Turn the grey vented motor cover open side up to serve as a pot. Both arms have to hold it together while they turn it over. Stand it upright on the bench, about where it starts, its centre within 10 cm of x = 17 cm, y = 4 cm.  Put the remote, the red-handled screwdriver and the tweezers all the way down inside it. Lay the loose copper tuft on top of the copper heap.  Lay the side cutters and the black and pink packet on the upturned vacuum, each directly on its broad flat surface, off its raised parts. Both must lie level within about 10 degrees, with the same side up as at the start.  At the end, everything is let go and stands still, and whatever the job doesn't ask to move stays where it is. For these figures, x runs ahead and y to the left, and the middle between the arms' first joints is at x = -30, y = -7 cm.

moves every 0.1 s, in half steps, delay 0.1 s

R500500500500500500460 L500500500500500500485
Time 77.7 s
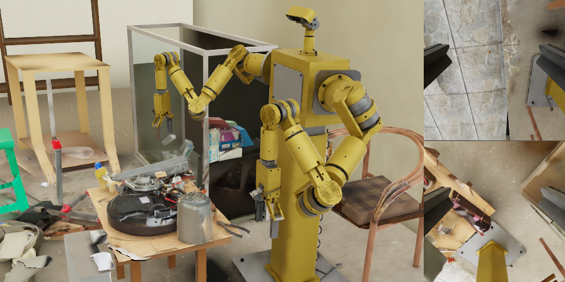C521 R442700785502600502541497591092e482652763 L541698567501600499466501594091e578651541

R498498499500500500460 L500496496500500500485
R496498499500500500468e505484481 L500496496500500500490e511482483
R498500499499500502488e507486481 L499498497e510482484
R500500494 L502496490
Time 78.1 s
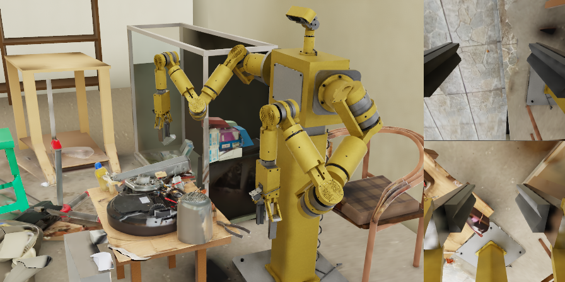C521 R442700785502600503541497591047e483651762 L541699568501600500467500594075e579650541

L500496496
hold
hold
hold
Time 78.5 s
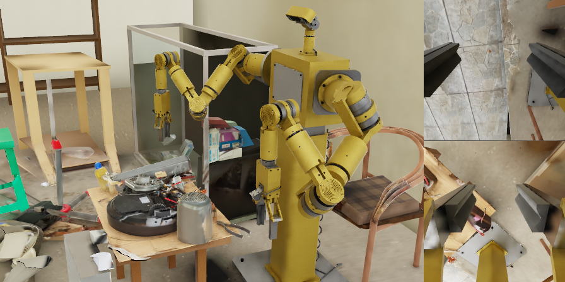C521 R442699784501600502541498591047e483650761 L542698567501600500467501594075e579650540

hold
R501504496501498498500e501496496
R508514490502490490500e503494491
R516526478504480484500e509488482
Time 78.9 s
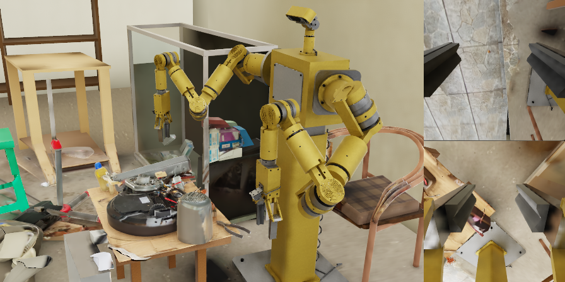C521 R442700784503600503539496592047e484650760 L541698567501600500467501594075e579649540

R522536468506472479500e516486474
R530544458505464474500e518480468
R534546453506456472500e521478465
R537546445506450472500e524476464
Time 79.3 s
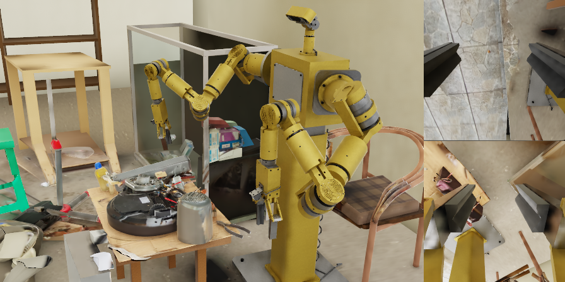C521 R447709778518598510516487598047e487647755 L541698567501600500467501594075e579649540

R538544442506448472500e526474465
R538540442506448477500e525474467
R533534444502450482500e526478469
R529528449502456484500e522480476
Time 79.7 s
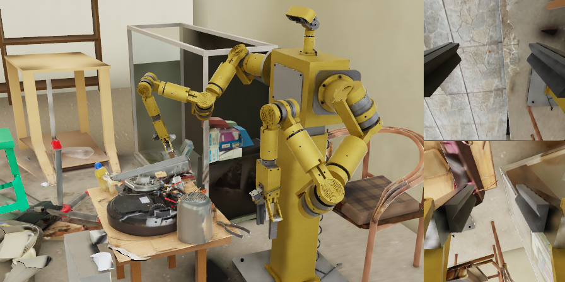C521 R454718768529592525476482595047e492642749 L541698567501600500467501594075e579649540

R523520460502466488500e515484482
R513512475500478494500e510490489
R504504489499492497500e507496494
hold
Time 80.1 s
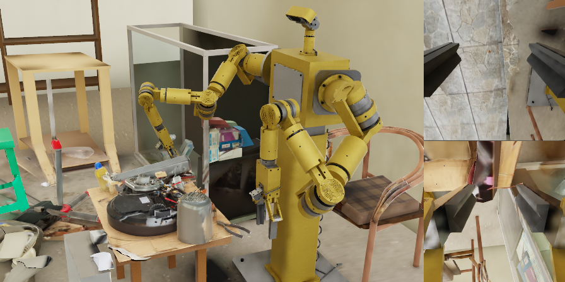C521 R459722761530590532454484588047e495639745 L541698567501600500467501594075e579649540

hold
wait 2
L497502503499498502500e499504502
L488508510500492504500e497510509
L477516521502486505500e491520520
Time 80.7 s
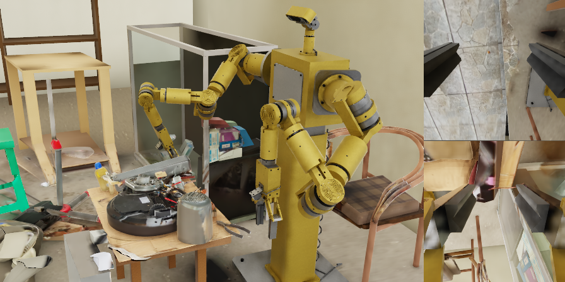C521 R458722760530590532454485588047e495639745 L540698567500600499465501594075e579650541

L469524533502480505500e485530531
L461530548505474508500e480540542
L455534560507468509500e481550553
L455538571510462508500e481556563
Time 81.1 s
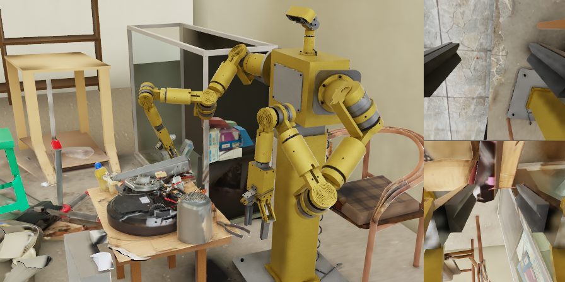C521 R458722760530590532454485588047e495639745 L532703574494600501448496585075e576657547

L455542582514456509500e486562574
L458544591517452511500e493566583
L463544600521450508500e500566592
L470542604522446504500e504564599
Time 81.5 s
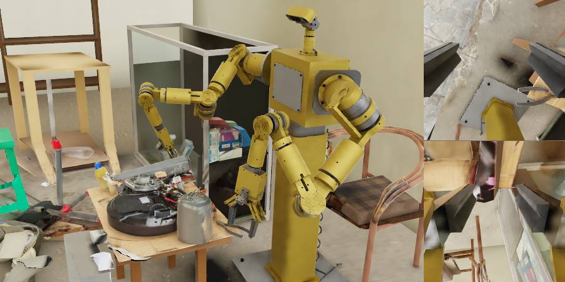C521 R458722760530590532454485588047e495639745 L522711590484598507421483559075e574669563

L479540605525442503500e512560607
L487538604525440501500e523558611
L498536599527438497500e531550612
L505530596527438495500e538542612
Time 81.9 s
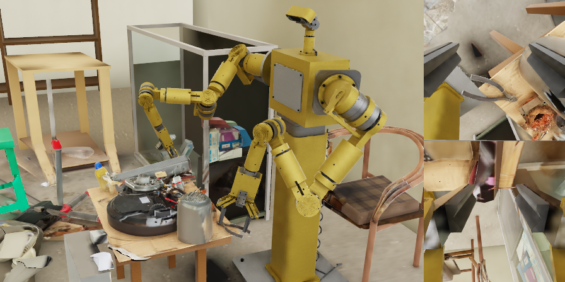C521 R458722760530590532454485588047e495639745 L516719609476596514404475511075e577681585

L514528590528438493500e543534609
L519526582527440491500e547524605
L525524571524442487500e545516598
L529522562521446489500e545508591
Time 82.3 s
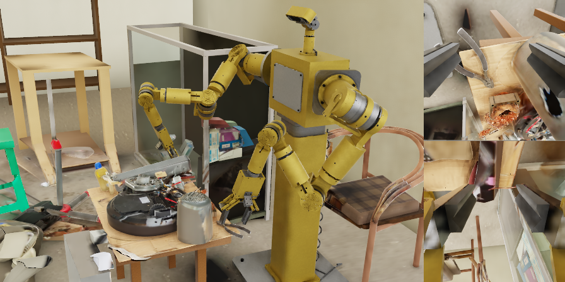C521 R458722760530590532454485588047e495639745 L519724626472594520413484454075e586688608

L529518553519454490500e543504580
L530514545515460488500e535498568
L526510535512468490500e527496555
L520508527509478493500e520496539
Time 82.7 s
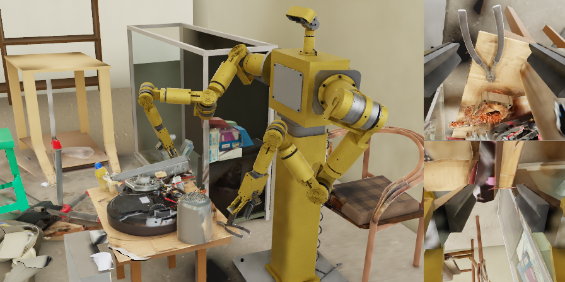C521 R458722760530590532454485588047e495639745 L524727634472594521429495430075e593688621

L513506516506488496500e513498522
L506502507e505498508
hold
hold
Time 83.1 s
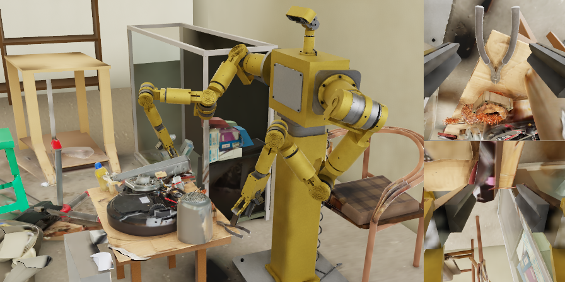C521 R458722760530590532454485588047e495639745 L526728636473594522435499424075e596688626

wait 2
L496506500e505504491
L483522500504502506500e522514463
L475538497510506512500e545524429
L484548496516506510500e562526406
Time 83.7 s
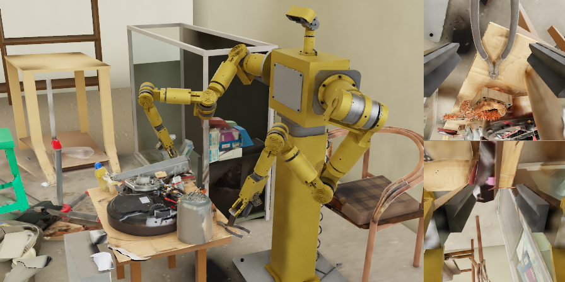C521 R458722760530590532454485588047e495639745 L521731639468590528433500426075e601690619

L499548497517504506500e564518402
L510538495515502506500e561510414
L515526493508500501500e542504443
L512514491e515500476
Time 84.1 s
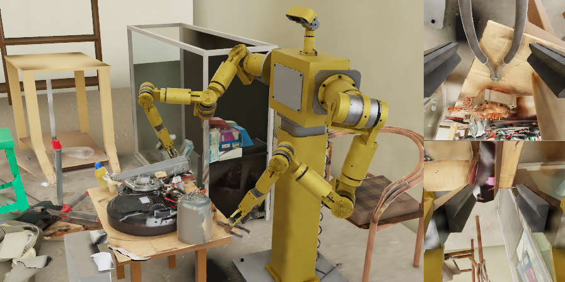C521 R458722760530590532454485588047e495639745 L521738640465585539432505427075e610693604

L502504494
hold
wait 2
L500502500500500500492
L500500500500500500492
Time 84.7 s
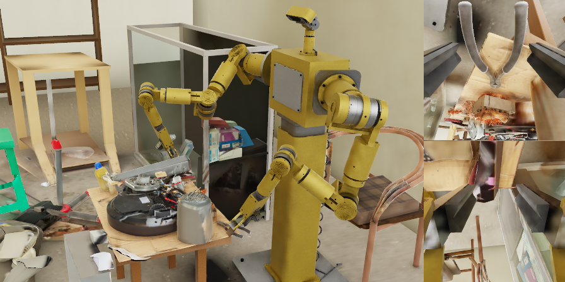C521 R458722760530590532454485588047e495639745 L522739639465585539432506427075e612693602

L500500500500500500485
L500500500500500500485
L502500501500500500485
L500500500500500500485
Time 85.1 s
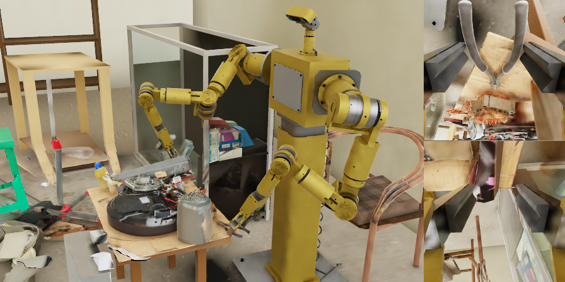C521 R458722760530590532454485588047e495639745 L522739639465585539432506427061e612693601

L500500500500500500492
L500500500500500500492
L500500500500500500492
hold
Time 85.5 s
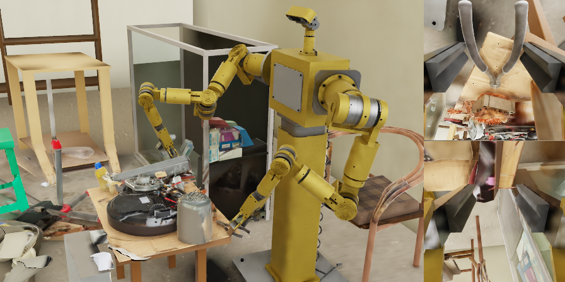C521 R458722760530590532454485588047e495639745 L522739639465585539432506427061e612693601

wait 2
L500500500502502501490e501500496
L501496498501508503490e498500493
L500492496502514505490e494500487
L498484495505520508490e492500480
L497476490507524511490e489498472
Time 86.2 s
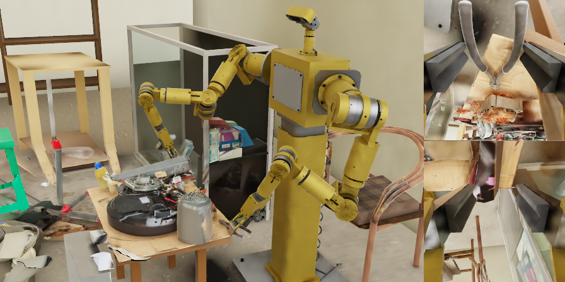C521 R458722760530590532454485588047e495639745 L523738639468583545424505435061e611693599

L493468491507528515490e488498470
L490456488508530520490e486498467
L490446488510532525490e485496465
L486436486510534531490e488496464
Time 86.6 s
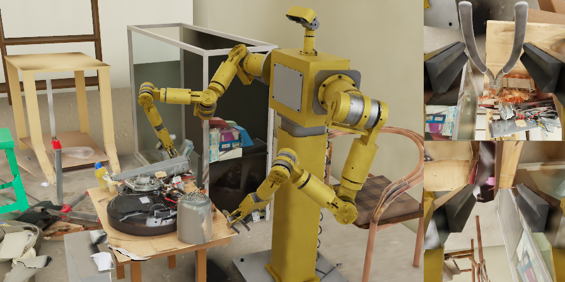C521 R458722760530590532454485588047e495639745 L523731638469577556412498453061e609693593

L485426484509532533490e486494463
L485418484510530538490e485494465
L487412484509528539490e488494468
L489412483509526539490e488494468
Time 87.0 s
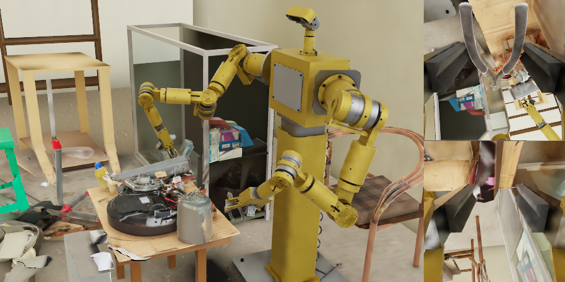C521 R458722760530590532454485588047e495639745 L520715637466563570406476476061e606692586

L490416481506522541490e491494473
L494424483506518536490e492494476
L499436487504514529490e492494480
L499452487502510522490e495496485
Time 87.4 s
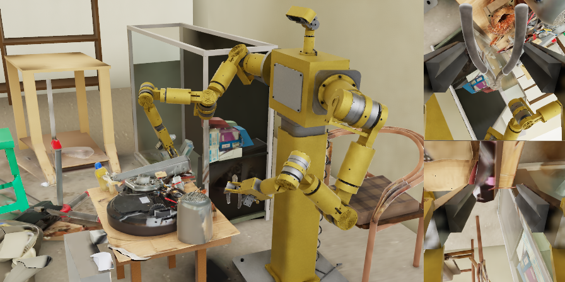C521 R458722760530590532454485588047e495639745 L519696634463548579414449490061e604690581

L498470493501506515490e495498490
L498486495500502506490e500498496
L498496499
hold
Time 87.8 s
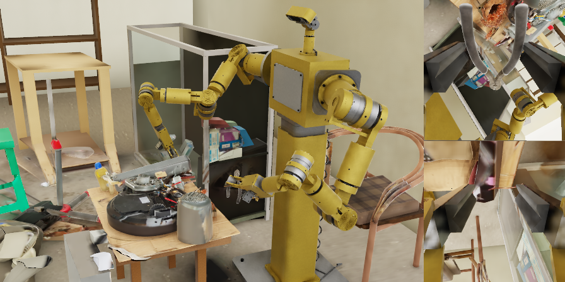C521 R458722760530590532454485588047e495639745 L519693633462546580417444493061e603690579

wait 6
Le500500500
L497498503499502504490e496500499
L494494511497506508490e490498498
L489492517496510511490e484496498
L485492522492514516490e478494496
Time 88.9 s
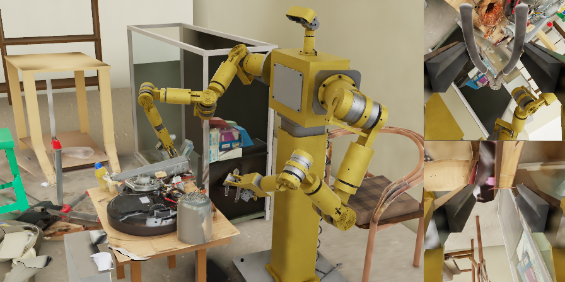C521 R458722760530590532454485588047e495639745 L518691634462545581420440496061e602690579

L482490525491516520490e474492497
L481488529490518522490e469492497
L479486533488520526490e465490496
L476484536485524529490e462486494
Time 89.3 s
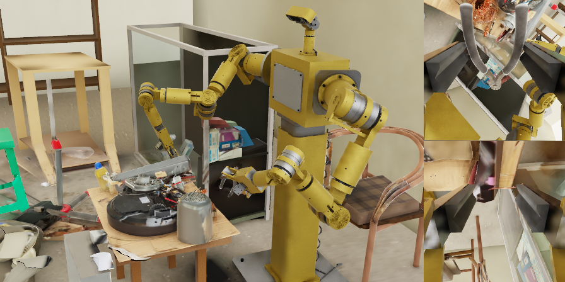C521 R458722760530590532454485588047e495639745 L514689640465545582431428510061e596688578

L475486540485526531490e455484494
L472484541483528534490e455482496
L475486544482528536490e453480495
L475486546482530538490e452478497
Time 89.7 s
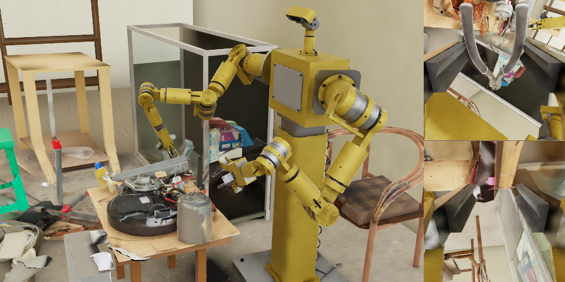C521 R458722760530590532454485588047e495639745 L509686649471547583456416532061e587684577

L474490548479532539490e448474496
L470488547478534543490e446470497
L473492545477536545490e446466497
L471494545475536544490e446464497
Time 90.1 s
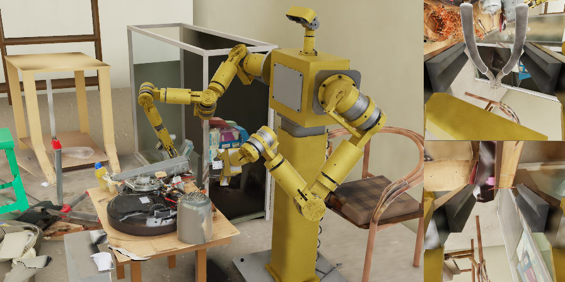C521 R458722760530590532454485588047e495639745 L502684660476552582501416554061e575678576

L472498541473536543490e446460497
L469498538475536546490e448458498
L468500535475538546490e449456498
L467506531471538545490e449452500
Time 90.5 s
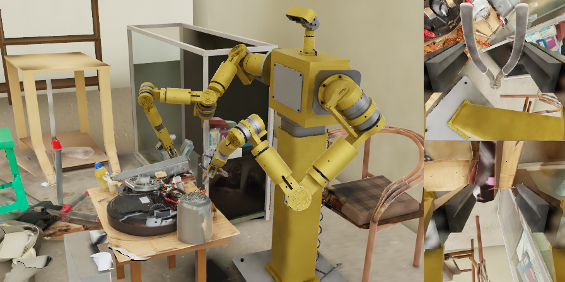C521 R458722760530590532454485588047e495639745 L497684668479559578540433562061e565671576

L464506523470538547490e451450501
L463508520470540547490e452448502
L458510515469538544490e454446502
L457512508467538543490e458444504
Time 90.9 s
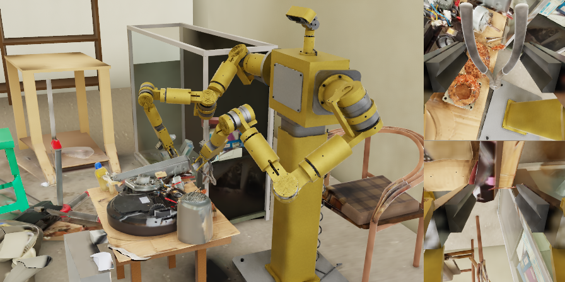C521 R458722760530590532454485588047e495639745 L490686674479568570577468555061e555660576

L455512501467538543490e461444503
L451510495468538541490e465444502
L449510488466538541490e466442505
L445508482465536538490e468442505
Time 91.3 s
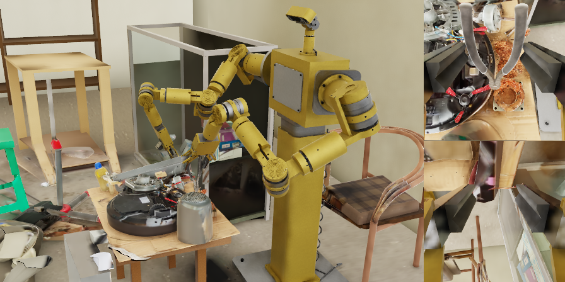C521 R458722760530590532454485588047e495639745 L481689674475577559595508530061e547649577

L444506477465534536490e472444507
L442502472466534534490e476446506
L443500469465532532490e478446507
L441496463466530530490e480446508
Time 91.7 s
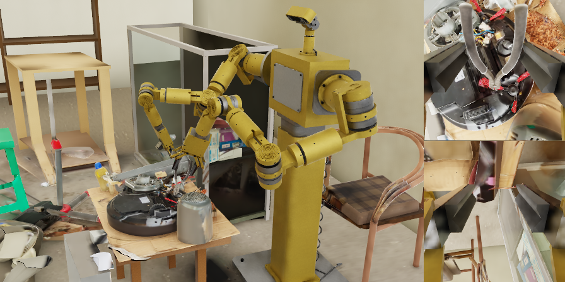C521 R458722760530590532454485588047e495639745 L469691669467583546592538498061e542637578

L444492462466530528490e483450506
L444490460467526526490e485452507
L447490459468526524490e487456506
L449486458469524521490e489460507
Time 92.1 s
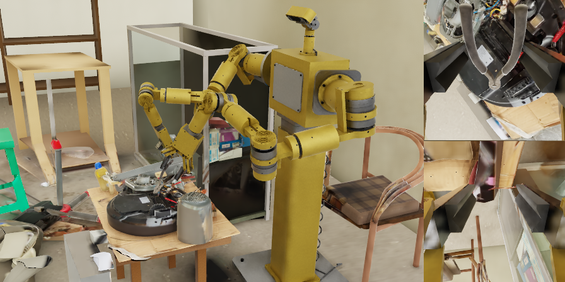C521 R458722760530590532454485588047e495639745 L458691661459585533578552466061e538627579

L451484459472520518490e491462507
L456484464475518516490e494466504
L461484467477516515490e495470502
L467484469481514512490e497474503
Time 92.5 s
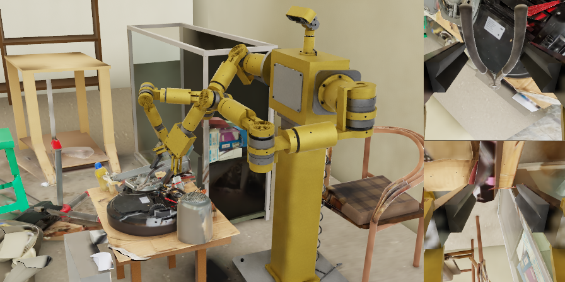C521 R458722760530590532454485588047e495639745 L447688652451584522562552441061e536619581

L472486473484510509490e497478503
L478488479486508508490e497484503
L484490486490506505490e499488502
L491494490495502502490e499492502
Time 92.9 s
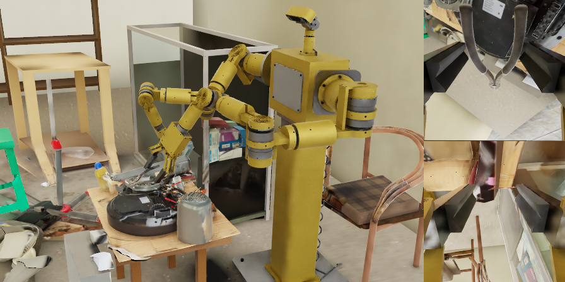C521 R458722760530590532454485588047e495639745 L442686647448584517556548433061e536616581

L495496496e501498498
hold
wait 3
L497520503494506500490e498506510
L484572509478516501490e490520543
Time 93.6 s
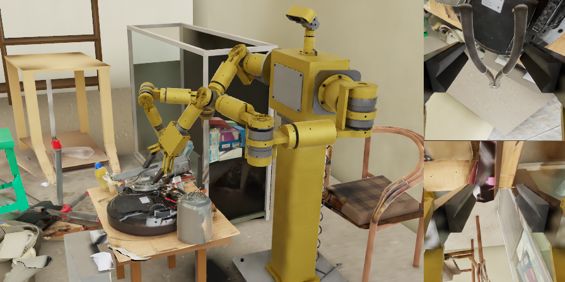C521 R458722760530590532454485588047e495639745 L441686647447583516554548431061e536616583

L472622518463528501490e487538581
L472646524452538504490e491548605
L474632525450542507490e498550610
L478596524457538508490e505544598
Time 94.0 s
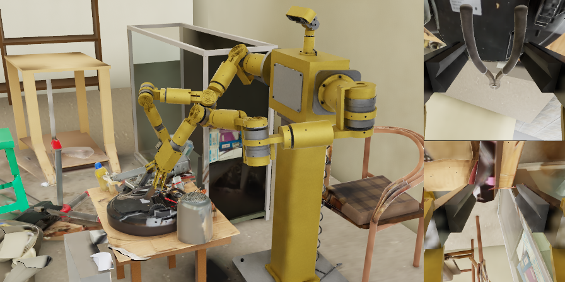C521 R458722760530590532454485588047e495639745 L434708649446584504533526409061e534622598

L487556519473524505490e507530569
L497520514489508500490e503512531
L502504505
hold
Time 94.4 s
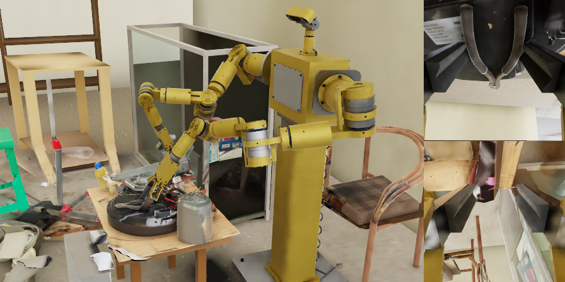C521 R458722760530590532454485588047e495639745 L432719652444583498519510402061e535628610

hold
hold
L500500500500500500514
L500500500500500500509
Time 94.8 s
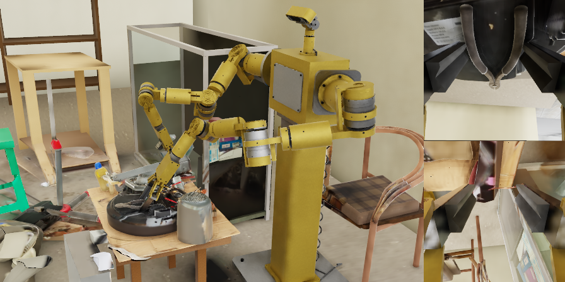C521 R458722760530590532454485588047e495639745 L432719652444583498519510402062e535628610

L504494501500500500506
L506486500
L510478502
L511476500
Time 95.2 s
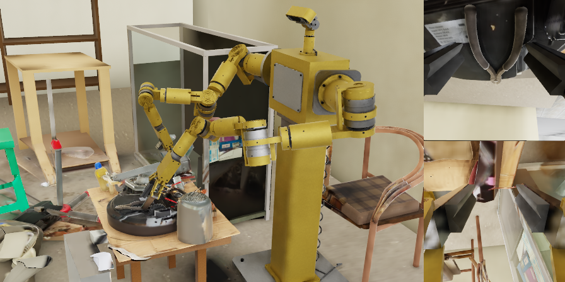C521 R458722760530590532454485588047e495639745 L433718653444583497519510402069e534627609

L511474500
L509476499
L503488499
L499496497
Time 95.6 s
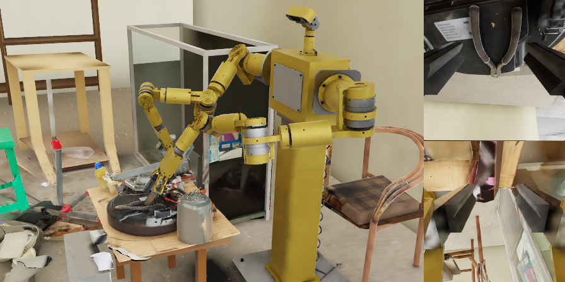C521 R458722760530590532454485588047e495639745 L435713653444583497519510402069e534624606

hold
hold
L500502477503494499500e500502487
L503510410507478488500e500504464
L519524332512458473500e503506439
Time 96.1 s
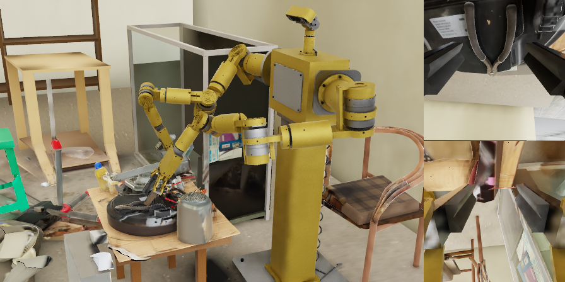C521 R458722760530590532454485588047e495639745 L435713648446584496523511403069e534624603

L551536286523444461500e511510412
L594542279536440454500e519512390
L629536306550438450500e530514377
L640518356562444453500e540512380
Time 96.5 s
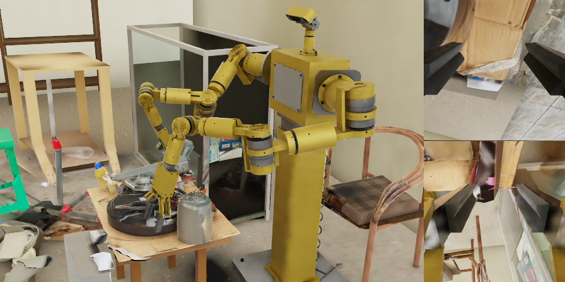C521 R458722760530590532454485588047e495639745 L450720606476597500562515423069e537625585

L632490408571452462500e548512388
L605458445573460476500e553512396
L574438467568470489500e551510412
L544436480552476498500e543506435
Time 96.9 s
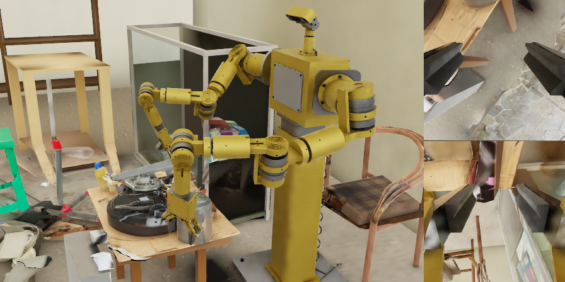C521 R458722760530590532454485588047e495639745 L478713589494586551587529461069e546628562

L520456486532486501500e530504458
L509484488510494502500e509500486
L499496502e505500493
L505504493e497498503
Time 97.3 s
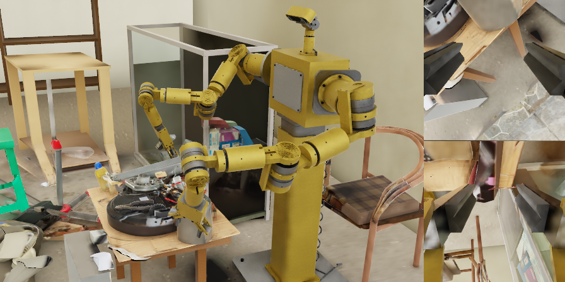C521 R458722760530590532454485588047e495639745 L481708589490578562589535471069e551629555

Le491498512
Le492498510
Le493498508
Le492498510
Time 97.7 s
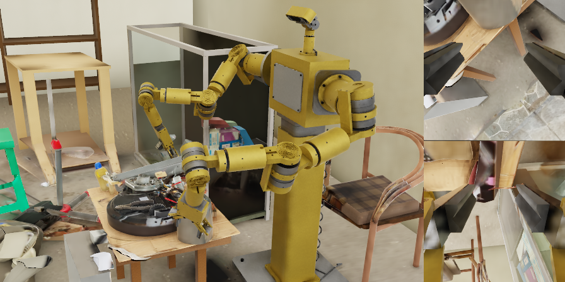C521 R458722760530590532454485588047e495639745 L481708587490578562589535471069e552629554

Le492498510
Le492498510
Le492498510
L502506511505498498500e498506506
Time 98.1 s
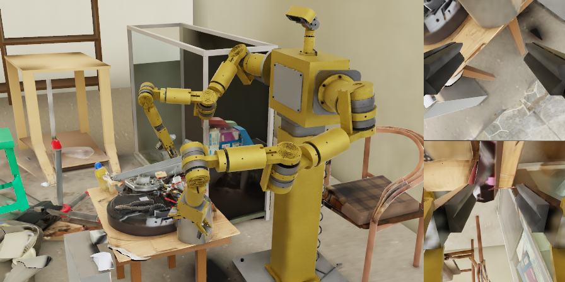C521 R458722760530590532454485588047e495639745 L481708587490578561589535471069e553631554

L507524539515490493500e511532498
L513542569528478489500e538564484
L527550584538470482500e563586472
L539546580543464475500e578592473
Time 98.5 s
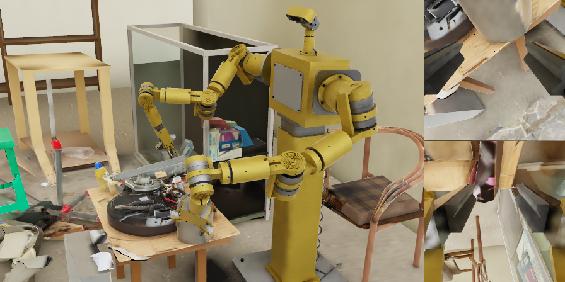C521 R458722760530590532454485588047e495639745 L482713599486568572594532487069e557638552

L541530573546462474500e593590472
L543514556544462473500e600580473
L539502533538464471500e596562478
L532496516532472478500e578542484
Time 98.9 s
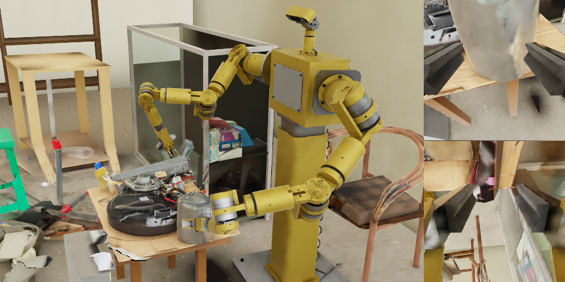C521 R458722760530590532454485588047e495639745 L489716614473543586596508527069e576655547

L521498506517484487500e548522490
L511504500504494495500e521508495
L504502500
hold
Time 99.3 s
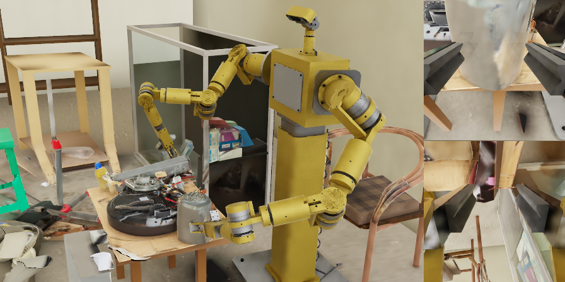C521 R458722760530590532454485588047e495639745 L492715615469538587594500534069e584660545

hold
hold
L498500499500500500523
L500500500500500500523
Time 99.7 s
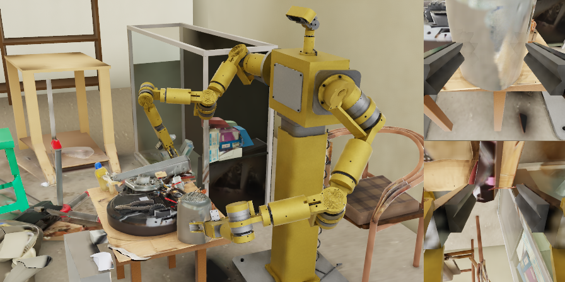C521 R458722760530590532454485588047e495639745 L492715615468538587594500534075e584660545

L500500500500500500516
hold
hold
hold
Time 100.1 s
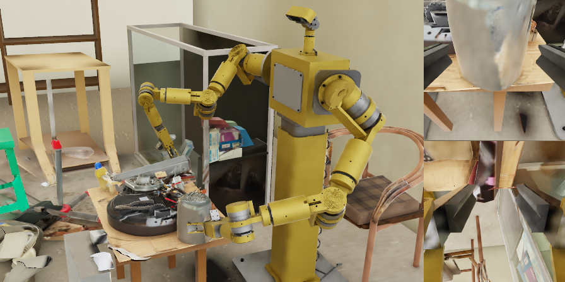C521 R458722760530590532454485588047e495639745 L492715615468538587594500534091e584660545

R500498500500500500496
hold
hold
Re500510504
Re500510504
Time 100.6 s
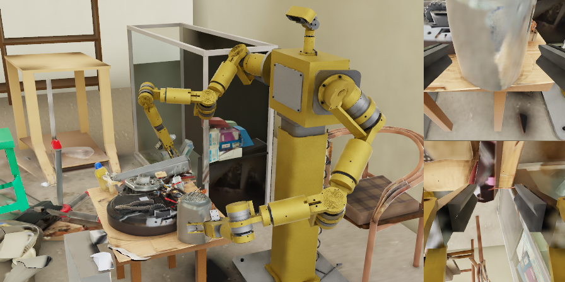C521 R459721759530590531454485588044e494639745 L492715615468538587594500534091e584660545

R500502504
hold
hold
hold
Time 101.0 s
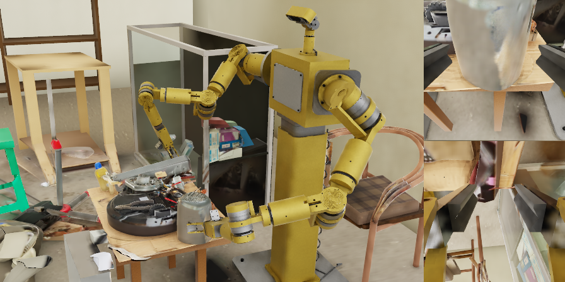C521 R458721760530590531454485588044e494639745 L492715615468538587594500534091e584660545

hold
hold
R499526497e500512506
R502576494e498534518
R507584498e499540521
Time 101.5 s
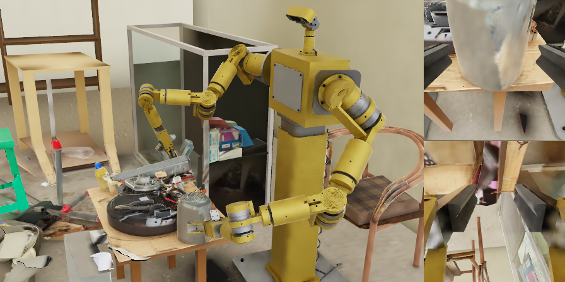C521 R458726759530590531455485588044e494641746 L492715615468538587594500534091e584660545

R509542503e500522511
R502510505
R500500500
hold
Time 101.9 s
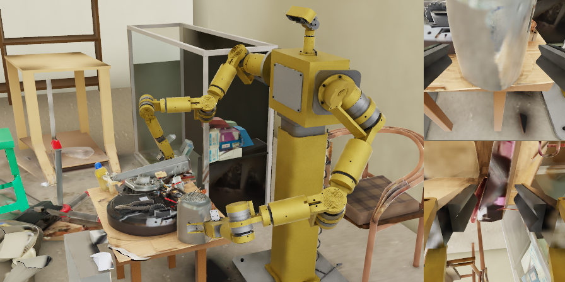C521 R460735759531590531454485588044e494646749 L492715615468538587594500534091e584660545

hold
R496500511e499508504
R488500532e494518515
R486502538e494522517
R492502521e497512509
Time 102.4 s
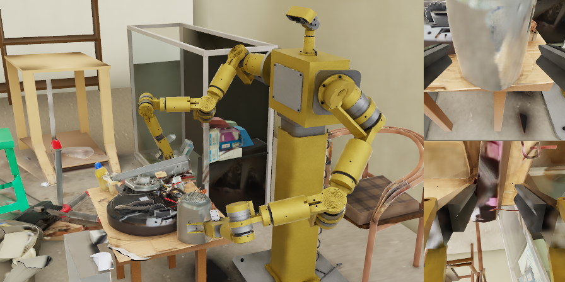C521 R458734762530590531454485588044e493647750 L492715615468538587594500534091e584660545

R497500508
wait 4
R499500502
R500502506
R500502506
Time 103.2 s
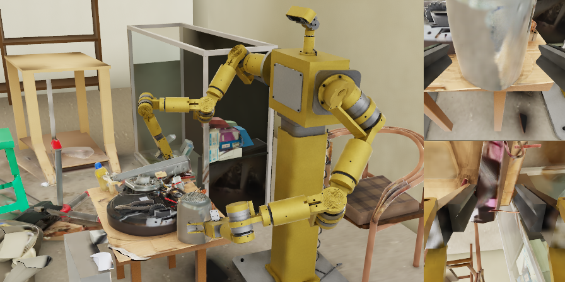C521 R457734765530590531454485588044e493649751 L492715615468538587594500534091e584660545

R499502504
R499504502e498514512
R499504502e499518515
R497506508
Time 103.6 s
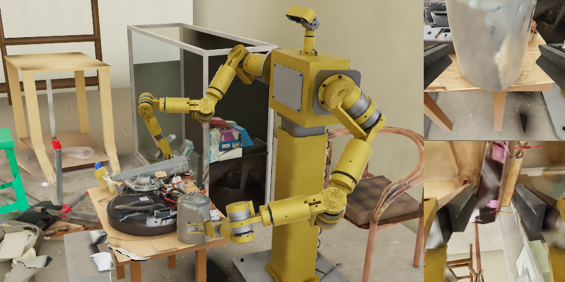C521 R457735765530590531454486588044e493650752 L492715615468538587594500534091e584660545

R500506504
R501504503
R501504503
hold
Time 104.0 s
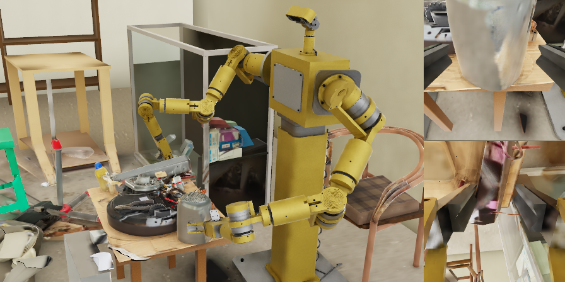C521 R457736765530590531454485588044e492652754 L492715615468538587594500534091e584660545

R499504502e498514512
R499506502e497516514
R500506506
R501504503
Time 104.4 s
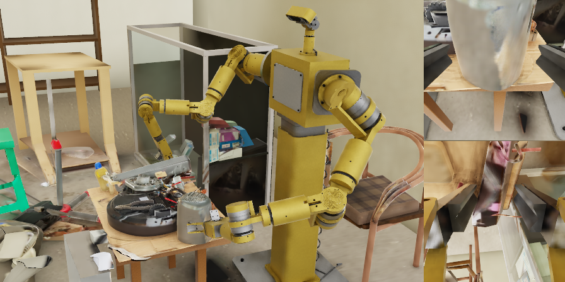C521 R457737766530590531454485588044e492653755 L492715615468538587594500534091e584660545

R499504502
R500504500
hold
Re499508508
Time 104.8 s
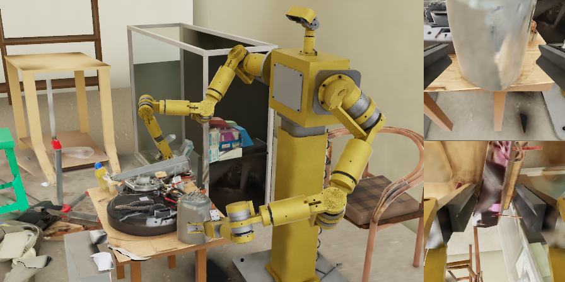C521 R457737766530590531454485588044e492653756 L492715615468538587594500534091e584660545

Re499508508
R498502506
hold
hold
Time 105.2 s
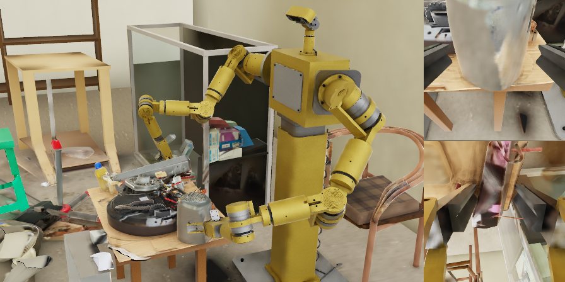C521 R457737766530590531454485588044e492654756 L492715615468538587594500534091e584660545

hold
R500500500500500500495
R500500500500500500495
R500500500500500500490
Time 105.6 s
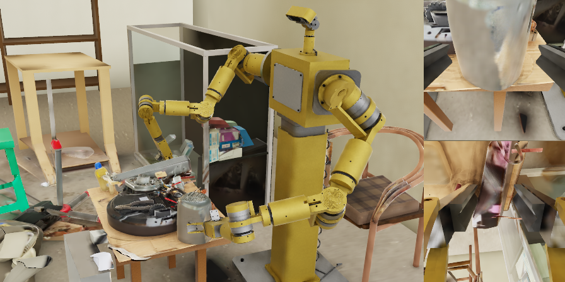C521 R457737766530590531454485588040e492654756 L492715615468538587594500534091e584660545

R500500500500500500490
R500500500500500500490
R500500500500500500490
R500500500500500500490
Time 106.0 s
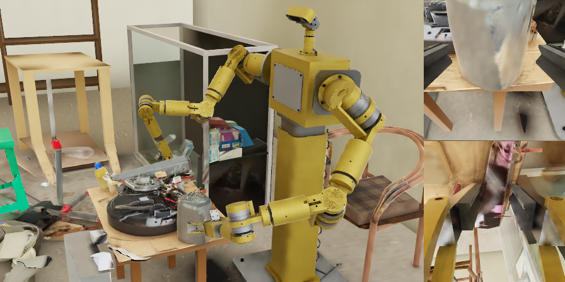C521 R457737766530590531454485588033e492654757 L492715615468538587594500534091e584660545

R500500500500500500495
R500500500500500500495
R500500500500500500495
R500500500500500500505
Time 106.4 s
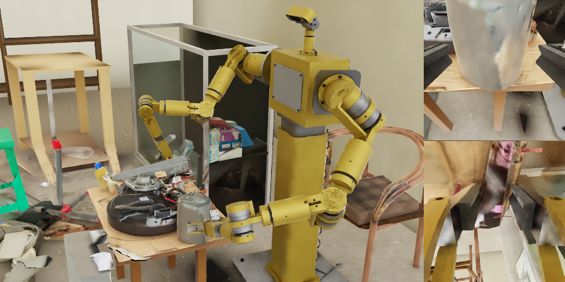C521 R457737766530590531455485588032e492655757 L492715615468538587594500534091e584660545

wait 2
R505496504e507506498
R517490511e520516497
R533484514502500501500e535528498
R544480514e542532496
R541482511e539528497
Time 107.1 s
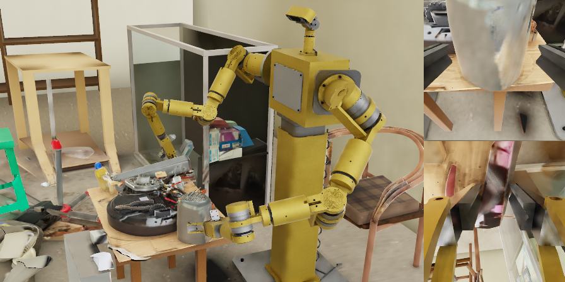C521 R463734769530590532455484588032e497658756 L492715615468538587594500534091e584660545

R530490505e528520500
R514498503e513508500
hold
hold
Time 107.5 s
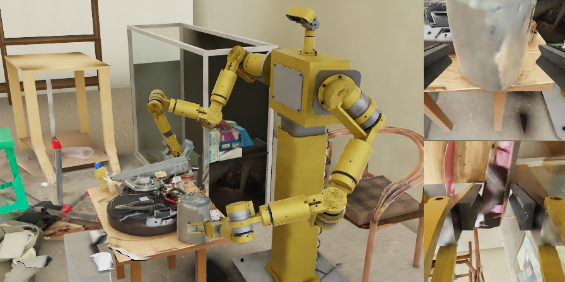C521 R466733770530590532455484588033e501661756 L492715615468538587594500534091e584660545

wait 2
R506484496502498501500e505494493
R519446488511492500500e516478474
R532402478522488504500e529460451
R536370466526488510500e541446440
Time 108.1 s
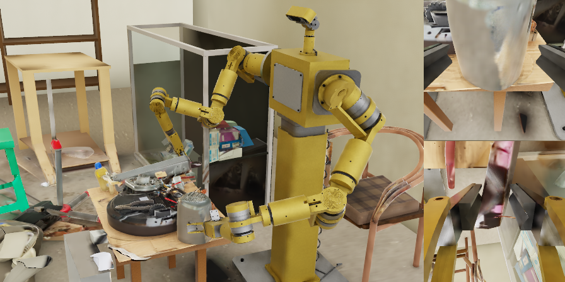C521 R470725770529587539452478585032e504659753 L492715615468538587594500534091e584660545

R539362463523490513500e545442442
R534378466518492515500e541448453
R522422476511496510500e527466472
R509470488e511484487
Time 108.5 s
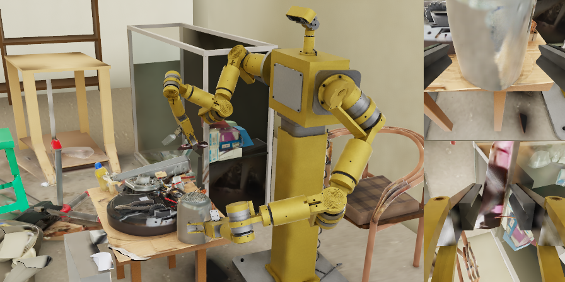C521 R478699764519581555450460577032e511649743 L492715615468538587594500534091e584660545

R501494496
hold
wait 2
R494502498497498501500e500500500
R478502490496488500500e497500501
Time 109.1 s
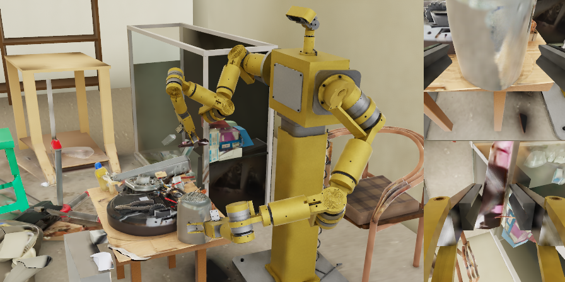C521 R478697763517581556450459576032e512647741 L492715615468538587594500534091e584660545

R460502481494476500500e492498504
R440502472493466502500e488498504
R423502461490454503500e485496505
R410500448489444502500e481496506
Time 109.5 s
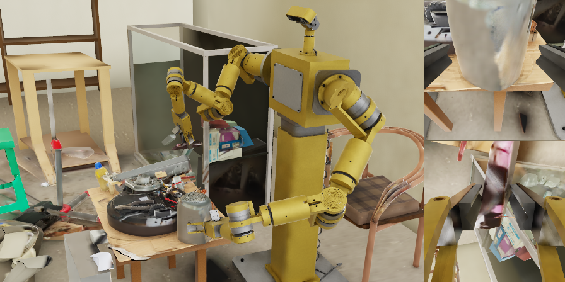C521 R468698758506584553434463565032e511647742 L492715615468538587594500534091e584660545

R401496434490438503500e476492508
R397492420493430502500e473490509
R398488407495424502500e471490511
R401486398499420504500e468490512
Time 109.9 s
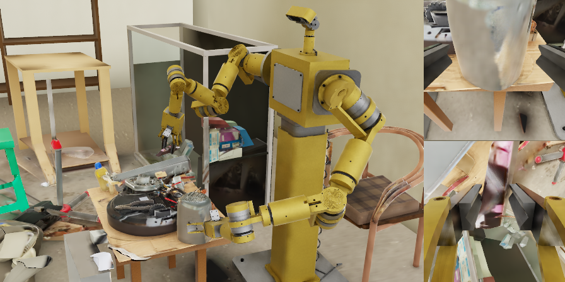C521 R447697741480588543409467526032e506645743 L492715615468538587594500534091e584660545

R408484390503416503500e465488513
R420486381506414502500e462486516
R436488378508414503500e462484516
R447490385511414504500e461484520
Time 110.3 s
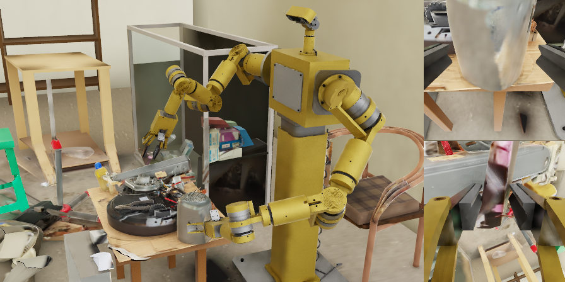C521 R428695711455587518417466455032e498642747 L492715615468538587594500534091e584660545

R460496389514416503500e461482520
R472502396514420503500e461478520
R481508406514424503500e460478522
R487512421516428504500e462476522
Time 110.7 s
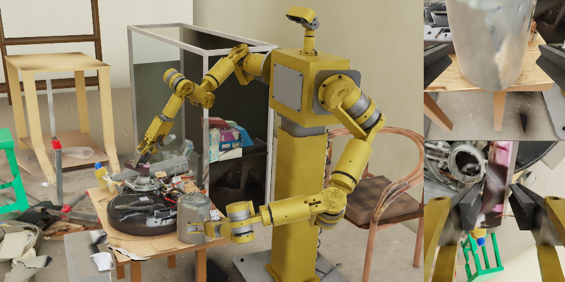C521 R423696689449586498456472415032e491639751 L492715615468538587594500534091e584660545

R493516431514434503500e464476523
R492516446512440502500e464476523
R490516458511446504500e466476524
R491514467509452503500e468474522
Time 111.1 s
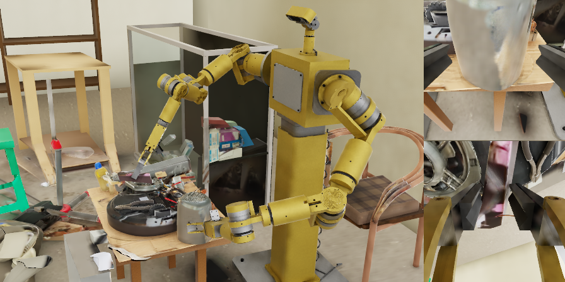C521 R423700673454586480505480402031e483635756 L492715615468538587594500534091e584660545

R487512476508458503500e471476521
R485510484505464504500e475478523
R483506489505470504500e477480521
R481502495503476503500e481480517
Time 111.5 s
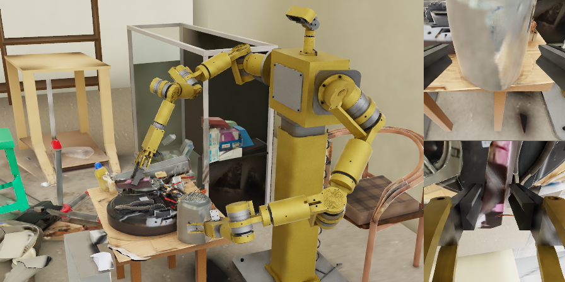C521 R422703667460587470537486408031e477630760 L492715615468538587594500534091e584660545

R484500496501482503500e483486517
R483500500501486503500e487488512
R487500500501490503500e490490509
R491500501e493494506
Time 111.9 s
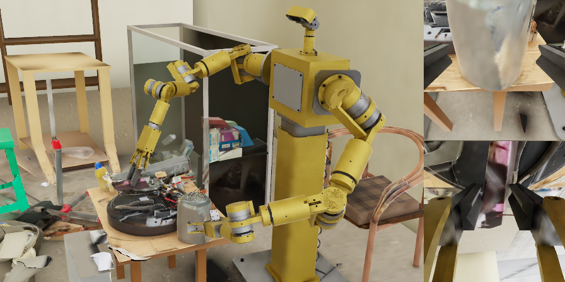C521 R419703666463586466550488415031e474627763 L492715615468538587594500534091e584660545

R496498500e497498503
hold
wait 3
R490524492497498501500e508516495
R477578487e527538478
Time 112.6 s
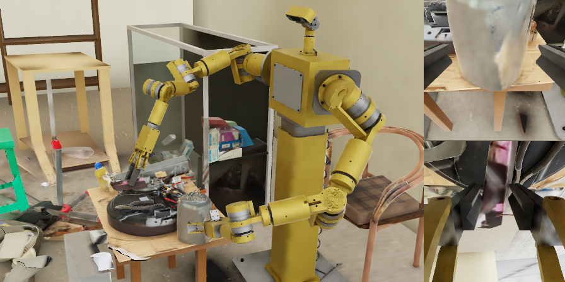C521 R416703664461585464552488415031e475628762 L492715615468538587594500534091e584660545

R487600495501500496500e534540472
R508562501502502494500e522520480
R511518498
R502502501500500500505
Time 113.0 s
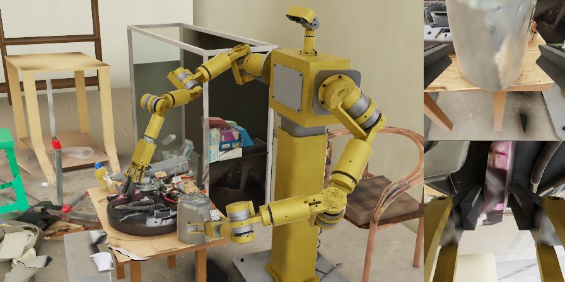C521 R414717665462586465551488415030e478633760 L492715615468538587594500534091e584660545

hold
hold
hold
R502500501500500500514
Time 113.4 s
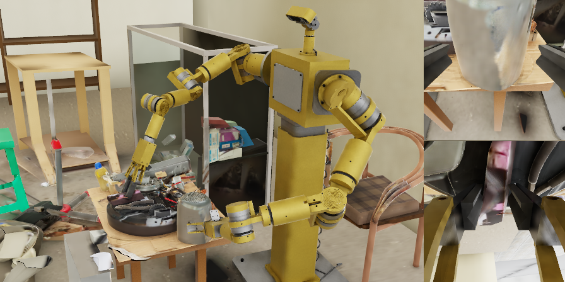C521 R414716664462586465551488415030e478633760 L492715615468538587594500534091e584660545

R500498500500500500511
R501492503500500500507
R505486504
R506480507
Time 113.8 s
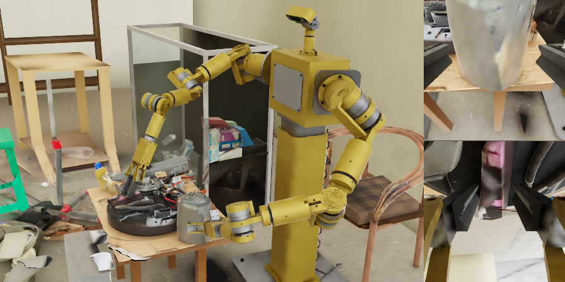C521 R415715664463586465551488415040e478633761 L492715615468538587594500534091e584660545

R507476509
R505474508e486488514
R504476506e488486510
R496486505
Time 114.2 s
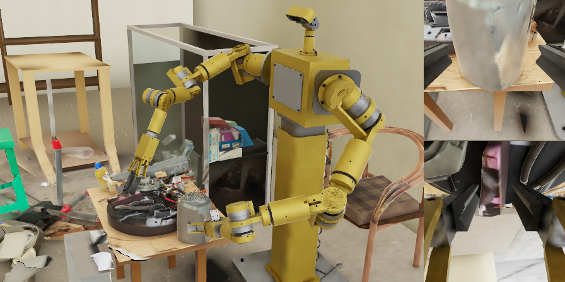C521 R417710666463586465551488415040e476632763 L492715615468538587594500534091e584660545

R497496501
hold
hold
R513498494499502497500e503504497
R544488473490510488500e509514493
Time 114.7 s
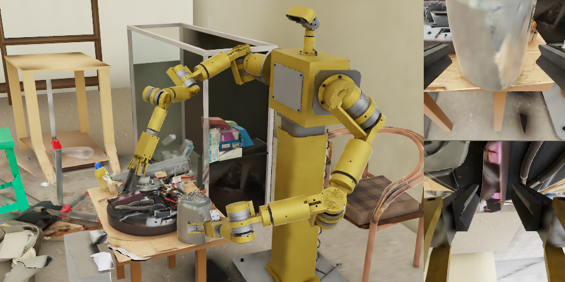C521 R417710666463586465551488415040e475632764 L492715615468538587594500534091e584660545

R574474455479520477500e516528491
R591462444471526468500e524538487
R589450450469534463500e529544485
R574440466468542460500e533546486
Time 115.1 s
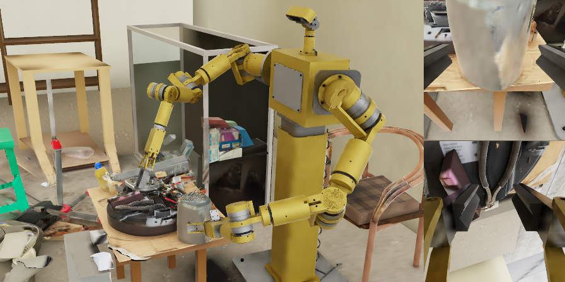C521 R432702657472585456530465411040e479637762 L492715615468538587594500534091e584660545

R554442481470544461500e532546488
R530452498475542463500e529540491
R514464507481534472500e524530494
R506478507487520483500e513520499
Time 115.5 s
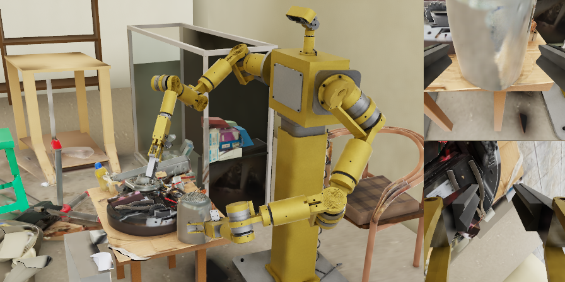C521 R441690655479582447489444418040e484645759 L492715615468538587594500534091e584660545

R503496503496508494500e506510500
hold
hold
hold
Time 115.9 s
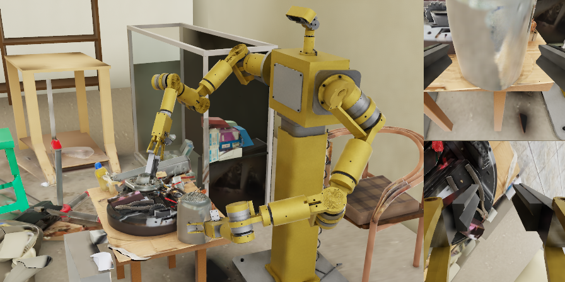C521 R441688655479581445481442421040e487649759 L492715615468538587594500534091e584660545

hold
R521516495495504485500e506510500
R573556482485520448500e525536501
R624592475476540408500e551564502
R649600476474552384500e570584507
R638590485479556377500e577580511
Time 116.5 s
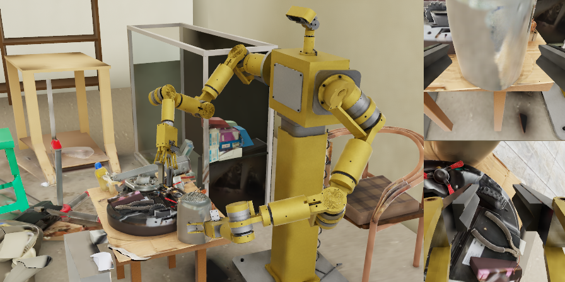C521 R460700651506576435438452438040e493656759 L492715615468538587594500534091e584660545

R600570494485550395500e568566512
R556546504493532433500e547542511
R524522505497512473500e519518505
R506506502
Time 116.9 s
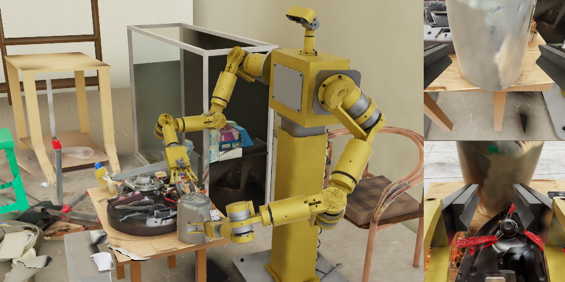C521 R478713650528558424407499464040e505668762 L492715615468538587594500534091e584660545

hold
hold
hold
R500500500500500500540
R500500500500500500540
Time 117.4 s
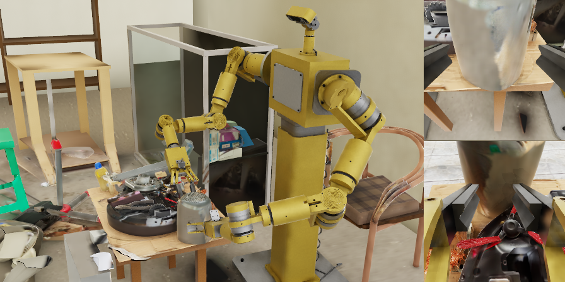C521 R478713650529557423406500465046e505669762 L492715615468538587594500534091e584660545

R500498500500500500539
R498500499500500500520
R500500500500500500509
hold
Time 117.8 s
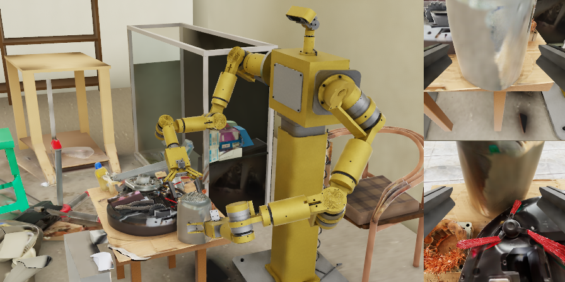C521 R478713650529557423406500465090e505669762 L492715615468538587594500534091e584660545

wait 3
L491508512e490506511
L476522536e473514528
L473522545e469516533
L488510527e482508519
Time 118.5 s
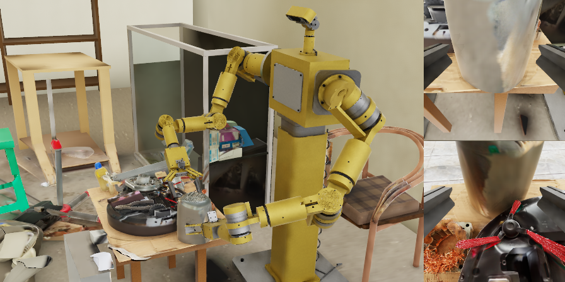C521 R478713650528557423406500465090e505669762 L489719619468538587594499535091e582661547

L497500509
hold
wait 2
R501508485e498494493
R504526459e496482482
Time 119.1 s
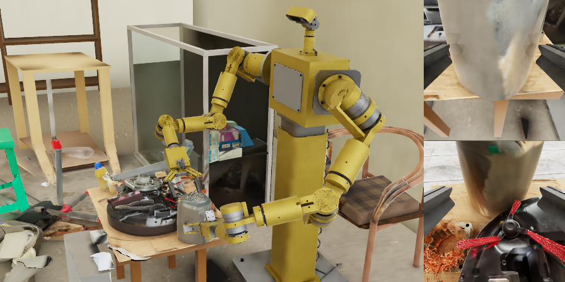C521 R478714649528557423406500466090e505668761 L488719621469538587594499534091e580662550

R514540443e497474473
R518532456e499478478
R514512480e500490489
R502498494
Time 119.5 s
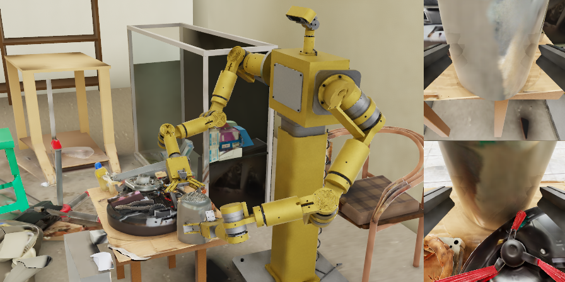C521 R480720641529557423406500465090e505665758 L488719621469538587594499534091e580662550

hold
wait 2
R500500500500500500495 L500500500500500500495
R500500500500500500495 L501500498500500500495
R500500500500500500494 L501500498500500500494
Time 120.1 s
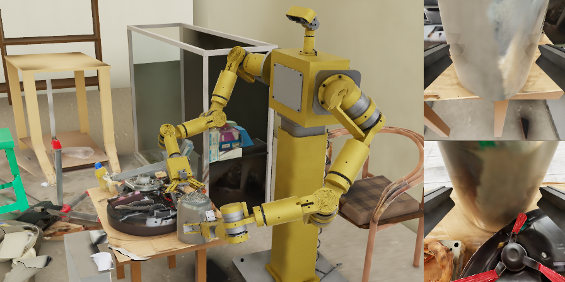C521 R480720640529557423406500465088e505664757 L488719621469538587594499534089e580662550

R500500500500500500494 L500500500500500500494
R500500500500500500494 L500500500500500500494
R500500500500500500494 L500500500500500500494
R500500500500500500494 L500500500500500500494
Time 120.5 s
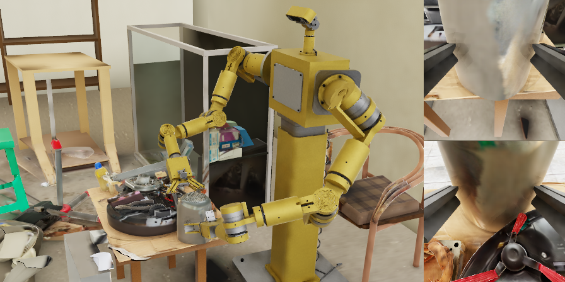C521 R480720640529557423406500465080e505664757 L488719621469538587594499534080e580662550

R500500500500500500494 L500500500500500500494
R500500500500500500494 L500500500500500500494
R500500500500500500494 L500500500500500500494
R500500500500500500495 L500500500500500500494
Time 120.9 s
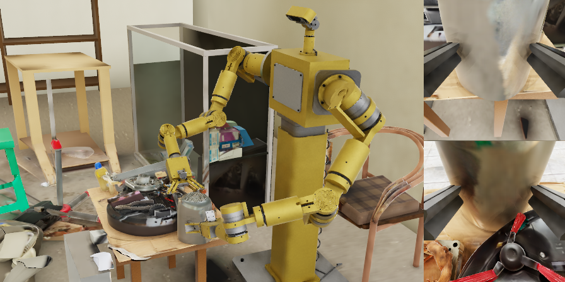C521 R480720640528557423406500466075e505664757 L488719621469538587594499534074e580662550

R502500501500500500495 L500500500500500500494
R500500500500500500507 L498500499500500500494
L500500500500500500494
L500500500500500500494
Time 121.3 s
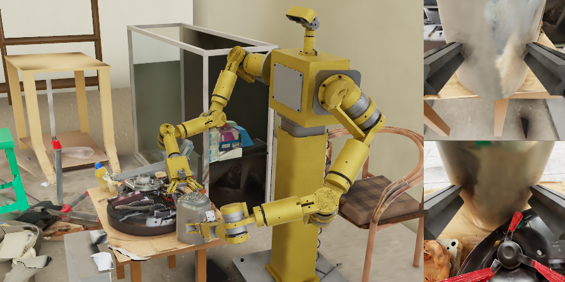C521 R479720640528557423406500466074e505664757 L488719621469538587594499534068e580662549

L500500500500500500495
L500500500500500500494
L500500500500500500507
hold
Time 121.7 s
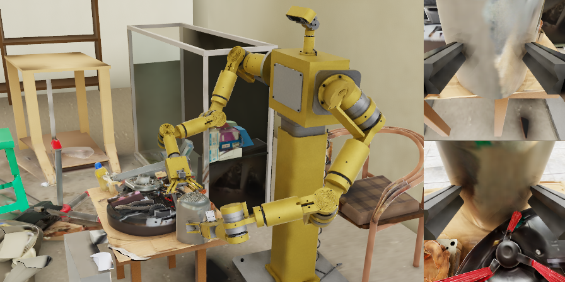C521 R479720640528557423406500466074e504664757 L488719621469538587594499534067e580662549

hold
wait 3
R502492501 L500494500
R503484499 L500486500
R504478500 L502478501
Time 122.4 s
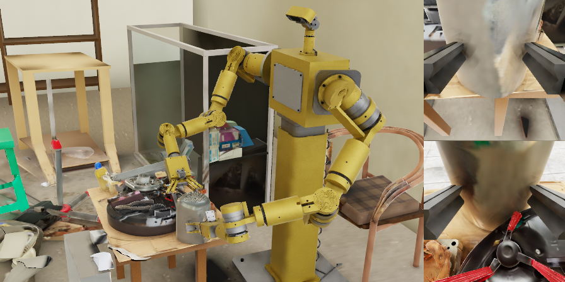C521 R479719640528557423406500466073e504664757 L488719621469538587594499534066e581662549

R506472502 L504474501
R504484501e491504512 L502484501
R504484500501498498500e483498511 L504484501501500496500
R504480506504498495500 L505476504505500493500
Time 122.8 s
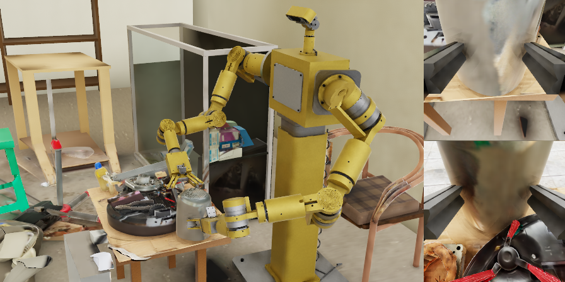C521 R479714640528557423406501467073e504665758 L489715621469539587594498534066e582661547

R503478503502500494500 L503478503504500495500
R509480505505500487500 L506480507505500487500
R514478507508500479500 L514478509509500480500
R508482503502500488500 L507484505506500489500
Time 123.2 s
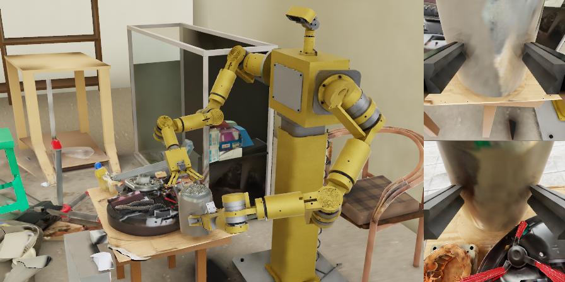C521 R482710642534557425407513467073e500661758 L491710622473537589593487534066e581659546

R508484503503500486500e475484504 L504486506507500488500
R514480507508500477500e465474502 L512480509512500479500
R507482509506498483500 L508482507511500483500
R508480507504500482500 L505482508511500483500
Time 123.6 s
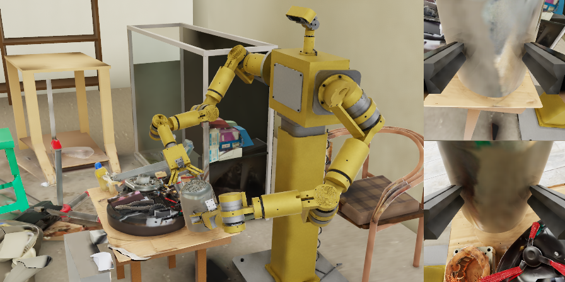C521 R484706643542555427409526468073e495657757 L494707624478534591591474532066e579658547

R511474506506502477500 L509478510515498478500
R507480505504502482500 L505482508510498484500
R509478503504502482500 L506484507513500483500
R514476507507504475500 L512480509517500476500
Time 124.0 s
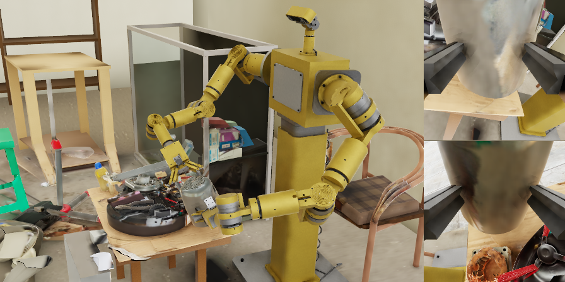C521 R487703645549551429414542471073e491652756 L496703625482528594586458529066e576657548

R509480503504502482500 L504486508512498485500
R509482503502502482500 L504486508514498486500
R513476505505506474500 L511480510519498477500
R509482503504504482500 L505486508513498483500
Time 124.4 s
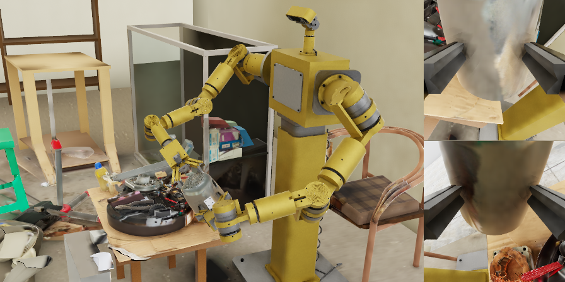C521 R489700646554546430420555476073e489649756 L498700627484521597579445525066e574658550

R509482503502506482500 L504488506513498483500
R513476505506510472500 L509482510522498476500
R515478506506510472500 L510482512523496472500
R517478506505512470500 L510484512523496472500
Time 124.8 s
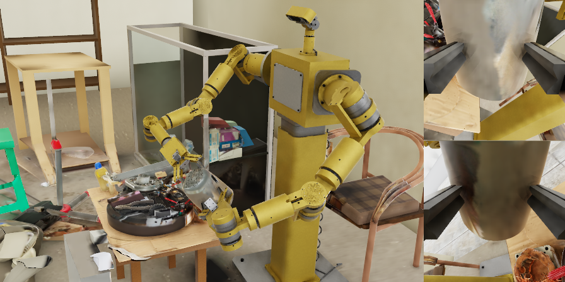C521 R490694647557539427432571485073e490652757 L500695628485509598567428517066e572659553

R517480506505514470500 L512488509522496474500
R517484506506516472500 L509488512523496472500
R519486505506518472500 L513490511523496472500
R519488505506518472500e550554516 L513490511521496472500
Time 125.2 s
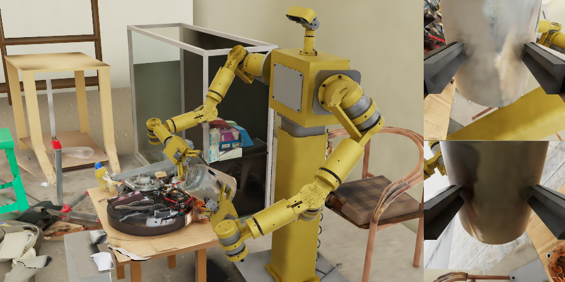C521 R492690648555530422447585495073e496660758 L500691630482496598554416506066e573662555

R519490505506518472500e553554519 L513494511519496471500
R519494507505520474500 L511494510519494471500
R514494503506522472500 L509496505519494471500
R509496499508522473500 L508500503517496470500
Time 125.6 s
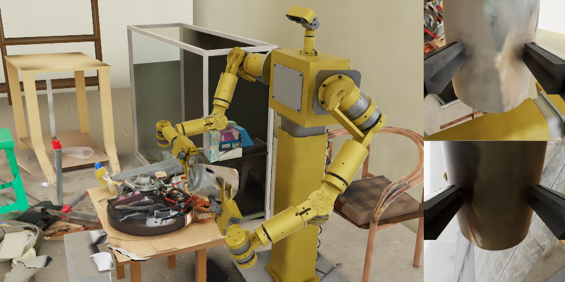C521 R495688649548523415467594507074e508670761 L502689631476486596533406494066e579667555

R505494498508524473500 L503500503515494469500
R508496496507524475500e561536525 L502500501515494471500
R510500497507524475500e557538531 L508502503513496471500
R509506503510524474500 L504504501512494468500e557520495
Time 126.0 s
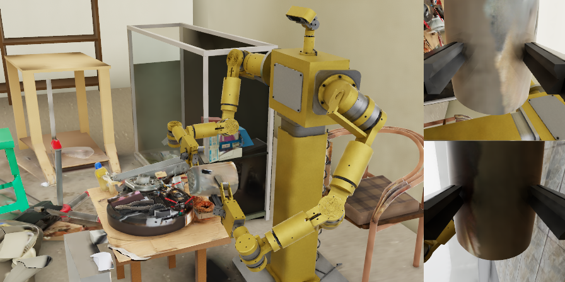C521 R494686649535520408489598517074e521677764 L501688631467481593511402483067e588670554

R508504503510524474500 L506506500509494469500e562520495
R506504500509524476500e556520523 L506504502509494469500
R504506500510524474500e548522531 L506508500508496467500
R508514503512522474500 L508512501505496468500
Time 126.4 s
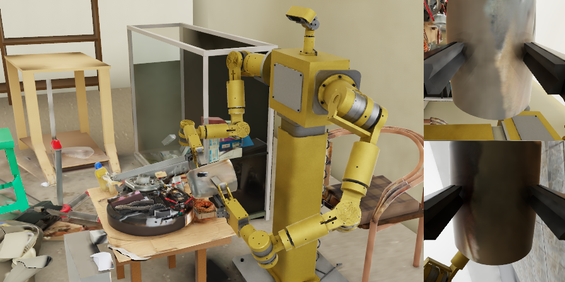C521 R494687649520521404512596524074e534681767 L501688631458483589487404476067e599673552

R508512503512522474500 L508514503504496467500e549498488
R508512501512522474500e541508515 L508516501504496467500e547498487
R506514500512520474500e528510521 L506514500503494469500
R508520503512518474500 L508518501502496467500
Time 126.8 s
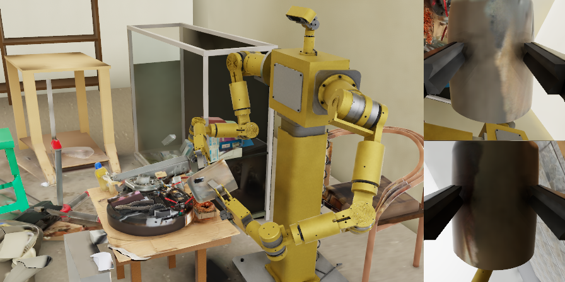C521 R494690650508528404536589529074e544682770 L500692630450492586464411471067e608671548

R504518501512518474500 L510520502500498466500
R504520500512516473500e511500504 L506520500500498466500
R502520501512514473500e496506511 L506522500500498466500e512478479
R503526503513512475500 L506524500497498467500e508476479
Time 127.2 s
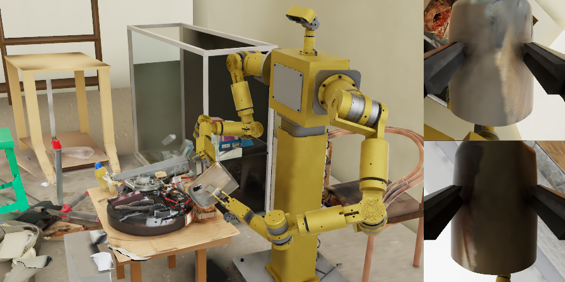C521 R495697650502537407561573531074e548682770 L501697630447507585440427468067e612664541

R500522500513512475500 L506522502498498470500
R501522498512510474500e484500498 L504524500498500470500
R501510498506506485500e470514517 L503514499498500482500
R499514502507504488500 L502512501499500485500
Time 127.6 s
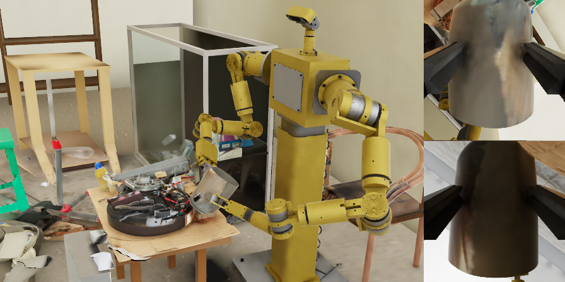C521 R495702651502544410573560532074e547681769 L501701630448517584427440467066e611659537

R499524502512506479500 L503522503501500475500
R499516497509504482500e466504505 L504520501499500480500
R498512495506504483500e457510514 L502516501500500483500
R497526503511504483500 L502522501500500477500
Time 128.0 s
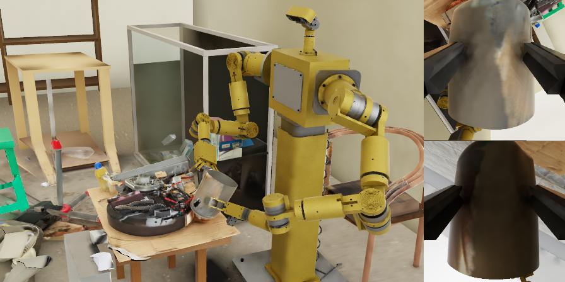C521 R496706651506550413582547533074e542682770 L501706629451525583419452466066e608656535

R497518501508502484500 L501518503501502481500
R497516497507502481500e458502504 L501516503501502481500
R496522499508504479500e449504511 L501522503502500477500
R495522502508502484500 L502520501502502482500
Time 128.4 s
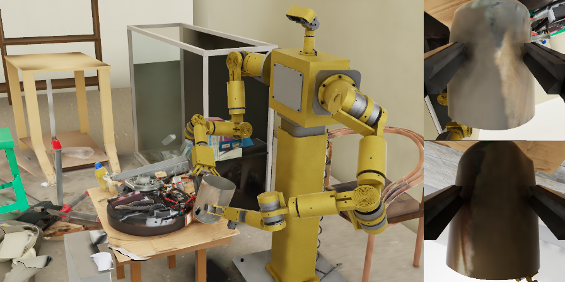C521 R496712651512554417589532534074e535682770 L502711629455532583412469465066e604653534

R496518500507500486500 L501518503504502484500
R496516499506500485500e457498506 L499516504504500484500
R499514497506502485500e455500511 L500516504504500484500
R495518502507502488500 L503514503502502488500
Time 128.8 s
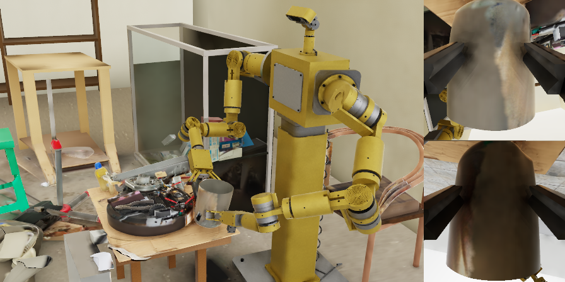C521 R496716651519557420592519534073e527682770 L502715629460536584408482464066e599653535

R496506500502500494500 L501506503500502494500
R496504499502500494500 L500508504502502494500
R498510499503500491500e469496508 L500510504503500491500
R496510499503500491500e466498511 L500510504503500491500
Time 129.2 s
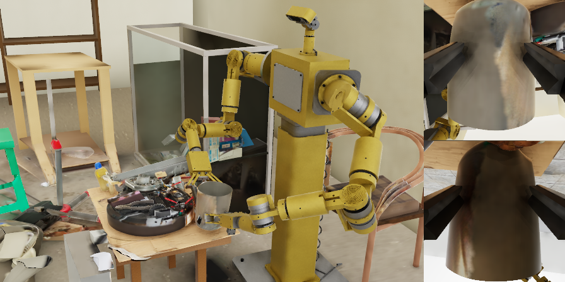C521 R497718651522558421593511535073e523681770 L502718629463537585407489464066e597653536

R495512502505500493500 L503510503503502492500
R498508499503502492500 L503510503503502492500
L501504503
R498502499502500494500e479496505 L500504504502500494500
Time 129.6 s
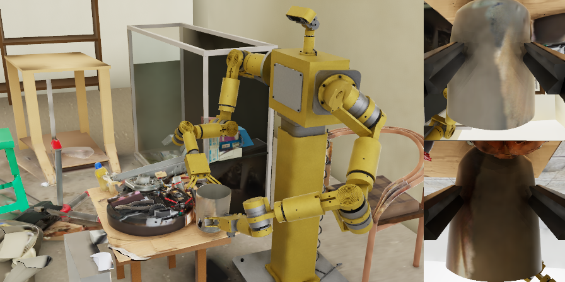C521 R497721651526558423594505535073e518680771 L502720629465538586407495464066e594654537

R498504499503500492500e475496506 L500506504503500492500
R496508500 L502506505
R498504499501500496500 L503504503501502496500
R498502499 L503504503
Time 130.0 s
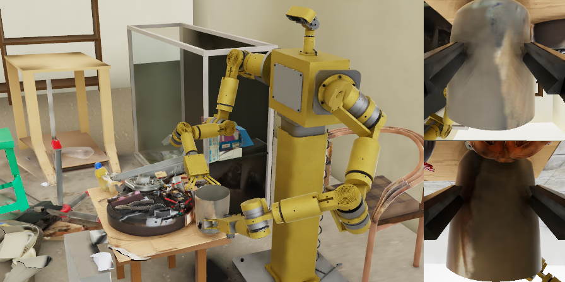C521 R497722651529558424593500535073e516680772 L503722630467538586407500464066e593654538

R496502499 L500504504
R499504497 L501504503
L503504503
R500502500e489502513 L503504503
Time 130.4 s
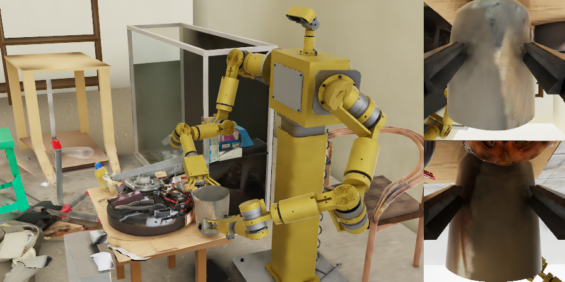C521 R496723651529558424594500535073e515680772 L502722629467538586407500464066e592654538

R500504500e489504513 L503504503
R497506501 L502504505
R498502499 L501504503
R500504500 L503504503
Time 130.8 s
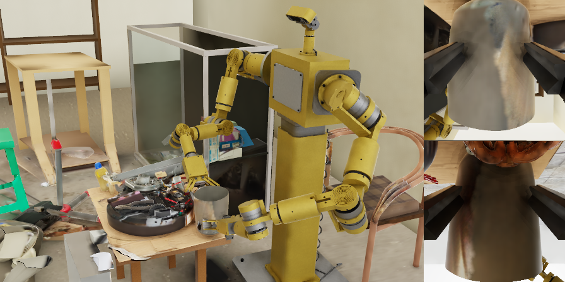C521 R496723651529558424594500535074e514680773 L501722629467538586407499465066e591655538

R499504497 L502506505
R499504497 L502506505
R500504500 L503504503
L503504503
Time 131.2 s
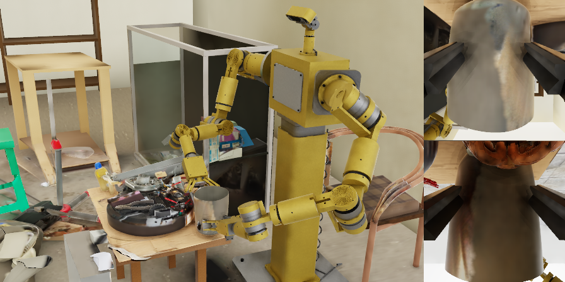C521 R496724651529558423594500535075e514680773 L501723630467537587407499464067e591655539

L503502503
L503502503
L503502503
L503502503
L505502504
L503502503
L503502503
L503502503
L503502503
L503500503
L503502503
L503502503
R498500499500500500517 L503500503500500500525
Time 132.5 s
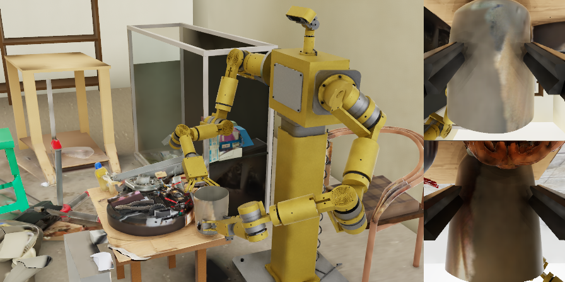C521 R496724651529557423594500535075e514680773 L501723630467537587407499464067e591655539

R498498499500500500517 L503500503500500500525
R498494506500500500512 L507498494500500500517
R495490513 L506494485
R496494511 L505496487
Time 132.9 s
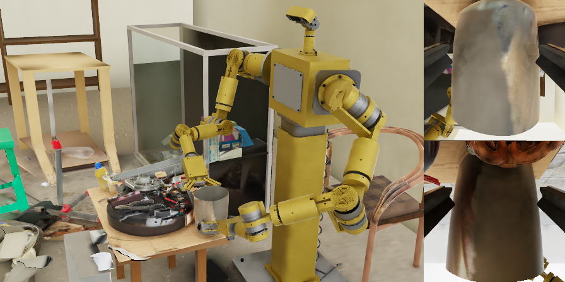C521 R496723651528557423594500535090e514680773 L503723630468538587406500465091e592655539

R497494508 L502494488
R497494508 L503492486
R495494507 L503492486
R497494508 L503494486
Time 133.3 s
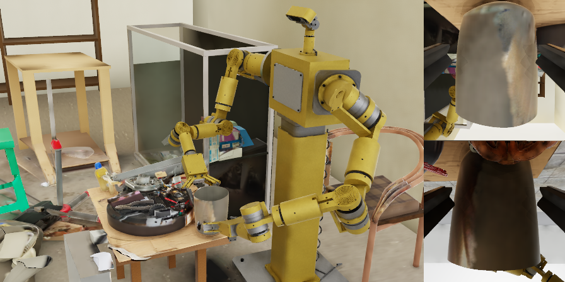C521 R495721653528558423594501535090e513680774 L504722628468538587406500465091e593654538

R498494506 L504494489
R498496506 L503494491
R496496505 L502494490
R496496505 L502494490
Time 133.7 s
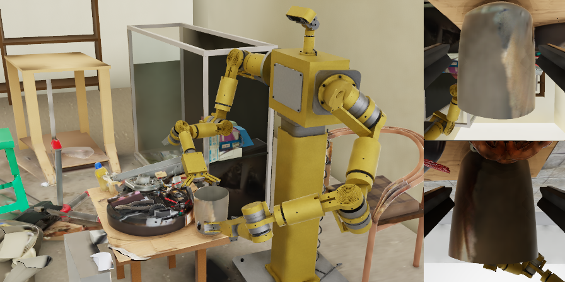C521 R495720654528558423594501535090e513680775 L505721625468538587406500466091e594653537

R499496504 L501496492
R499498504 L502496494
R499498504 L502494494
R499498502 L500496494
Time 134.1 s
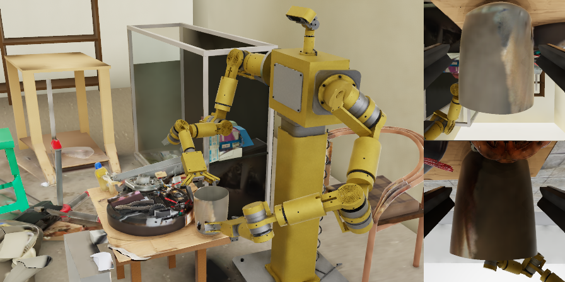C521 R495719655528558423594501535090e513681775 L506720624468538587406500465091e595652536

R499498502 L500498494
R499496504 L502496494
R497498503 L501496496
R497498501 L500498496
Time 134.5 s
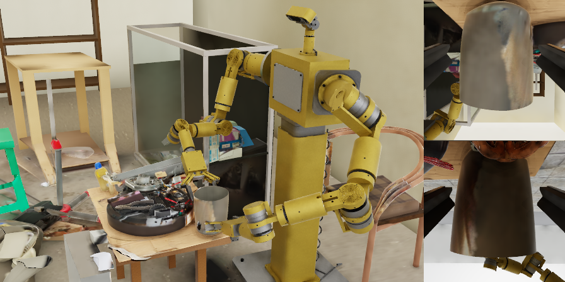C521 R494719655528558423594501535090e513681775 L506720623468538587406500465091e595652536

R499498502 L501498496
R499498504 L502496494
R499498504 L500496494
R499498502 L500498494
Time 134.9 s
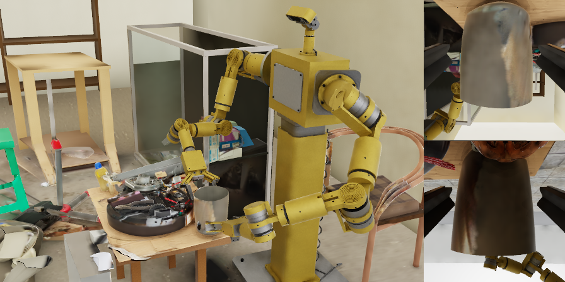C521 R494718655528558423594501535090e512681776 L506719622468538587406500466091e595652535

R499498502 L501496496
R499498502 L501496496
R497498501 L500498496
hold
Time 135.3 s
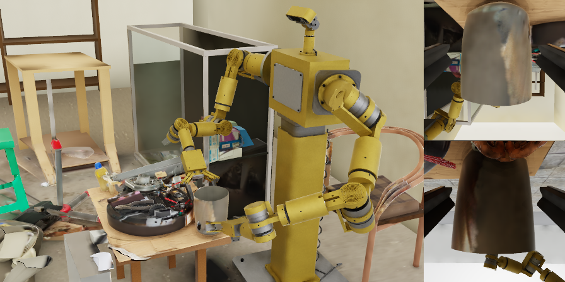C521 R494718656528558423594501535090e512681776 L506719622468538587406500465091e596651535

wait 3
R499496504500494504500e487492495
R492484516505474517500e449468483
R477466534507452526500e405434469
R457440553508442531500e382404463
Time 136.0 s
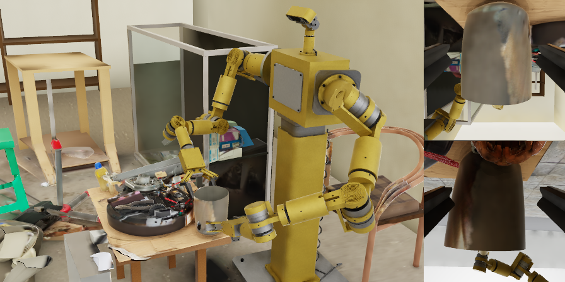C521 R494717659535562429587506549090e505676774 L506719621468538587406500465091e596651535

R442420566506442530500e384388468
R442416564504452523500e406394476
R459436542503474514500e443428488
R480470514500492506500e477472498
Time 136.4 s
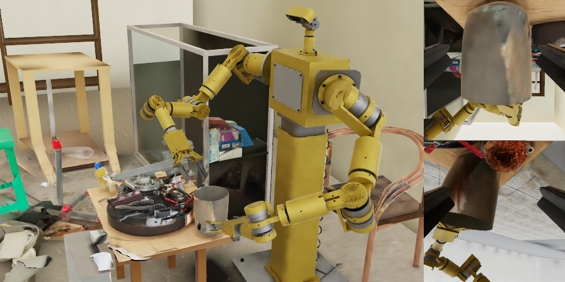C521 R486703672547572448560517578090e485657768 L507719621468538587406500465091e596651535

R493494502
hold
hold
hold
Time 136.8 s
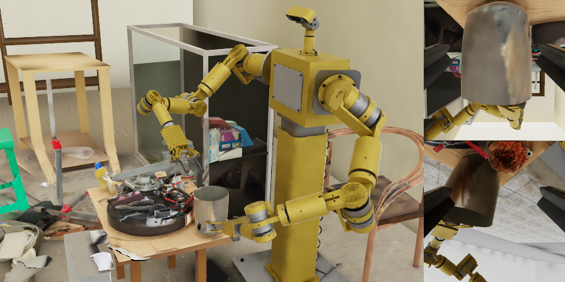C521 R484700673546573449558518580090e483654768 L506719621468538587406500465091e596651535

R500500500499498502500e500498500
R499502497499494508500e499496497
R500502496498486518500e499494497
R498500493494478528500e497492497
R497500490492472533500e497490497
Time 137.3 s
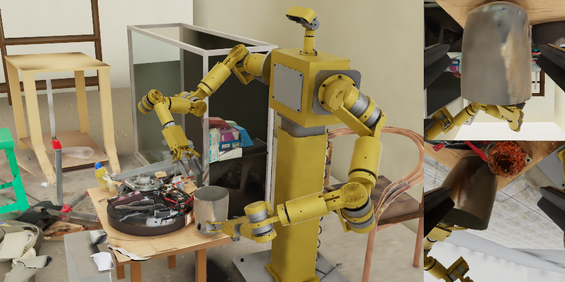C521 R484702674544576452549524583090e482653767 L506719621468538587406500465091e596651535

R497502490491466541500e497488497
R496498488489460547500e495486496
R499498487490452552500e493482495
R499496485490446556500e492478493
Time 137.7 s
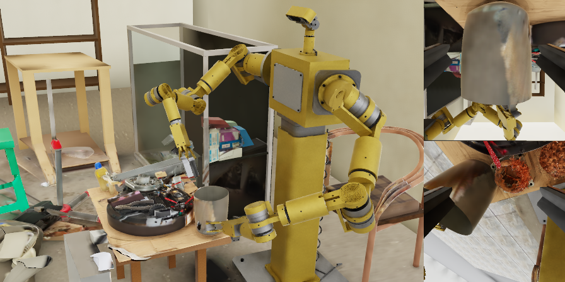C521 R483702671530585456513542590090e481651767 L506719621468538587406500465091e596651535

R502494484491440560500e491476495
R504492484492434563500e491474497
R507492486492428567500e489472496
R513494488496422569500e488470498
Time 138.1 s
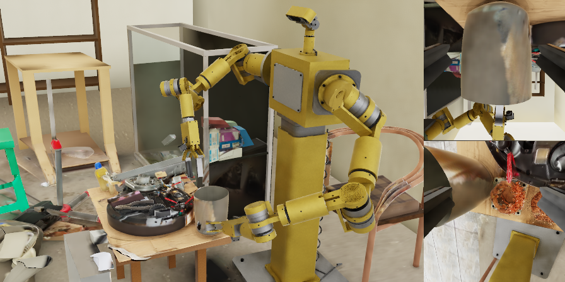C521 R484701668509591459451539578090e480646766 L506719621468538587406500465091e596651535

R517498494500418568500e488468498
R520500497502416569500e485466499
R526506505505414568500e484464503
R527514514509412567500e484462503
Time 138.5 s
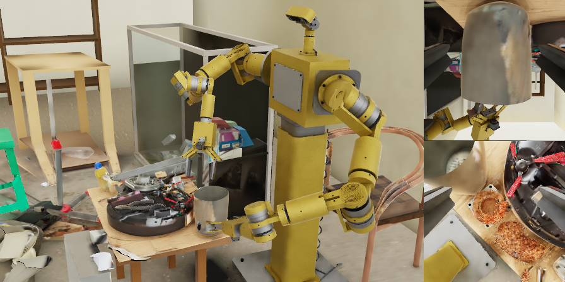C521 R489702667485589457402493520090e476638766 L506719621468538587406500465091e596651535

R528518523514410567500e484460503
R528526534516410566500e484458503
R524532545520412563500e483458505
R519540558523414560500e483456505
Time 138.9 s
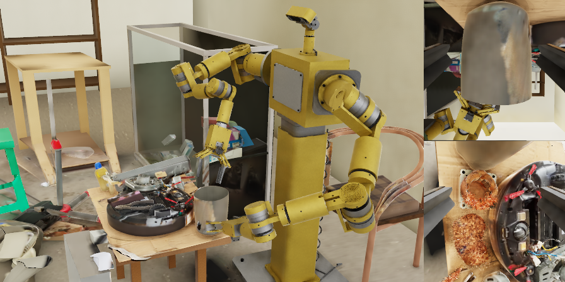C521 R494707673474585453421454460090e473631766 L506719621468538587406500465091e596651535

R513544569526418556500e485454505
R503546580529420553500e488454504
R499546585530424547500e487454506
R488548596530430545500e489456507
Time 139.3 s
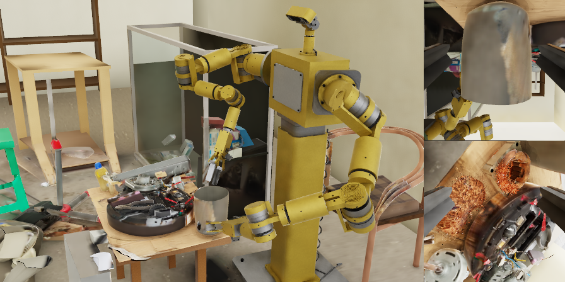C521 R497717688470583452484446417090e470622767 L506719621468538587406500465091e596651535

R481544598532434541500e492458504
R479538599531438537500e492460504
R473530597529446532500e494462504
R472528594528454527500e494466504
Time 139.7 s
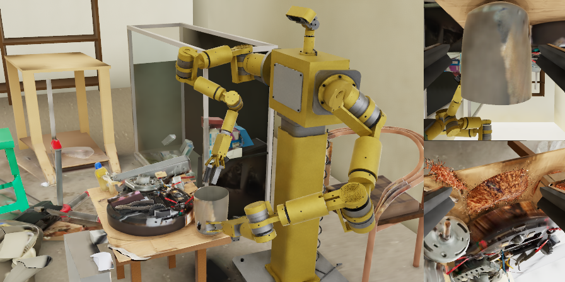C521 R494726709468584456541471413090e468614769 L506719621468538587406500465091e596651535

R472520583526460522500e497470503
R474514571523466519500e497472503
R477508558518474515500e499480502
R484506543514482509500e499484502
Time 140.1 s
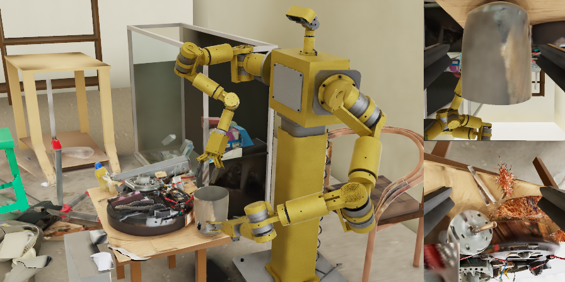C521 R488731727466586463569496428090e468607770 L506719621468538587406500465091e596651535

R489504524507490505500e499490502
R495500509e500496500
hold
hold
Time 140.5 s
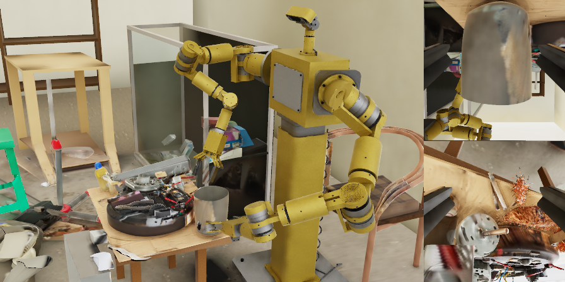C521 R487731730466587464572500431090e467606770 L506719621468538587406500465091e596651535

hold
hold
R500500500500500500460
R500500500500500500460
R500500500500500500460
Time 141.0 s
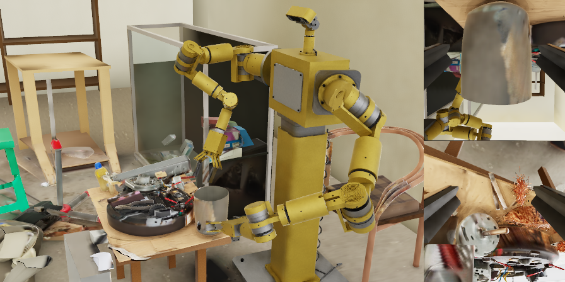C521 R487731730466587464572500431070e467605770 L506719621468538587406500465091e596651535

R500500500500500500469
R500500500500500500485
R500500500500500500495
hold
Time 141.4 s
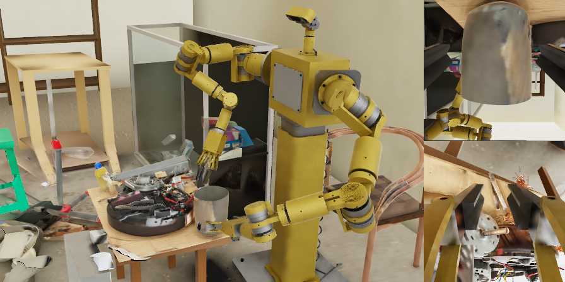C521 R487731730466587464572500431028e467605770 L506719621468538587406500465091e596651535

hold
R496510494500496500500e501500498
R487530484500488500500e501498496
R476544483499482502500e501496496
R478536490499484502500e501496496
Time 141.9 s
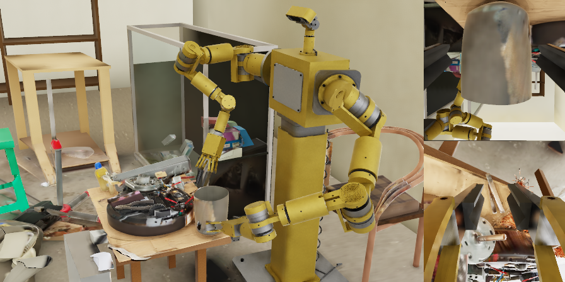C521 R486735728468587462576499436028e468605770 L506719621468538587406500465091e596651535

R488514498502494501500e500496500
R497502501
R498500499
hold
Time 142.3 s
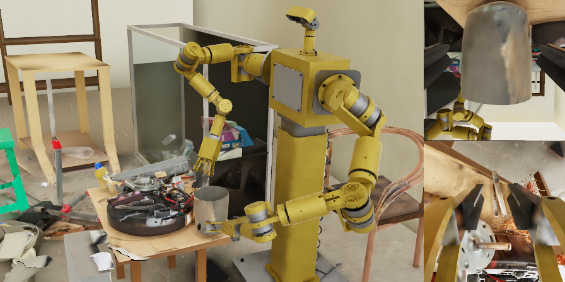C521 R483738727470587461580501440028e468604769 L506719621468538587406500465091e596651535

hold
R500500500500500500494
R500498500500500500494
R500500500498500499489
R501500498498500499489
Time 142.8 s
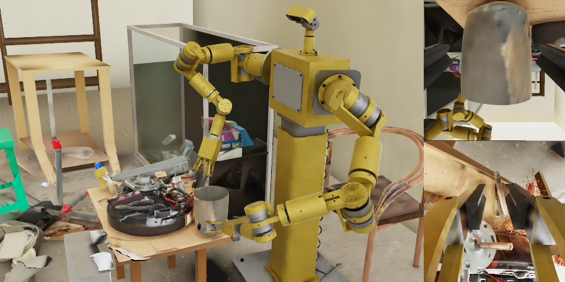C521 R483738727469587460580501440020e468604769 L506719621468538587406500465091e596651535

R499500502500500500490
R500500500500502500492
R502500501500500500493
R501496498498500499495
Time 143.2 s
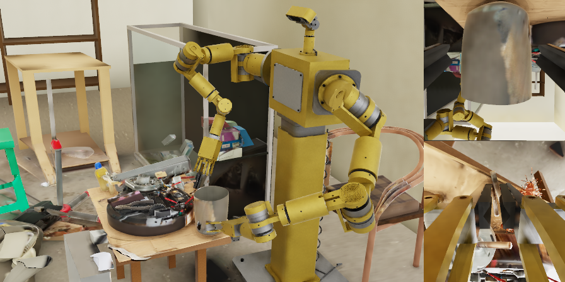C521 R483738728470587460580500440008e467604770 L506719621468538587406500465091e596651535

R500496500500500500495
R500498500500500500495
hold
R501500498500500500504
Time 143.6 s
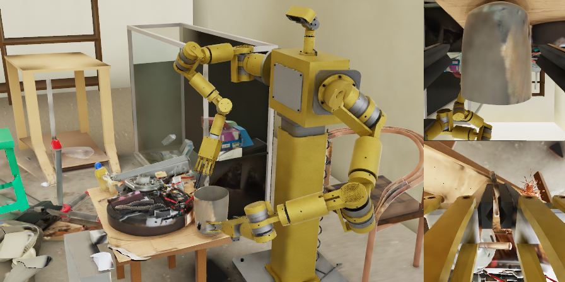C521 R483738728470587461580500440006e467603770 L506719621468538587406500465091e596651535

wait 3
R500496504499504497500e499490502
R499486515500516489500e500464506
R500472523501530479500e504428512
R500454528500544472500e511398517
R506436524497554469500e521382525
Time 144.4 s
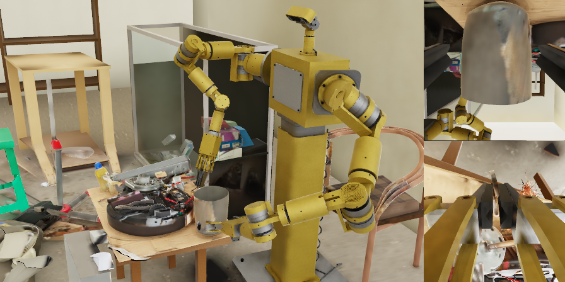C521 R486735732475591466567491427006e468594771 L506719621468538587406500465091e596651535

R514422514493558468500e529378532
R521418501491558467500e535384538
R523422489489552471500e537398537
R520434482489542479500e533424531
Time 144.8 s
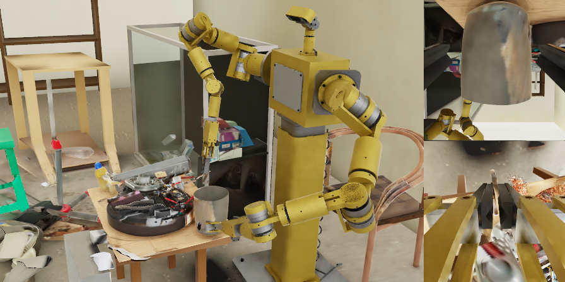C521 R493718736489595471519473406006e474570778 L506719621468538587406500465091e596651535

R511456487491526488500e523456519
R500482494497508497500e510482508
R499496497
hold
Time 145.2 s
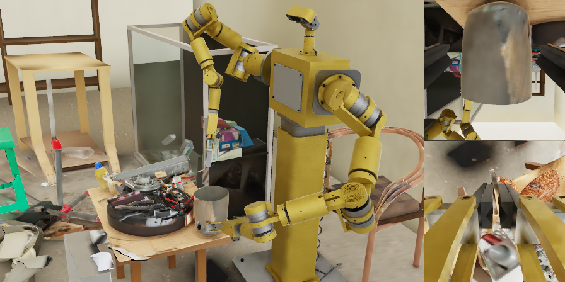C521 R495713735491595469507470405006e478562781 L506719621468538587406500465091e596651535

hold
hold
R498498489497502501500e499502497
R493494455493506502500e499508491
R490486411487510501500e498516482
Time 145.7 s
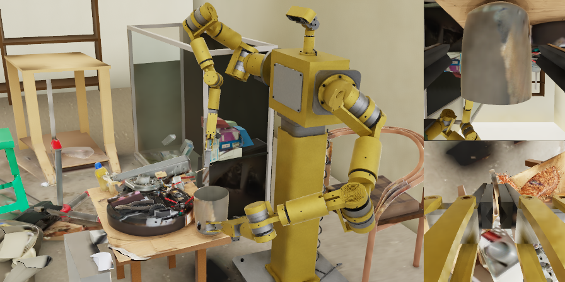C521 R493712732489594468506468405006e478563780 L506719621468538587406500465091e596651535

R490476371480516501500e500524472
R493464340475522497500e500532464
R497450316470528493500e503538458
R501436305467536490500e505546451
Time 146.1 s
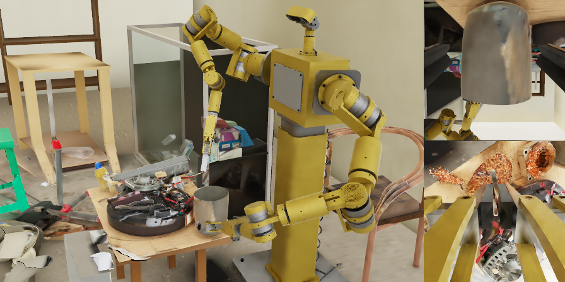C521 R490705702483588455492453412006e478568775 L506719621468538587406500465091e596651535

R510424305465542485500e509550446
R514418316466548477500e512554445
R515416333469552469500e516556446
R512422357473556463500e519558447
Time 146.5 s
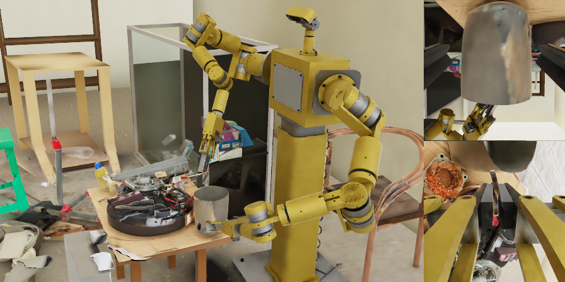C521 R490685657475576440452436440006e480580763 L506719621468538587406500465091e596651535

R510436385477558458500e523558449
R510454414483560453500e526556452
R513474441489558449500e529552455
R518494464494556447500e529548462
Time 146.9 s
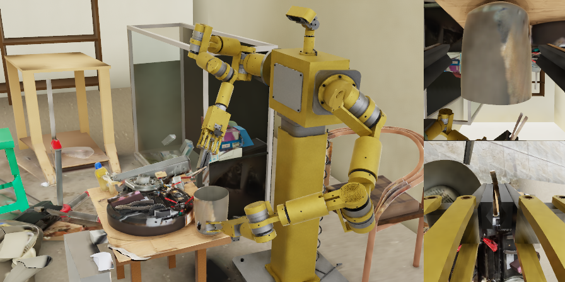C521 R490674638473577442413454481006e485591753 L506719621468538587406500465091e596651535

R523510483502552449500e530544464
R530520498506546453500e531540467
R534526506507540458500e527534474
R534528511507532464500e520526482
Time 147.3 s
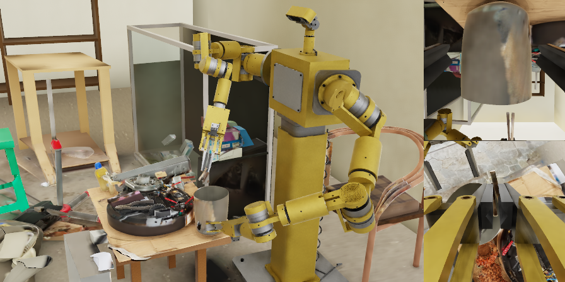C521 R494677637481585451402484511006e490598747 L506719621468538587406500465091e596651535

R528524510508522473500e516518487
R519514507506512485500e512510491
R510504502502504494500e503504497
hold
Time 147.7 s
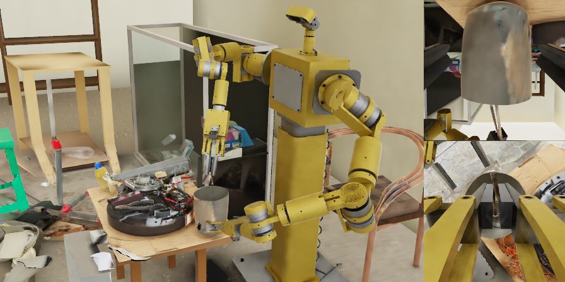C521 R498681639488590457403499525006e493602744 L506719621468538587406500465091e596651535

hold
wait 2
R498520495e500514500
R490572479498500499500e507548494
R489632472e515584488
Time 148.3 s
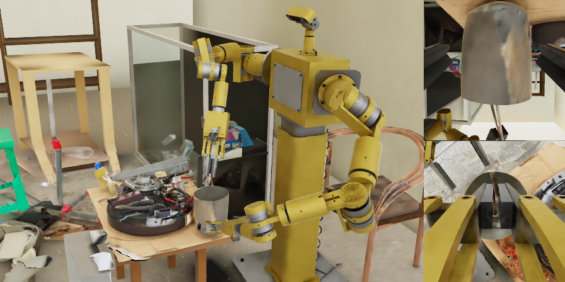C521 R498684637488589457403499525006e494605743 L506719621468538587406500465091e596651535

R495668485e526602488
R506662500e528592493
R514616507e523562496
R510550508e514526497
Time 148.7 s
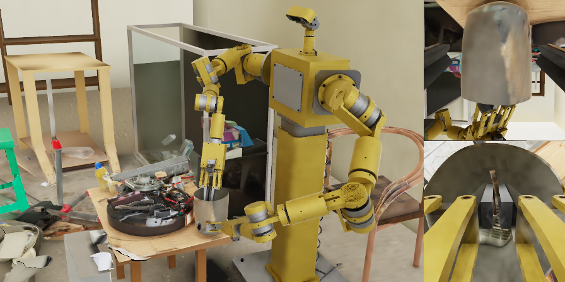C521 R496714633489589456403501526006e498621742 L506719621468538587406500465091e596651535

R503510503
hold
hold
hold
R500500500502500501514
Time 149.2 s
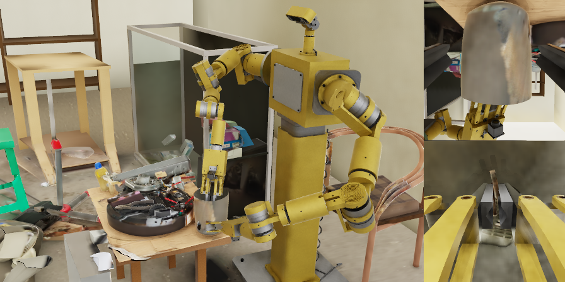C521 R497718634490590457403501526006e499624742 L506719621468538587406500465091e596651535

R500500500502500501507
hold
hold
hold
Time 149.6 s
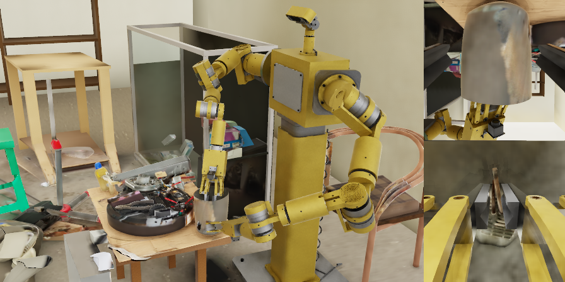C521 R497718634489590458403500525013e499623741 L506719621468538587406500465091e596651535

hold
R498452499e487474501
R498348506498502499500e465414508
R501276520e454370520
R494312528498498506500e466386522
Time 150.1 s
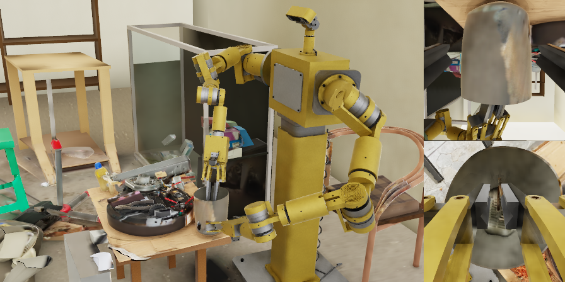C521 R499699636491590458403502526013e496615742 L506719621468538587406500465091e596651535

R491412512498498506500e487446512
R492478499
hold
hold
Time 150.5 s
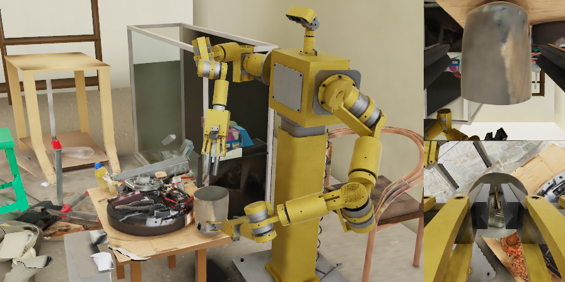C521 R499680638489589457403500525013e492602745 L506719621468538587406500465091e596651535

hold
R497498501500494504500e495496502
R494496504499476515500e484488513
R491502514499456525500e467480526
R482514536502444535500e458470538
R482534566510436538500e453460547
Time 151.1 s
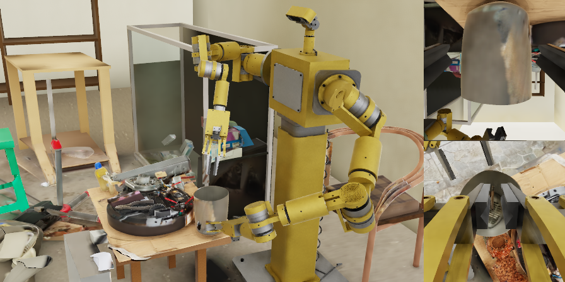C521 R499682641488588454401487501013e488599748 L506719621468538587406500465091e596651535

R484556596517434536500e455456552
R478568618521442531500e459456553
R478570628524450522500e467458550
R482558613520464514500e474466542
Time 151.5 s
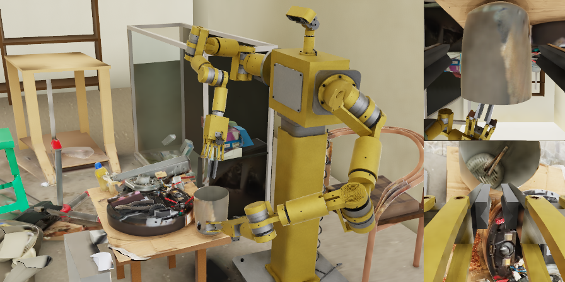C521 R497694662488591459418468452013e479591758 L506719621468538587406500465091e596651535

R482534572512482509500e484480526
R492510529505492504500e494492511
R496500505
hold
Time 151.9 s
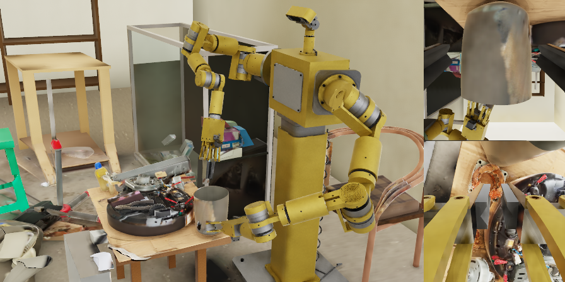C521 R495700674488593465427468439013e477587763 L506719621468538587406500465091e596651535

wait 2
R497510503502490507500e503498499
R490534516504464523500e510492491
R489560536509430544500e519484483
R491578560517402557500e530478475
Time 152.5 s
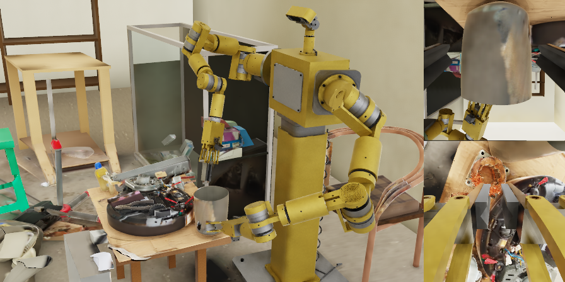C521 R492707678482591463454459421013e479585761 L506719621468538587406500465091e596651535

R498588587525380558500e539472470
R500590617533372555500e543468469
R497580642538378548500e546470468
R495564652540394536500e545472472
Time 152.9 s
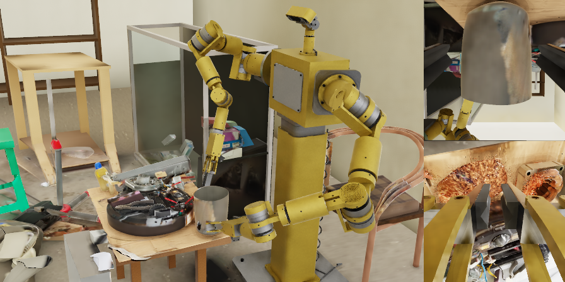C521 R492724697479590463543474413013e485580756 L506719621468538587406500465091e596651535

R491542635535418526500e538478478
R491522588522452515500e524486486
R496508533509482505500e510496495
R498500506
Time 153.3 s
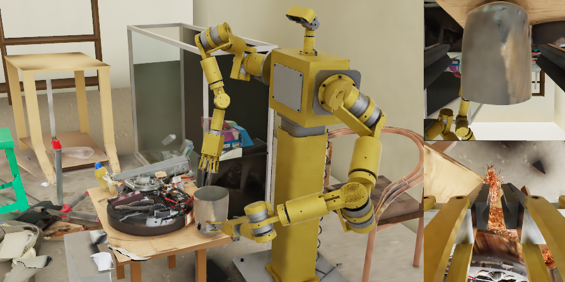C521 R492732720481594472583500444013e492576752 L506719621468538587406500465091e596651535

hold
hold
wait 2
R500500500500500500524
R500500500500500500524
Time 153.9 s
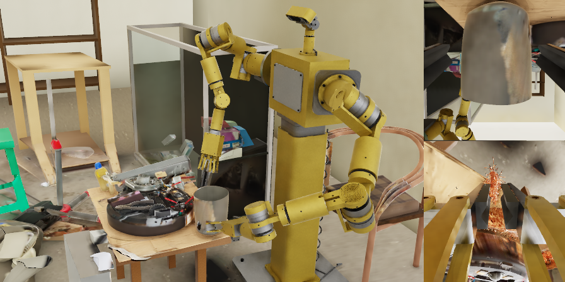C521 R491732720481594472583500445017e492576752 L506719621468538587406500465091e596651535

R500500500500500500515e480506514
Re480506514
hold
hold
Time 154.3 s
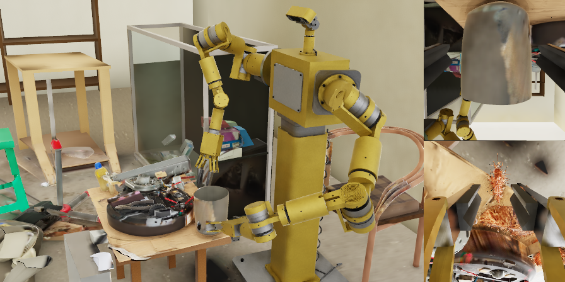C521 R490731720480594472583501445035e490576754 L506719621468538587406500465091e596651535

hold
hold
R498514493e484518503
R493544485500496500500e468552501
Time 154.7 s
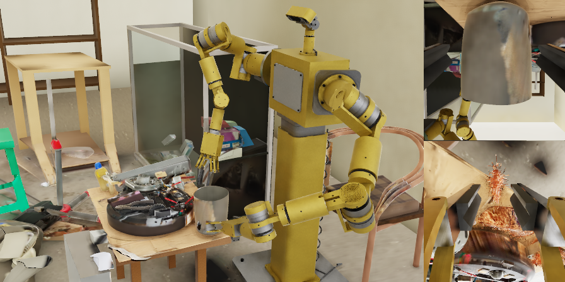C521 R490732720480594472584501445035e489577754 L506719621468538587406500465091e596651535

R494554487e468558499
R500530500e483532500
R501508503
hold
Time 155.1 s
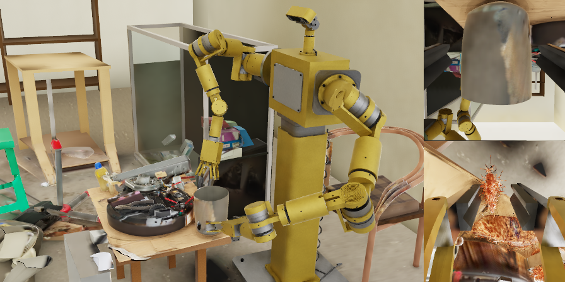C521 R491739718482594471584500446035e485585753 L506719621468538587406500465091e596651535

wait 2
R499500502500500500494
R500500500500500500494
R500500500500500500489
R500500500500500500489
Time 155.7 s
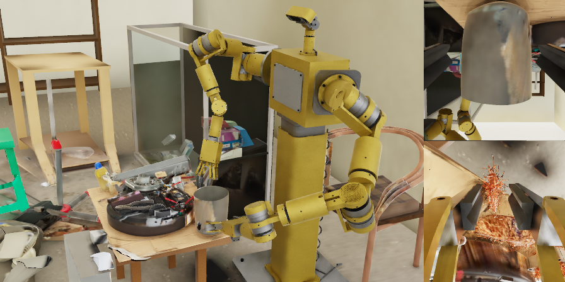C521 R490739718481594472584500446030e485585754 L506719621468538587406500465091e596651535

R500500500500500500489
R500500500500500500489
R503500499501500498490
R504498500499500497492
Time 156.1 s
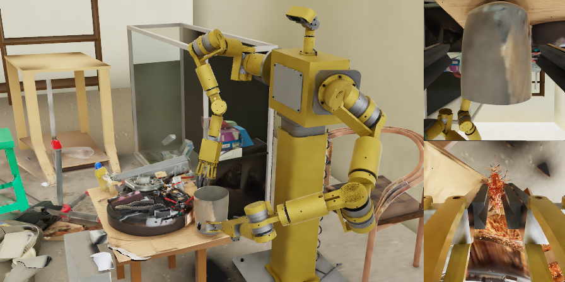C521 R488738719481594472584502446013e485585754 L506719621468538587406500465091e596651535

R500498500498500499494
R502500501500500500495
R500500500500500500495
R500500500500500500495
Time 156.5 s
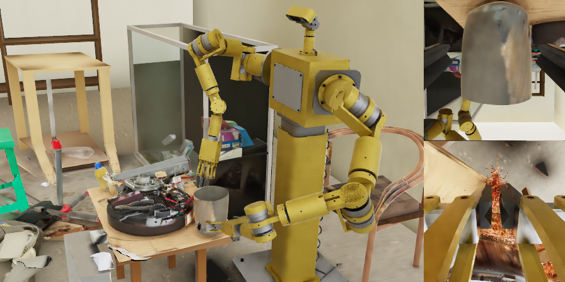C521 R489738718481594471584501446008e484584755 L506719621468538587406500465091e596651535

R500500500500500500504
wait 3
R503478503498510499500e502486505
R513440511496526500500e505460517
R511432510493526502500e506456519
R506462502496512500500e502476511
R500490500
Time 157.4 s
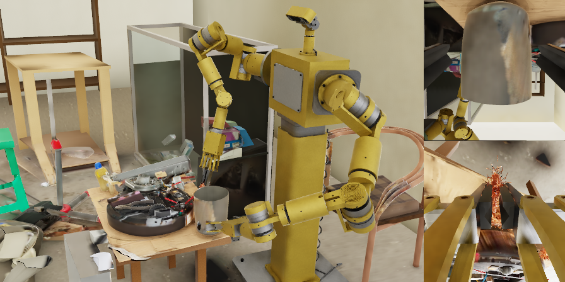C521 R492729721477593472575499434008e485579757 L506719621468538587406500465091e596651535

hold
hold
hold
R497500484497502501500e496508499
R493502444494506504500e491528495
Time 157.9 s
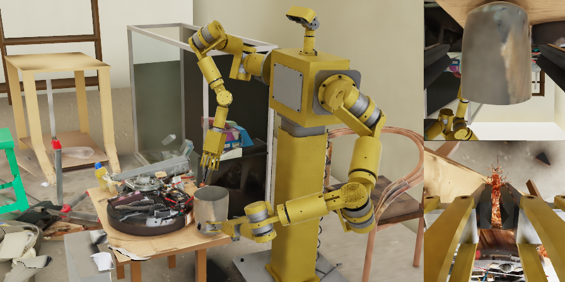C521 R491728720477593472575499434008e485580757 L506719621468538587406500465091e596651535

R488504406492514505500e487552489
R486508393490524503500e483570487
R488514406496532499500e485582488
R491522437505536493500e490586488
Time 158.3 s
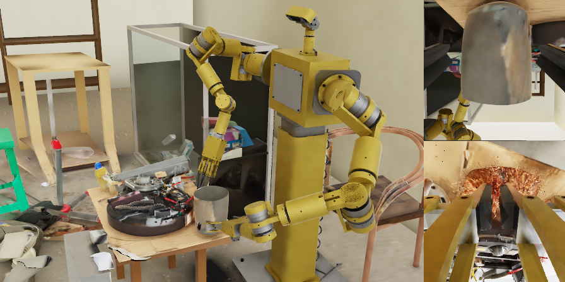C521 R487728701469590470566498425008e483590755 L506719621468538587406500465091e596651535

R497528467510534491500e493578491
R505528491510528489500e498564495
R510520502508518490500e499540497
R504508501503506497500e500516500
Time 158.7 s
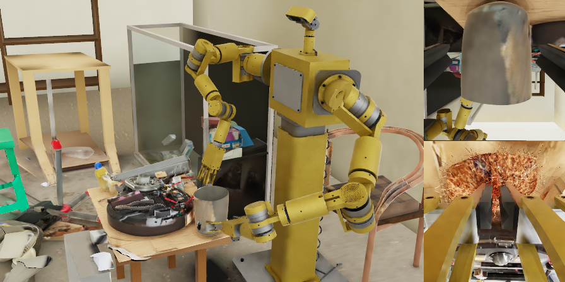C521 R486733694469593483548500412008e481604753 L506719621468538587406500465091e596651535

hold
hold
hold
hold
R500500500500500500522
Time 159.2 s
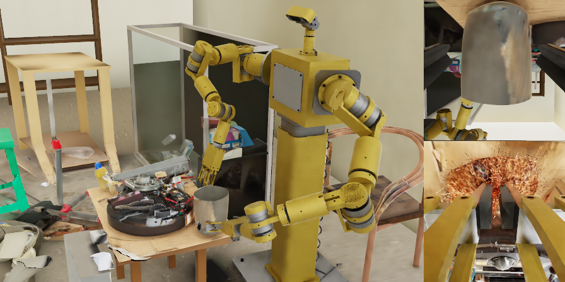C521 R486733695469594484547501412008e481605753 L506719621468538587406500465091e596651535

R500500500500500500522
R502492501500500500515
R506486502e490510511
R506478502e486510514
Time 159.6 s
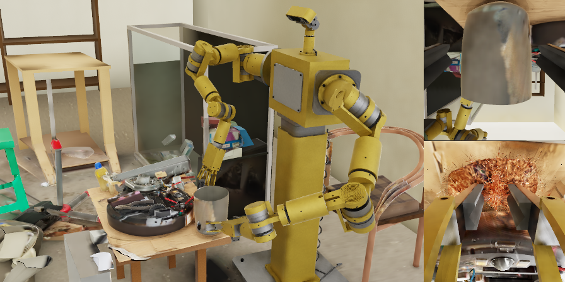C521 R487732695469594484547501412028e481605753 L506719621468538587406500465091e596651535

R509476505
R505474504
R504476501
R501486498
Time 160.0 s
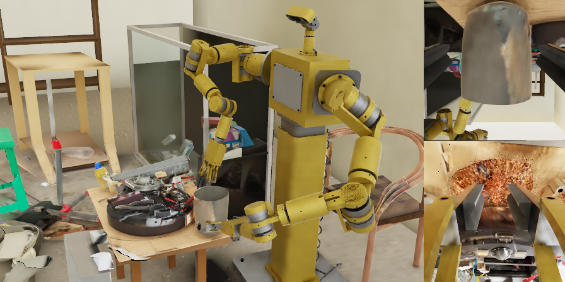C521 R489728696470594485547501412028e479605755 L506719621468538587406500465091e596651535

R499496497e494508504
Re494512504
hold
hold
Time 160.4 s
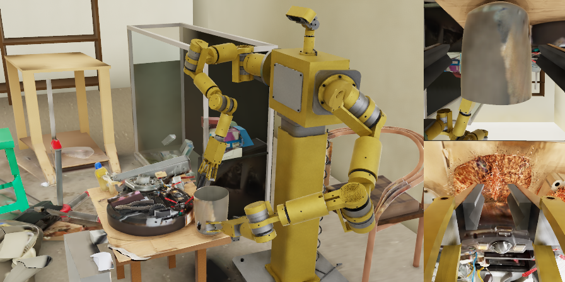C521 R488726695469594484546500411028e478605756 L506719621468538587406500465091e596651535

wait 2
R500502517501506498500e493504506
R505510557504518495500e482510519
R506516600507530494500e472518530
R508514624507538494500e465524543
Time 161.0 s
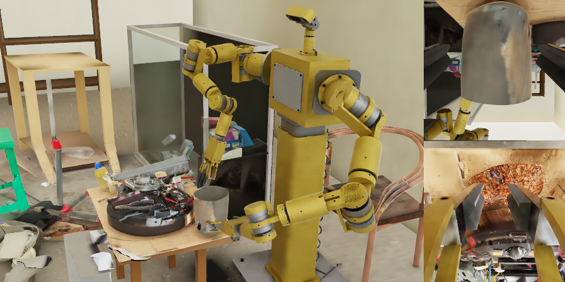C521 R489727704470595489537501407028e476606758 L506719621468538587406500465091e596651535

R507510626506538496500e464526544
R503506608505532498500e470522540
R502502569503520499500e481514527
R501502526501506498500e491506512
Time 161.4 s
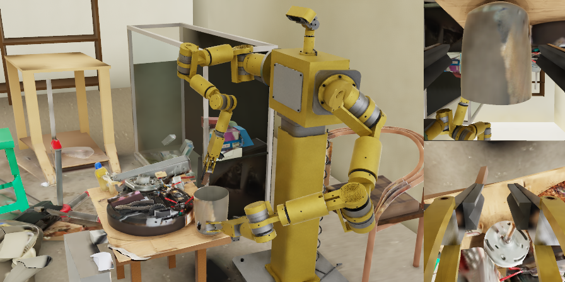C521 R490729728471596500512504401028e470610766 L506719621468538587406500465091e596651535

R500500504
hold
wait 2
R495504513503502503500e501506496
R485514548506502513500e503520497
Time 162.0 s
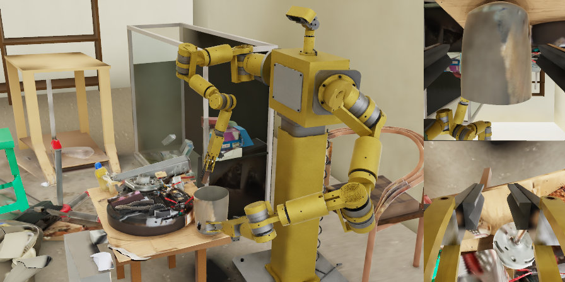C521 R489729730471596502510505401028e469612767 L506719621468538587406500465091e596651535

R476522583507502522500e503538499
R472522600506500525500e503552503
R471514596499498525500e504558506
R480506582494498523500e506558507
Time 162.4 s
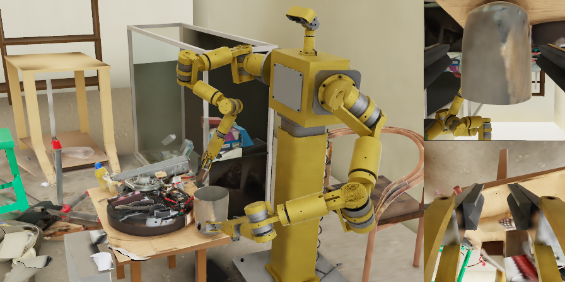C521 R482732749453588504506508400028e470621768 L506719621468538587406500465091e596651535

R491498560489498519500e509556503
R498496540489496513500e509546503
R504500523492498505500e506528502
R505502510e502510501
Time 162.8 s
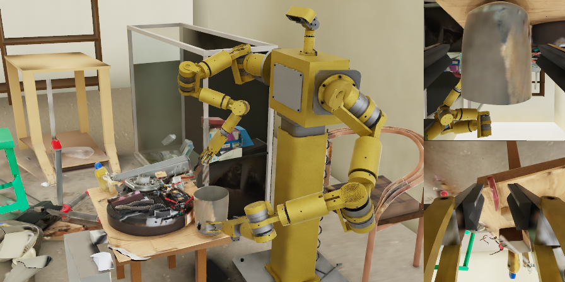C521 R479731758443582497506500400028e471629768 L506719621468538587406500465091e596651535

hold
hold
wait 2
R500498500500500500508
R500498500500500500508
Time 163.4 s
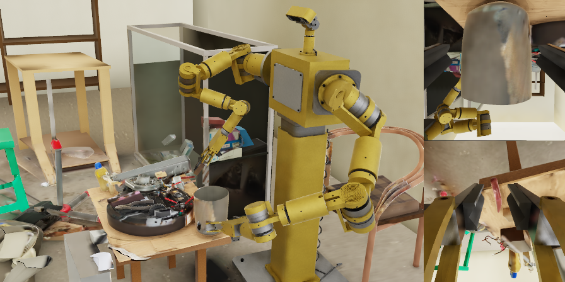C521 R480731758443582496507500400029e472630768 L506719621468538587406500465091e596651535

R501500498500500500506
hold
hold
hold
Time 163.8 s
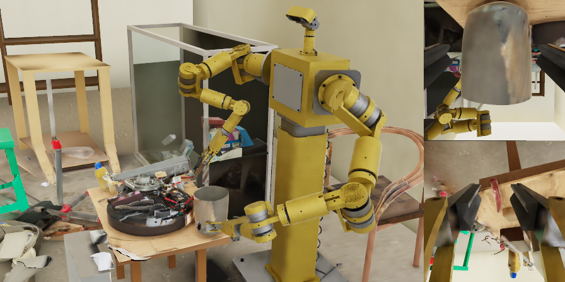C521 R480731758443582496507500400035e471631770 L506719621468538587406500465091e596651535

R488516498500494500500e490504516
R465546498500482500500e474512548
R460550504502480501500e471514555
R478524513502492501500e485508531
R495504509
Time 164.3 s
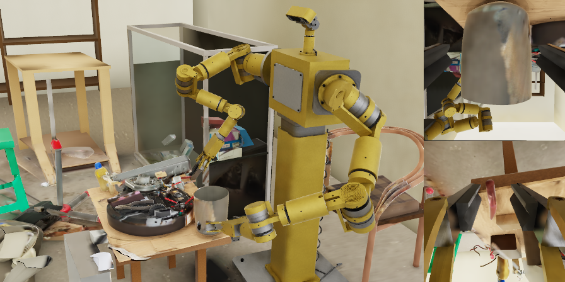C521 R475738757444582489518500402035e468632775 L506719621468538587406500465091e596651535

hold
hold
hold
R500500500500500500493
R501500498500500500493
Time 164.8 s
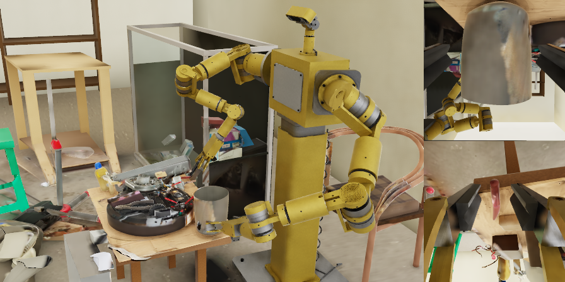C521 R474739758444582489518500402034e468632776 L506719621468538587406500465091e596651535

R500500500500500500486
R500500500500500500486
R500500500500500500486
R500500500500500500490
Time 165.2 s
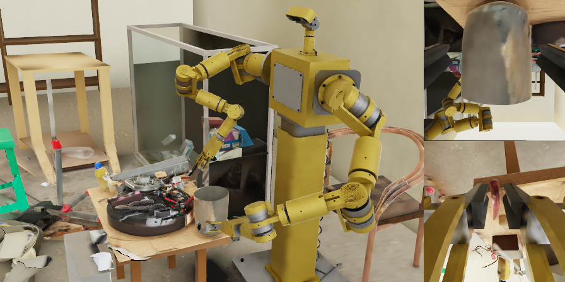C521 R474739758444582489518500402015e468632776 L506719621468538587406500465091e596651535

R500500500500500500492
R500500500500500500494
R500500500500500500495
R500500500500500500495
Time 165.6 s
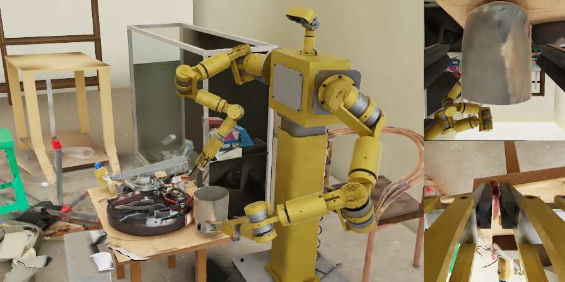C521 R474739758444582489518500402008e467632776 L506719621468538587406500465091e596651535

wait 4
R481486495498510506494e500492496
R447460489493526512494e499478491
R445456488493528512494e497474490
R471476492495512507494e500486496
R493494495
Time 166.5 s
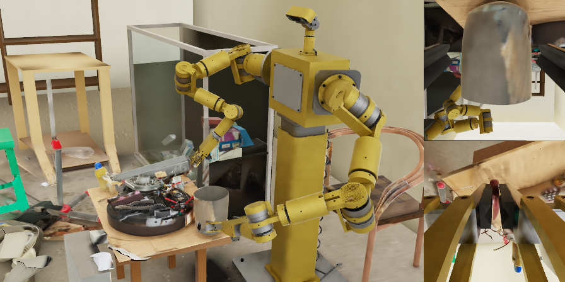C521 R466733757437578496504498400008e467629775 L506719621468538587406500465091e596651535

hold
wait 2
R493492502499506502494e501496496
R474472501496518505494e499478491
R454446498492532510494e499454487
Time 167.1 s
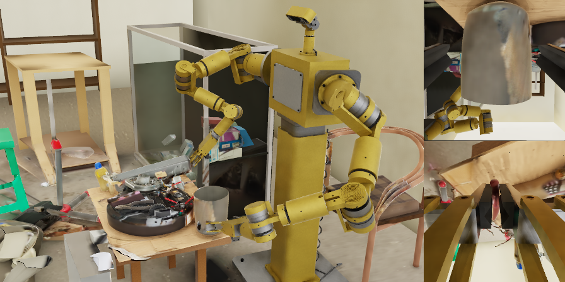C521 R464731758436577498499497400008e467627774 L506719621468538587406500465091e596651535

R443418494489546513494e499432480
R446396491484556513494e501412481
R460380487480560514494e506400483
R482372485477562511494e512392485
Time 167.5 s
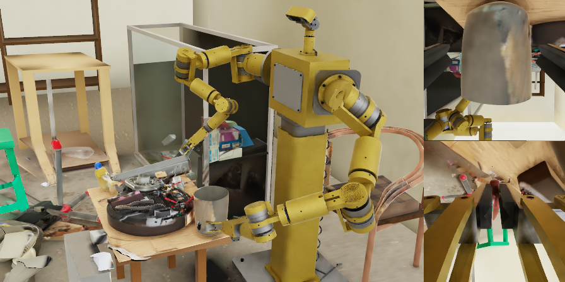C521 R454713758433572517463487408008e467613771 L506719621468538587406500465091e596651535

R506370479475562506494e516390491
R526376475473558503494e522394498
R540388472474550501494e526404499
R545404472477540498494e525420503
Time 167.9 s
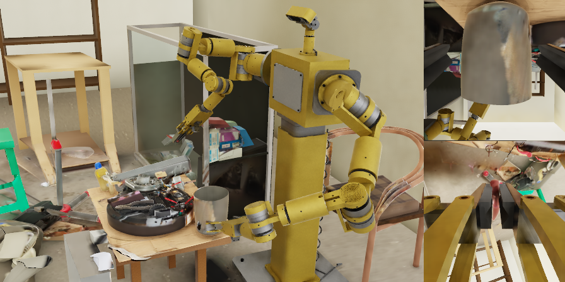C521 R458688756443575533427471438008e471592769 L506719621468538587406500465091e596651535

R540426478482530498494e520440503
R524456486490516498494e514464503
R507482492e506486500
R501496498
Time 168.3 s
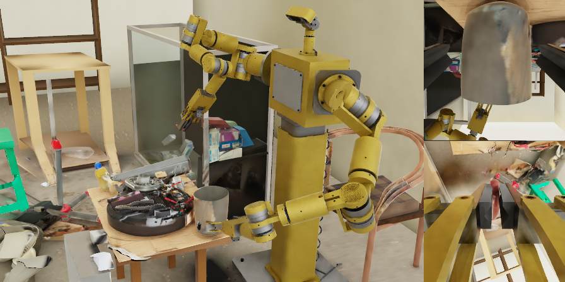C521 R465675752450579535416467456008e474581769 L506719621468538587406500465091e596651535

hold
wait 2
R505506476494502498494e502504494
R522522410477502494494e507518481
R550538329455504488494e514536462
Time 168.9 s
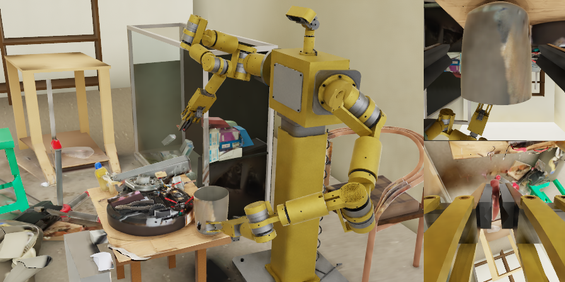C521 R467676743452583529416465459008e476583766 L506719621468538587406500465091e596651535

R577540266441508481494e522552446
R594526232435514474494e532562437
R600508221433522467494e542568432
R595492236437528464494e547570436
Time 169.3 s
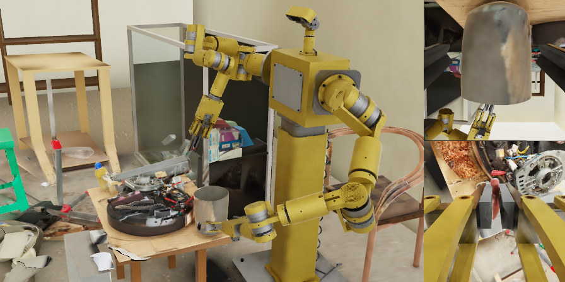C521 R484681687468594489406467487008e482593756 L506719621468538587406500465091e596651535

R580486270445532463494e551568442
R560490313456534464494e550560450
R543500365469530469494e544550461
R531508409479522475494e536538473
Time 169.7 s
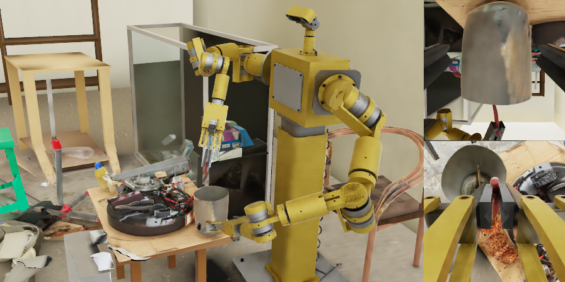C521 R494678648483591463402489516008e490604746 L506719621468538587406500465091e596651535

R520510452489514483494e521522484
R510506484498504493494e509508493
R503502497
hold
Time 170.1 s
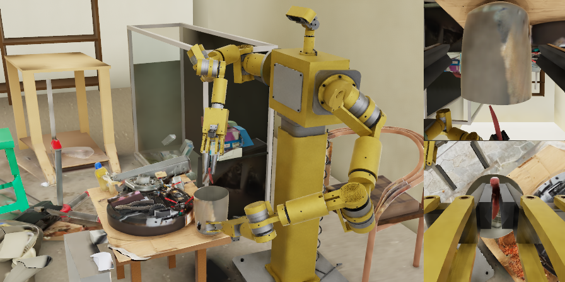C521 R497679638489590458403500525008e494609743 L506719621468538587406500465091e596651535

hold
hold
R496544488498502499494e505528498
R489644466e524582492
R498724471e545620489
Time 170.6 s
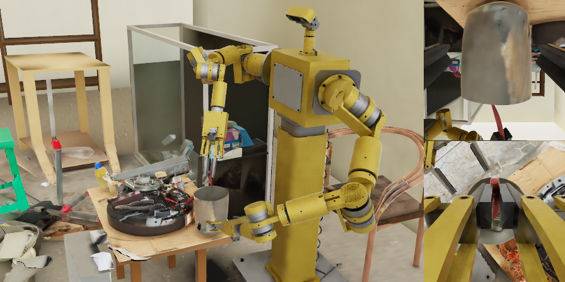C521 R496686635488589456403500526008e496613742 L506719621468538587406500465091e596651535

R516698497e543600494
R522594510e522546498
R509522505
hold
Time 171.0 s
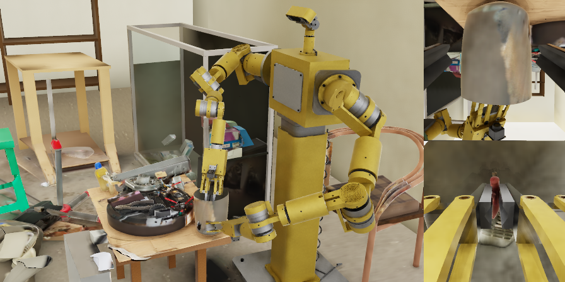C521 R497717634489590457403500526008e501629741 L506719621468538587406500465091e596651535

hold
hold
R500500500502498501514
R500500500502498501510
R503498499500500500507
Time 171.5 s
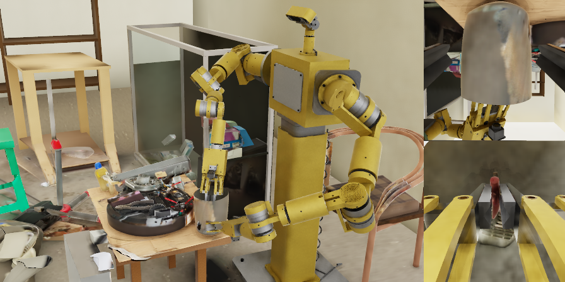C521 R497717633489590458403500525012e502629741 L506719621468538587406500465091e596651535

hold
hold
hold
hold
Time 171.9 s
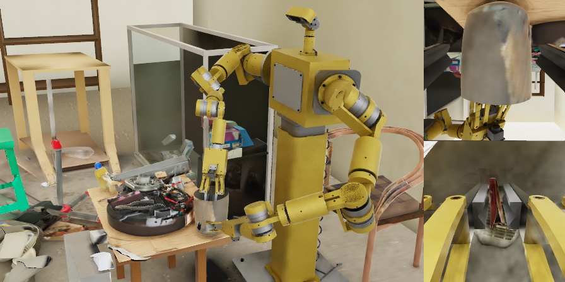C521 R497716633489590458403500525016e502629741 L506719621468538587406500465091e596651535

hold
hold
R496452499498502499500e487478501
R496348505e466424505
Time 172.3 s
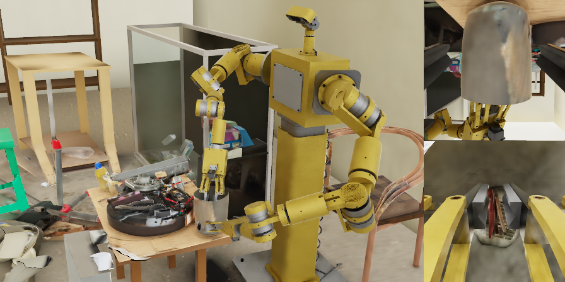C521 R498713633490590458403501526016e500624741 L506719621468538587406500465091e596651535

R500276523e457382508
R500312528498498506500e468396512
R494410511498498506500e487448506
R494478498
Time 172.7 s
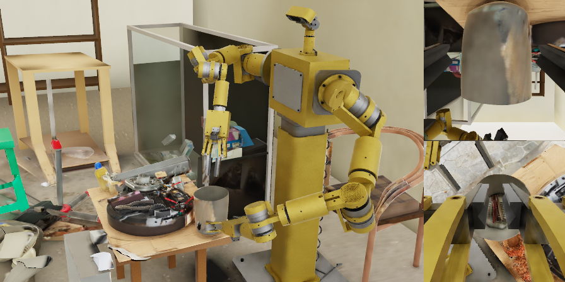C521 R499680637489590457403500525016e495610742 L506719621468538587406500465091e596651535

hold
hold
hold
R501500503e497504501
R505502510501502496500e495514502
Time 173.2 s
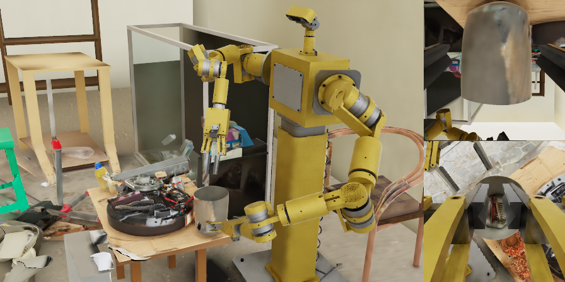C521 R499679638488590457403499525016e495610743 L506719621468538587406500465091e596651535

R505504521501508492500e492528505
R500502528500514489500e486544508
R485500535500520487500e487556512
R467496543497530484500e486564516
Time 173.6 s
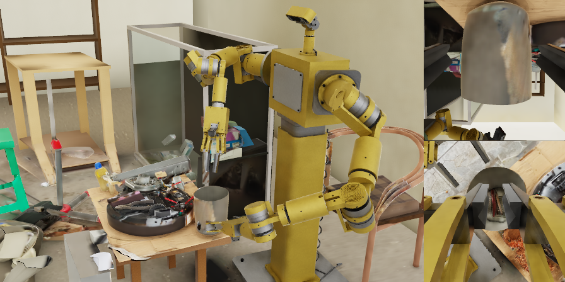C521 R497679644490591459406506535016e493617744 L506719621468538587406500465091e596651535

R442496553495540483500e483574524
R412500572495550483500e486580527
R388508595496562482500e488584532
R370522621499574480500e491584537
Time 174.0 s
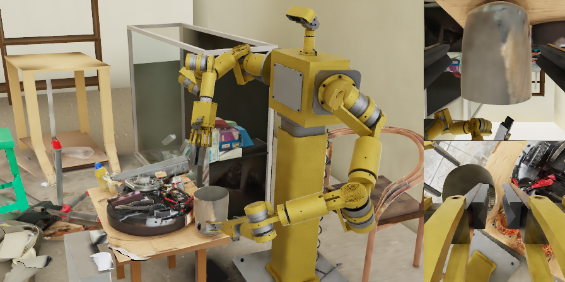C521 R483677656486591460423516562016e490630748 L506719621468538587406500465091e596651535

R366538651501582479500e493586542
R376552676502588477500e495584547
R396564696504592478500e499582549
R423570704508590479500e501574549
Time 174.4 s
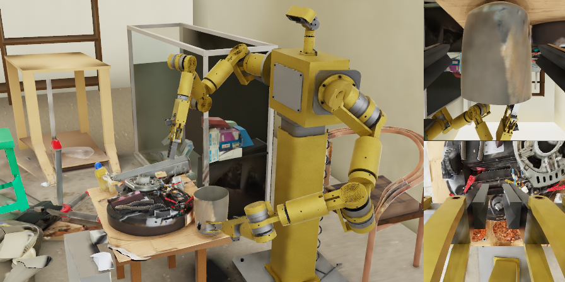C521 R455685690479594472479523595016e489647756 L506719621468538587406500465091e596651535

R452566695508586479500e502564548
R478558675507576481500e503554544
R495548647506564485500e505544538
R503534608506548489500e505532527
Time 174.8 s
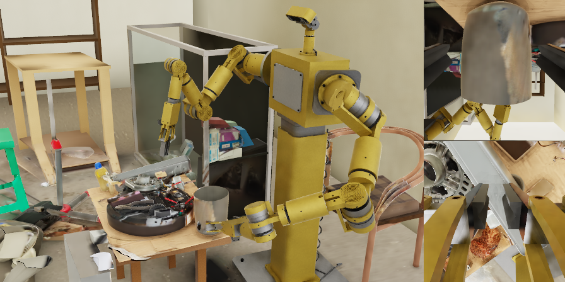C521 R446698733482598492545516588016e489660766 L506719621468538587406500465091e596651535

R507520562505526493500e503518516
R502508524501510498500e502508507
R500502506
hold
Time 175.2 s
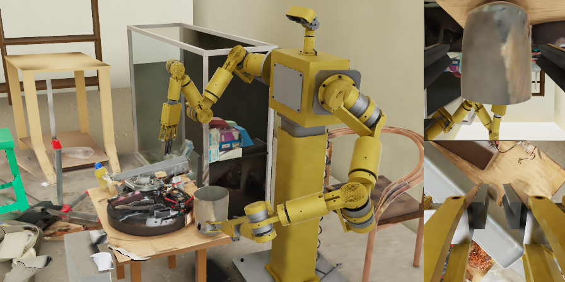C521 R447701741484599495555513582016e490663769 L506719621468538587406500465091e596651535

hold
hold
R499504502499504497500e500500500
R499512502495508492500e503502499
R503524503490512486500e508506496
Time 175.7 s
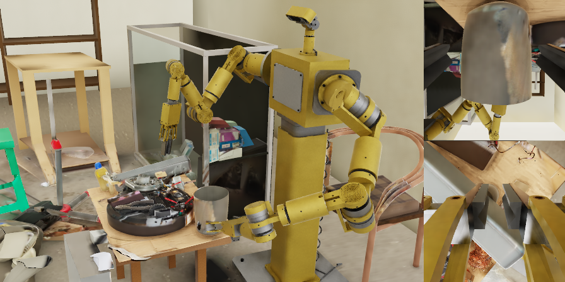C521 R447702741486599494559513580016e490664769 L506719621468538587406500465091e596651535

R504536506483518481500e511512498
R507546509481524476500e513514499
R512556515481528472500e513514499
R515562518479530471500e515516499
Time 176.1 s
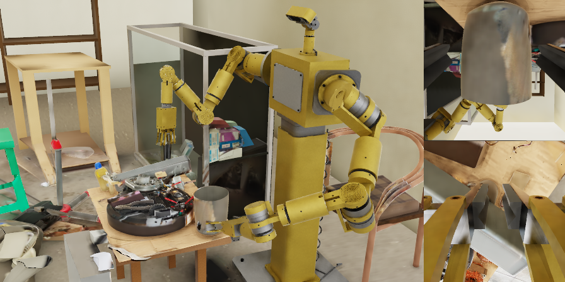C521 R447710743498599484571513569016e492666768 L506719621468538587406500465091e596651535

R518564520479534471500e516518502
R521564523480532473500e516518504
R523562523483528477500e515518506
R524554522487526478500e513516505
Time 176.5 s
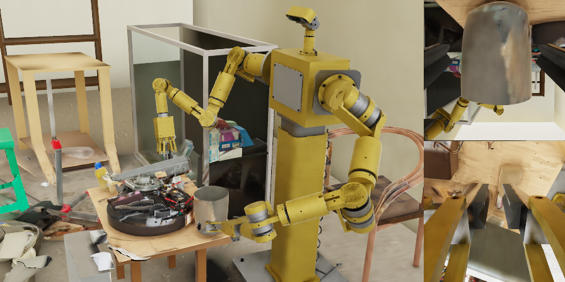C521 R451724748513593466588505547016e495669769 L506719621468538587406500465091e596651535

R521542518491520484500e509512503
R514524509495512492500e508508501
R506510502497504497500e504504501
hold
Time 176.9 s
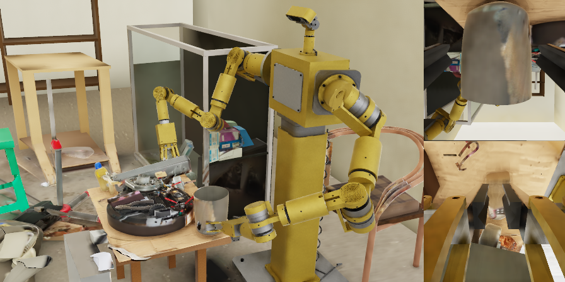C521 R453730750516590460592500538016e496671770 L506719621468538587406500465091e596651535

hold
hold
hold
R502500501500500500538
R502498501500500500538
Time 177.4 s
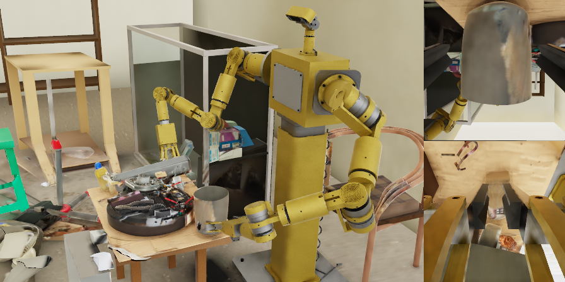C521 R454730750516590460592500538022e496671770 L506719621468538587406500465091e596651535

R500498500500500500526
R500500500500500500507
hold
hold
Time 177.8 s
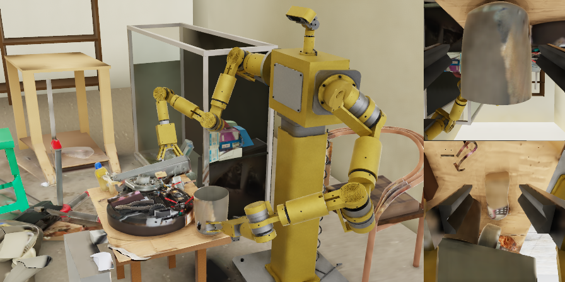C521 R454730750516590460592500538054e497671769 L506719621468538587406500465091e596651535

R503516492e511504493
R513548477e533510486
R521554472e538512484
R516528485e522506491
R506506496
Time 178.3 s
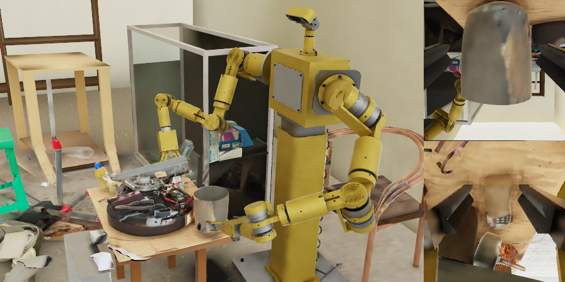C521 R456738747516590460592501539054e501673768 L506719621468538587406500465091e596651535

hold
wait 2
R500500500500502500494
R500500500500502500494
R501500498500500500488
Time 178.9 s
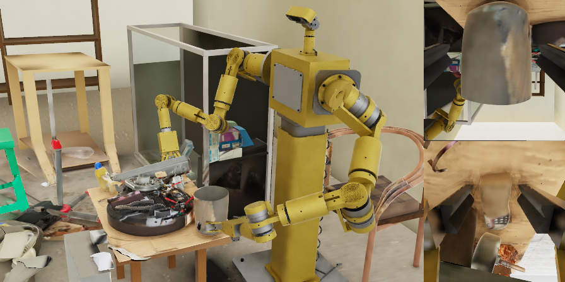C521 R456738746516590460592500538050e502673767 L506719621468538587406500465091e596651535

R500500500500500500488
R500498500500500500488
R500500500500500500488
R500500500500500500488
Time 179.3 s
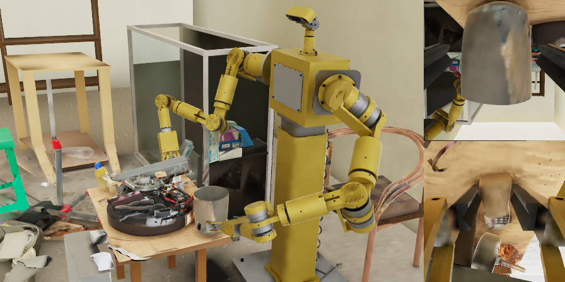C521 R456738746516590460592500538036e502673767 L506719621468538587406500465091e596651535

R502500501500500500488
R500500500500500500494
R500500500500500500494
R500500500500500500494
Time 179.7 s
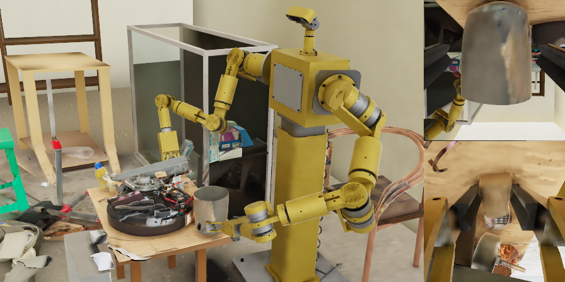C521 R456738746516590460592501538035e501672767 L506719621468538587406500465091e596651535

R500500500500500500504
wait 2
R497486503e494496500
R491462507e479488499
R488458509e477486500
R490476505e487492500
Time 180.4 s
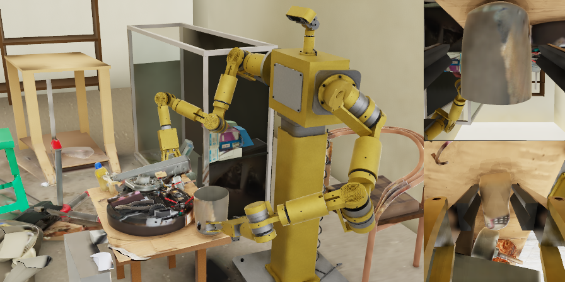C521 R456734747517590459593499538035e500672767 L506719621468538587406500465091e596651535

R496494500
hold
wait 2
R500498500502496501500e501498498
R505494504509486505500e503494491
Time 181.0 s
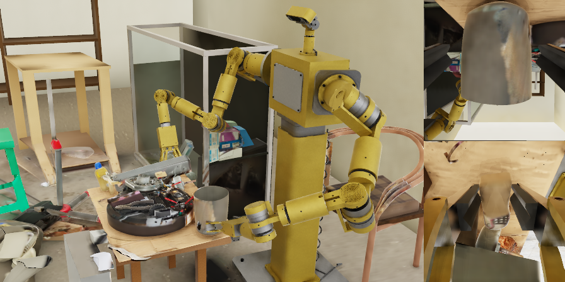C521 R455732748517590460592500538035e499671767 L506719621468538587406500465091e596651535

R508488507515472512500e509490482
R507480509520460516500e510484474
R502468511525454520500e512480468
R496452516530448524500e514478467
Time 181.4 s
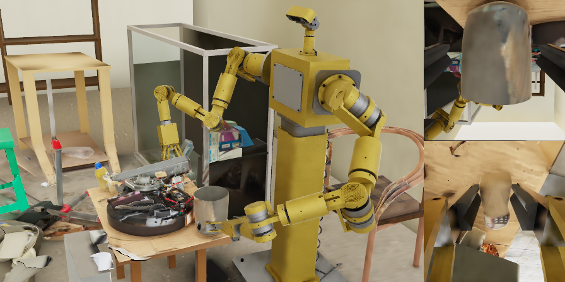C521 R456729751515597479578502562035e501668762 L506719621468538587406500465091e596651535

R489438517531444526500e517476466
R481426517533446527500e519474466
R476414513532450529500e519474466
R475406510530452528500e520476469
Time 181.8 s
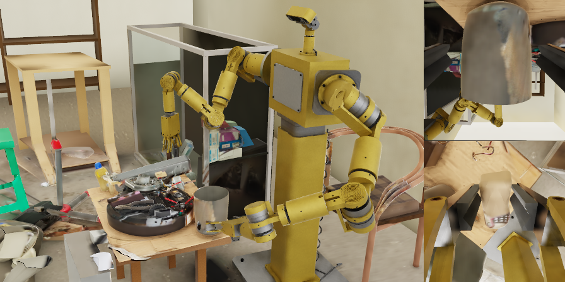C521 R454716756501600504550496586035e504663756 L506719621468538587406500465091e596651535

R478406507526458527500e519478473
R482412504523466525500e516480478
R488424504518474520500e514484484
R491442501513480516500e509488486
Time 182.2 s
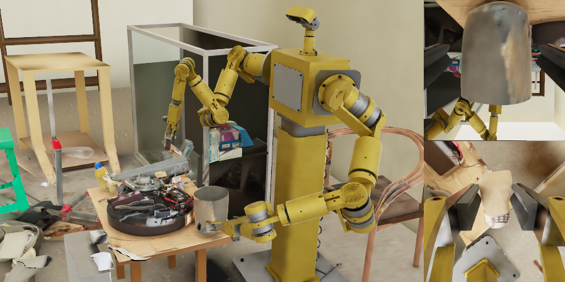C521 R450697759479596520525485596035e507659751 L506719621468538587406500465091e596651535

R494464498507490509500e507492494
R499486497e501496496
R500496500
hold
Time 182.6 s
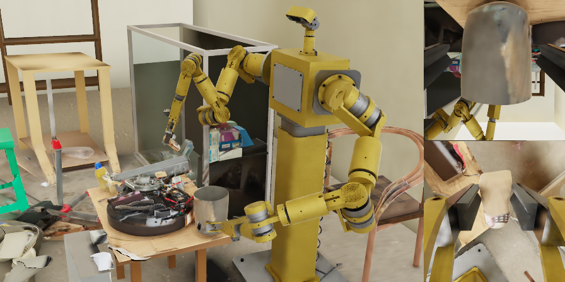C521 R449691758473593523520482596035e508657750 L506719621468538587406500465091e596651535

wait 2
R494496493499496502500e500500500
R482492472499488504500e499496497
R472484443500476506500e498490495
R462474412498466510500e499486491
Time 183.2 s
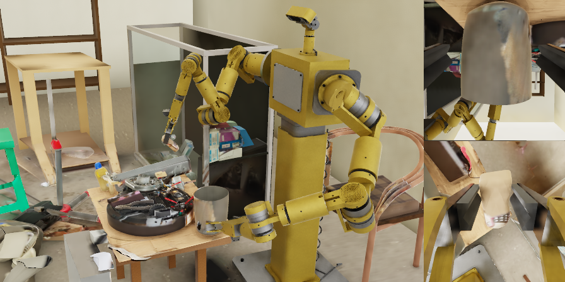C521 R446689752468593520510483598035e508656749 L506719621468538587406500465091e596651535

R458468382497458514500e498480489
R465464357497450514500e496478488
R480458335495444513500e494474487
R499456316493440514500e495470485
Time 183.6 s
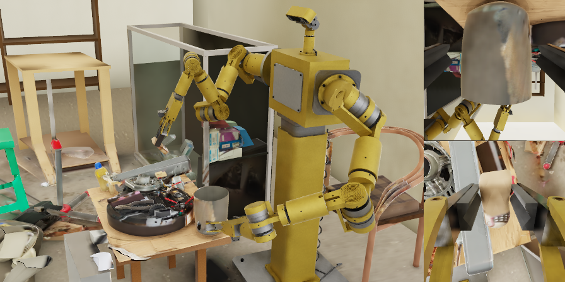C521 R438682721455589502475485596035e507652747 L506719621468538587406500465091e596651535

R522460306493438512500e497470486
R549466307494438511500e495466485
R578474311493440506500e495466485
R598482327494444504500e495464485
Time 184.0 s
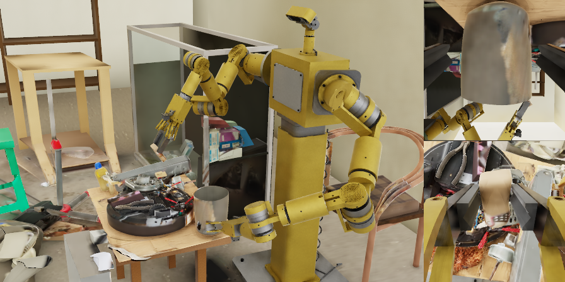C521 R446676684453585477439487578035e506646744 L506719621468538587406500465091e596651535

R612490347496446500500e496466488
R622500372497450497500e496466488
R623506396496458492500e497470490
R615512419498464493500e497472490
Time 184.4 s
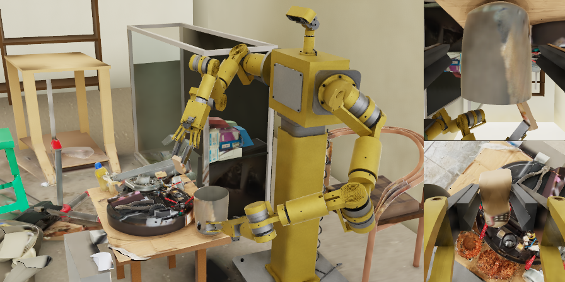C521 R471675652468585458413492549035e506639742 L506719621468538587406500465091e596651535

R601514439501470492500e496474492
R589516456501476492500e498476493
R569512470500484494500e497482497
R547510483502490494500e499488497
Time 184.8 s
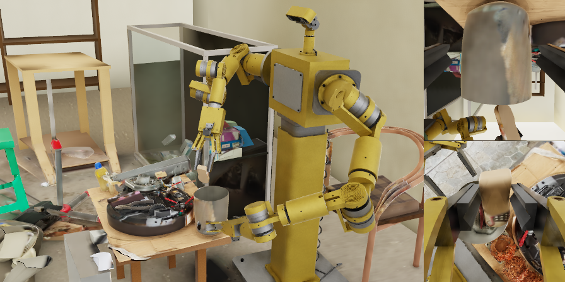C521 R493678639483586452404498529035e505634740 L506719621468538587406500465091e596651535

R524506492501494496500e501492498
R510502497e500500500
hold
hold
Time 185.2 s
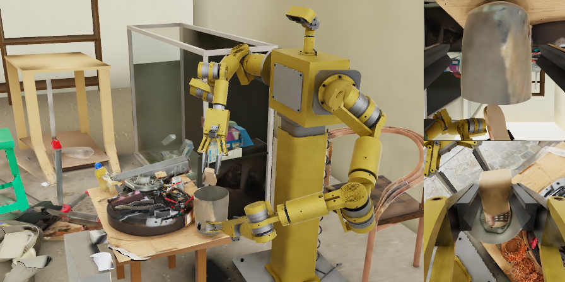C521 R498679637488587452403501526035e506634740 L506719621468538587406500465091e596651535

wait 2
R499520497e503514503
R496568494e513548511
R498622495e526582522
R507652505e536598530
R516646514e539592533
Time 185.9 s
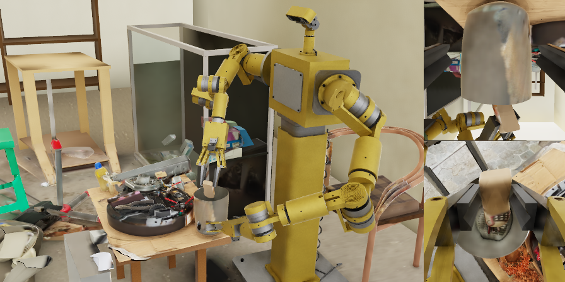C521 R497695635486586450403500526035e509642742 L506719621468538587406500465091e596651535

R518602515e529562526
R511544510e512526513
R503510503
hold
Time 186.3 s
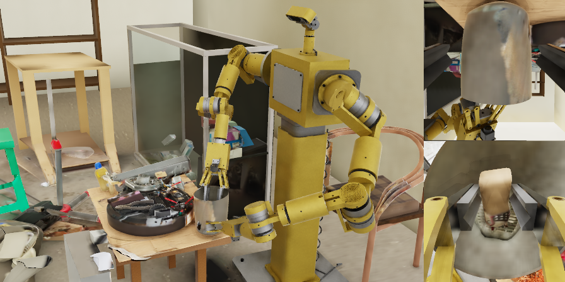C521 R499712637488587452403501526035e514654746 L506719621468538587406500465091e596651535

hold
hold
R500500500500500500514
R500500500500500500507
hold
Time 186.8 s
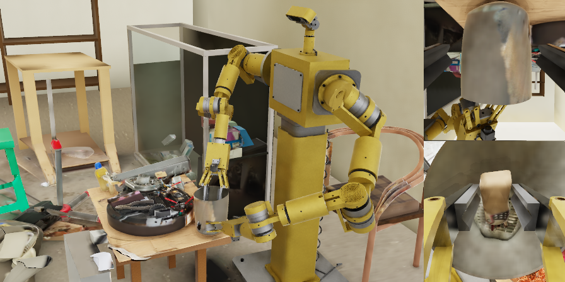C521 R499712637488587452403501526040e514654746 L506719621468538587406500465091e596651535

Re486496503
Re486496503
R495498502
hold
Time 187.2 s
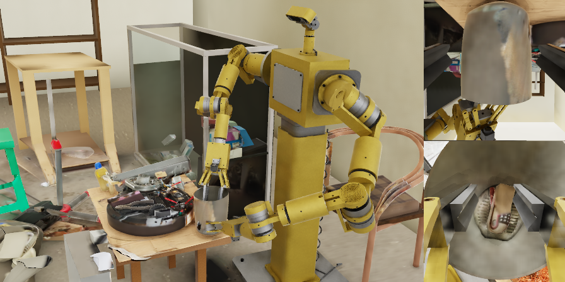C521 R499712637488586451403501526042e513653746 L506719621468538587406500465091e596651535

hold
hold
hold
hold
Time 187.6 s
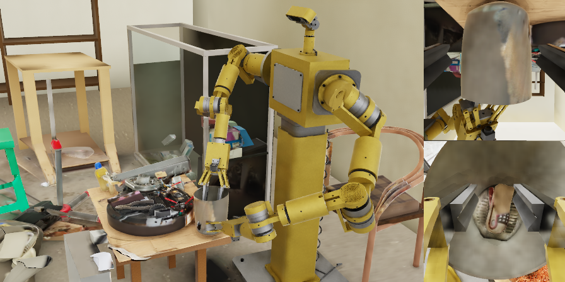C521 R499712637488586451403500525042e512652746 L506719621468538587406500465091e596651535

R496458494e489478490
R493366491e469422469
R496298494e458382459
R499326497e469398469
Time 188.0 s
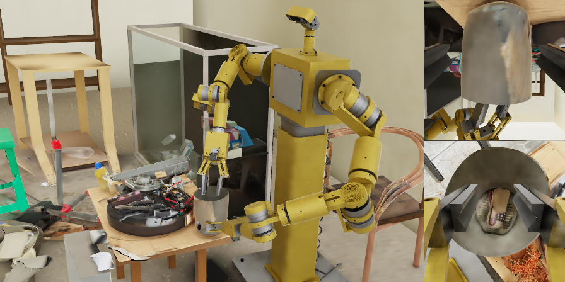C521 R499696638488588453403501526042e509645743 L506719621468538587406500465091e596651535

R495414496496498505500e487452489
R497480497
hold
hold
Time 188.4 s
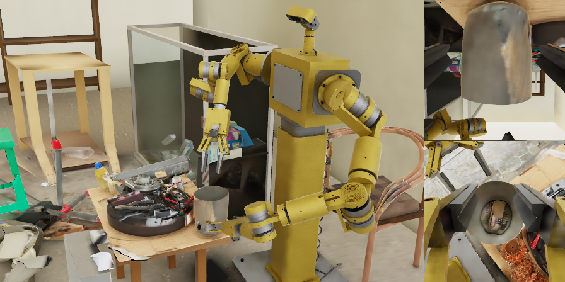C521 R498678637487586451403500525042e505633740 L506719621468538587406500465091e596651535

hold
hold
hold
hold
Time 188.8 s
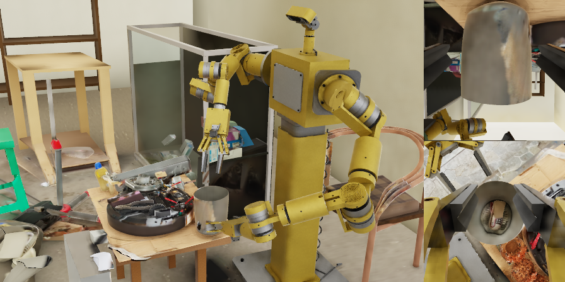C521 R498678637487586451403500525042e505633740 L506719621468538587406500465091e596651535

hold
hold
hold
hold
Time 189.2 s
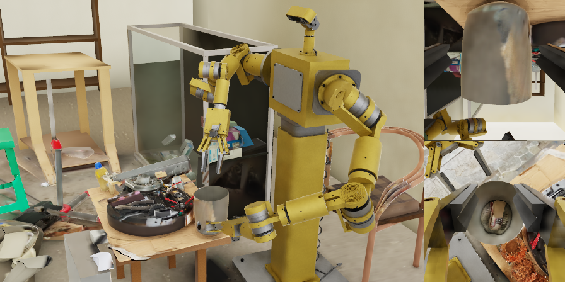C521 R498678637487586451403500525042e505633740 L506719621468538587406500465091e596651535

hold
hold
hold
hold
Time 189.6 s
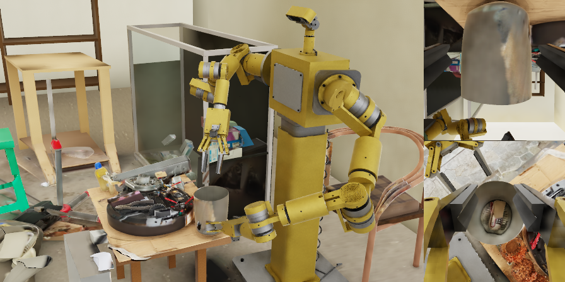C521 R498678637487586451403500525042e505633740 L506719621468538587406500465091e596651535

done
